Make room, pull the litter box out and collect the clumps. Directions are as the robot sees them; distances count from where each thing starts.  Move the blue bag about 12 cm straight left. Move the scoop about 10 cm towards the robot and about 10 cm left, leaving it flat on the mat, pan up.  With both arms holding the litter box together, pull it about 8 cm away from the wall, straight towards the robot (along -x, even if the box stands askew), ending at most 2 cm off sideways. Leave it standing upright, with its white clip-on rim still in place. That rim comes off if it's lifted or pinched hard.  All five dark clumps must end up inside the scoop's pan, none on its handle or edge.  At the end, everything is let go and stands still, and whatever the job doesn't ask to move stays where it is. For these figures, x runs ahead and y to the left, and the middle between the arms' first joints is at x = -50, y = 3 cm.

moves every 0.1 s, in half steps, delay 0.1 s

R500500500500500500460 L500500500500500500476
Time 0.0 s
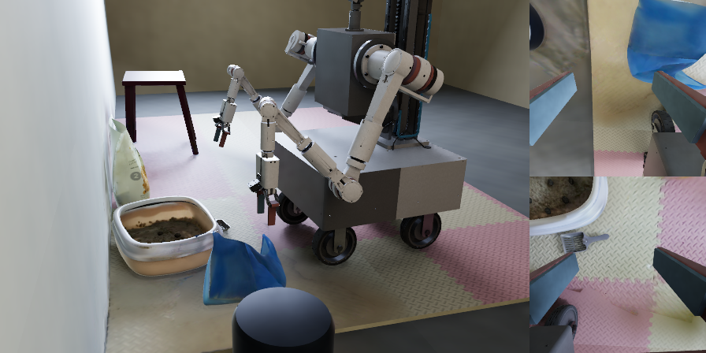C520 R450660786471595489465500594078e517650828 L502657589498600498465502594079e563638605

R499502508501502498460 L499502502500500500476
R499502508501502498465 L499502502500500500483
R500502506502502501484
R500502506
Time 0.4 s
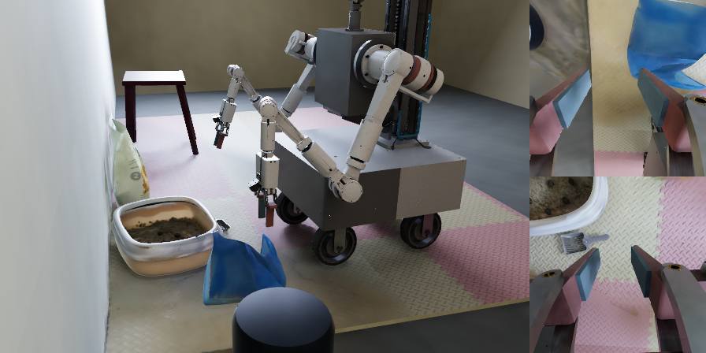C520 R450660786471595489465500594035e517650828 L502657589498600498465502594053e563637605

R501500504
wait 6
L493504506500506500500e500500500
L477512521502520501500e497498497
L456522546506536502500e494494493
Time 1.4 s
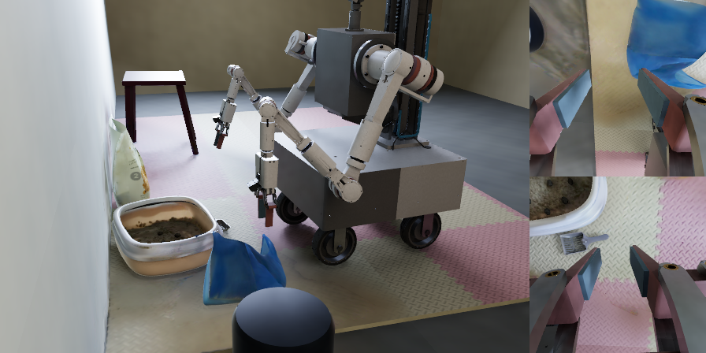C520 R450660786471595490466500594033e517650828 L501658590498600498469501595053e563637605

L440532570508552501500e488490491
L437542592510566502500e484488490
L439554614515574501500e485486488
L451566633517578500500e481484487
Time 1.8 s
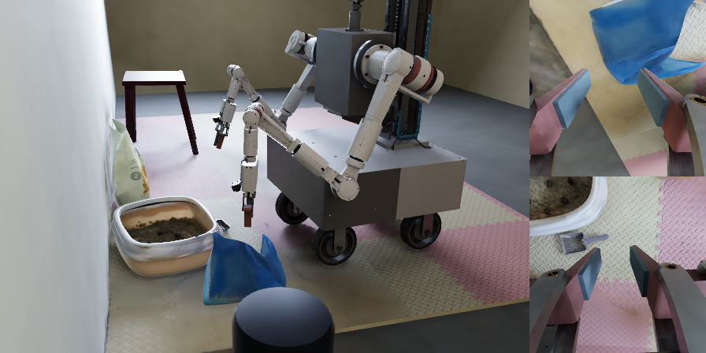C520 R450660786471595490466500594033e517650828 L487666609497600507514493599053e561635603

L469576642520580499500e481484489
L491582646524578498500e481482489
L512584641525572496500e481482487
L532586629525566496500e481482489
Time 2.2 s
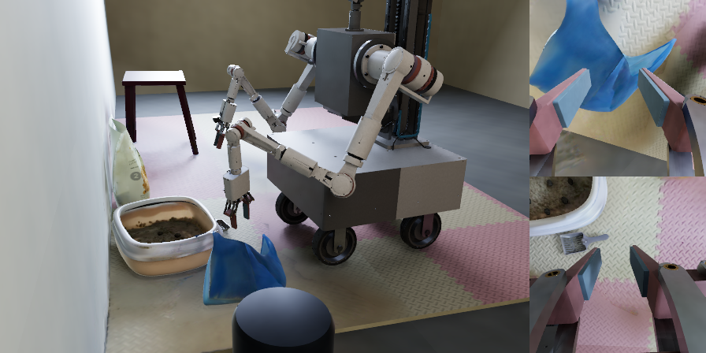C520 R450660786471595490466500594033e517650828 L482683641507597524568478570053e557632601

L545586615525558496500e484484490
L551582593523546496500e484484492
L552572574521538495500e486486493
L548564554518530496500e488488493
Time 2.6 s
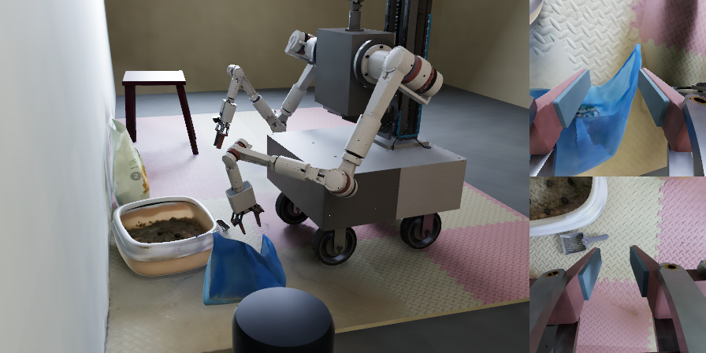C520 R450660786471595490466500594033e517650828 L491701665522590537589466531053e553628599

L539552538513520498500e491490495
L530540522509514499500e493492495
L517522511504508499500e494496498
L506508502e497498501
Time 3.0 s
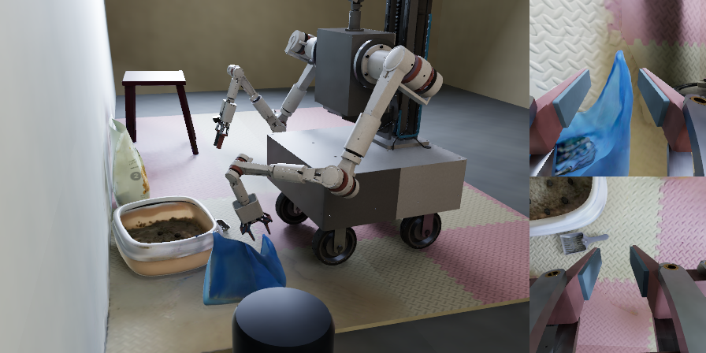C520 R450660786471595490466500594033e517650828 L499711673529586542592463514053e551626598

hold
hold
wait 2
R498502495500496500500e499500502
R493504478499484502500e496498505
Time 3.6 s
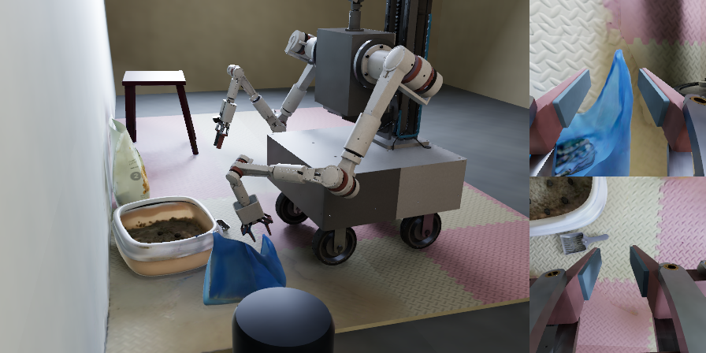C520 R450660786471595490465500594033e517650828 L499711673529586542592463514053e551626598

R489508460501470504500e490496509
R488516440502458505500e485494512
R490522424502446505500e477490515
R496528411502438505500e473488520
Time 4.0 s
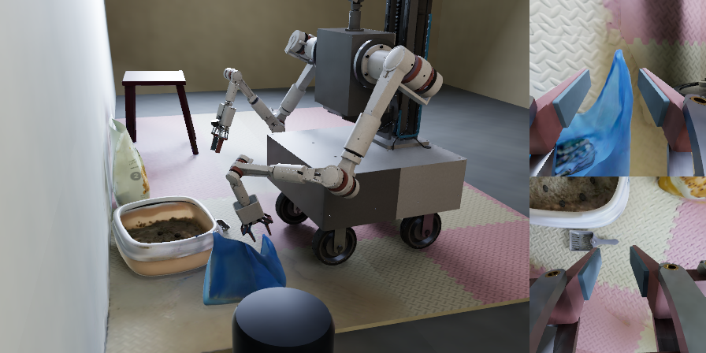C520 R448663775472594482441498581033e515649830 L499711673529586542592463514053e551626598

R504538403502434507500e473486522
R516548399500428506500e471484526
R529558404499426504500e468482529
R538566414497430501500e467478531
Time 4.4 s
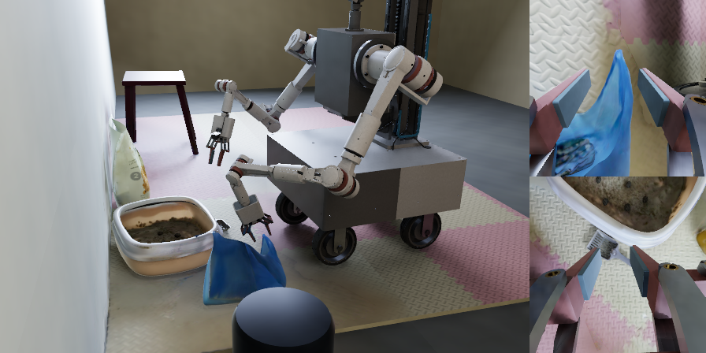C520 R450672752480593469408494539033e509646835 L499711673529586542592463514053e551626598

R545574425496434499500e467476533
R547580441494436498500e466474534
R547584460492444497500e469474538
R540586478491454497500e473472539
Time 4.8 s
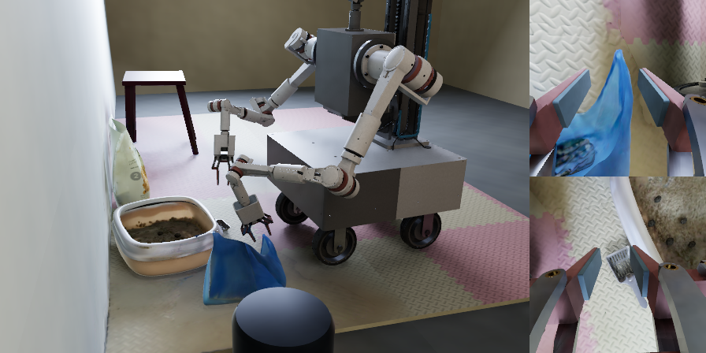C520 R460688736500591458401494489033e502641842 L499711673529586542592463514053e551626598

R530586494490460498500e474472537
R518586509492468499500e474470535
R506582524494476500500e476470532
R491576535495482502500e480472531
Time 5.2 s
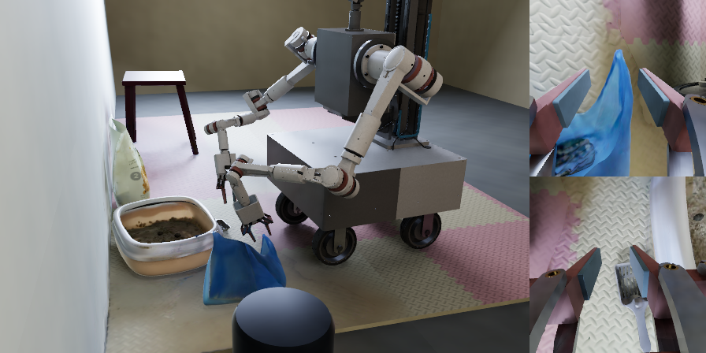C520 R466706734514587452408493461033e497635850 L499711673529586542592463514053e551626598

R482572542497488503500e483474530
R475564546496492505500e486476527
R473554545498496506500e489478524
R474544542501498504500e491482518
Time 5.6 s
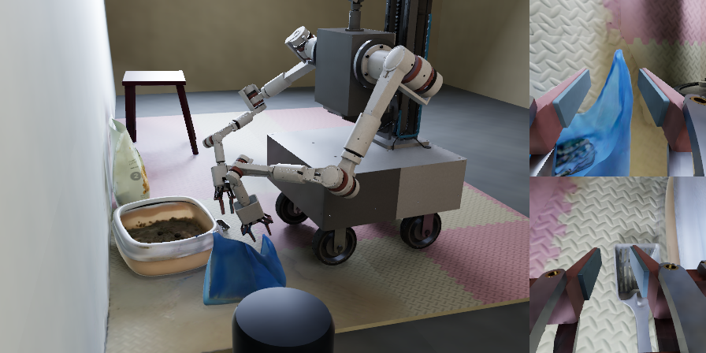C520 R462720742515585450412488453033e493630856 L499711673529586542592463514053e551626598

R479530533501498504500e493488512
R486516520e497492509
R495506509e499496504
hold
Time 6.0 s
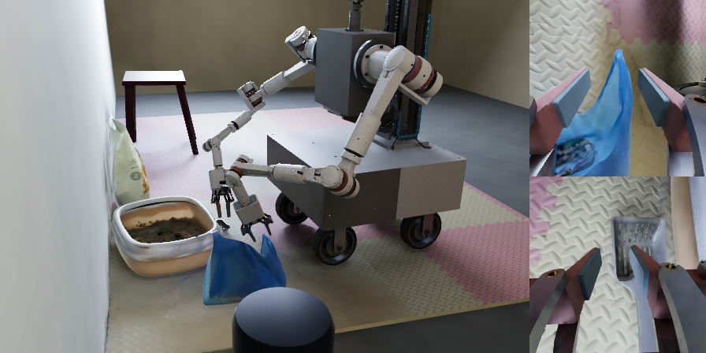C520 R459726748514586450413486453033e492627858 L499711673529586542592463514053e551626598

hold
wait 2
R501506498 L501506503
R502510494 L505512504
R502506494e523524489 L505508504e518528526
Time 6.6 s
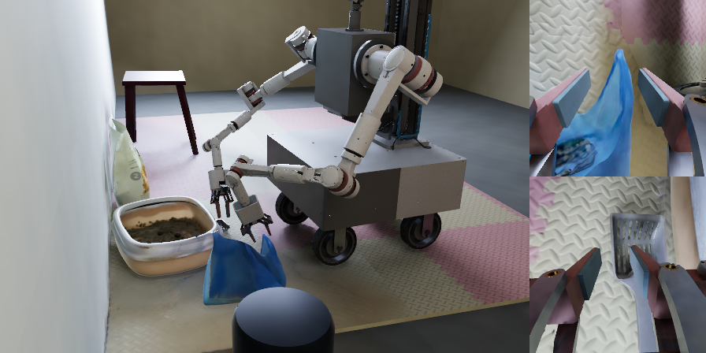C520 R458726748513586450413486453033e492628858 L499712673528586542592463514053e552627598

R501506496e530530488 L505508504e524536534
R503508492 L507512511
R505510493 L507510509
R504508495 L505510504
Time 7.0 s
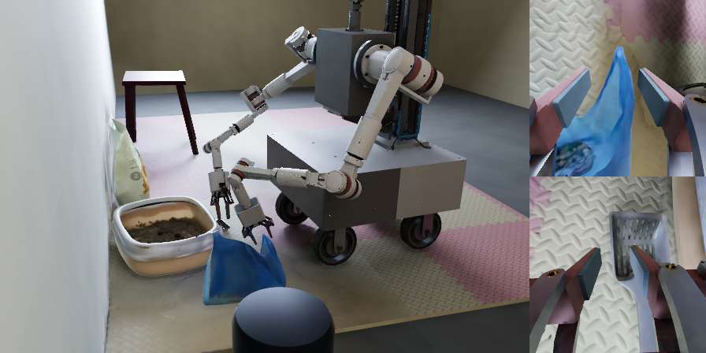C520 R458728747513586450413486453033e496632856 L500714674529586542592463514053e555632602

R501506496e528526487 L504508501e516524527
R501506496e533530485 L505506504e519526530
R505506491 L505508510
R502506494 L504506506
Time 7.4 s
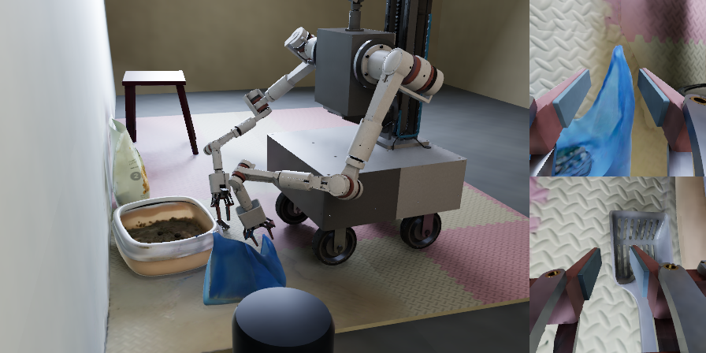C520 R459730746513586450413486453033e499635853 L501716675529586542592463514053e557635606

R501504496 L503506503
R501504498 L503506503e507512515
R501504498e513510494 L503504503e508512518
R503504499e515512493 L502504505
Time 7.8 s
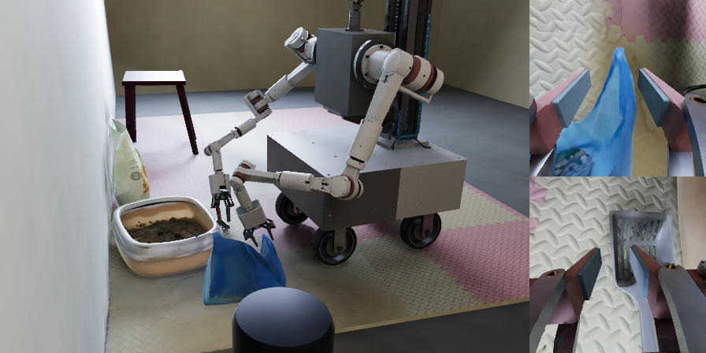C520 R459731746513586450413486453033e500636852 L501717675528586542592463514053e558636607

R501502496 L503504503
R501504496 L501504503
hold
L502502501
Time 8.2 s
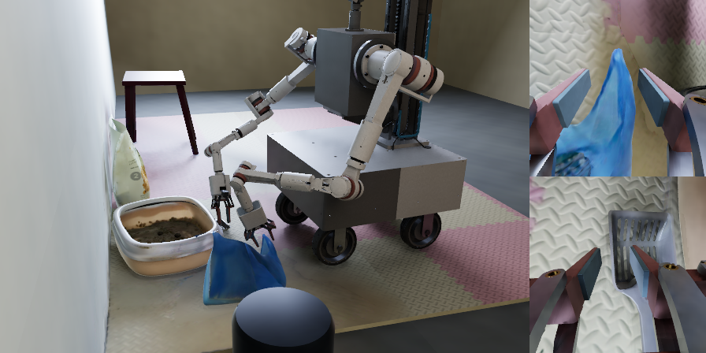C520 R459731745513586450413486453033e501638851 L502718676529586542592463514053e559637609

R501502498 L504504501
R501504498 L504504501e506508513
R501504498 L502504501e506508513
R501504498 L501504504
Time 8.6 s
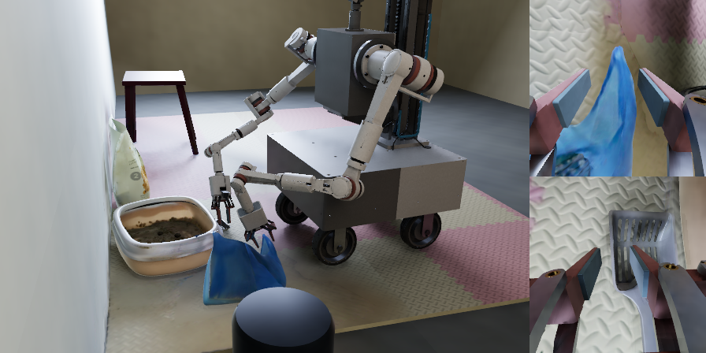C520 R459732745513586450413486453033e502638851 L502719676528586542592463514053e560638610

R501504498 L501504503
R501504498 L503504503
L503504503
hold
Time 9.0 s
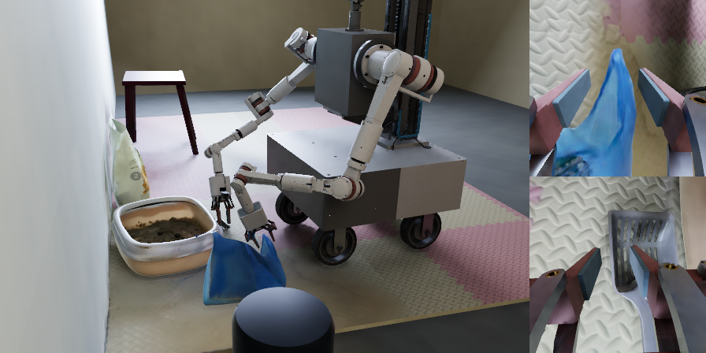C520 R459732745513586450413486453033e502638850 L503719676529586542592463514053e560638610

hold
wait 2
R500500500500502500466 L500500500500500500460
R500500500500502500466 L501500498500500500460
R500500500500500500479 L500500500500500500460
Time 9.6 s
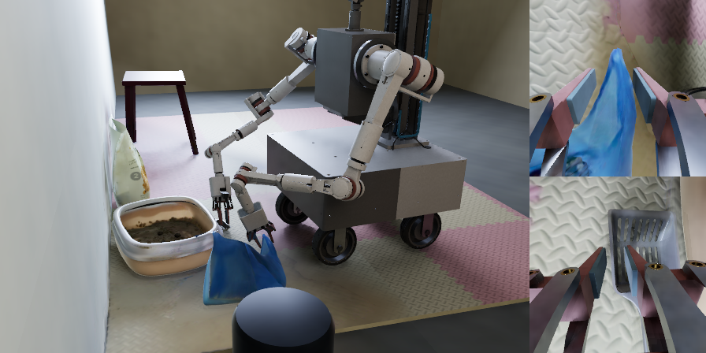C520 R459733745513586450412486454012e502638850 L503719676529586542592463514037e560638610

L500500500500500500469
L500500500500500500469
L500500500500500500469
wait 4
R510494495 L503498491
R520488492 L507496481
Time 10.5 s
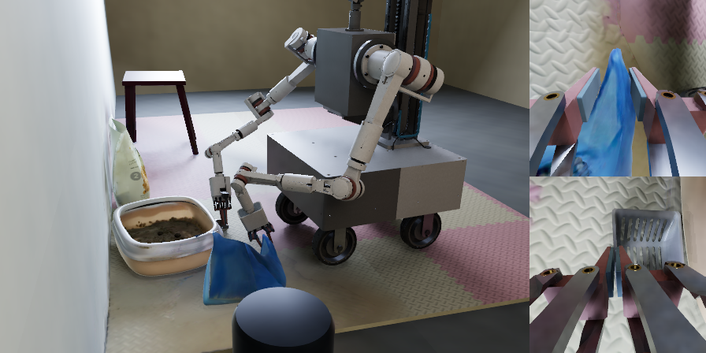C520 R459733745513586450412486454003e502638850 L503719676529586542592463514032e560638610

R515488495 L506498485
R515494493 L506500485
R522498491 L507500481
R526498488 L508500477
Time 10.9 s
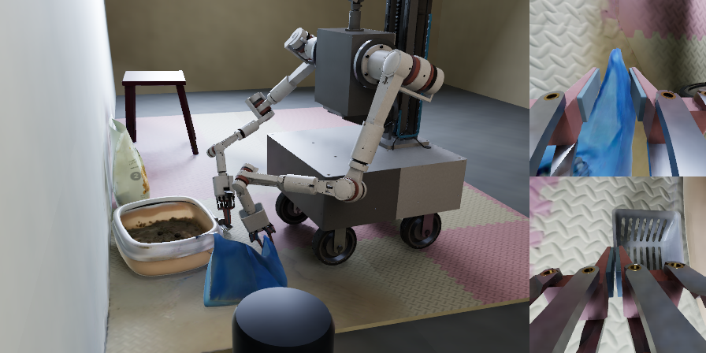C520 R464731742513586450412486454003e503638851 L504719673528586542592463514032e562639608

R526498488 L508500477
R525498490 L508500479
R525498490 L506500479
R526500488 L506500477
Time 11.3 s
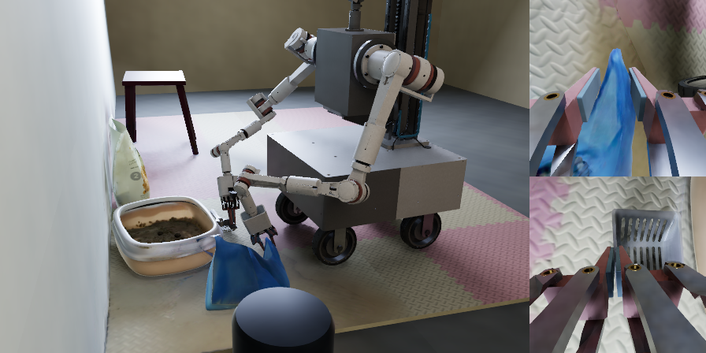C520 R469730740513586450412486454003e505639852 L505719669528586542592463514032e564639605

R526500488 L508500477
R526500488 L508500479
R528500489 L508500479
R517500494 L506500485
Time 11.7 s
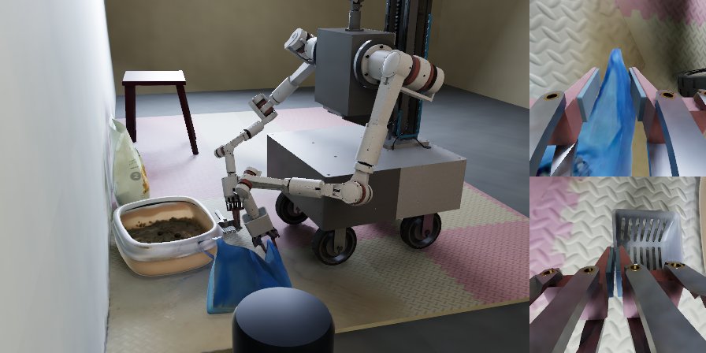C520 R474730738513586450412486454003e507640852 L507719664528586542592463514032e566639602

R515500493 L506500485
R522500491e518510496 L507500481
R528500489e520510497 L508500479
R526500486 L508502479
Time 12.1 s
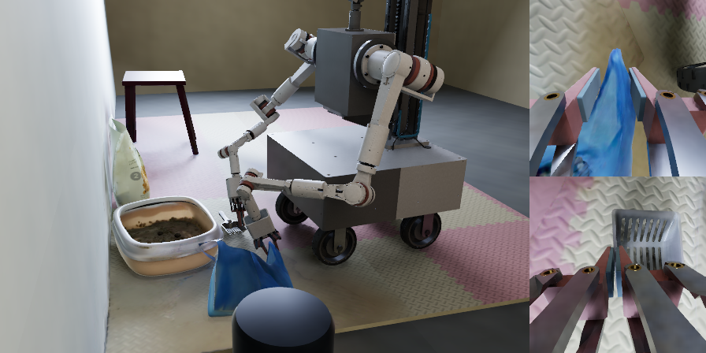C520 R478731737513586451412486454003e509641852 L508719660528586542592463514032e568638599

R523500489 L508502479
R518500492 L504500484
R515500493 L503500486
R515502493 L505500487
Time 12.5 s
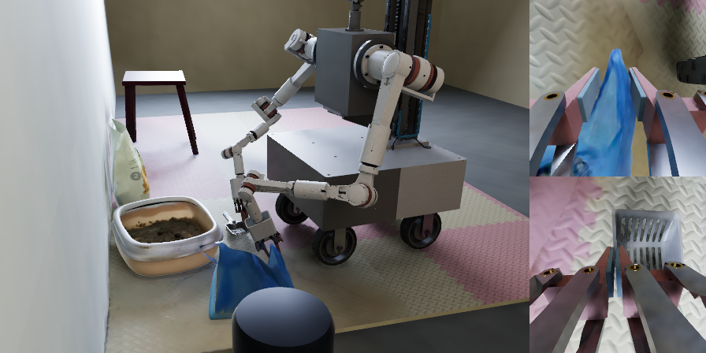C520 R482731735513586451412486454003e511642851 L510719657528586542592463513032e569638597

R515502493 L506500485
R515502493 L505500487
R515502493 L504500489
R513500494 L503500491
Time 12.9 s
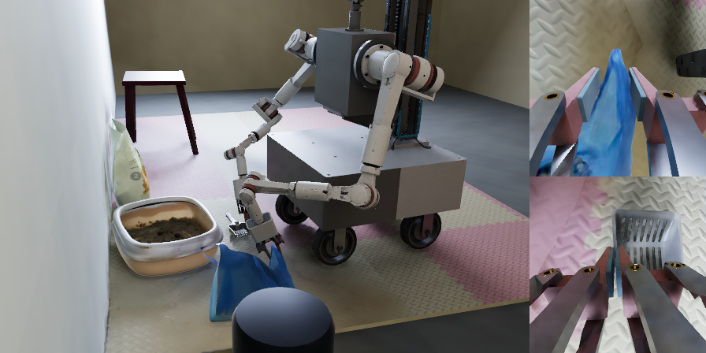C520 R486731733513586451412486454003e512643851 L511719654528586542592463513032e571638595

R510500495 L503502491
R510502497 L503502491
R510502497 L503500492
R508500496 L503500492
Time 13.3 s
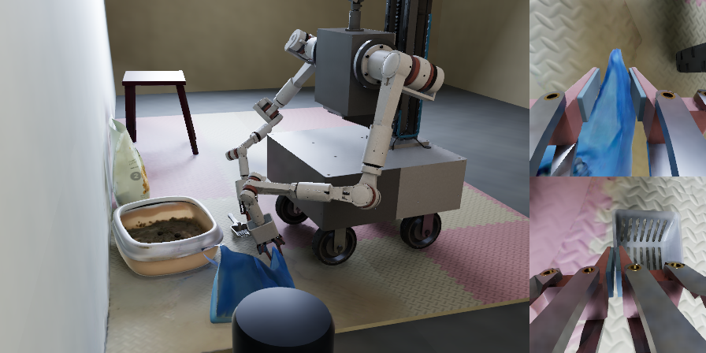C520 R488731732513586451412486454003e513643851 L511719652528586542592463513032e571638594

R506500496 L502500494
R506502496 L501500496
R505502498 L501500496
R505502498 L502500494
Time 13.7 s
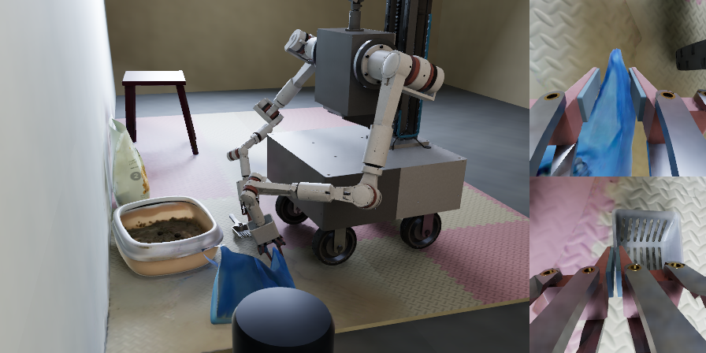C520 R489732732513586451412486454003e514644850 L512719651528586542592463513032e572638593

R505502498e512506496 L502502494
R504504499e512506496 L501502496
R503504497 L501500496
R503502499
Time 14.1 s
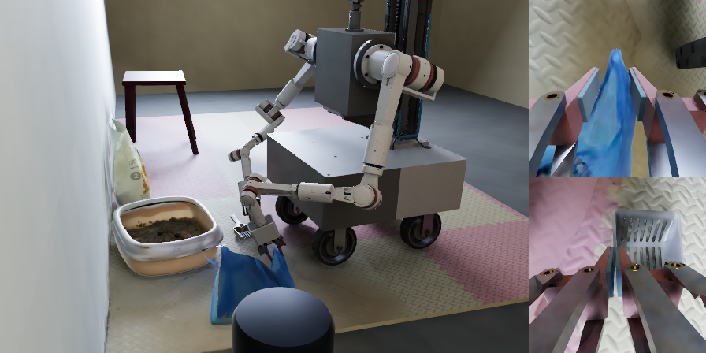C520 R491732731513586450412486454003e515645850 L512719650528586542592463513032e572637593

R504502499 L501500496
R505502498 L501500496
R503502497 L501502496
R503502497 L501502496
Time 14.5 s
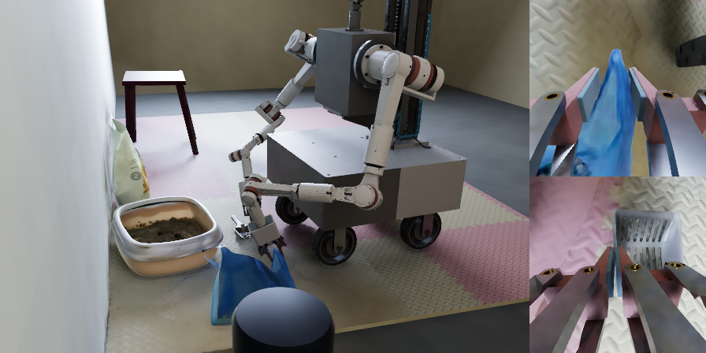C520 R491732730513586450413486453003e516645850 L512719650528586542592463513032e573637592

R504504499 L501500496
R504504499 L501500496
hold
hold
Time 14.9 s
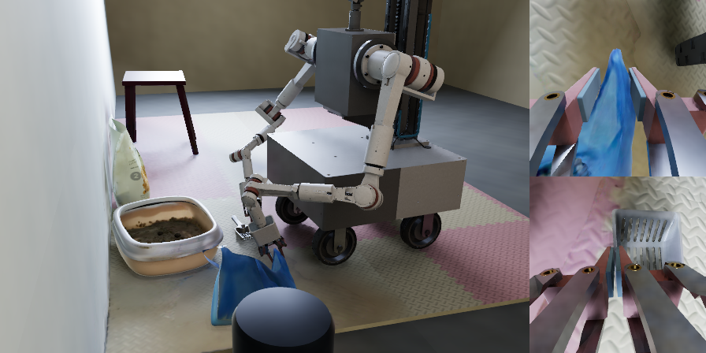C520 R492733730513586450413486454003e516645849 L513719649528586542592463513032e573637592

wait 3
R500500500500500500540 L500500500500500500532
R500500500500500500540 L500500500500500500532
R500500500500500500540 L500500500500500500527
R500500500500500500532 L501500498500500500509
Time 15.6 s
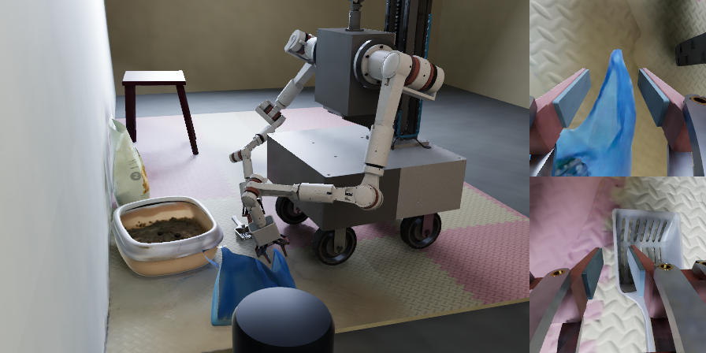C520 R492733730513586450413486454036e516645849 L513719649528586542592463514057e573637592

R500500500500500500518
R500500500500500500509
hold
hold
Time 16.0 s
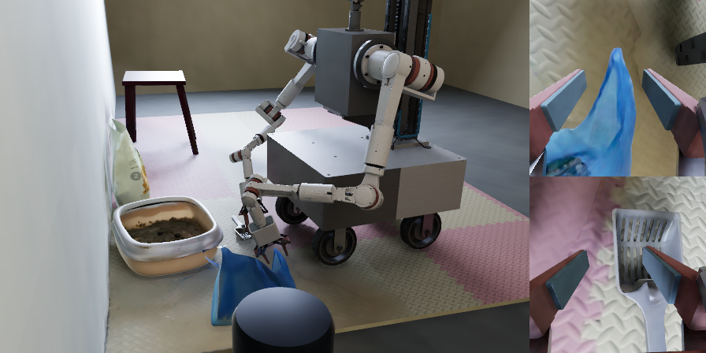C520 R492733730513586450413486454061e516645850 L513719649528586542592463514062e573637592

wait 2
R494478511 L494484493
R489456524 L488468487
R471438528504498501500 L479454488501500503500
R455426528508496501500 L475446493502498505500
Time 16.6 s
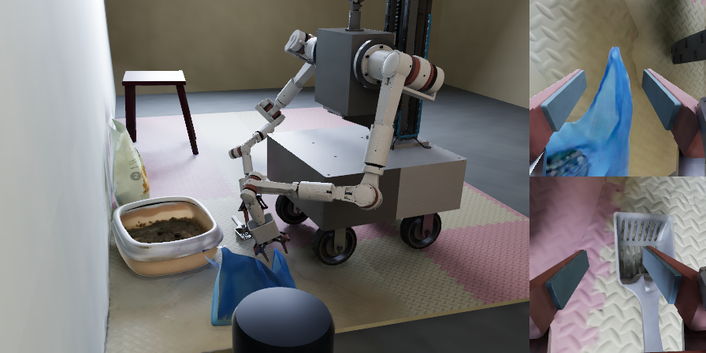C520 R491727733514586451413487453061e514643851 L512715647529586542592463514062e572636591

R439422520511494500500 L468442507507494511500
R426424516511492500500 L463440520509494516500
R421426513511492500500 L465440526508494518500
R418428515513492500500 L466442530508494518500
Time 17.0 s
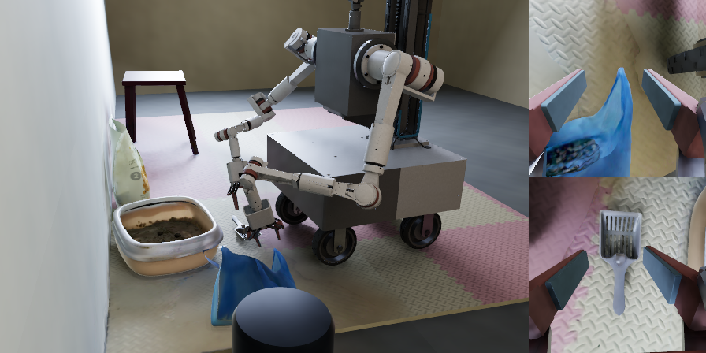C520 R479711738517590459415492447061e502638850 L504702649519586547594471515062e573635588

R416432514513492500500 L466442530509494516500
R412436513511492500500 L464442529509494516500
R421446512510492502500 L467450526507494515500
R433454509508494501500 L475458523506496513500
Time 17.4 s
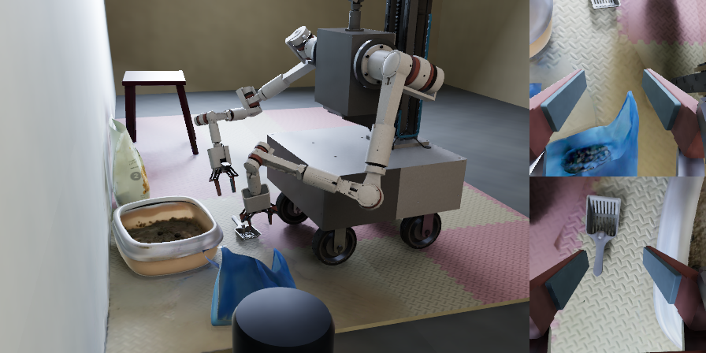C520 R461697742519593470419498442061e487631844 L497690656506584553597482518062e574635588

R463474503 L487476512502498505500
R490494498 L497494503
hold
hold
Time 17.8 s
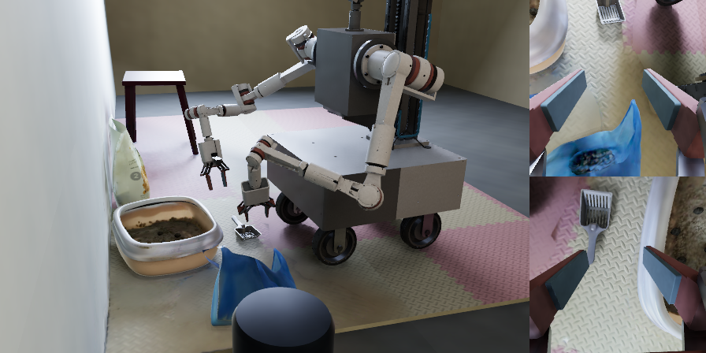C520 R454693743520594472420499441061e482627840 L494685658502583555597485520062e574635588

L495502509502500501500e496498501
L478506532506502502500e482492504
L459514560509502503500e461486507
L443520579511500506500e447478510
L433526589511500506500e436470513
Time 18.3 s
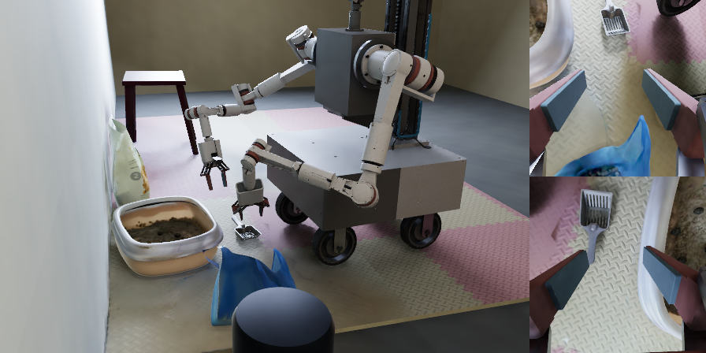C520 R454693743520594472420499441061e482627840 L487688667500580560597486519062e569633589

L429532585508500507500e428464516
L424538574505496510500e427460518
L424540557500494511500e431458519
L427538537498494510500e437458520
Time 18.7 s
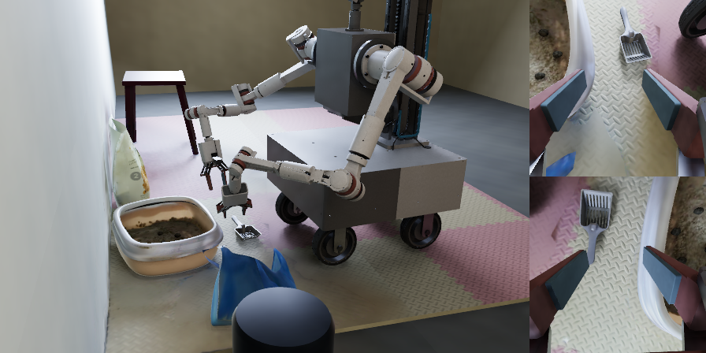C520 R454693743520594472420499441061e482627840 L471695685492576564597492521062e555626592

L433534520497494509500e446462519
L446526508495494509500e461470513
L467512503497496508500e478482507
L490504498e493492502
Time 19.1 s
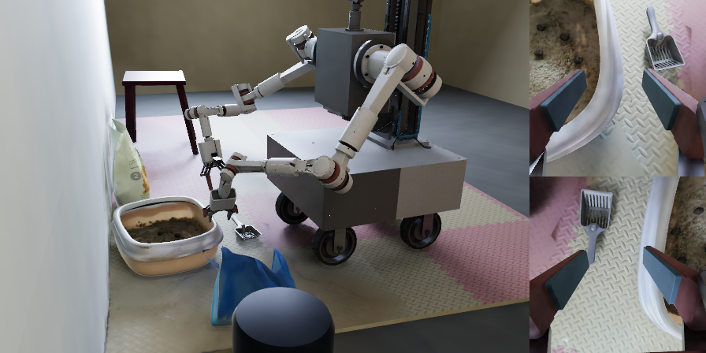C520 R454693743520594472420499441061e482627840 L458701689484577562597499526062e545619596

hold
hold
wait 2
R494504500e494494500
R475518499501496498500e476480495
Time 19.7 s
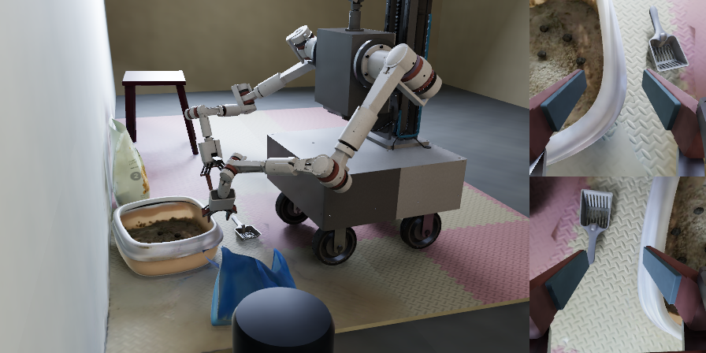C520 R454693743520594472420500440061e481627840 L457701689483577562597500526062e544618596

R449534505499494496500e459462491
R421538513e450450490
R400534527504504501500e450446490
R403524533502506505500e458450493
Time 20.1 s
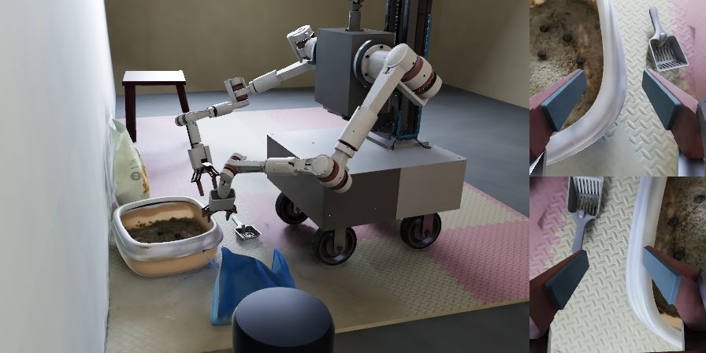C520 R442700745523593473421501438061e474620839 L457702689483577562597500526062e544618596

R433512525501504504500e475466499
R472502513e490486498
R495500502
hold
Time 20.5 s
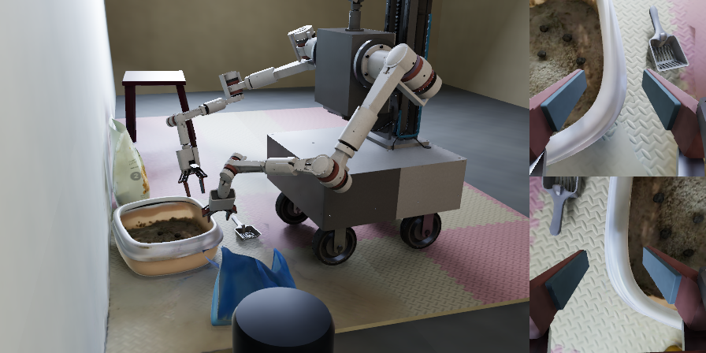C520 R430702748520594472420500440061e468613838 L457702689483577562597500526062e544618596

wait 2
R501506498 L498506506
R503512497 L498512510
R503514497 L498514512e510530531
R504514495e520532482 L496514511e516538538
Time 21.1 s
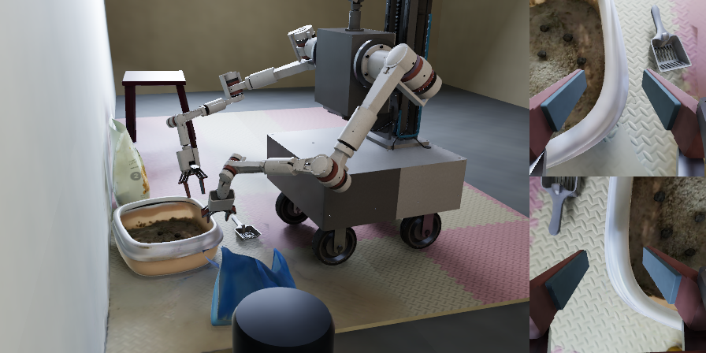C520 R431704748520594472420500440061e469614837 L456703690483577562597501526062e544619597

R504514495e525540479 L499512515
R505508491 L501506509
R504506495 L500508506e513526528
R503508497 L497510508e515532540
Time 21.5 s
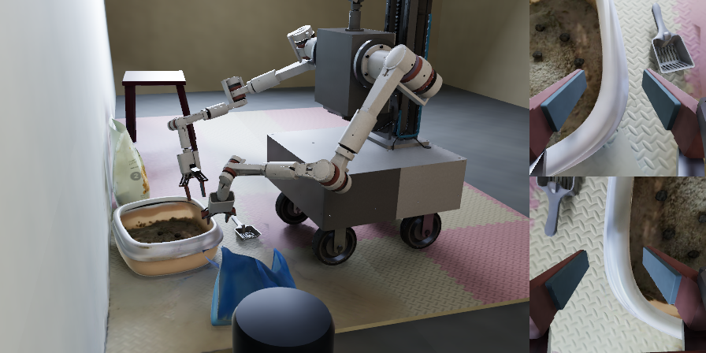C520 R431706747520594472420499440061e472620835 L456705692483577562597501526062e546624602

R503510497e520528482 L498508512
R501510498e523534477 L498508510
R505506493 L498508506e509518529
R504506495 L498506506e512522532
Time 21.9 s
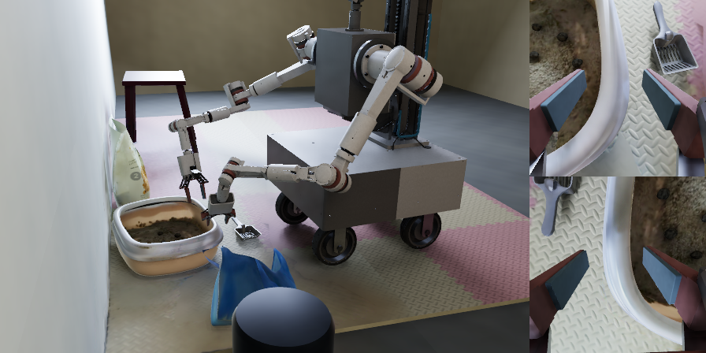C520 R431708747520594472420499440061e475624832 L455707693483577562597501526062e548628608

R503506497 L498506510
Re509512488 L501502504e494494498
R501504498e511514487 L501504503
R502506494 L499506502
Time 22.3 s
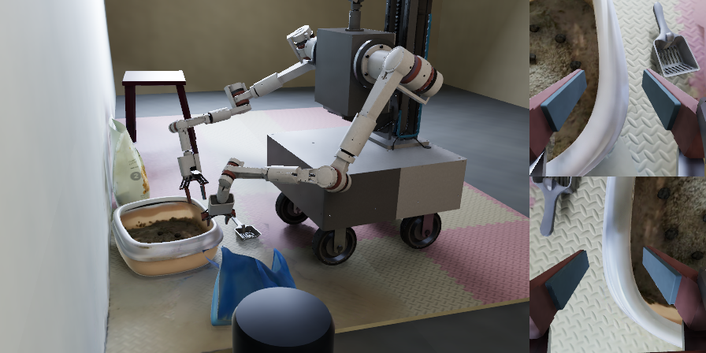C520 R432709746520594472420499440061e476625831 L456708695483576562597500526062e549630611

Re502504494 Le496496501
L499502504
R501502498 L499504502
Re502502494 Le497498501
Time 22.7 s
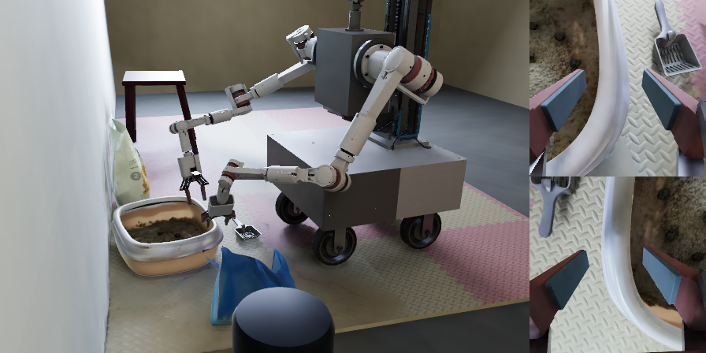C520 R432710746520594472420499440061e477626830 L456710695483577562597500526062e548630611

R502504501 L499502502
R501504498 L499502502
Re500502494 Le497498501
R501502498 L499502502e501504509
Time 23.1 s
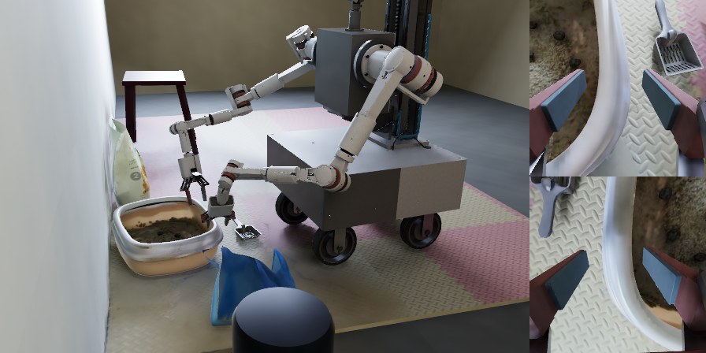C520 R432710746520594472420499440061e478627830 L455710695483577562597500526062e548629611

Re501502496 Le497498503
R502504501 L499500504
R501504498 L499502504
Re499502496 Le497498501
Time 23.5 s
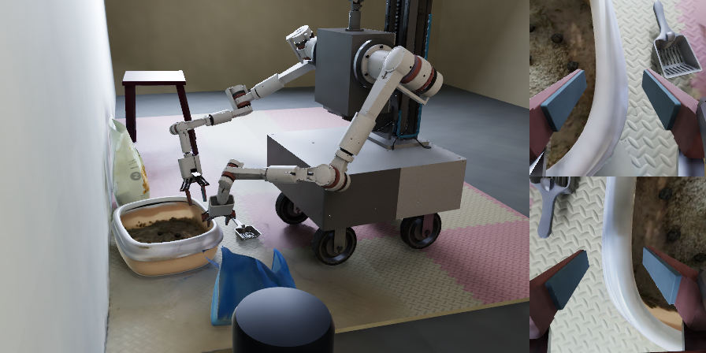C520 R432711746520594472420499440061e478627829 L456710697484576562597500525062e547629612

R501502498 L499502502
Re501502496 Le497498501
R502502501 L501502503
Re501502496 L499502502e497498501
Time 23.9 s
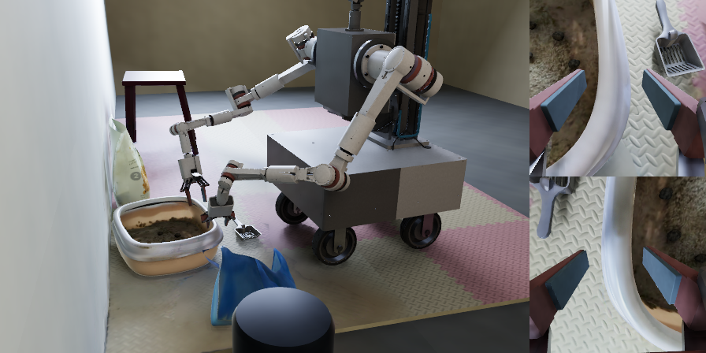C520 R432711745520594472420499440061e478627829 L455711696483577562597500526062e547629611

R500504500 L499502502
R501504498 L499504502
R501504498 L499504504
L499502504
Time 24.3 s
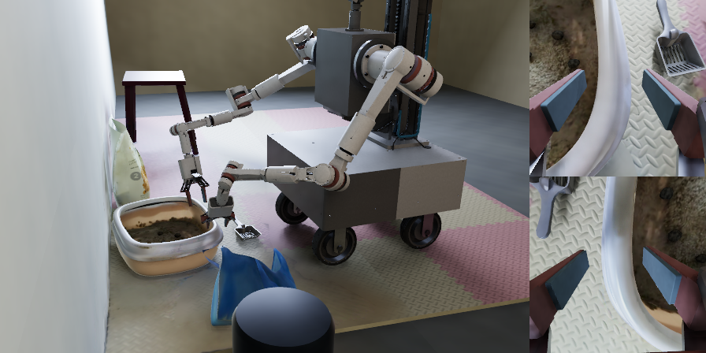C520 R432712745520594472420500440061e478628829 L455711696483577562597500526062e547629612

hold
hold
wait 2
R502500501500498500495 L500500500500500500495
R502500501500498500495 L500500500500500500495
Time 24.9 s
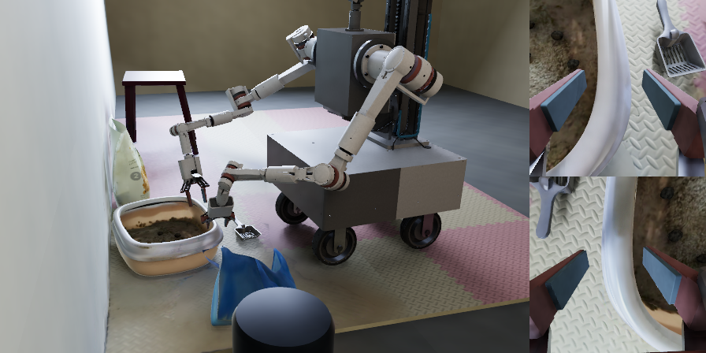C520 R433712745520594472420500440061e478628829 L455712697483577562597500526061e547629612

R500500500500500500490 L500500500500500500490
R500500500500500500490 L500500500500500500490
R500500500500500500490 L500500500500500500490
R500500500500500500490 L500500500500500500490
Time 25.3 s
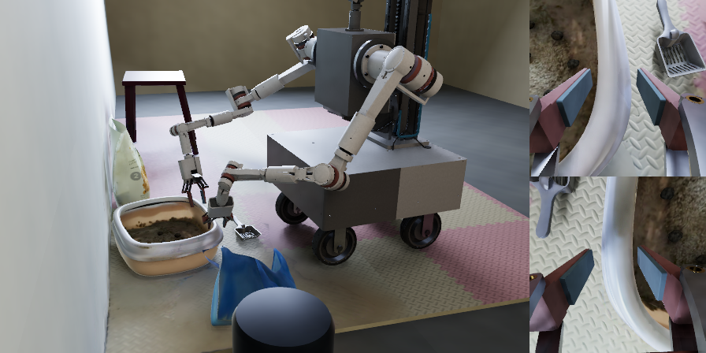C520 R433712745520594472420499440049e478628828 L455712697483577562597500526049e547629612

R500500500500500500490 L500500500500500500490
R500500500500500500490 L500500500500500500490
R500500500500500500490 L500500500500500500490
R500500500500500500491 L500500500500500500491
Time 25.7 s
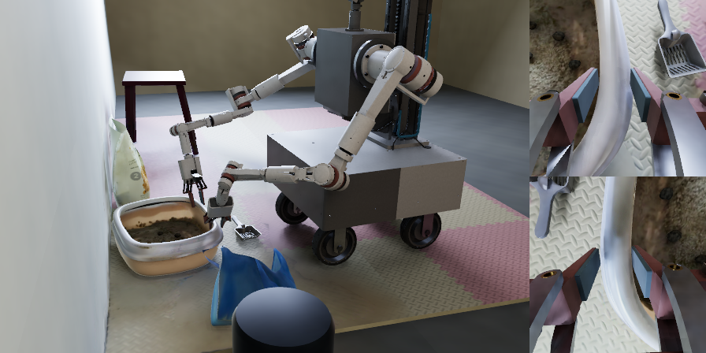C520 R432712745520594472420499440035e478628828 L454712697483576562596501526036e547629612

R500500500502500501494 L500500500500500500493
R500502500500500500495 L500500500500500500495
R500500500500500500495 L500500500500500500495
R500500500500500500505 L500500500500500500505
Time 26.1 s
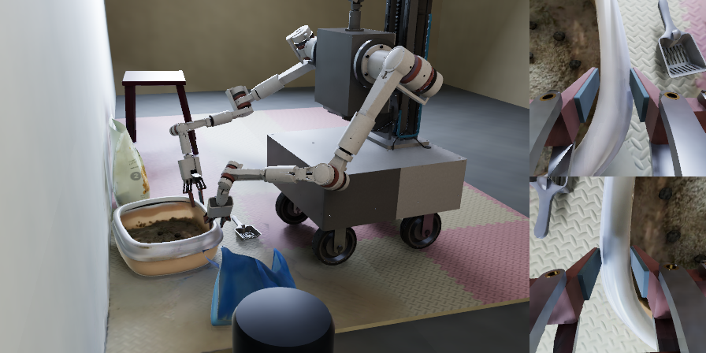C520 R432712745520594472420499440034e478628828 L454711697482576562596501526035e547629612

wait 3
R509500503 L509500503
R519500507 L519500505
R524502509 L524502509
R526502512 L526502510e528524506
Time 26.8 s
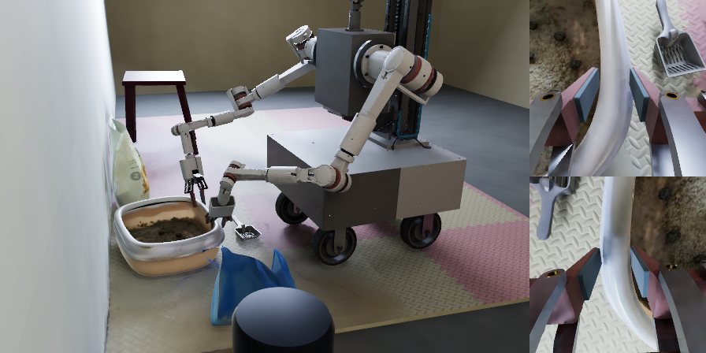C520 R434712745519594472420498440034e480629830 L456711697482577562596501526035e549630611

R524500511 L524502509
R524502509 L526502512
R526502510 L526502510
R524500509 L524502509e532528518
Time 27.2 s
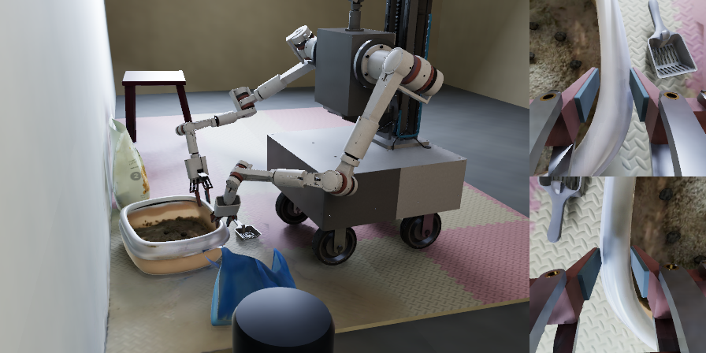C520 R439712747519594472420498440034e482630834 L461711699482577562596502527035e553634611

R514502507 L515502506e526528527
R512502507 L516502510
R517502506 L518500509
R517502506 L521502508
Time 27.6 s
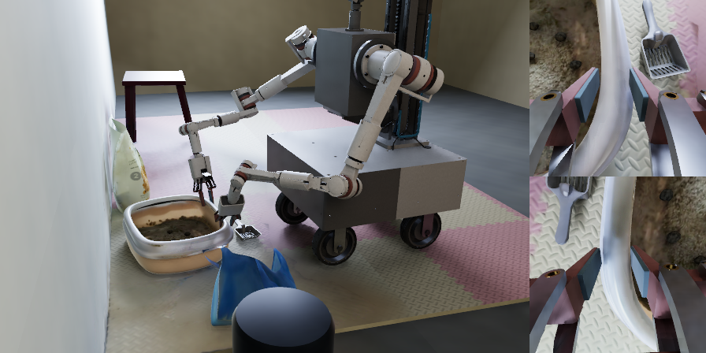C520 R442712748519594472420498440034e484631837 L464711700482577562596502527034e558638613

R517502506 L519502507e519516513
R513502505 L515502506e516514514
R511502504 L512502507
R511500504 L511502504
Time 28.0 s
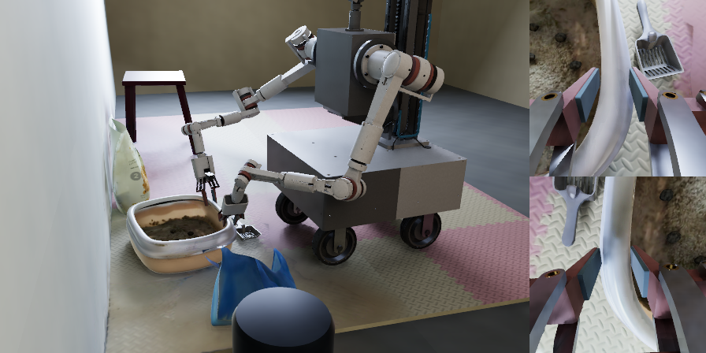C520 R445712749519594472420498440034e486631839 L467711701482576562596502526034e561641614

R512502507 L513502505
R511502506 L513502505
R509500503 L511502504
R509502503 L509502503e510510512
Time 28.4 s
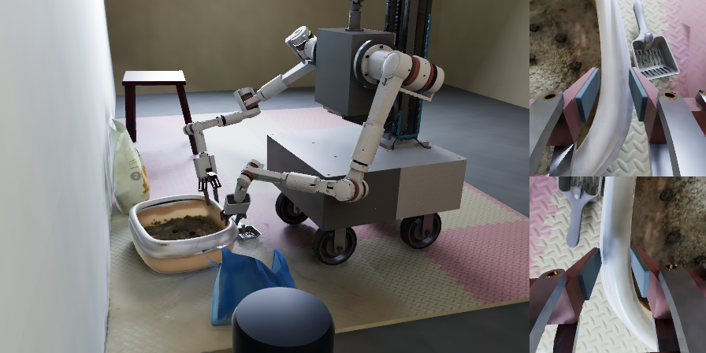C520 R447712750519594471420498440034e487632841 L469711702481576562596502526033e563642614

R509502503 L509502503e512510515
R508500503 L509502503
R508502503 L509502503
R506502502 L508502503
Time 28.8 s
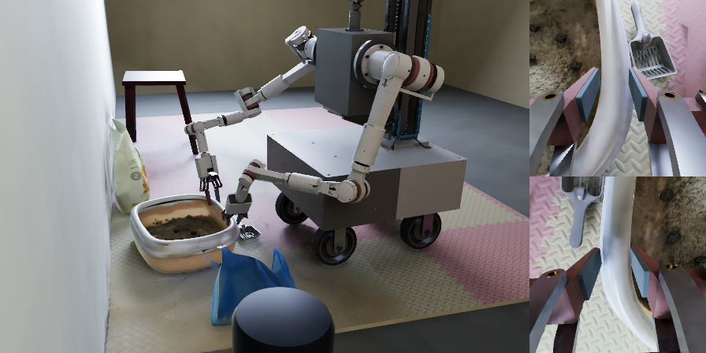C520 R449712750519594471420498440034e487632842 L470711702481576562596502526033e565643616

R506500502 L506502502
R506502502 L508502503
R506502502 L509502503501500498505
R508500503 L508502503
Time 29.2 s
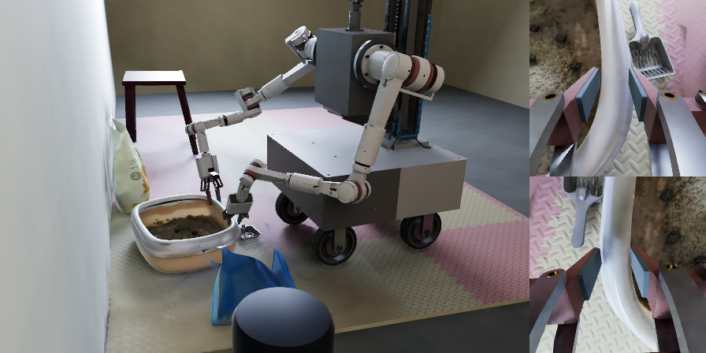C520 R449712751519594472420498440034e488632842 L471711703481576562596502526033e566643616

R508502503 L508502503
R506502502 L508502503
R506500502 L508502503
R507502505 L508502503e509508510
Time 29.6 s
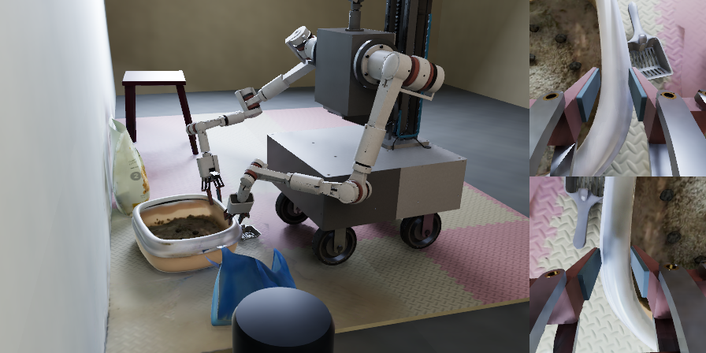C520 R450712751519594472420498440034e488632843 L472711703482576562596502526032e566644616

R508502503 L507502505e509508510
R508502503 L507502505
R504502501 L508502503
L506504502
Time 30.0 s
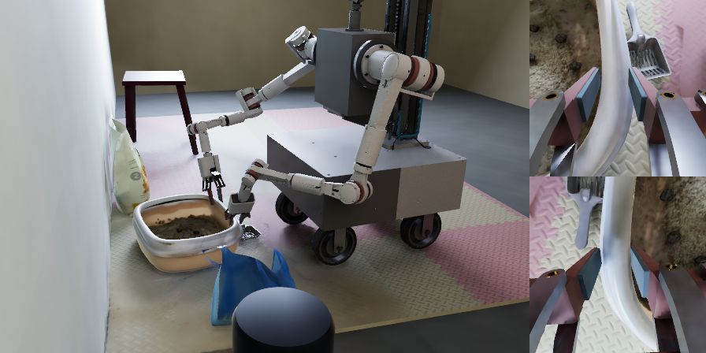C520 R451712751519594471420498440034e489632844 L473711703482576562596502526032e567645617

L504502501
hold
L504504501
L504502501
L504502501
L504502501
L504502501
R502500501502500501521 L504502501498500499523
R502500501502500501521 L503502503498500499523
R504502501501500498514 L504502501501500498515
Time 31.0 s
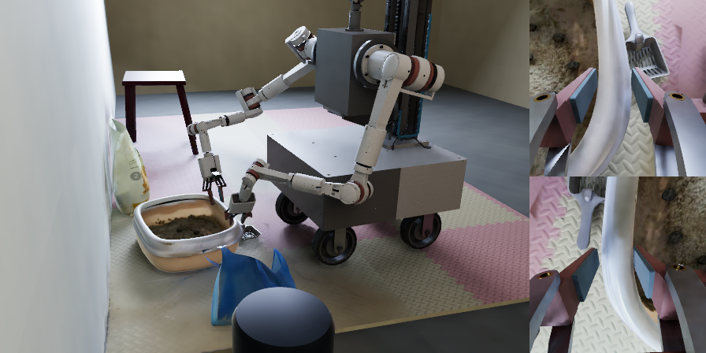C520 R452712752520594472420499440045e489632844 L474711704482577562597501526045e568645617

hold
hold
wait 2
R495480507 L503488491
R491458512 L506474479
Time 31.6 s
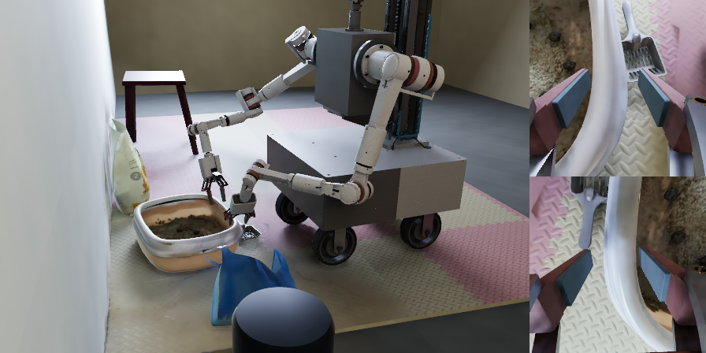C520 R453712752520594473420500440053e489632844 L475711704483577562597500526054e568645616

R484444509 L507466469
R478438507500504500500 L507462464
R475444493504516501500 L511458453
R475454482506526502500 L514454443
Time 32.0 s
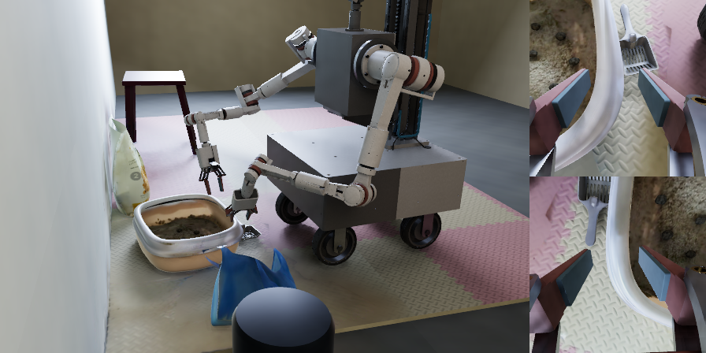C520 R449701754520594473418501443053e486629845 L477704697484577562597500526054e570644610

R475458474505528504500 L513456436
R475458470506528502500 L513458435
R478462473504524501500 L513464441
R479468475504520501500 L510468448
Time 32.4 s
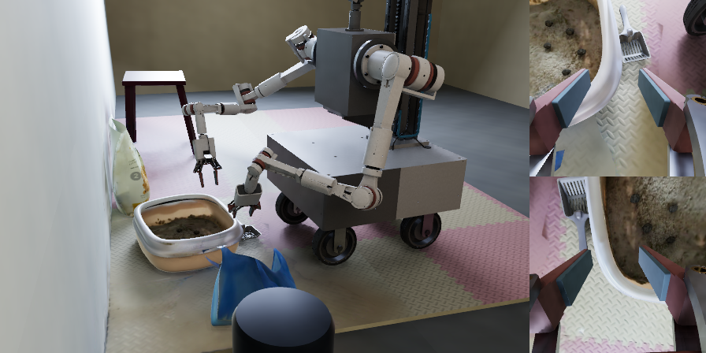C520 R444692749513596474407502462053e482627842 L480694684484577562597500526054e574642600

R490484486502510501500 L505484474
R498496495 L500498494
hold
hold
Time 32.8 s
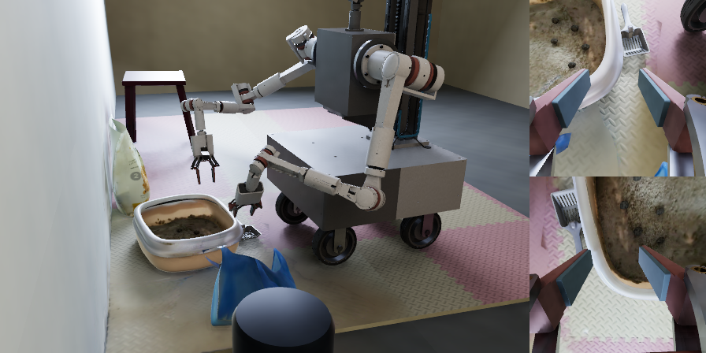C520 R442688746510596474405502468053e481627838 L481691679483577562596500526054e575640596

hold
R498518489503508499500e498502489
R487566461506524496500e493508466
R477620436508540495500e491512437
R470650431511548498500e490512422
R467652445514548503500e492510418
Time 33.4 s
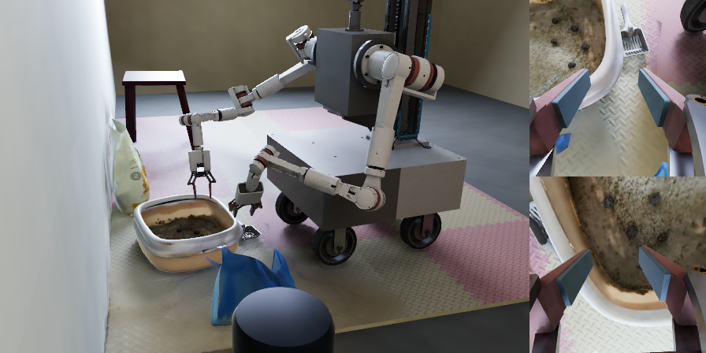C520 R437707737507597476400505492053e479628830 L481691679483577562596500526054e575640596

R466624464512538509500e494506430
R479576482508522507500e498502454
R493528495503508503500e498500482
R500504500
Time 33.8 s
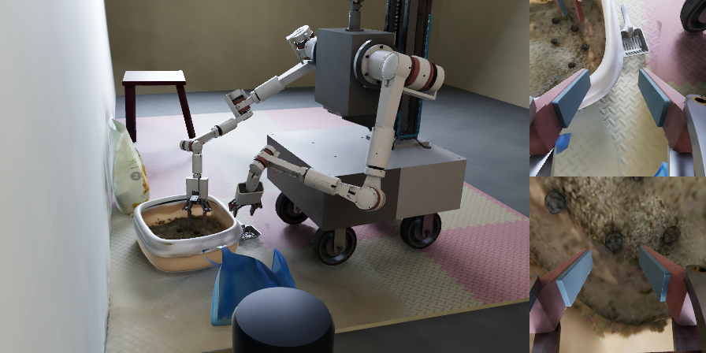C520 R432729730497598483401500517053e478630818 L481691679483577562596500526054e575640596

hold
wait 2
R499506496
R500510494
R500508494
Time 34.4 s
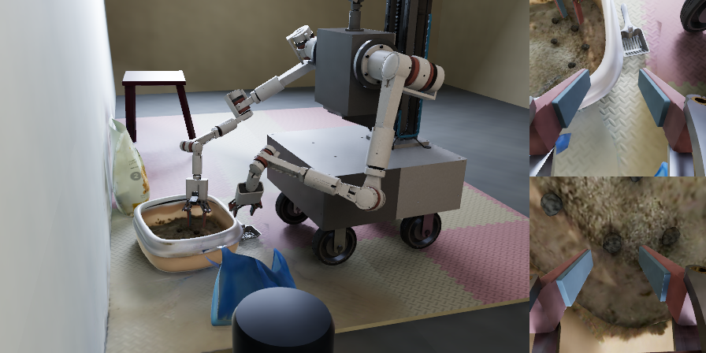C520 R431729730497598483402500517053e479630817 L481691679483577562596500526054e575640596

R499504496e526524482
R499504496e531528479
R503508491
R502508494
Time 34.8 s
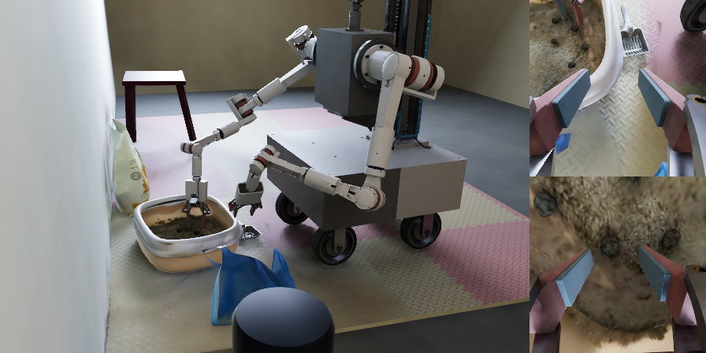C520 R431731729496598483401499517053e482633814 L481691679483577562596500526054e575640596

R501506496
R501506496e514510484
R499506496e514512484
R502504494
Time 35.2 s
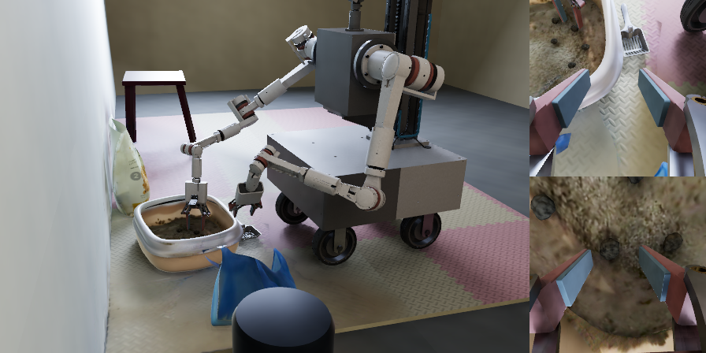C520 R431732728496598483401499517053e484634812 L481691679483577562596500526054e575640596

R501502498
R501504498
R499502497
R501502498
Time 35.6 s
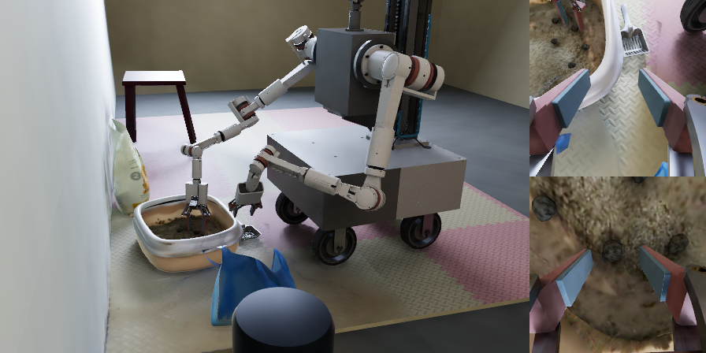C520 R431733728497598483402500517053e485635811 L481691679483577562596500526054e575640596

R501504498
R501504498
R499504497e507504488
R499504497e507506488
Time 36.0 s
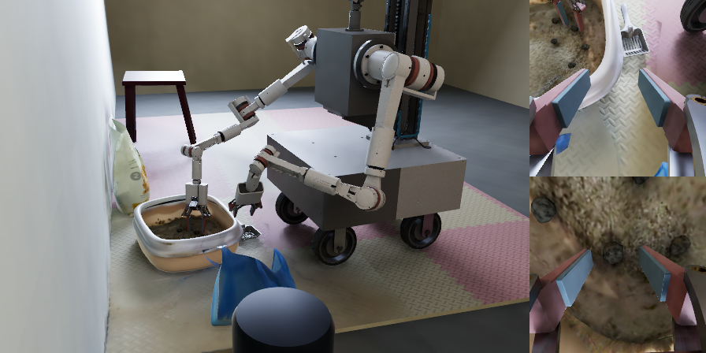C520 R431733727497598483401500517053e485635810 L481691679483577562596500526054e575640596

R501504496
R501504498
R501504498
hold
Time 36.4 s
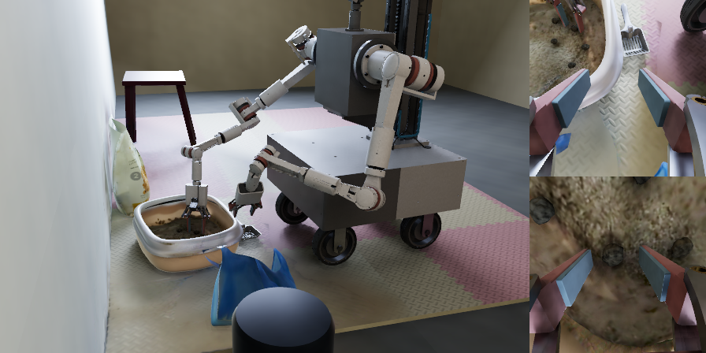C520 R431734727497598483402500517053e486636809 L481691679483577562596500526054e575640596

hold
hold
hold
R498500499500500500460
R500500500500500500460
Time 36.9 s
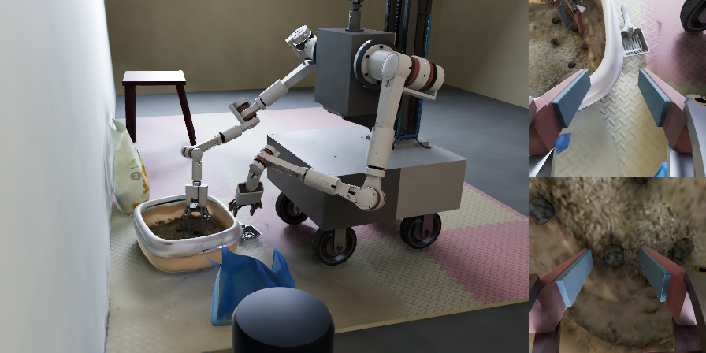C520 R431734727497598483402500517048e486636809 L481691679483577562596500526054e575640596

R500500500500500500460
R507502498501500498477
R502498501501500498478
R503500499500500500478
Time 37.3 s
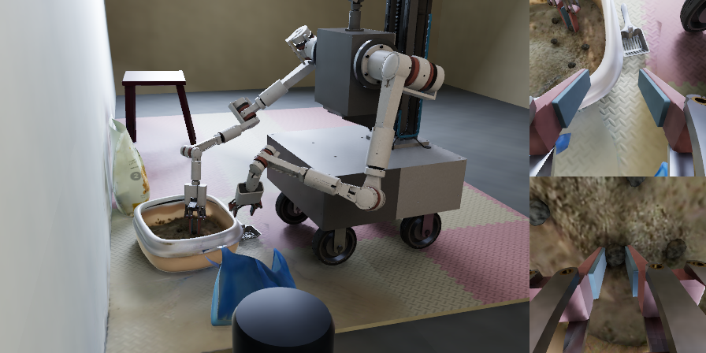C520 R430734727496598483402499517022e486636809 L481691679483577562596500526054e575640596

R500500500500500500478
R503480503
R506460507
R521438506495514496490
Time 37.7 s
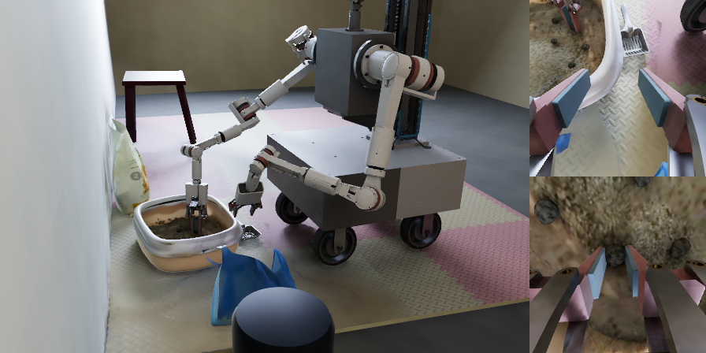C520 R432732727497599483401500517022e486636810 L481691679483577562596500526054e575640596

R538424506492528493490
R547422505492530493490
R552422504492530493490
R554426503492530493490
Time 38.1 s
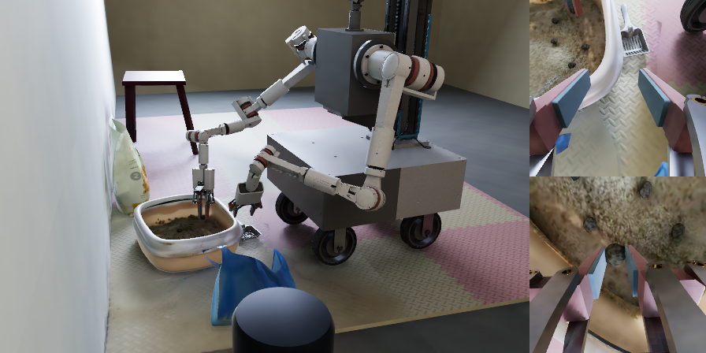C520 R441715727499598478407507536022e488637819 L481691679483577562596500526054e575640596

R559432502490530492490
R567438503490530492490
R571442503493530491490
R576446502491530490490
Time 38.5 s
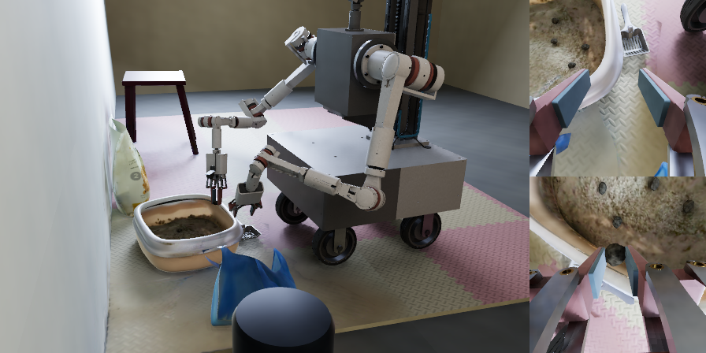C520 R455700728500596472419516557022e494641827 L481691679483577562596500526054e575640596

R578450503490530492490
R567458503494524493490
R552466502496520494490
R527484501497510497490
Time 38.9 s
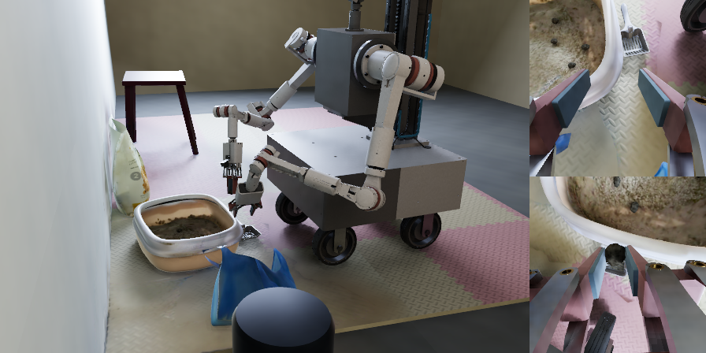C520 R470690729499594467434524571022e502644830 L481691679483577562596500526054e575640596

R507498498
hold
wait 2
R501506496e499498504
R508526484497504501490e494496511
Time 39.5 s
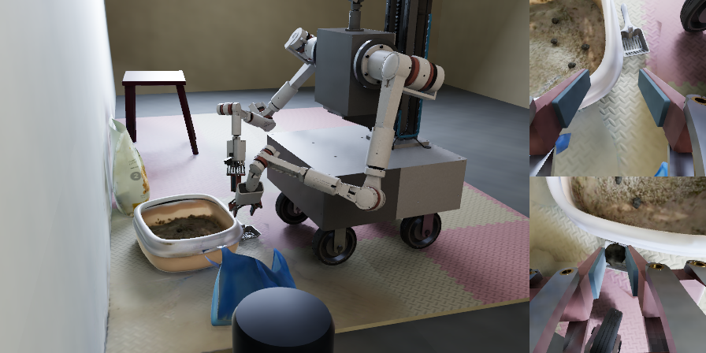C520 R472689729499594466436525573022e503645831 L481691679483577562596500526054e575640596

R516552474497508501490e487490519
R525574473498510499490e480486520
R532590478497512497490e476482525
R538600490498514495490e475480527
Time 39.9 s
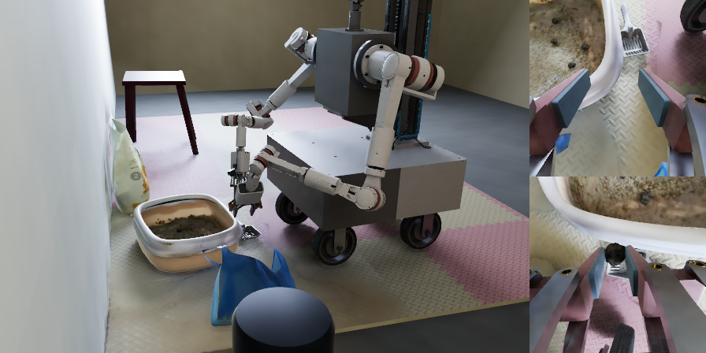C520 R476701722496593463442528576022e501643835 L481691679483577562596500526054e575640596

R538600506499514496490e478480526
R535590515500512494490e479480522
R527570519500508494490e482484519
R513542516501506498490e491490514
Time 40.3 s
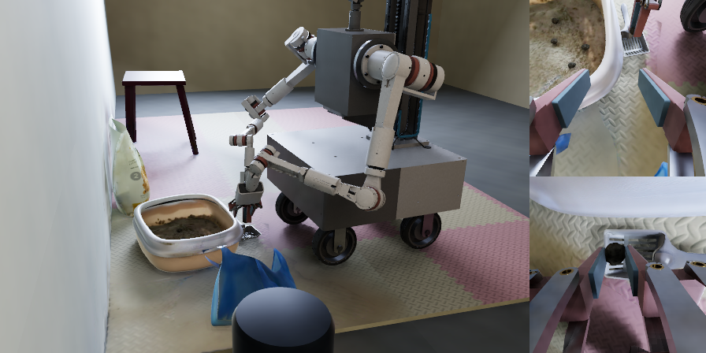C520 R484721722497592462451532581022e496639840 L481691679483577562596500526054e575640596

R505516508e498496506
R501504503
hold
hold
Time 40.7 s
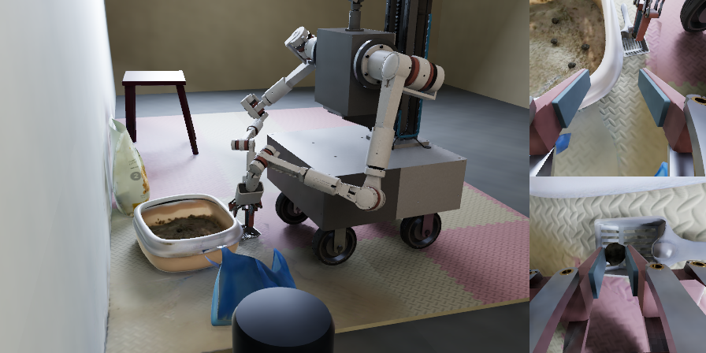C520 R485724724497592462453532582022e495638841 L481691679483577562596500526054e575640596

hold
R496516492e505506493
R492548482e515518478
R495554485e517518476
R503526492e509510488
R503504497
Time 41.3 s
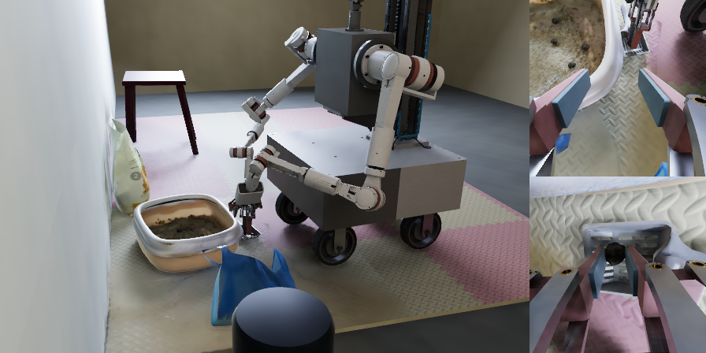C520 R483732722496593462454532583022e497640838 L481691679483577562596500526054e575640596

R500500500
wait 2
R500500500500500500514
R500500500500500500509
R500500500500500500507
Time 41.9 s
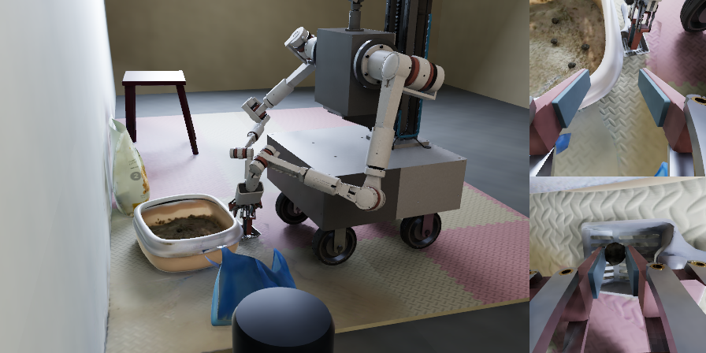C520 R483733722496593462454532583026e497641838 L481691679483577562596500526054e575640596

hold
hold
hold
R500478506
R498456512
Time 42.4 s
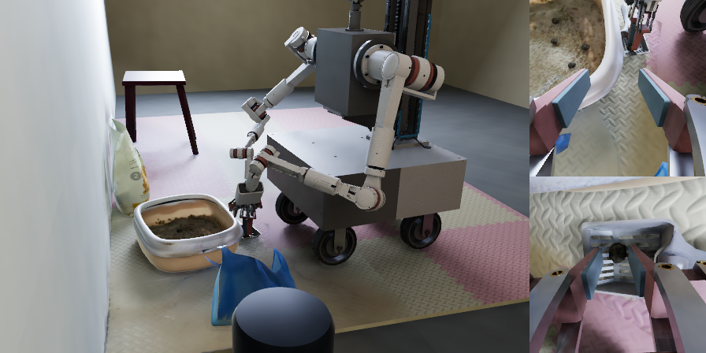C520 R484732722497593462453532583030e498641837 L481691679483577562596500526054e575640596

R489424507509504503500e508508490
R480400501519510505500e503514456
R469394485519512507500
R459396479518510509500
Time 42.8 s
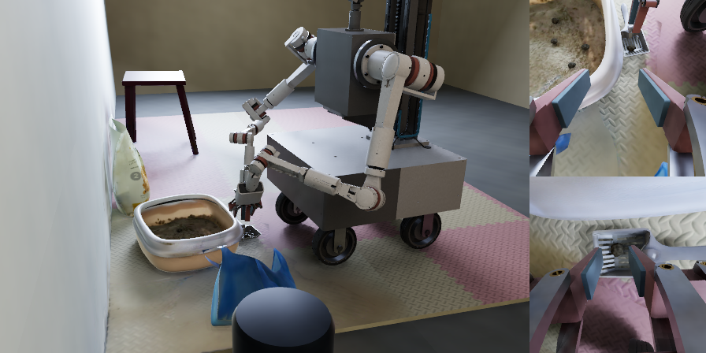C520 R481716725493596473457521588030e496641833 L481691679483577562596500526054e575640596

R438408473519510507500e458486406
R422422469521510508500e459480396
R432442471517508506500
R443456475511506506500
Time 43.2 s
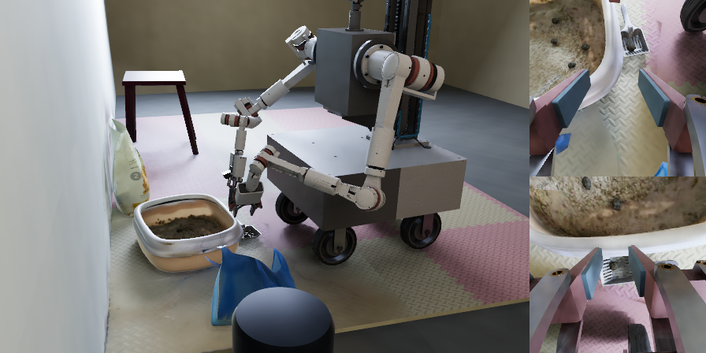C520 R468698720486598489463505593030e487637815 L481691679483577562596500526054e575640596

R471476487505504504500
R493494495
hold
hold
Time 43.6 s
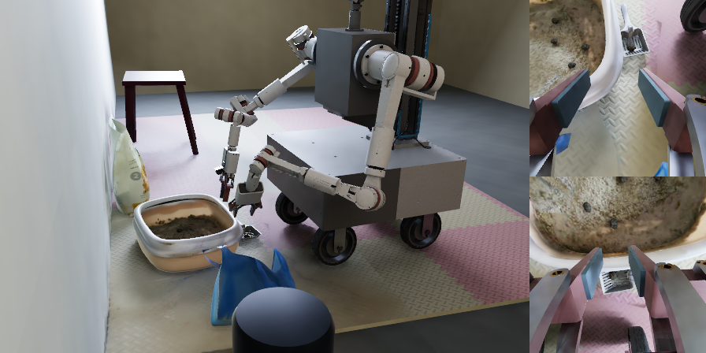C520 R461693718483598493465500594030e483634808 L481691679483577562596500526054e575640596

hold
R496514494e501500496
R483554481499500497500e503504491
R470600476e507506486
R461628484e511508481
R457634495e512508479
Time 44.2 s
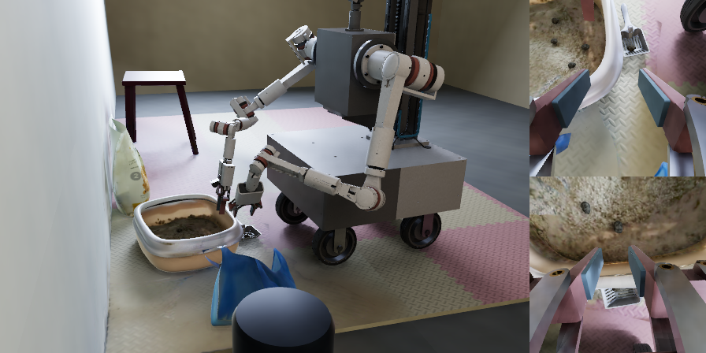C520 R456709714485598492465502594030e484634806 L481691679483577562596500526054e575640596

R459614506e511506481
R475570510504500501500e507504488
R492526504e503502492
R500504500
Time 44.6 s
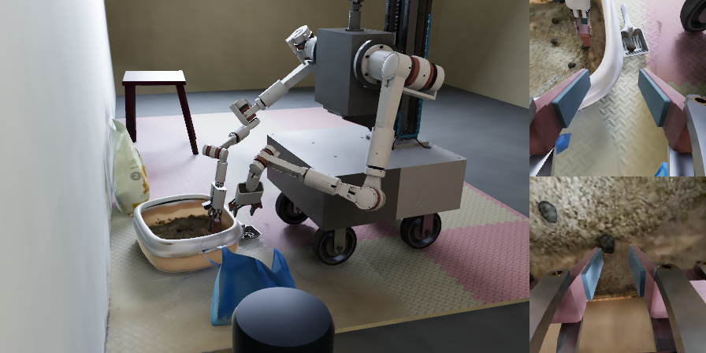C520 R449729715484599495466500594030e486636803 L481691679483577562596500526054e575640596

hold
hold
hold
R497506497500500500524
R495510496500500500524
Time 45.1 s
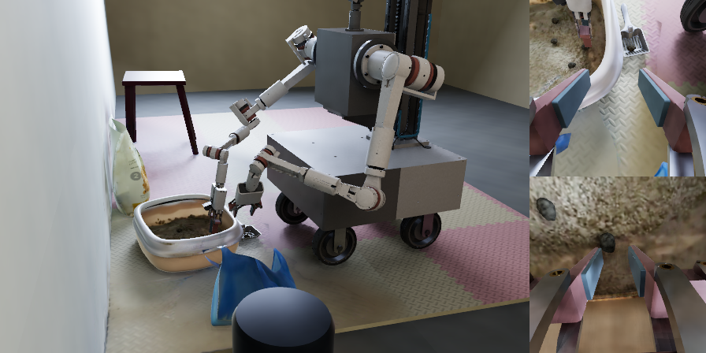C520 R449729715484598495465499594034e487636802 L481691679483577562596500526054e575640596

R495508496500500500515e528518489
R495508496e535524487
R501510492
R499508496
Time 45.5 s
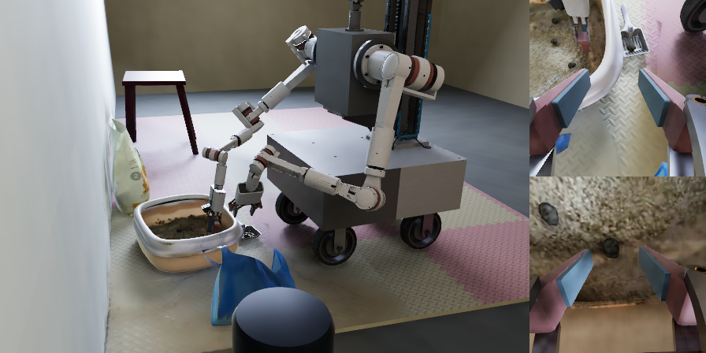C520 R448731713484598494465500594053e491639800 L481691679483577562596500526054e575640596

R497506497
R497506497e523512489
R497504497e526516488
R502504494
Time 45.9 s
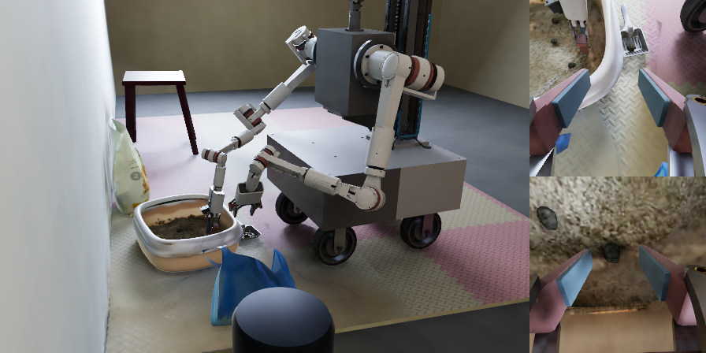C520 R447732713483598494465500594053e493640798 L481691679483577562596500526054e575640596

R499504497
R499504497
hold
R498504499
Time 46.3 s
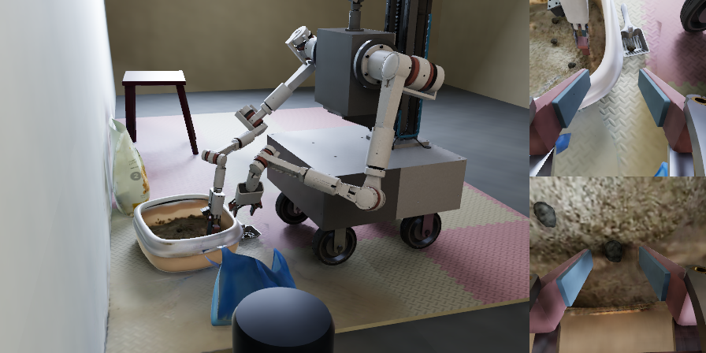C520 R447733712484599494465500594053e494641797 L481691679483577562596500526054e575640596

R498504499
R498504499e510506495
R499504497e513506494
R501504496
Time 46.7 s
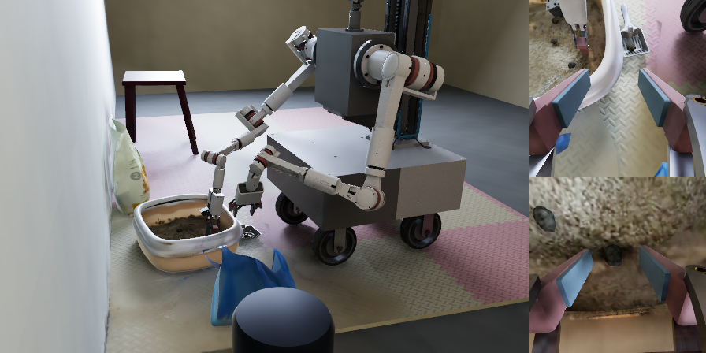C520 R446734712484598494465500594053e495641796 L481691679483577562596500526054e575640596

R499502497
R496502499
R497504497
hold
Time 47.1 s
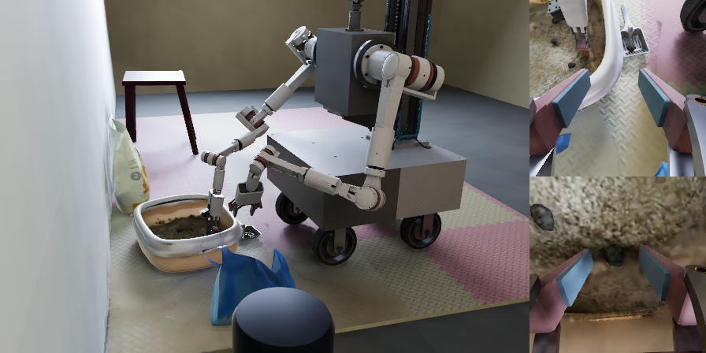C520 R446735712484599494465500594053e496641795 L481691679483577562596500526054e575640596

hold
hold
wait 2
R500500500500500500460
R500500500500500500460
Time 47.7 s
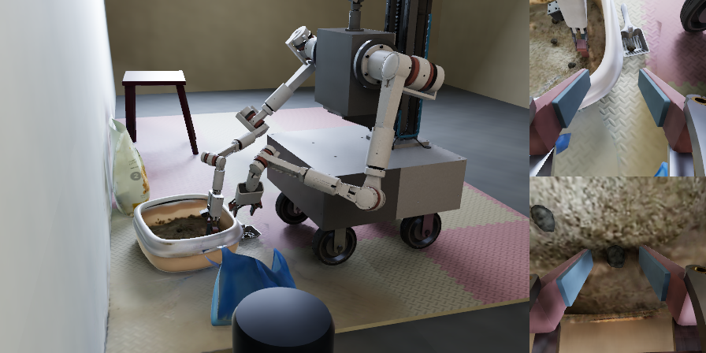C520 R446735711484599494465500594048e496641795 L481691679483577562596500526054e575640596

R499500502500500500460
R499500502500500500477
R500500500500500500482
R500500500500500500482
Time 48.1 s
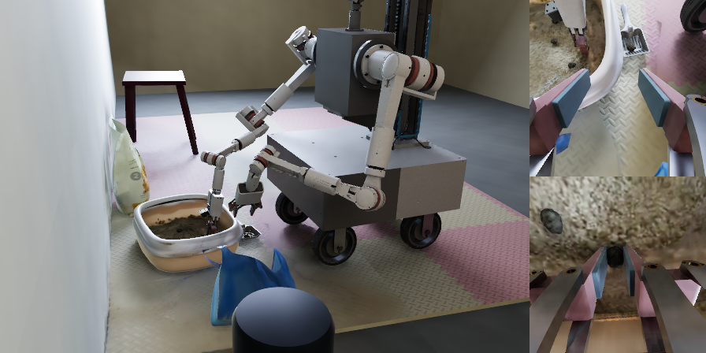C520 R446734710484598493465501594018e495641794 L481691679483577562596500526054e575640596

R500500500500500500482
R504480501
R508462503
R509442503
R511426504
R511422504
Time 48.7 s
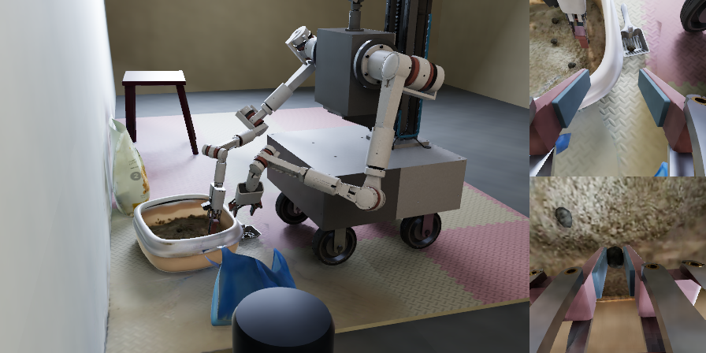C520 R449725711484599494465500594018e494641797 L481691679483577562596500526054e575640596

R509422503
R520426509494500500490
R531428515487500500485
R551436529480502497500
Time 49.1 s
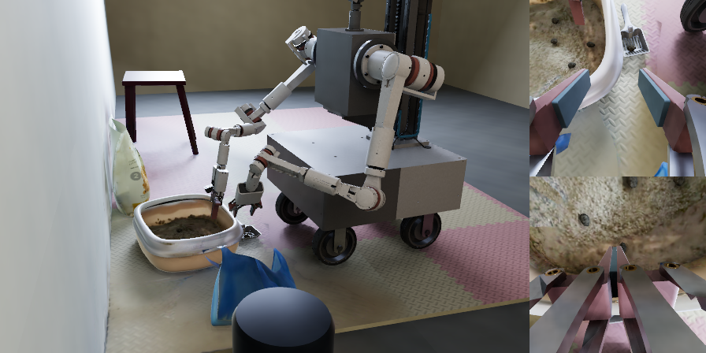C520 R452708713484598491465503593000e493640803 L481691679483577562596500526054e575640596

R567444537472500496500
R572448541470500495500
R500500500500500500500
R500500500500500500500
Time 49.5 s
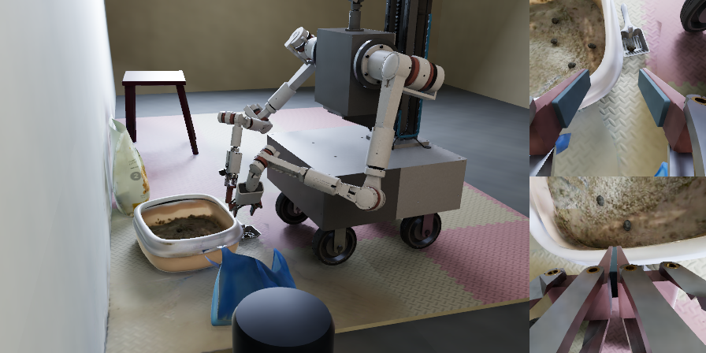C520 R464698719487596476465519592000e500645821 L481691679483577562596500526054e575640596

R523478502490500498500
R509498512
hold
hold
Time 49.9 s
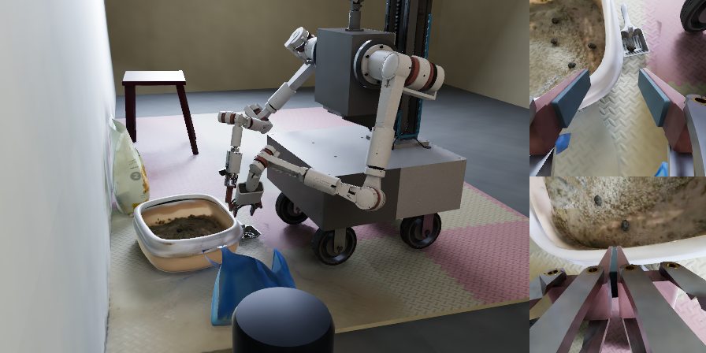C520 R465697720487596474465520592000e500645821 L481691679483577562596500526054e575640596

hold
R500500500500500500532
R500500500500500500532
R500500500500500500525
R500500500500500500507
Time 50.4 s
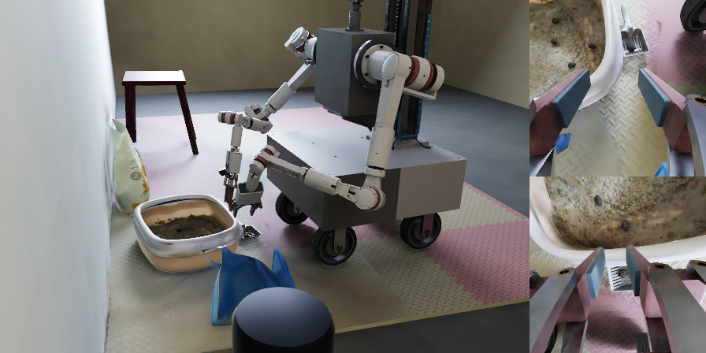C520 R465697720487596474465520592027e500645821 L481691679483577562596500526054e575640596

hold
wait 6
R503502492501498498500e489494496
R505506481508496495500e458478476
R502512477517494494500e425456455
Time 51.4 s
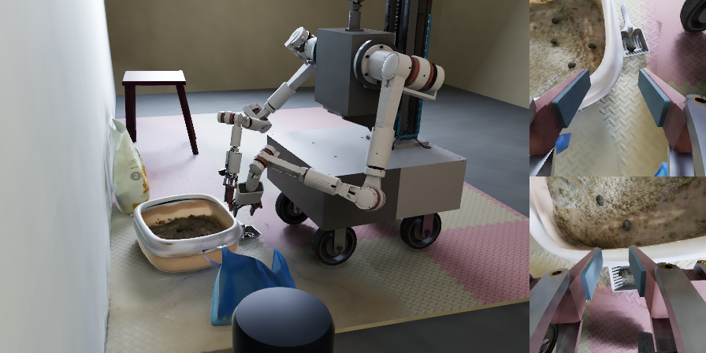C520 R465697718488596475465520591031e497643819 L481691679483577562596500526054e575640596

R485510482523496496500e405434446
R467506498527500497500e405424446
R454500509525502501500e421428454
R462496510518502504500e452450469
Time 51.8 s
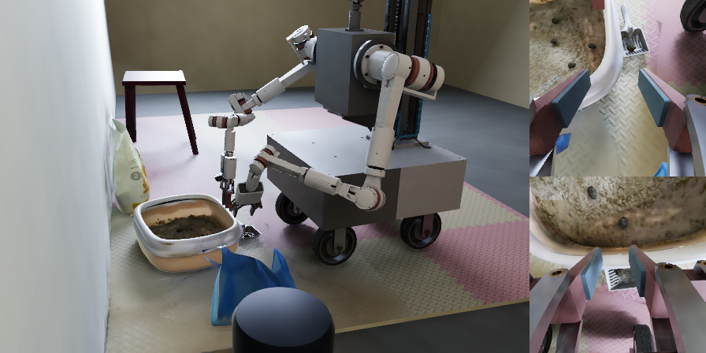C520 R462699716493599491465506593031e480631810 L481691679483577562596500526054e575640596

R483496505506500502500e483480489
R497498501
R499500502
hold
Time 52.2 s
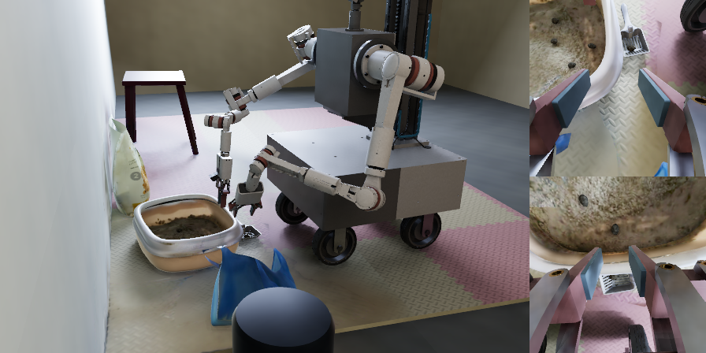C520 R459699717492600496465501594031e475626806 L481691679483577562596500526054e575640596

hold
R493518495e507506494
R482560485498502499500e521520484
R476604483e536534477
R478628490e545538472
R484622503503500499500e544536473
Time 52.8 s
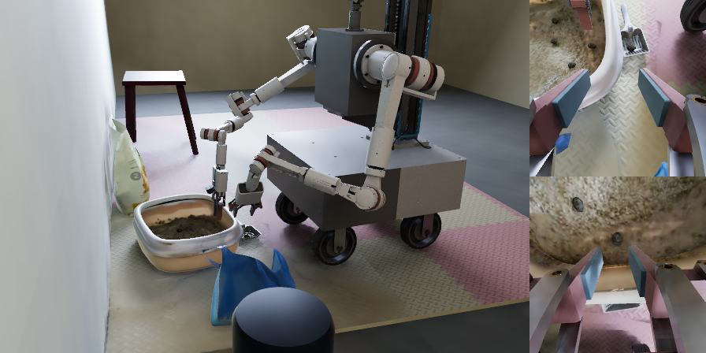C520 R454715714492600495466502594031e479630803 L481691679483577562596500526054e575640596

R495582509e530524483
R504532506e513510494
R501506503
hold
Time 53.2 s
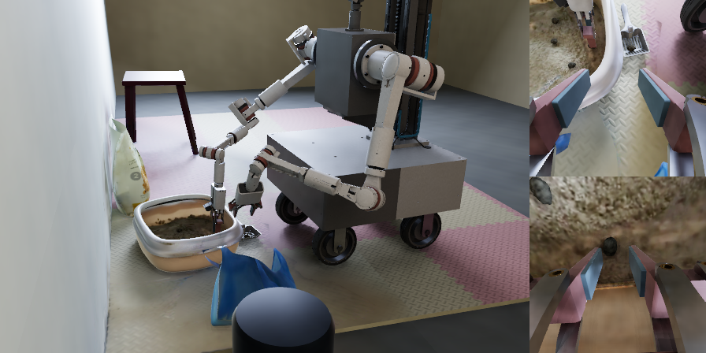C520 R453729716493600497466501594031e485635800 L481691679483577562596500526054e575640596

hold
hold
R499504497502500501523
R497510497502500501523
R498510495500500500515e528518489
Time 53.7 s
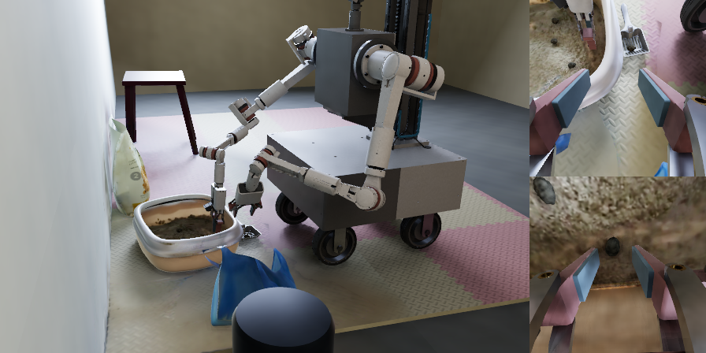C520 R453730715493600497466500594045e486635800 L481691679483577562596500526054e575640596

R498506499e533524491
R505506498
R501508496
R499508497
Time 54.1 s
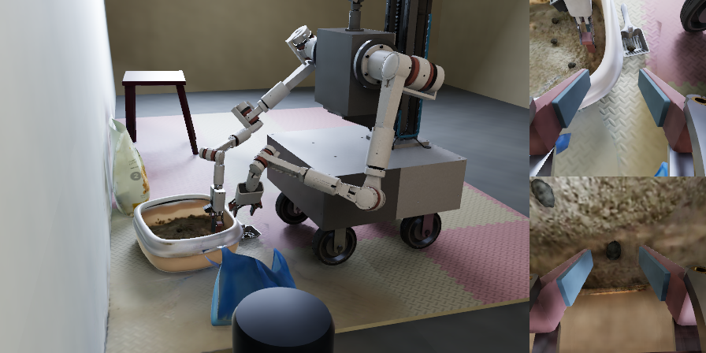C520 R452731714492600497466500594053e490638798 L481691679483577562596500526054e575640596

R499506497e522514491
R499506497e525514490
R504506495
R501506498
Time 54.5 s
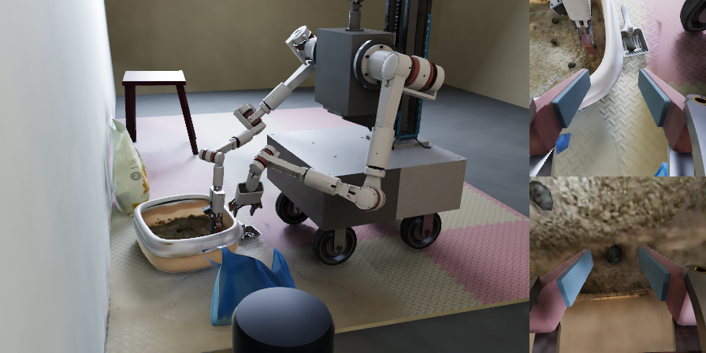C520 R451732714492600497466500594053e493639796 L481691679483577562596500526054e575640596

R500506500
R499504497
hold
R500502500e512506496
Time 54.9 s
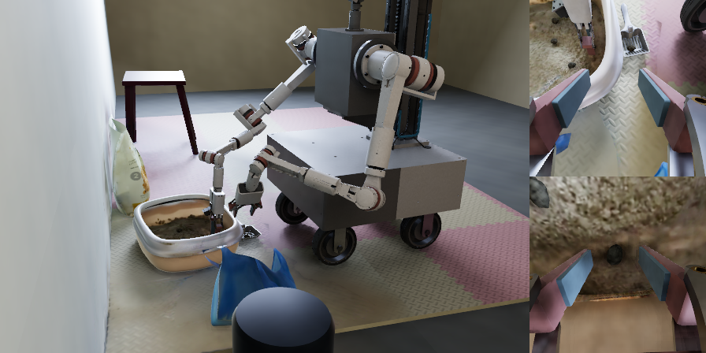C520 R452733714492600497466500594053e493639795 L481691679483577562596500526054e575640596

R500504500e514508497
R503506497
R501506498
R498504499
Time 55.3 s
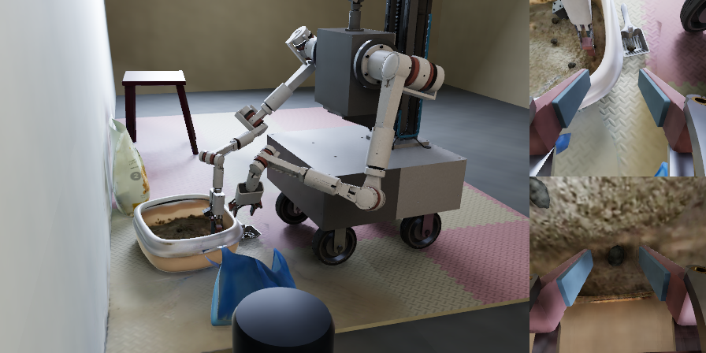C520 R451734713492600497466500594053e495640794 L481691679483577562596500526054e575640596

R498504499
R499504497
hold
hold
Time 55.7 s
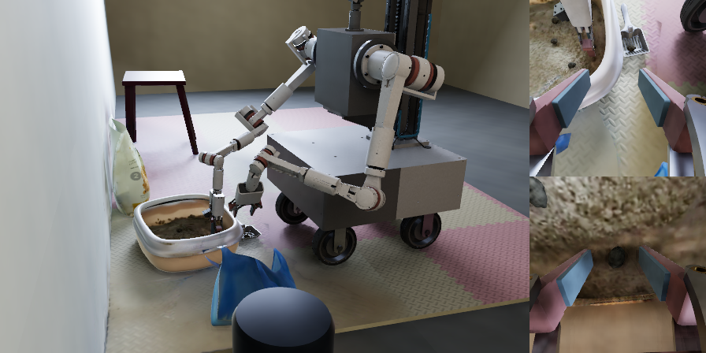C520 R451735713492600497466500594053e495640794 L481691679483577562596500526054e575640596

hold
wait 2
R500502500500500500460
R500502500500500500460
R500500500500500500460
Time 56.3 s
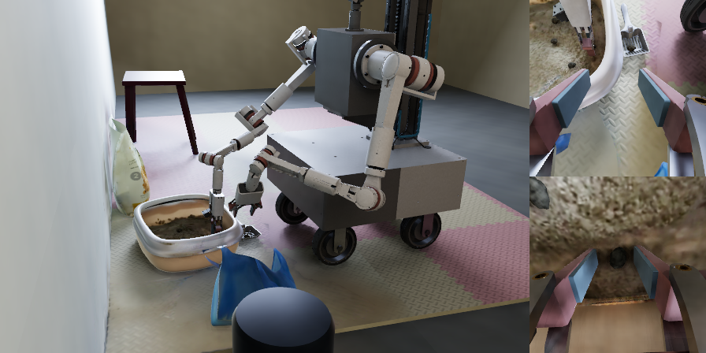C520 R451735712492600497466501594033e495640793 L481691679483577562596500526054e575640596

R501500503500500500476
R500496500500500500485
R500500500500500500485
R502500501500500500485
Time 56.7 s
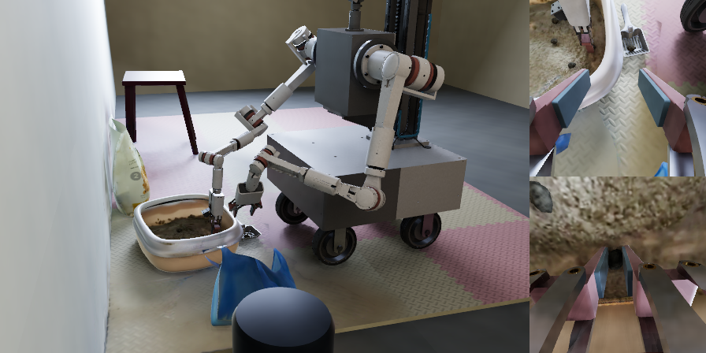C520 R451734712492600497465500594016e494640793 L481691679483577562596500526054e575640596

R503480503
R504458501
R503438499
R504426501
R504422501
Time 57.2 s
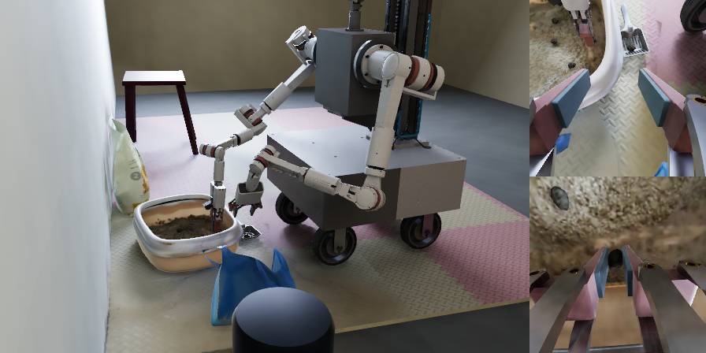C520 R453724713492600497465500594016e493639796 L481691679483577562596500526054e575640596

R504422501
R506420502493500502490
R509420503489500502490
R537432520478502503490
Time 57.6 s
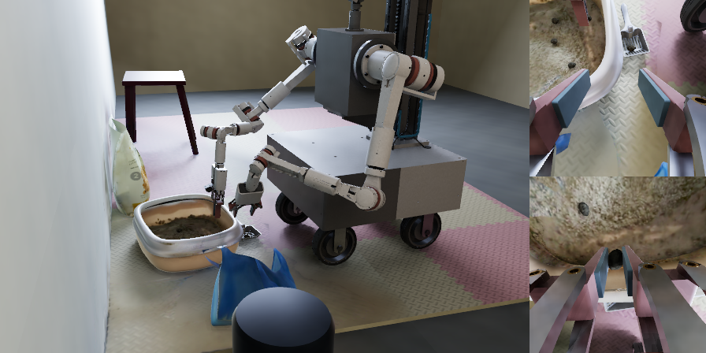C520 R454707713492599494465503594016e491638801 L481691679483577562596500526054e575640596

R563444536467502503490
R572450548468502501490
R573450546468502501490
R558460538473502503490
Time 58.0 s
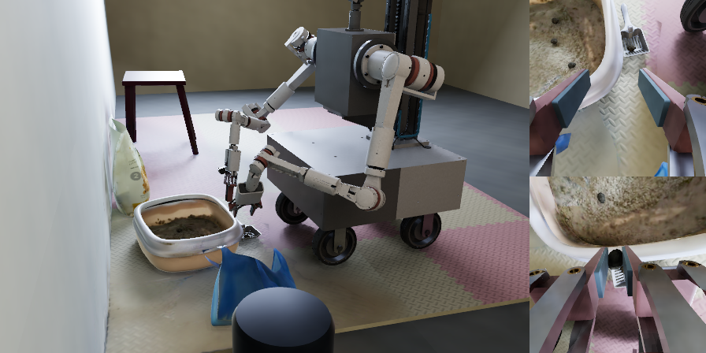C520 R468693720491595471466524591016e499644821 L481691679483577562596500526054e575640596

R547470534480502501490
R525484518489500500490
R505500508
hold
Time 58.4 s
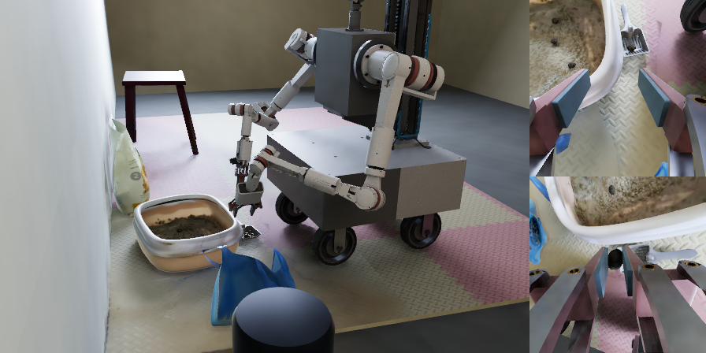C520 R476688725490591459466535587016e507646836 L481691679483577562596500526054e575640596

hold
hold
R502510494e496498501
R506534483e488494504
R513564477e479488510
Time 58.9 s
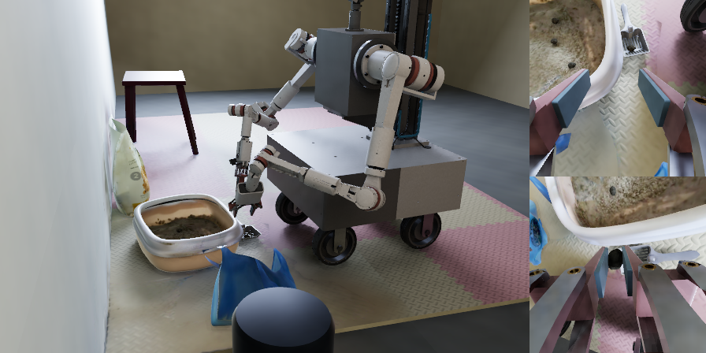C520 R476689723489590459466536587016e506645837 L481691679483577562596500526054e575640596

R516590478e472484518
R519608488e469478521
R518614504e468476522
R514608520e471478521
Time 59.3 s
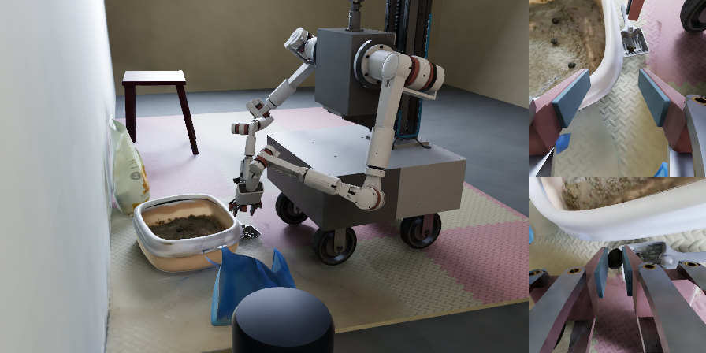C520 R480709718489590458466537587016e501642839 L481691679483577562596500526054e575640596

R508588524e477480517
R506554519e486488510
R500520511e494496504
R501504503
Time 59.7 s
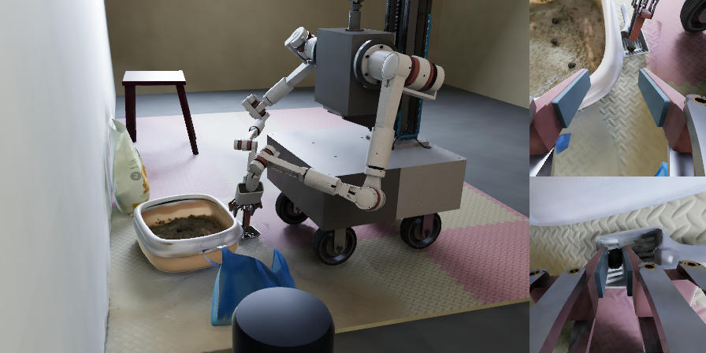C520 R482724722489590459465536587016e497639842 L481691679483577562596500526054e575640596

hold
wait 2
R498512495e503504492
R492536486e511514481
R490542488e514516480
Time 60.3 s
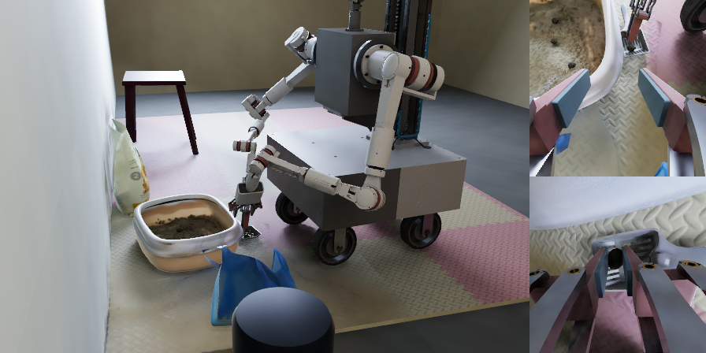C520 R480727722489591459466535587016e497639842 L481691679483577562596500526054e575640596

R501522492e507508488
R503504499
hold
hold
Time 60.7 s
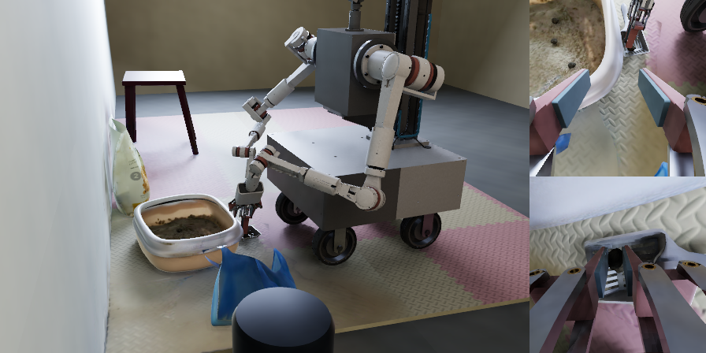C520 R480731721489591459466535587016e498641840 L481691679483577562596500526054e575640596

hold
R500500500500500500514
R500500500500500500509
R500500500500500500507
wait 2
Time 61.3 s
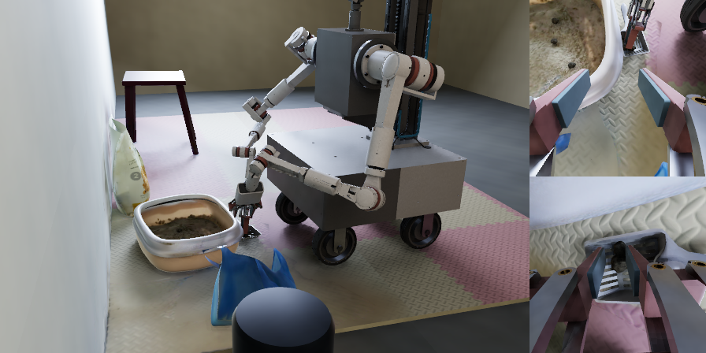C520 R480731721489591459466535587024e498640840 L481691679483577562596500526054e575640596

hold
R502484507
R503466514
R505448521e527506525
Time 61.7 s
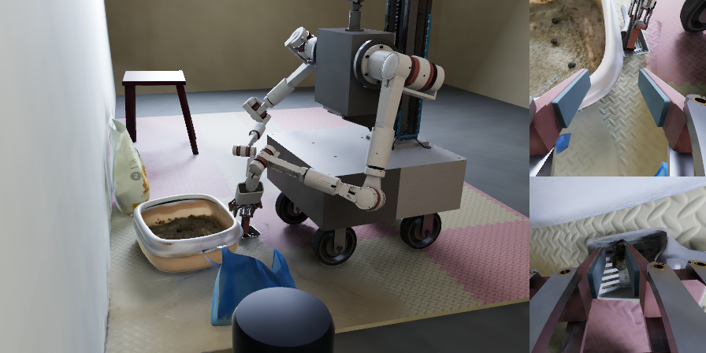C520 R481729721490591459466535587024e499640840 L481691679483577562596500526054e575640596

R503438527e538510529
R494434521506500500500
R484432520512500502500
R463426508519500505500e471500451
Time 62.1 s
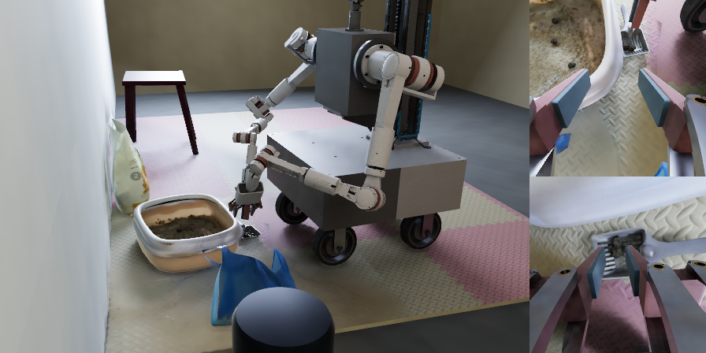C520 R480716727489592463466531589024e500640843 L481691679483577562596500526054e575640596

R450426503528500506500e459500419
R442428489526502505500
R434434493528500506500
R442448496522500504500
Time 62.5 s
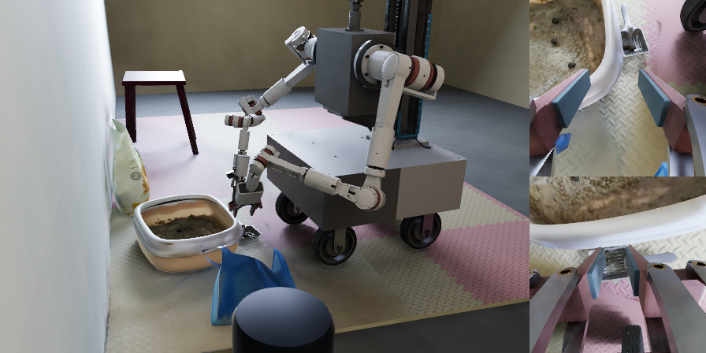C520 R470701730486598483465511593024e491638829 L481691679483577562596500526054e575640596

R451462495516500504500
R474482497510500502500e489494466
R493494495e505504487
hold
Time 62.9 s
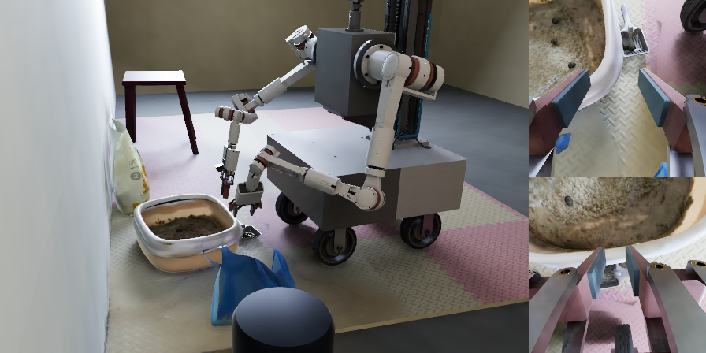C520 R461694729484598494465500594024e483634819 L481691679483577562596500526054e575640596

hold
hold
R495506496e500500500
R482520491499498497500e496496494
R463536484499496496500e491494490
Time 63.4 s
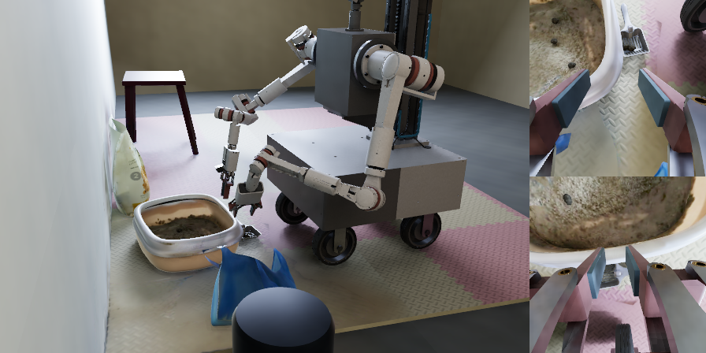C520 R460696729485599494465500594024e484634818 L481691679483577562596500526054e575640596

R445550482501498496500e488490481
R432562483499498496500e485488477
R419570489e483486477
R409572499e481482472
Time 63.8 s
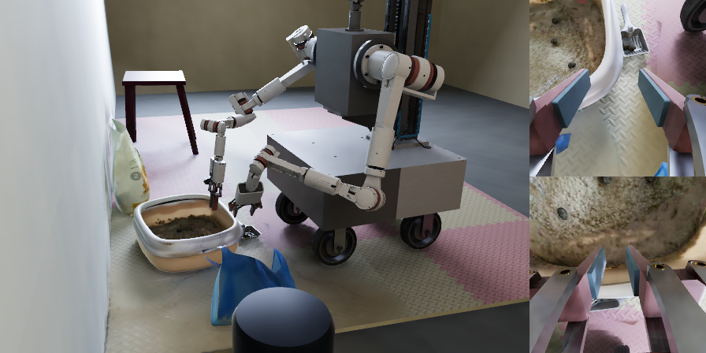C520 R447708725488599493463502593024e481632814 L481691679483577562596500526054e575640596

R404568507e481482470
R400562517501504503500e482482472
R406552525501506504500e484484475
R418540527502502505500e487486478
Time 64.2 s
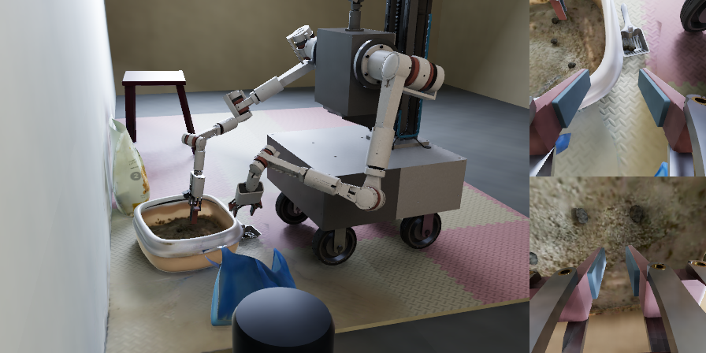C520 R426722727486599493464502593024e477629809 L481691679483577562596500526054e575640596

R435530525e490488481
R462516516501502503500e495494490
R487504506e499498497
hold
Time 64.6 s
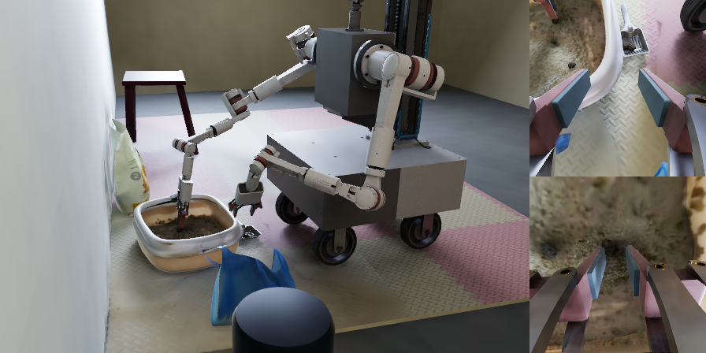C520 R415728731484599495465499594024e476627806 L481691679483577562596500526054e575640596

hold
hold
hold
R498506499500500500530
R495510496500500500530
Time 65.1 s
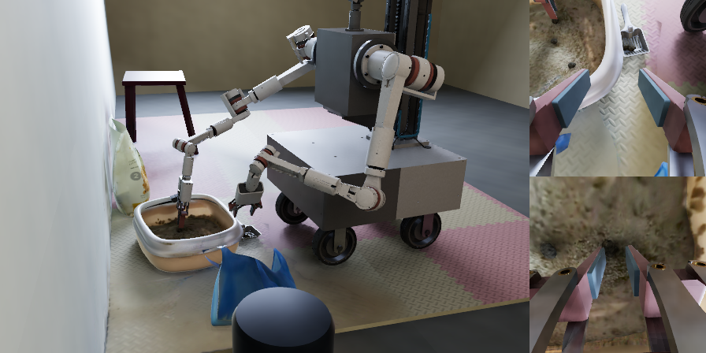C520 R414728731484599494465500594029e476627806 L481691679483577562596500526054e575640596

R497510497500500500520
R499504497e522520487
R498504499e527524484
R504508495
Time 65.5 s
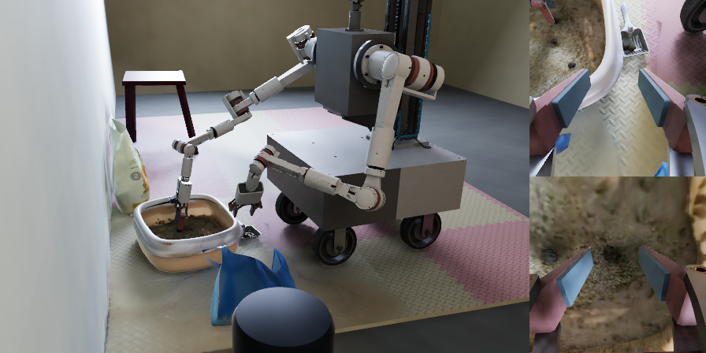C520 R413729730483598494465500594053e478628803 L481691679483577562596500526054e575640596

R502508494
R499506497
R499506497e513510488
R499506497e515510488
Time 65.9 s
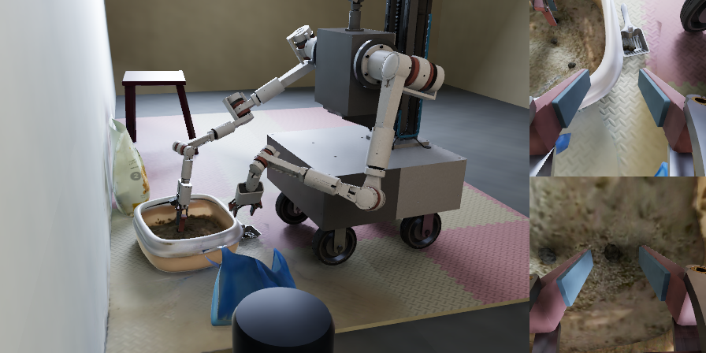C520 R413730730483598494465500594053e479630801 L481691679483577562596500526054e575640596

R501506496
R499504497
R501504498
hold
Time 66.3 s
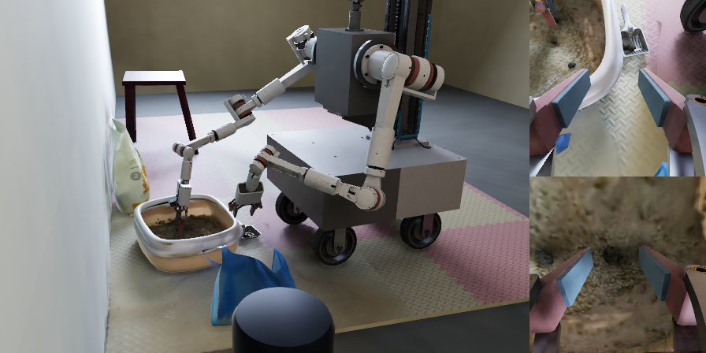C520 R413732730484598494465500594053e481631800 L481691679483577562596500526054e575640596

R498502499
R498504499
R498504499
R498504499
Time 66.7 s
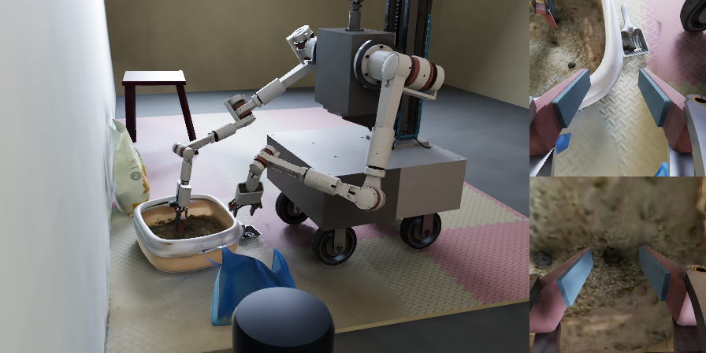C520 R413732730484598494465500594053e481631799 L481691679483577562596500526054e575640596

R499504497
R499504497
R499504497
hold
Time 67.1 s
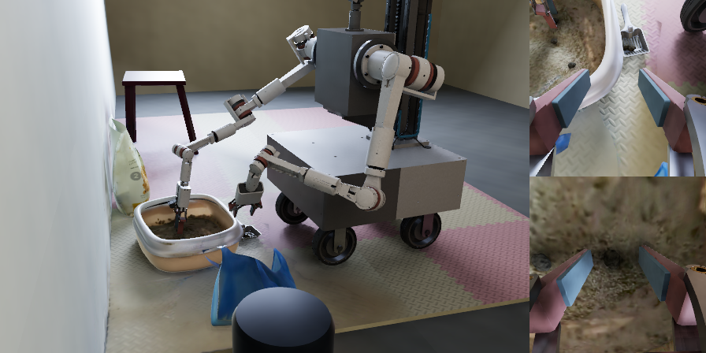C520 R412733729484598494466500594053e481631798 L481691679483577562596500526054e575640596

hold
Re508506496
Re508506496
hold
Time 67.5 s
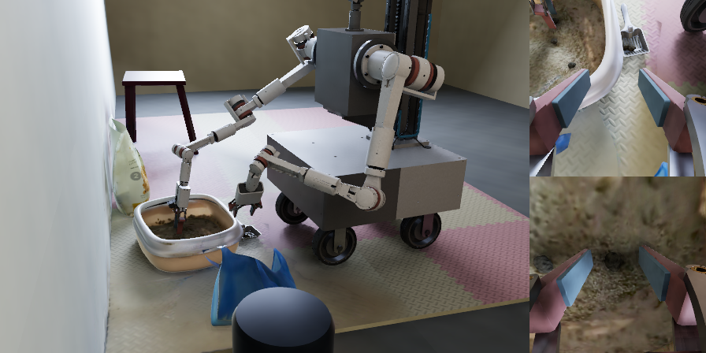C520 R412733729483598494465500594053e482631797 L481691679483577562596500526054e575640596

hold
hold
hold
R500500500500500500460
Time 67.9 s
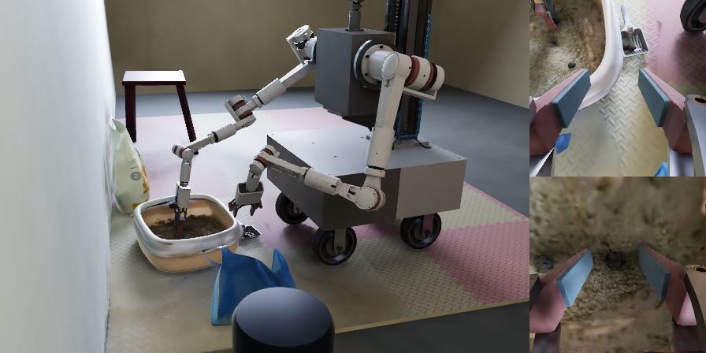C520 R412733729483598494465500594053e482631797 L481691679483577562596500526054e575640596

R500500500500500500460
R500500500500500500460
R502500501500500500477
R504504501500500500484
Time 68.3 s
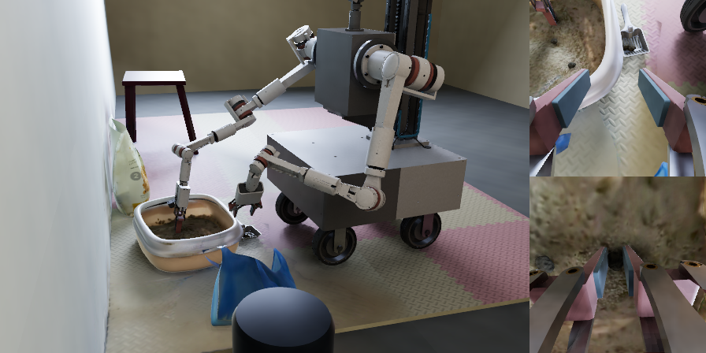C520 R412733729483598494465500594017e482631797 L481691679483577562596500526054e575640596

R502498501500500500484
R502500501500500500484
R506482502
R509462503
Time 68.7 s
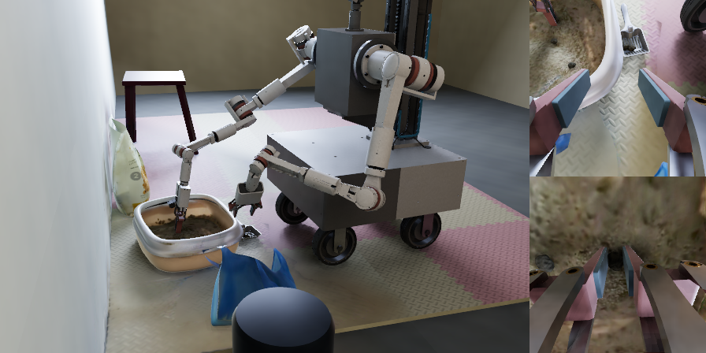C520 R413732728483598494465500594017e482631798 L481691679483577562596500526054e575640596

R529444502497498497490
R550430503495496492490
R558428504493496491490
R560430505492496493490
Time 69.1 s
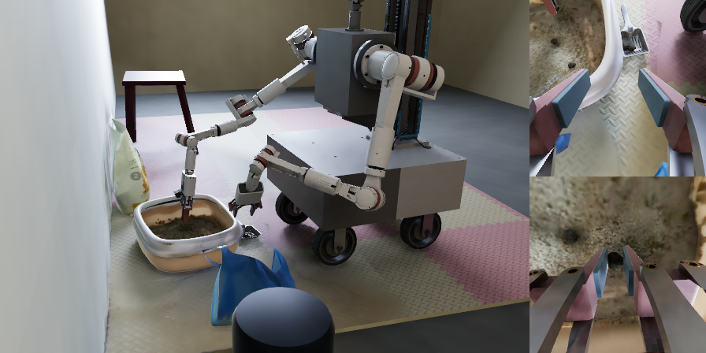C520 R422719729488599491463504593017e482633806 L481691679483577562596500526054e575640596

R563434504492496493490
R566436505493496491490
R569438504493496491490
R571442503492496493490
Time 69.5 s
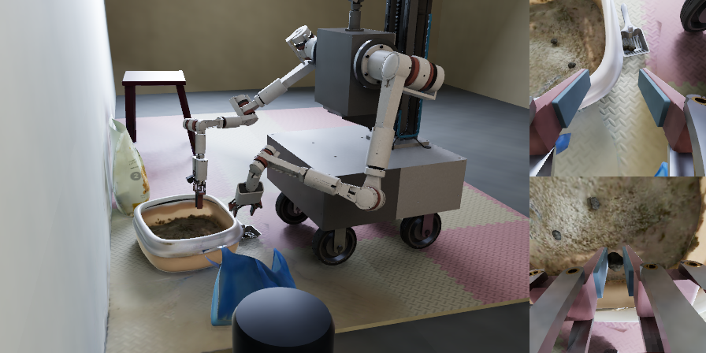C520 R437705729496599485461512591017e484634816 L481691679483577562596500526054e575640596

R575444504492496493490
R577448505493496491490
R577450505493494491490
R578448503493494491490
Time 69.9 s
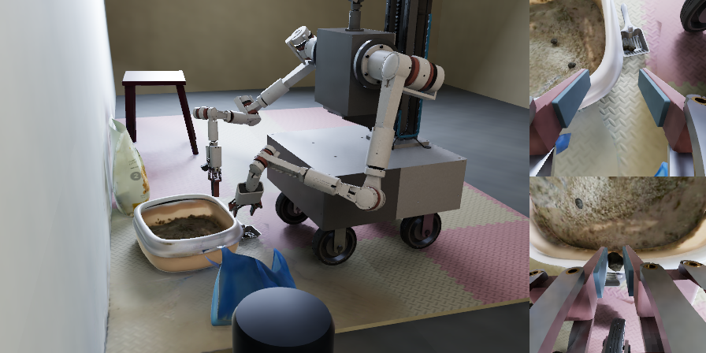C520 R454693730503598480459520589017e487636822 L481691679483577562596500526054e575640596

R563458504494498493490
R550468503495498496490
R527482501
R504496499
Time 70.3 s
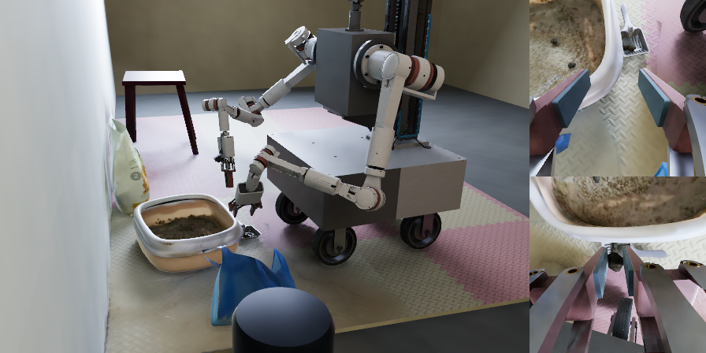C520 R467684730509597476457526587017e490638825 L481691679483577562596500526054e575640596

hold
hold
R502510494e501500503
R514540484e500500506
R531576473e500500511
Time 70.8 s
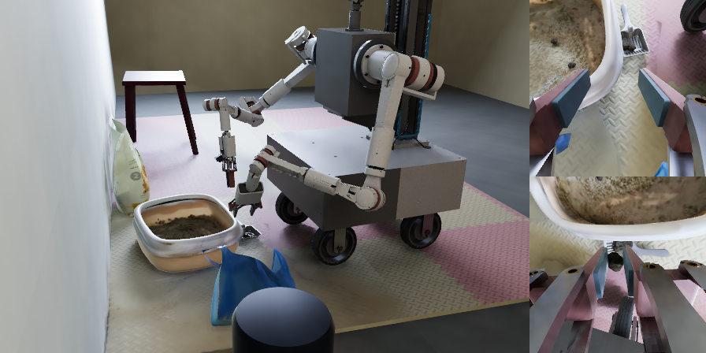C520 R468686729509596475457526586017e490638826 L481691679483577562596500526054e575640596

R546604472e501500515
R560622482502498501490e502498518
R562626495e499498519
R558616504e498496516
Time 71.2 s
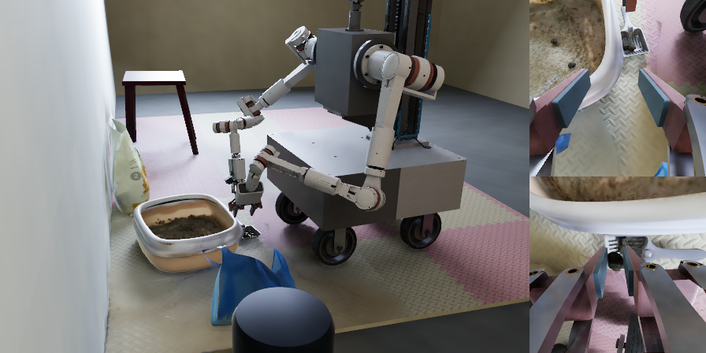C520 R479709723508596475457526586017e490638829 L481691679483577562596500526054e575640596

R551592512501498498490e499496515
R531556514e498498510
R510522508e499500502
R501504503
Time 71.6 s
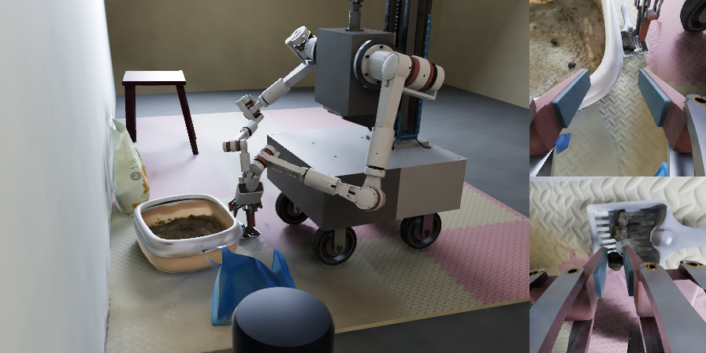C520 R488725725509596475456526586017e490637831 L481691679483577562596500526054e575640596

hold
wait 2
R499512496e505506493
R500538489e515514482
R502544488e518516481
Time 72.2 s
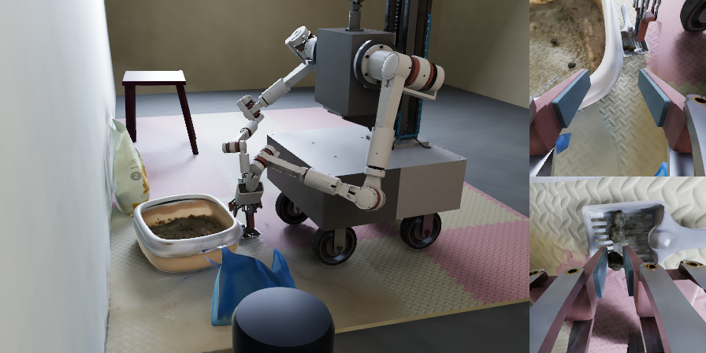C520 R487728725509596475457526586017e491638831 L481691679483577562596500526054e575640596

R504522495e508508490
R503504499
hold
hold
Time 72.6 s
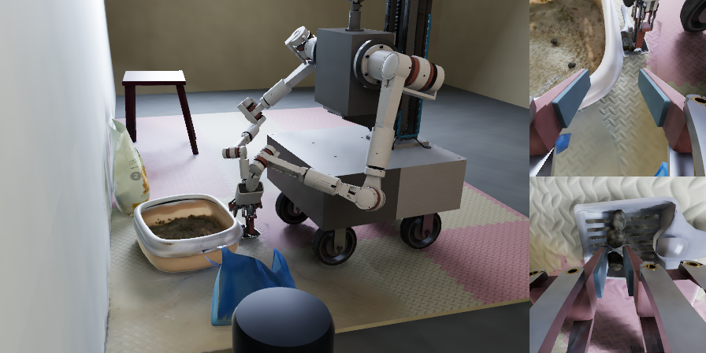C520 R487732724509596475457526586017e493640829 L481691679483577562596500526054e575640596

hold
hold
R500500500500500500514
R500500500500500500509
R500500500500500500507
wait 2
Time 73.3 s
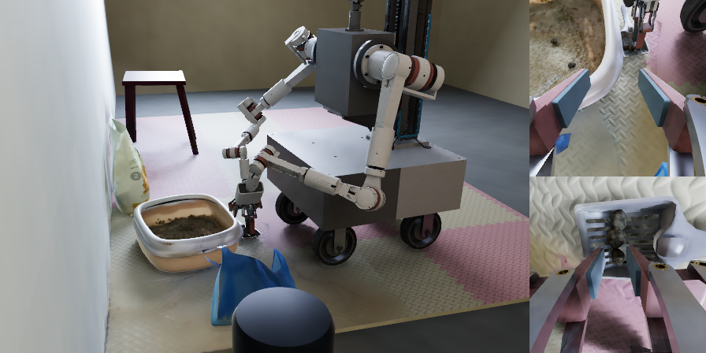C520 R487732724509596475457526586025e493639829 L481691679483577562596500526054e575640596

hold
R498480506
R496458511
R488434504501494503500e509504505
R480420503502488505500e508506496
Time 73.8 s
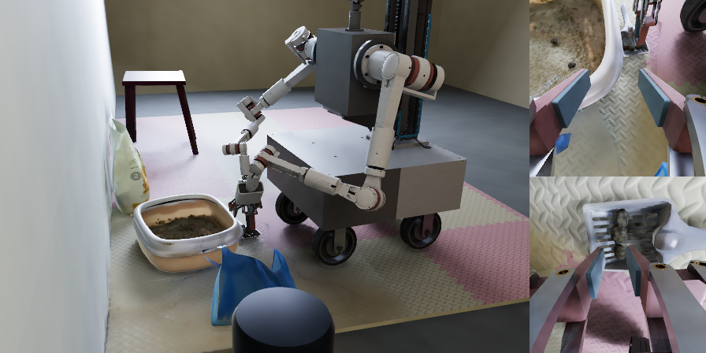C520 R486726725509597476456526586025e491638830 L481691679483577562596500526054e575640596

R476414485499480508500
R466412477502472513500
R452420468503470516500e469484452
R444428462503468516500e475488442
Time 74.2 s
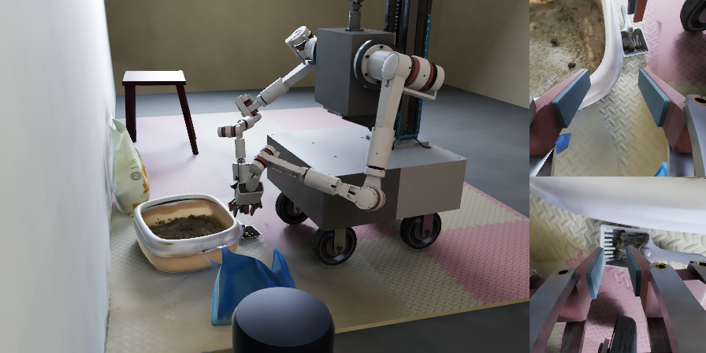C520 R480708723505598480440519577025e487636826 L481691679483577562596500526054e575640596

R440436455502468513500
R431444451503470516500
R440452459502476513500
R452462468501480509500e493494455
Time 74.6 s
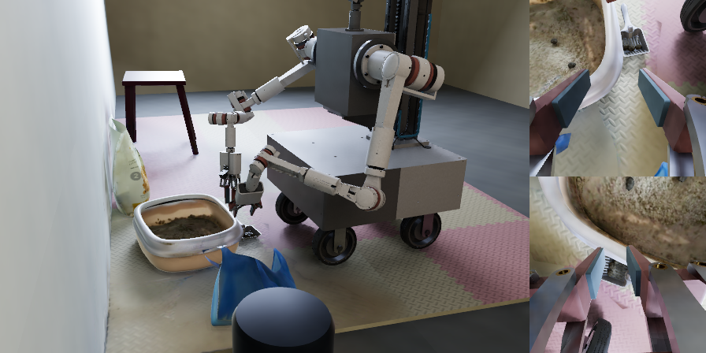C520 R467695714499598482421510561025e479631814 L481691679483577562596500526054e575640596

R474480484502490505500e509508469
R501496492
hold
hold
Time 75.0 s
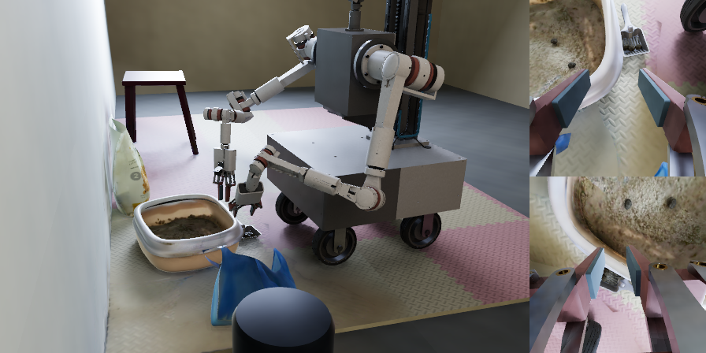C520 R462691711497598483417507555025e479630809 L481691679483577562596500526054e575640596

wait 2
R496508494e501500498
R487528478498496499500e504502484
R476554461498492499500e505502470
R466576453500492500500e506502455
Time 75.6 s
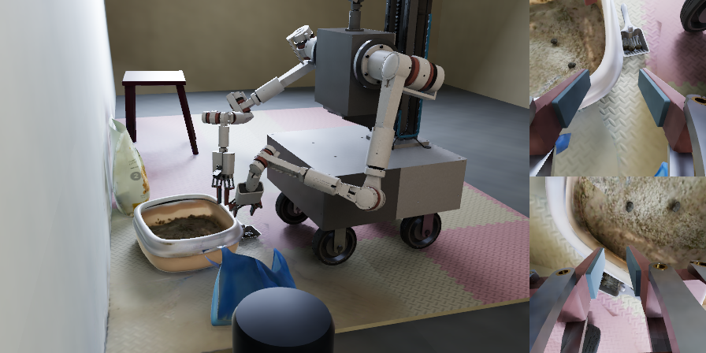C520 R460696708498598482416508554025e479630806 L481691679483577562596500526054e575640596

R462592452502490501500e511502447
R458598459501488504500e512502443
R455594471502488507500e513500447
R459582483504490508500e512498451
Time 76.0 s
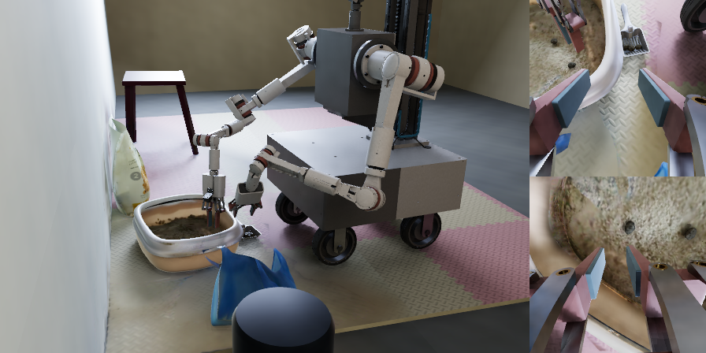C520 R451716698497598482412505546025e481630796 L481691679483577562596500526054e575640596

R467564490504492508500e511498459
R480538497503496503500e507498475
R494512500e502498488
hold
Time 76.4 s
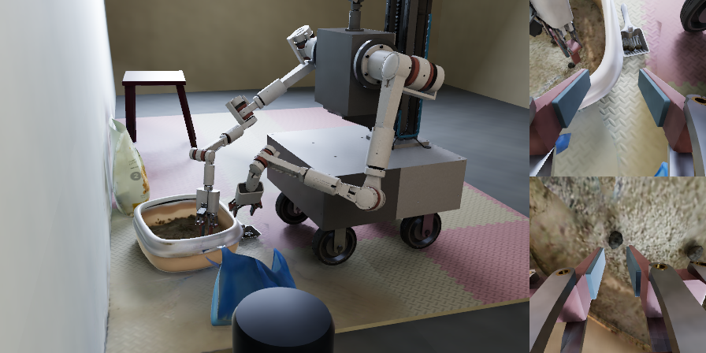C520 R444727697493599484409501542025e483630789 L481691679483577562596500526054e575640596

hold
hold
hold
R499504496499500502529
R498510493499500502529
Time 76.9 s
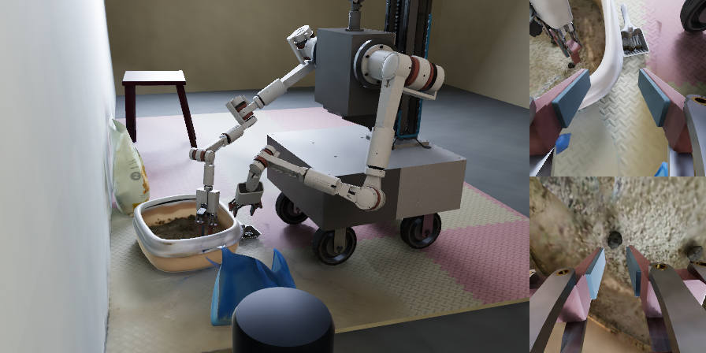C520 R444727696493598484409500542030e484630789 L481691679483577562596500526054e575640596

R498510493500498500519
R499506497e528516482
R499504497e532520482
R503506492
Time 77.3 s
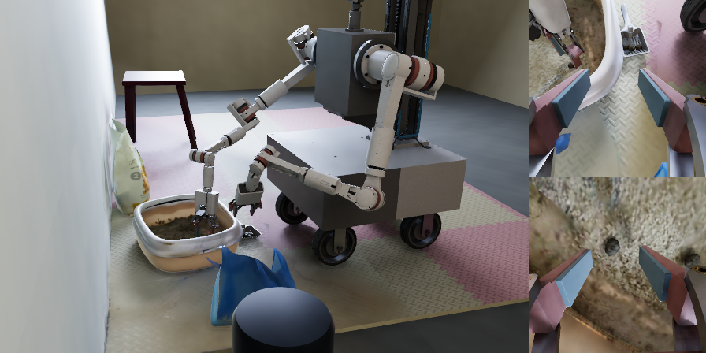C520 R443729695492598484409499541053e486632786 L481691679483577562596500526054e575640596

R500508494
R499506496
R499506497e514506484
R499506497e516506485
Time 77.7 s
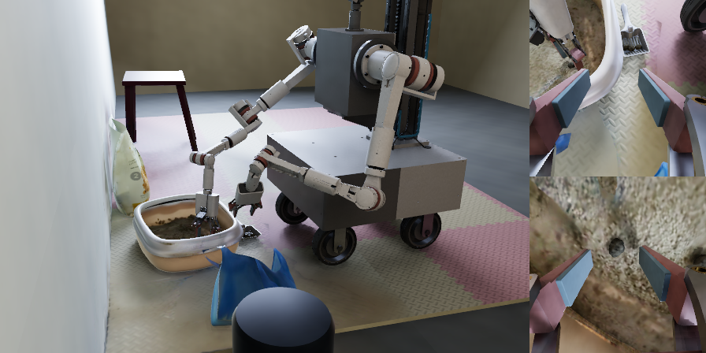C520 R443730694492598484409500541053e488633784 L481691679483577562596500526054e575640596

R502504494
R499504496
R499504497
hold
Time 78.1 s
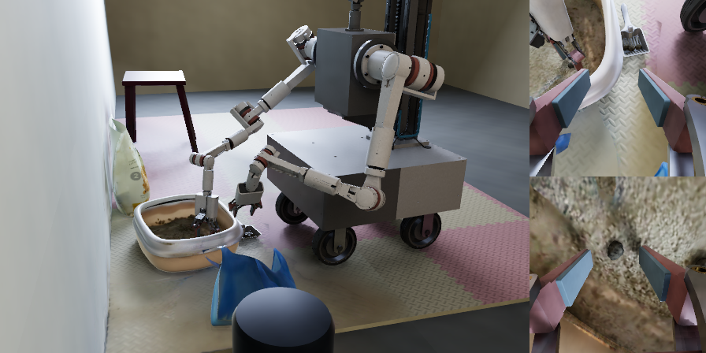C520 R443732694493598484409500542053e490634782 L481691679483577562596500526054e575640596

R501502498
R499504497
R499504497
R499504497
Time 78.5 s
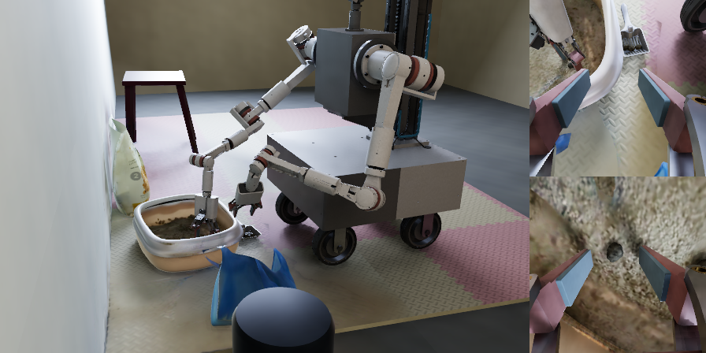C520 R443732694492598484409500542053e490633782 L481691679483577562596500526054e575640596

R499504497
R499504497
R499504497
R499504497
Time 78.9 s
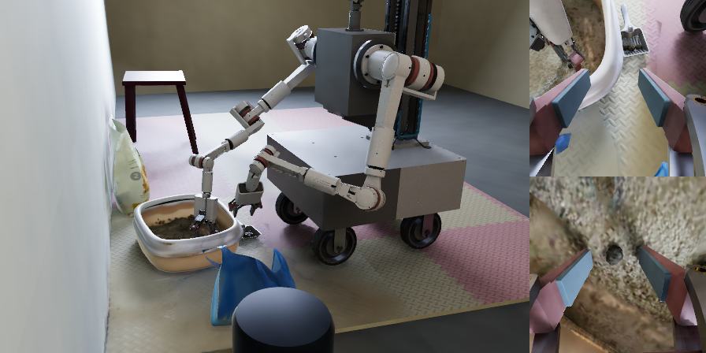C520 R442733693492598484409500542053e491633781 L481691679483577562596500526054e575640596

hold
hold
hold
hold
R502500501500500500460
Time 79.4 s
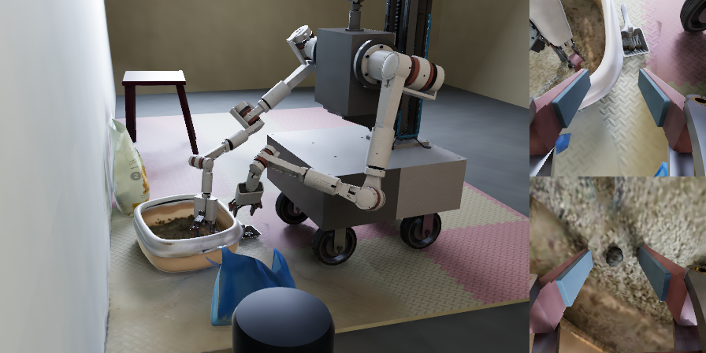C520 R442733693492598484409500542053e491633780 L481691679483577562596500526054e575640596

R500500500500500500460
R498498499500502500460
R509504499501502498475
R520508497500502494484
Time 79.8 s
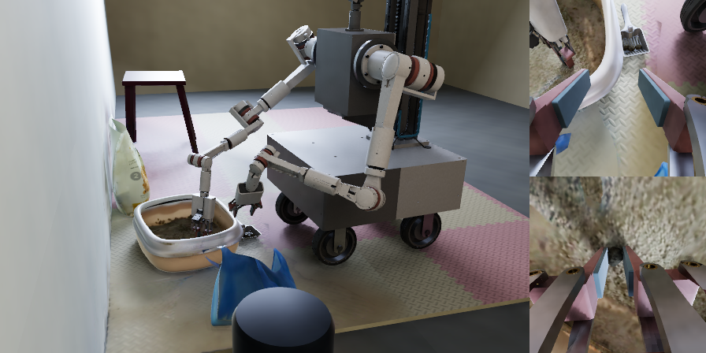C520 R440732694491598485409498541017e490632780 L481691679483577562596500526054e575640596

R505500498499500497484
R503502499500500500484
R504480506
R507460509
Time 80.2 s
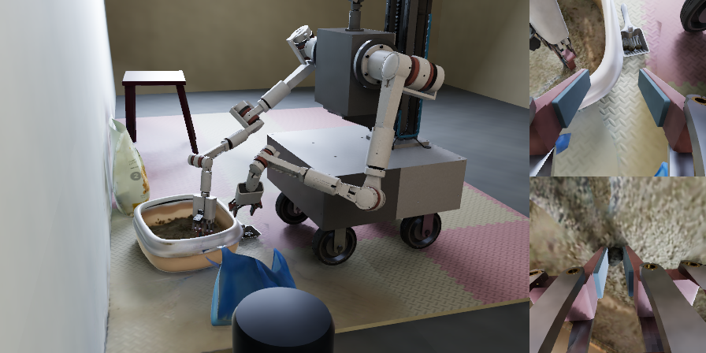C520 R442731693492599485409499542017e490633781 L481691679483577562596500526054e575640596

R518442521497514497490
R529426532495526492490
R536426535493528491490
R538426535493530491490
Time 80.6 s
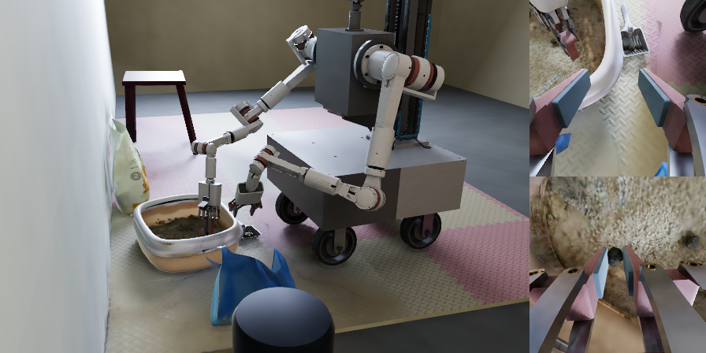C520 R448718697495598483415505553017e490635790 L481691679483577562596500526054e575640596

R542430541493530489490
R544434542493530489490
R549442546493528491490
R553444547493528491490
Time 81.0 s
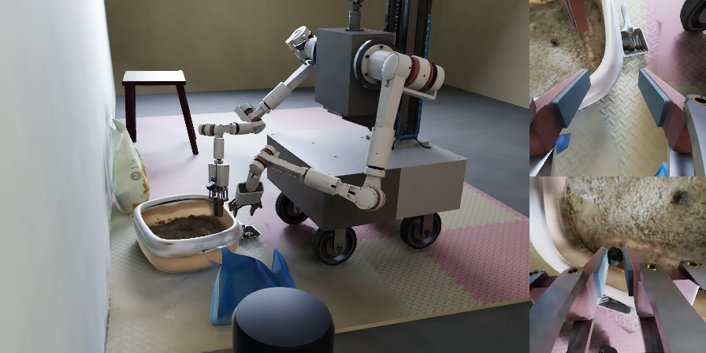C520 R458703706498598479431514571017e493640802 L481691679483577562596500526054e575640596

R556448550493530489490
R558450551493530489490
R548460543495524492490
R537470533496520494490
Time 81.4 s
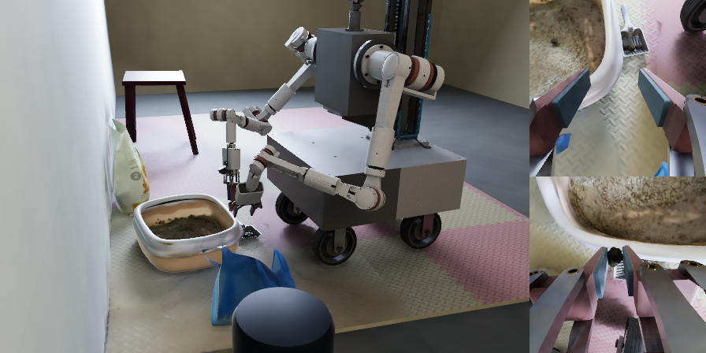C520 R470691716501597474450523583017e499645812 L481691679483577562596500526054e575640596

R519486518499510497490
R505498504
hold
hold
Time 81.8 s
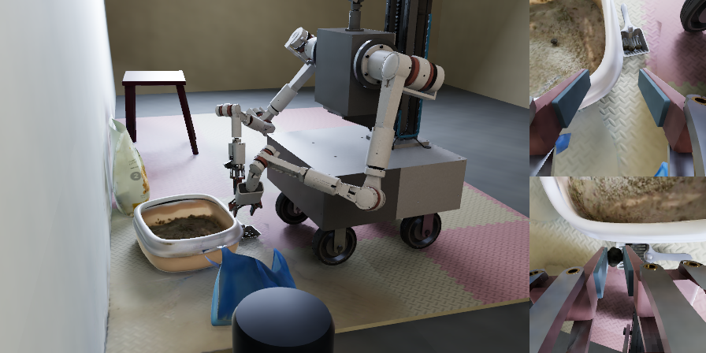C520 R475688719502596473455525586017e502646816 L481691679483577562596500526054e575640596

R501506498e497498508
R502526494497496503490e491494524
R509552493494494504490e483488545
R517576500495494502490e475482561
R522594515497494501490e472474571
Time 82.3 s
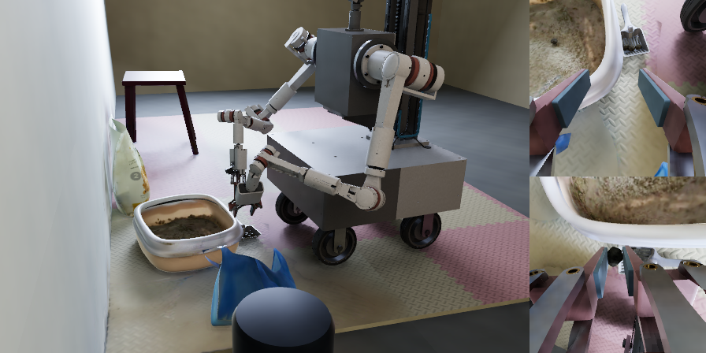C520 R476696717500595469452528583017e500644823 L481691679483577562596500526054e575640596

R529604532496498499490e472470575
R530602547498502495490e477468575
R526592556500504494490e480470565
R521572553500504494490e487474553
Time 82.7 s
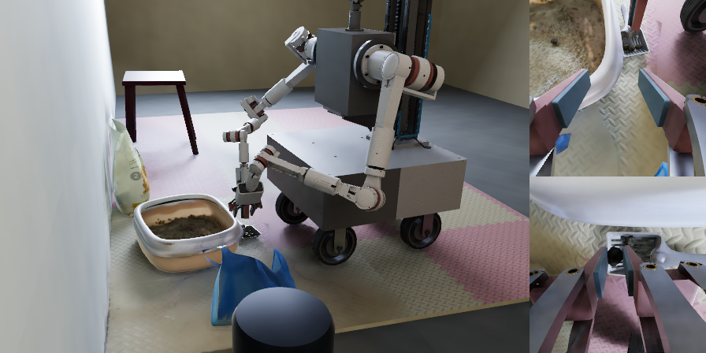C520 R482717723503594465452532582017e495639837 L481691679483577562596500526054e575640596

R514546537e495484532
R503516516e497494514
R501502503
hold
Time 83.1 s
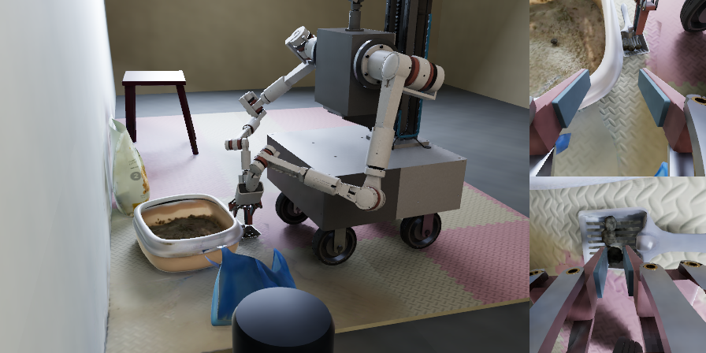C520 R485725730504594466454532583017e493636843 L481691679483577562596500526054e575640596

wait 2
R500516494e506506496
R500544483e516518480
R502548482e517520476
R505522491e510510489
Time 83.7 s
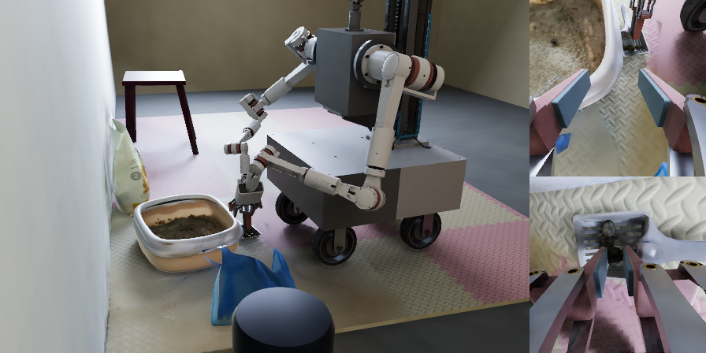C520 R484730728504594465455533583017e494638841 L481691679483577562596500526054e575640596

R503504497
hold
hold
hold
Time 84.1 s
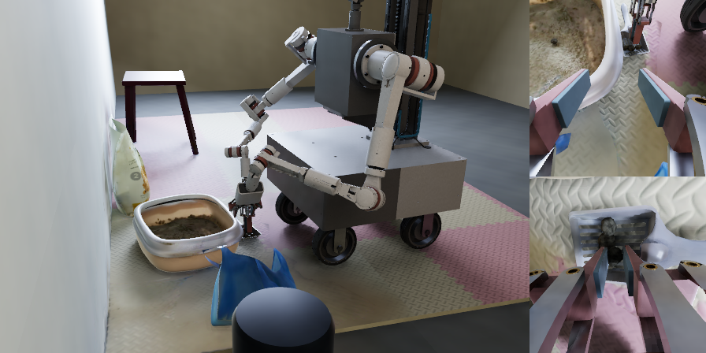C520 R484732727504594465455533583017e496639840 L481691679483577562596500526054e575640596

hold
R500500500498500499514
R500500500498500499509
R499502502500500500507
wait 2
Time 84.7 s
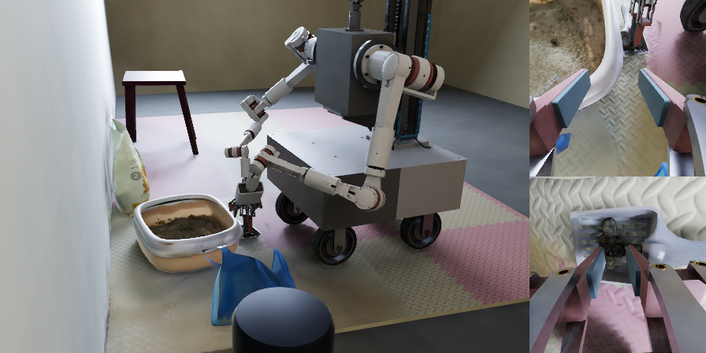C520 R484732726504594465455533583025e496639840 L481691679483577562596500526054e575640596

hold
R498478506
R496458511
R481432506504486508500e501500503
R468412499507474515500e492498486
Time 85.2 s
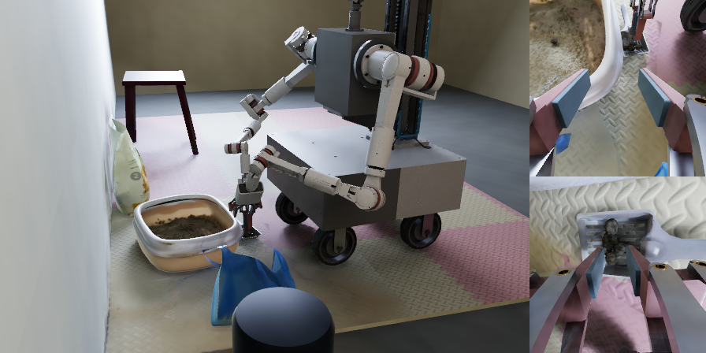C520 R483726728505594466452532582025e494637841 L481691679483577562596500526054e575640596

R466406488505472517500
R464406487504470518500
R450412484504470518500e467486467
R442422483506470517500e472490460
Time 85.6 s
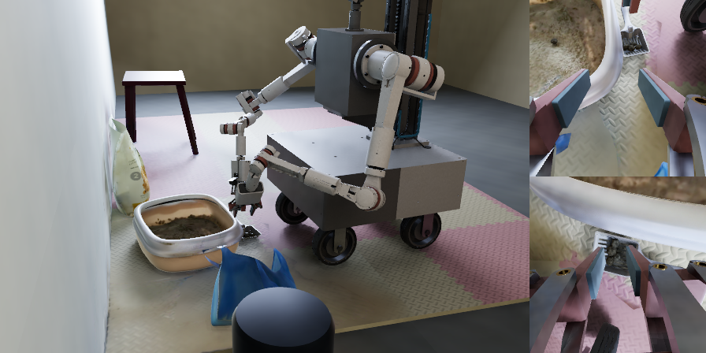C520 R476707727499596471432520570025e488634837 L481691679483577562596500526054e575640596

R447442481504476512500
R453458483502480511500
R473478492502492507500
R493494495e507508492
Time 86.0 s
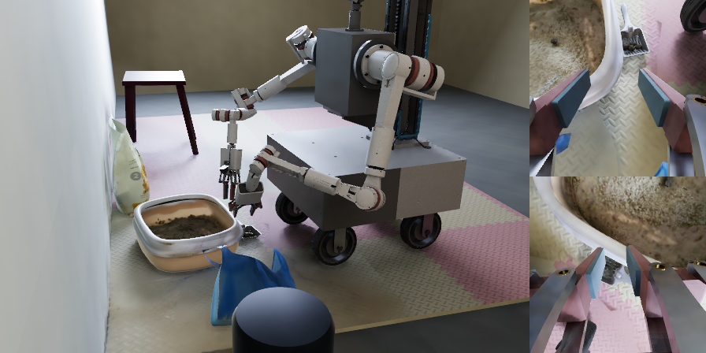C520 R465695724494596473419511558025e482631831 L481691679483577562596500526054e575640596

Re510510495
hold
hold
hold
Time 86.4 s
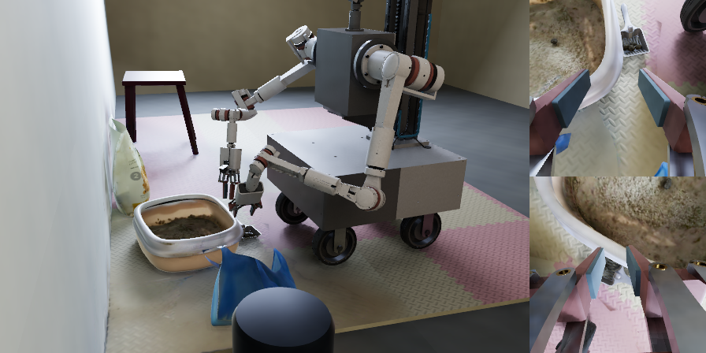C520 R465695724494596474419511558025e483631830 L481691679483577562596500526054e575640596

R495504496e499500497
R480518486501496498500e497500486
R461532473499492497500e493500472
R444546462498492499500e490498462
R429558461499492502500e488496451
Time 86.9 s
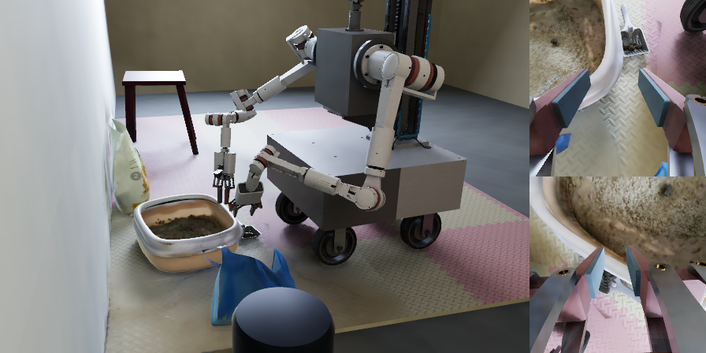C520 R458700720496596473417511554025e482631826 L481691679483577562596500526054e575640596

R420564462501490503500e486494444
R414568468502490505500e486492439
R410570478502490507500e488492440
R412566489504492508500e491490443
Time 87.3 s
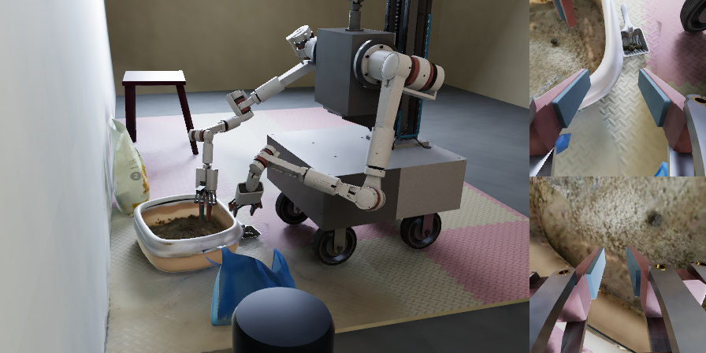C520 R440714713495596473412508547025e479630815 L481691679483577562596500526054e575640596

R420556498505494508500e492490446
R433546503505494508500e495490456
R449534505504496506500e495492466
R471520504503496503500e499496480
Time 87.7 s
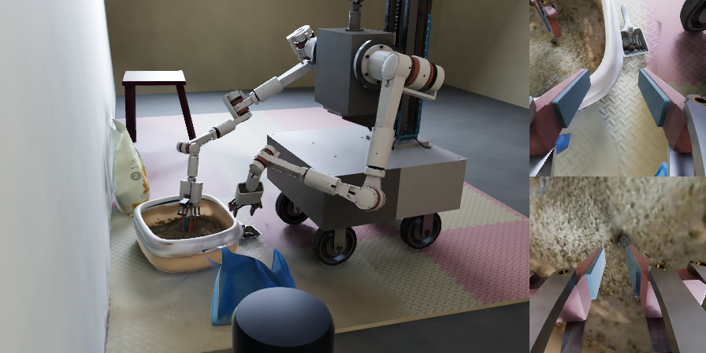C520 R423726712490597476410501543025e477628805 L481691679483577562596500526054e575640596

R489506502e500500494
hold
hold
hold
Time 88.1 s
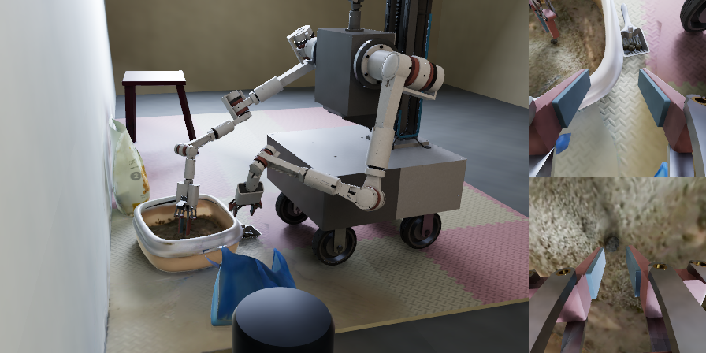C520 R421728713489597477409500541025e477628802 L481691679483577562596500526054e575640596

hold
R499504496500500500529
R500508494500500500529
R500510494500500500519
R499506496e523520485
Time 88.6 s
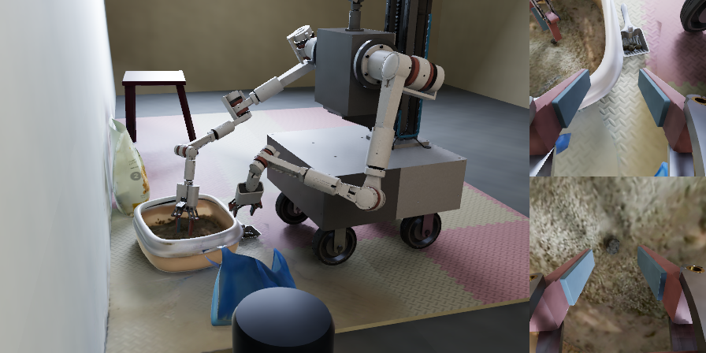C520 R421729712489597477409500542051e478628801 L481691679483577562596500526054e575640596

R499504496e528522482
R502506490
R501506492
R499506496
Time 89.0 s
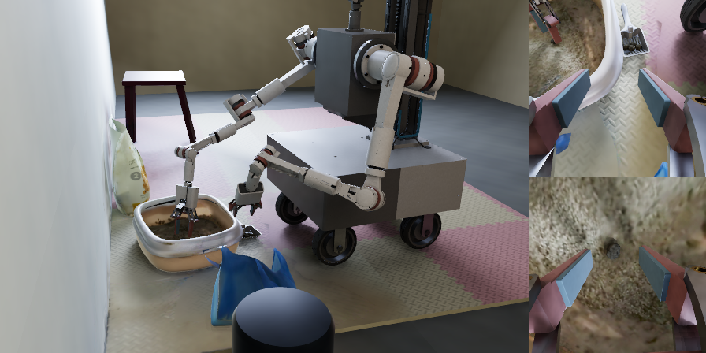C520 R420730711489597477409500542053e481630797 L481691679483577562596500526054e575640596

R499506496e512508490
R499506497e515510488
R502504494
R501504496
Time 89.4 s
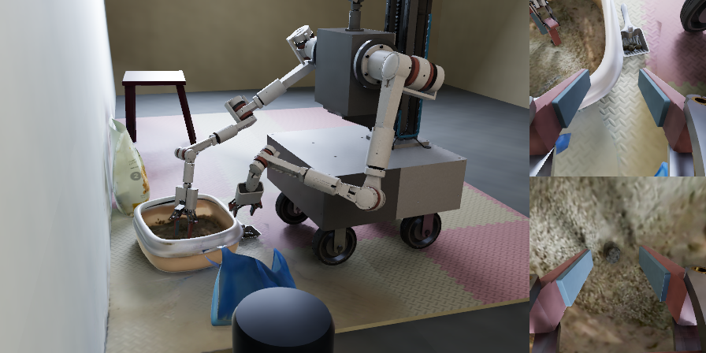C520 R420731710489597477409500542053e483631795 L481691679483577562596500526054e575640596

R501504498
hold
R499502497
R499504497
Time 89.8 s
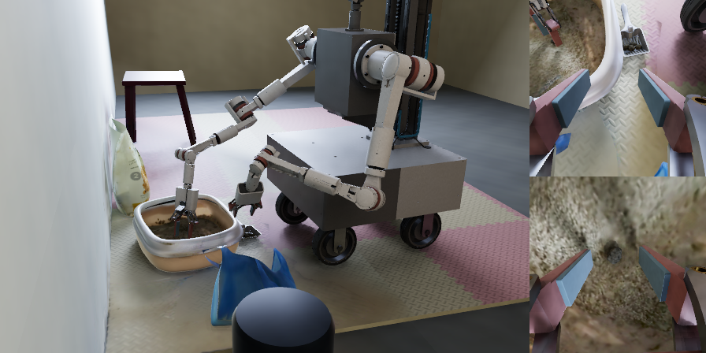C520 R420732710489597477409500542053e483631794 L481691679483577562596500526054e575640596

R501504498
R501504498
R499504496
R499504496
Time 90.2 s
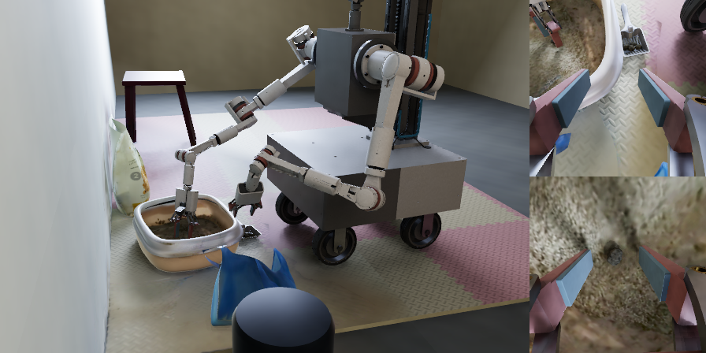C520 R420733709489597477409500542053e483631793 L481691679483577562596500526054e575640596

R499504497
R499504497
hold
hold
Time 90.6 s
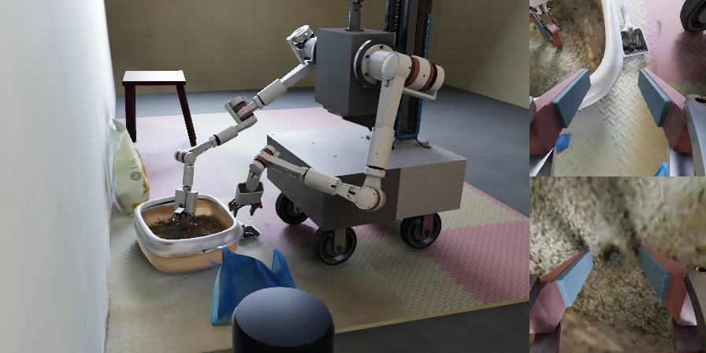C520 R420733709489597477409500542053e483631792 L481691679483577562596500526054e575640596

hold
hold
R500500500500500500460
R500500500500500500460
R502500501500500500460
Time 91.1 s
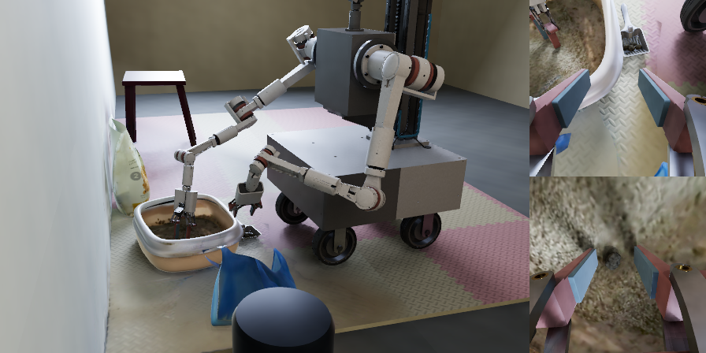C520 R418733709488597477409499542034e483631792 L481691679483577562596500526054e575640596

R509502499499500497476
R501500503498502499485
R502500501500500500485
R502500501500500500485
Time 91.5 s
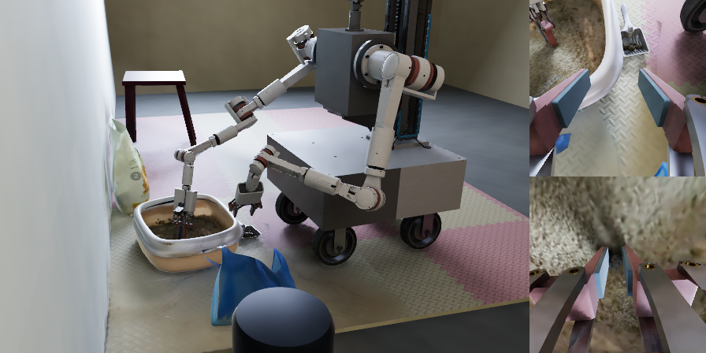C520 R419732708488596476409499542016e483631793 L481691679483577562596500526054e575640596

R505478504
R509460510
R529440515497510497490
R550424520495522496490
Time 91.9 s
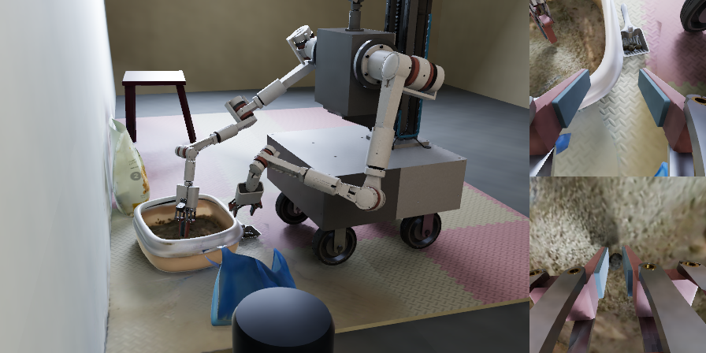C520 R422726709489596476410501543016e483632798 L481691679483577562596500526054e575640596

R557420519493524495490
R561424520493522495490
R565426520493522495490
R569430521491524495490
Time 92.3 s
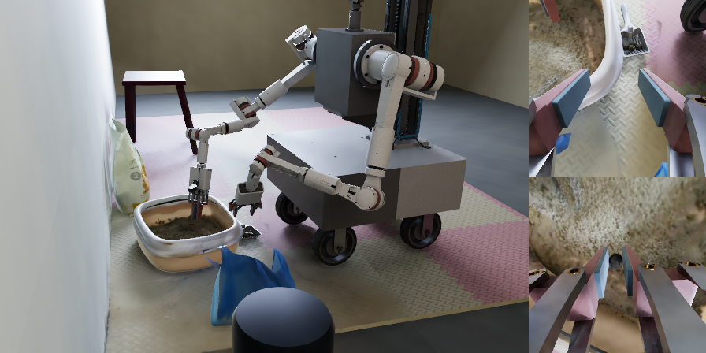C520 R436709713489596473419507559016e486636812 L481691679483577562596500526054e575640596

R575436523491524495490
R578442524493522495490
R581444523493522495490
R581446523493524495490
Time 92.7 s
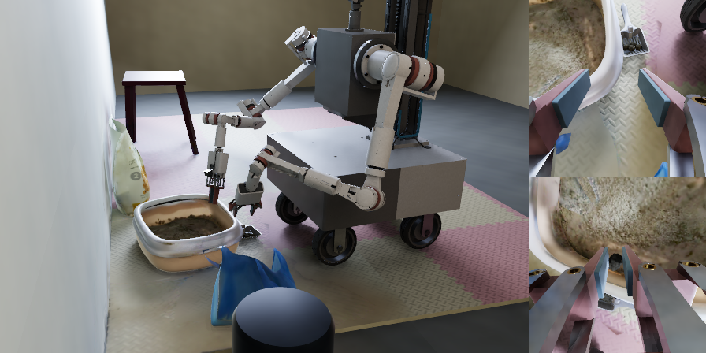C520 R453695718488595470432514572016e493640821 L481691679483577562596500526054e575640596

R581446523493524495490
R582444521491522495490
R568456518493518495490
R554464516495514496490
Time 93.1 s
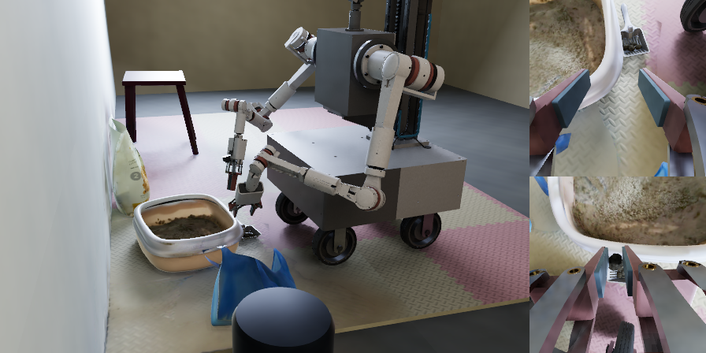C520 R470683723486594467447521582016e500644826 L481691679483577562596500526054e575640596

R527480508496508499490
R506496500
hold
hold
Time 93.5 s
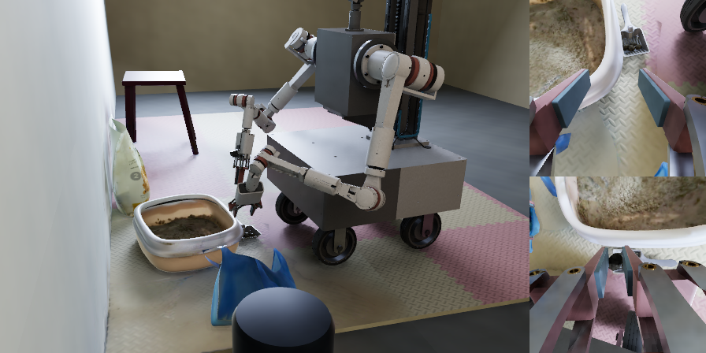C520 R475680725486593466451523584016e503646827 L481691679483577562596500526054e575640596

hold
R501506498e497498501
R502524490500498500490e494496511
R504546482498496499490e491492520
R506568483496496501490e488488532
R510586489496498501490e487484542
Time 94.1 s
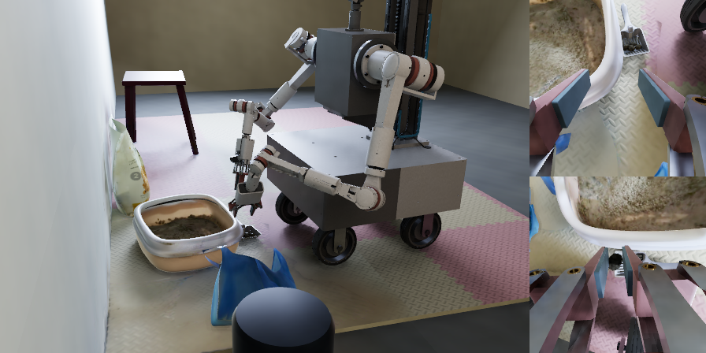C520 R476687721486592464450525583016e502644830 L481691679483577562596500526054e575640596

R515598499497498497490e484482543
R516604510e486480544
R513606522499500497490e487480542
R514598531497502497490e490480543
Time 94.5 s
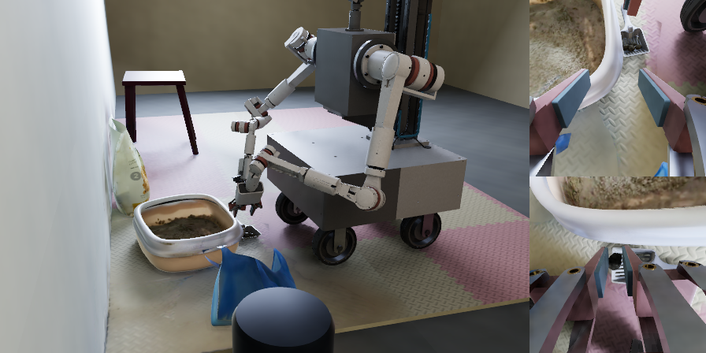C520 R479708720488591460449529581016e499641839 L481691679483577562596500526054e575640596

R512586538499504496490e491480537
R507564532e492486527
R503536520e496490516
R501512509e499496508
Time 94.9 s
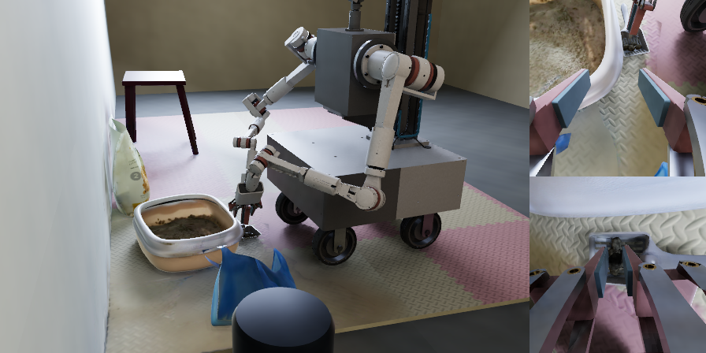C520 R481723726489591459451531582016e497638846 L481691679483577562596500526054e575640596

hold
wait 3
R498516493e506506496
R492546482e512516479
R492552482498498499490e513518475
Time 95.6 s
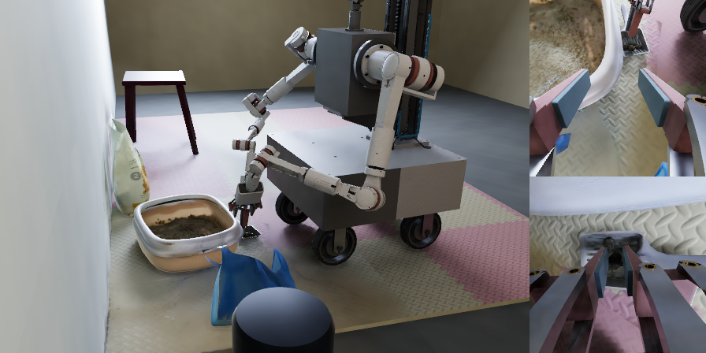C520 R479727727489591460452530582016e497638846 L481691679483577562596500526054e575640596

R500526489e509510488
R501506498
hold
hold
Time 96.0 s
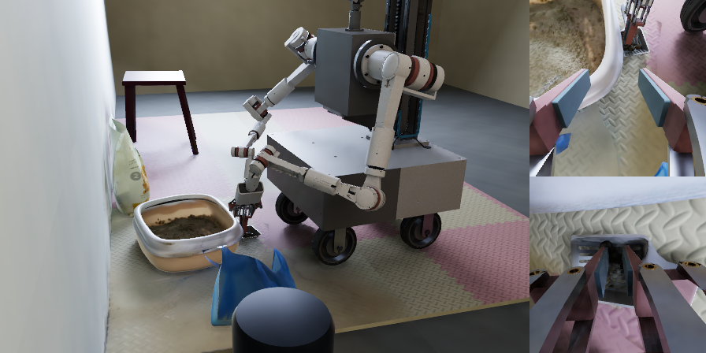C520 R478732725489591459451531582016e499640843 L481691679483577562596500526054e575640596

hold
R500500500500500500514
R500500500500500500509
R500500500500500500507
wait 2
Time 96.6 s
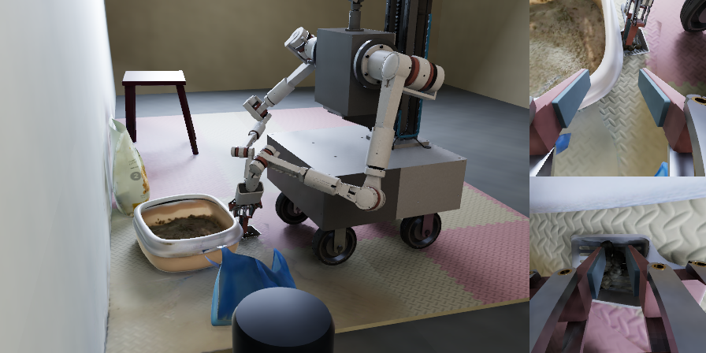C520 R478732725489591459451531582024e499640843 L481691679483577562596500526054e575640596

hold
R503482510
R505464517
R499436527e524500532
R492416540e532500541
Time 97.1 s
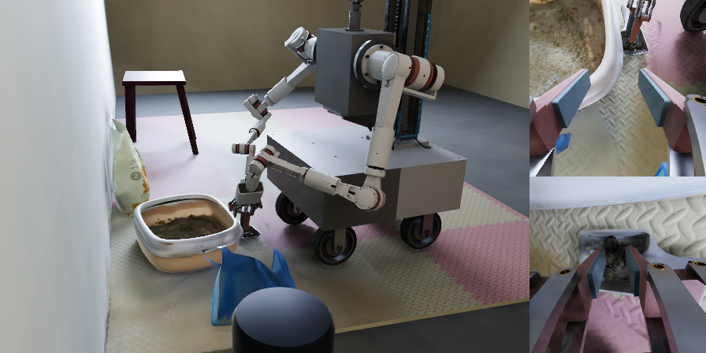C520 R480727727490591459451531581024e499639846 L481691679483577562596500526054e575640596

R487408542
R482404544
R477404545
R476404547e493472538
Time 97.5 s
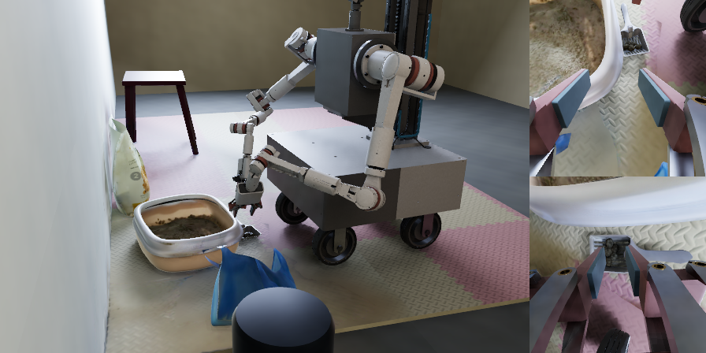C520 R477707736490591459451532581024e501635855 L481691679483577562596500526054e575640596

R482420538e498478529
R485436529
R491466514
R494492504
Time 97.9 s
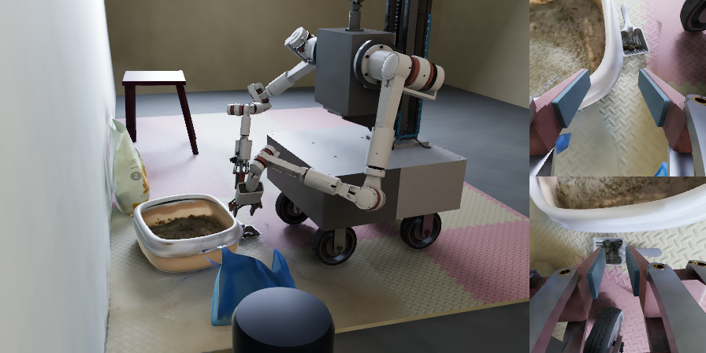C520 R474691744490591459451531581024e499630862 L481691679483577562596500526054e575640596

hold
hold
hold
hold
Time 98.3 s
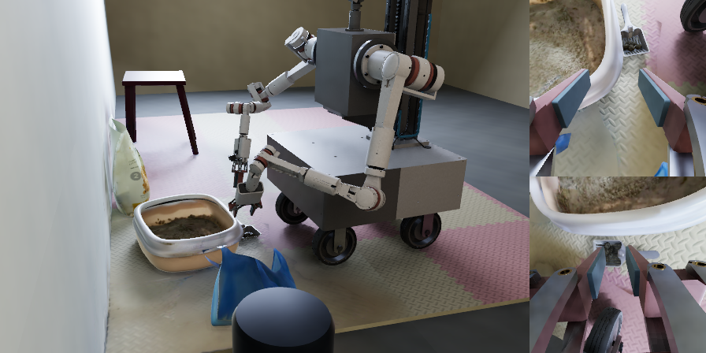C520 R473691744490591459451531581024e499629862 L481691679483577562596500526054e575640596

hold
hold
hold
hold
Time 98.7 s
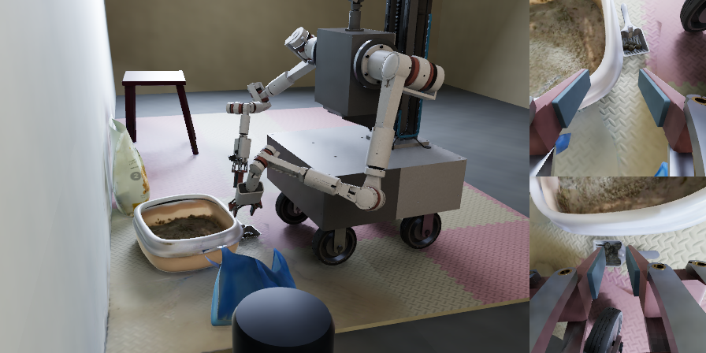C520 R473691744490591459451531581024e499629862 L481691679483577562596500526054e575640596

hold
hold
hold
hold
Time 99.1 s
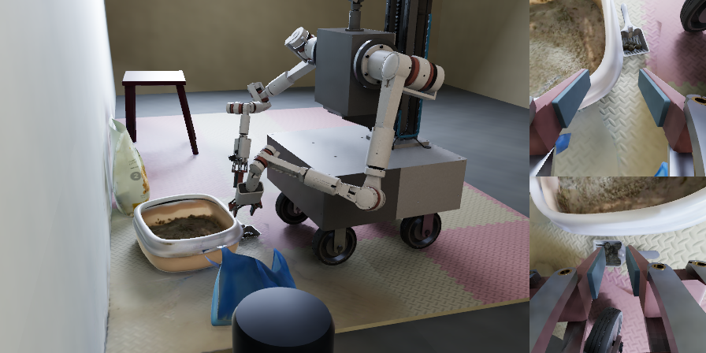C520 R473691744490591459451531582024e499629862 L481691679483577562596500526054e575640596

done
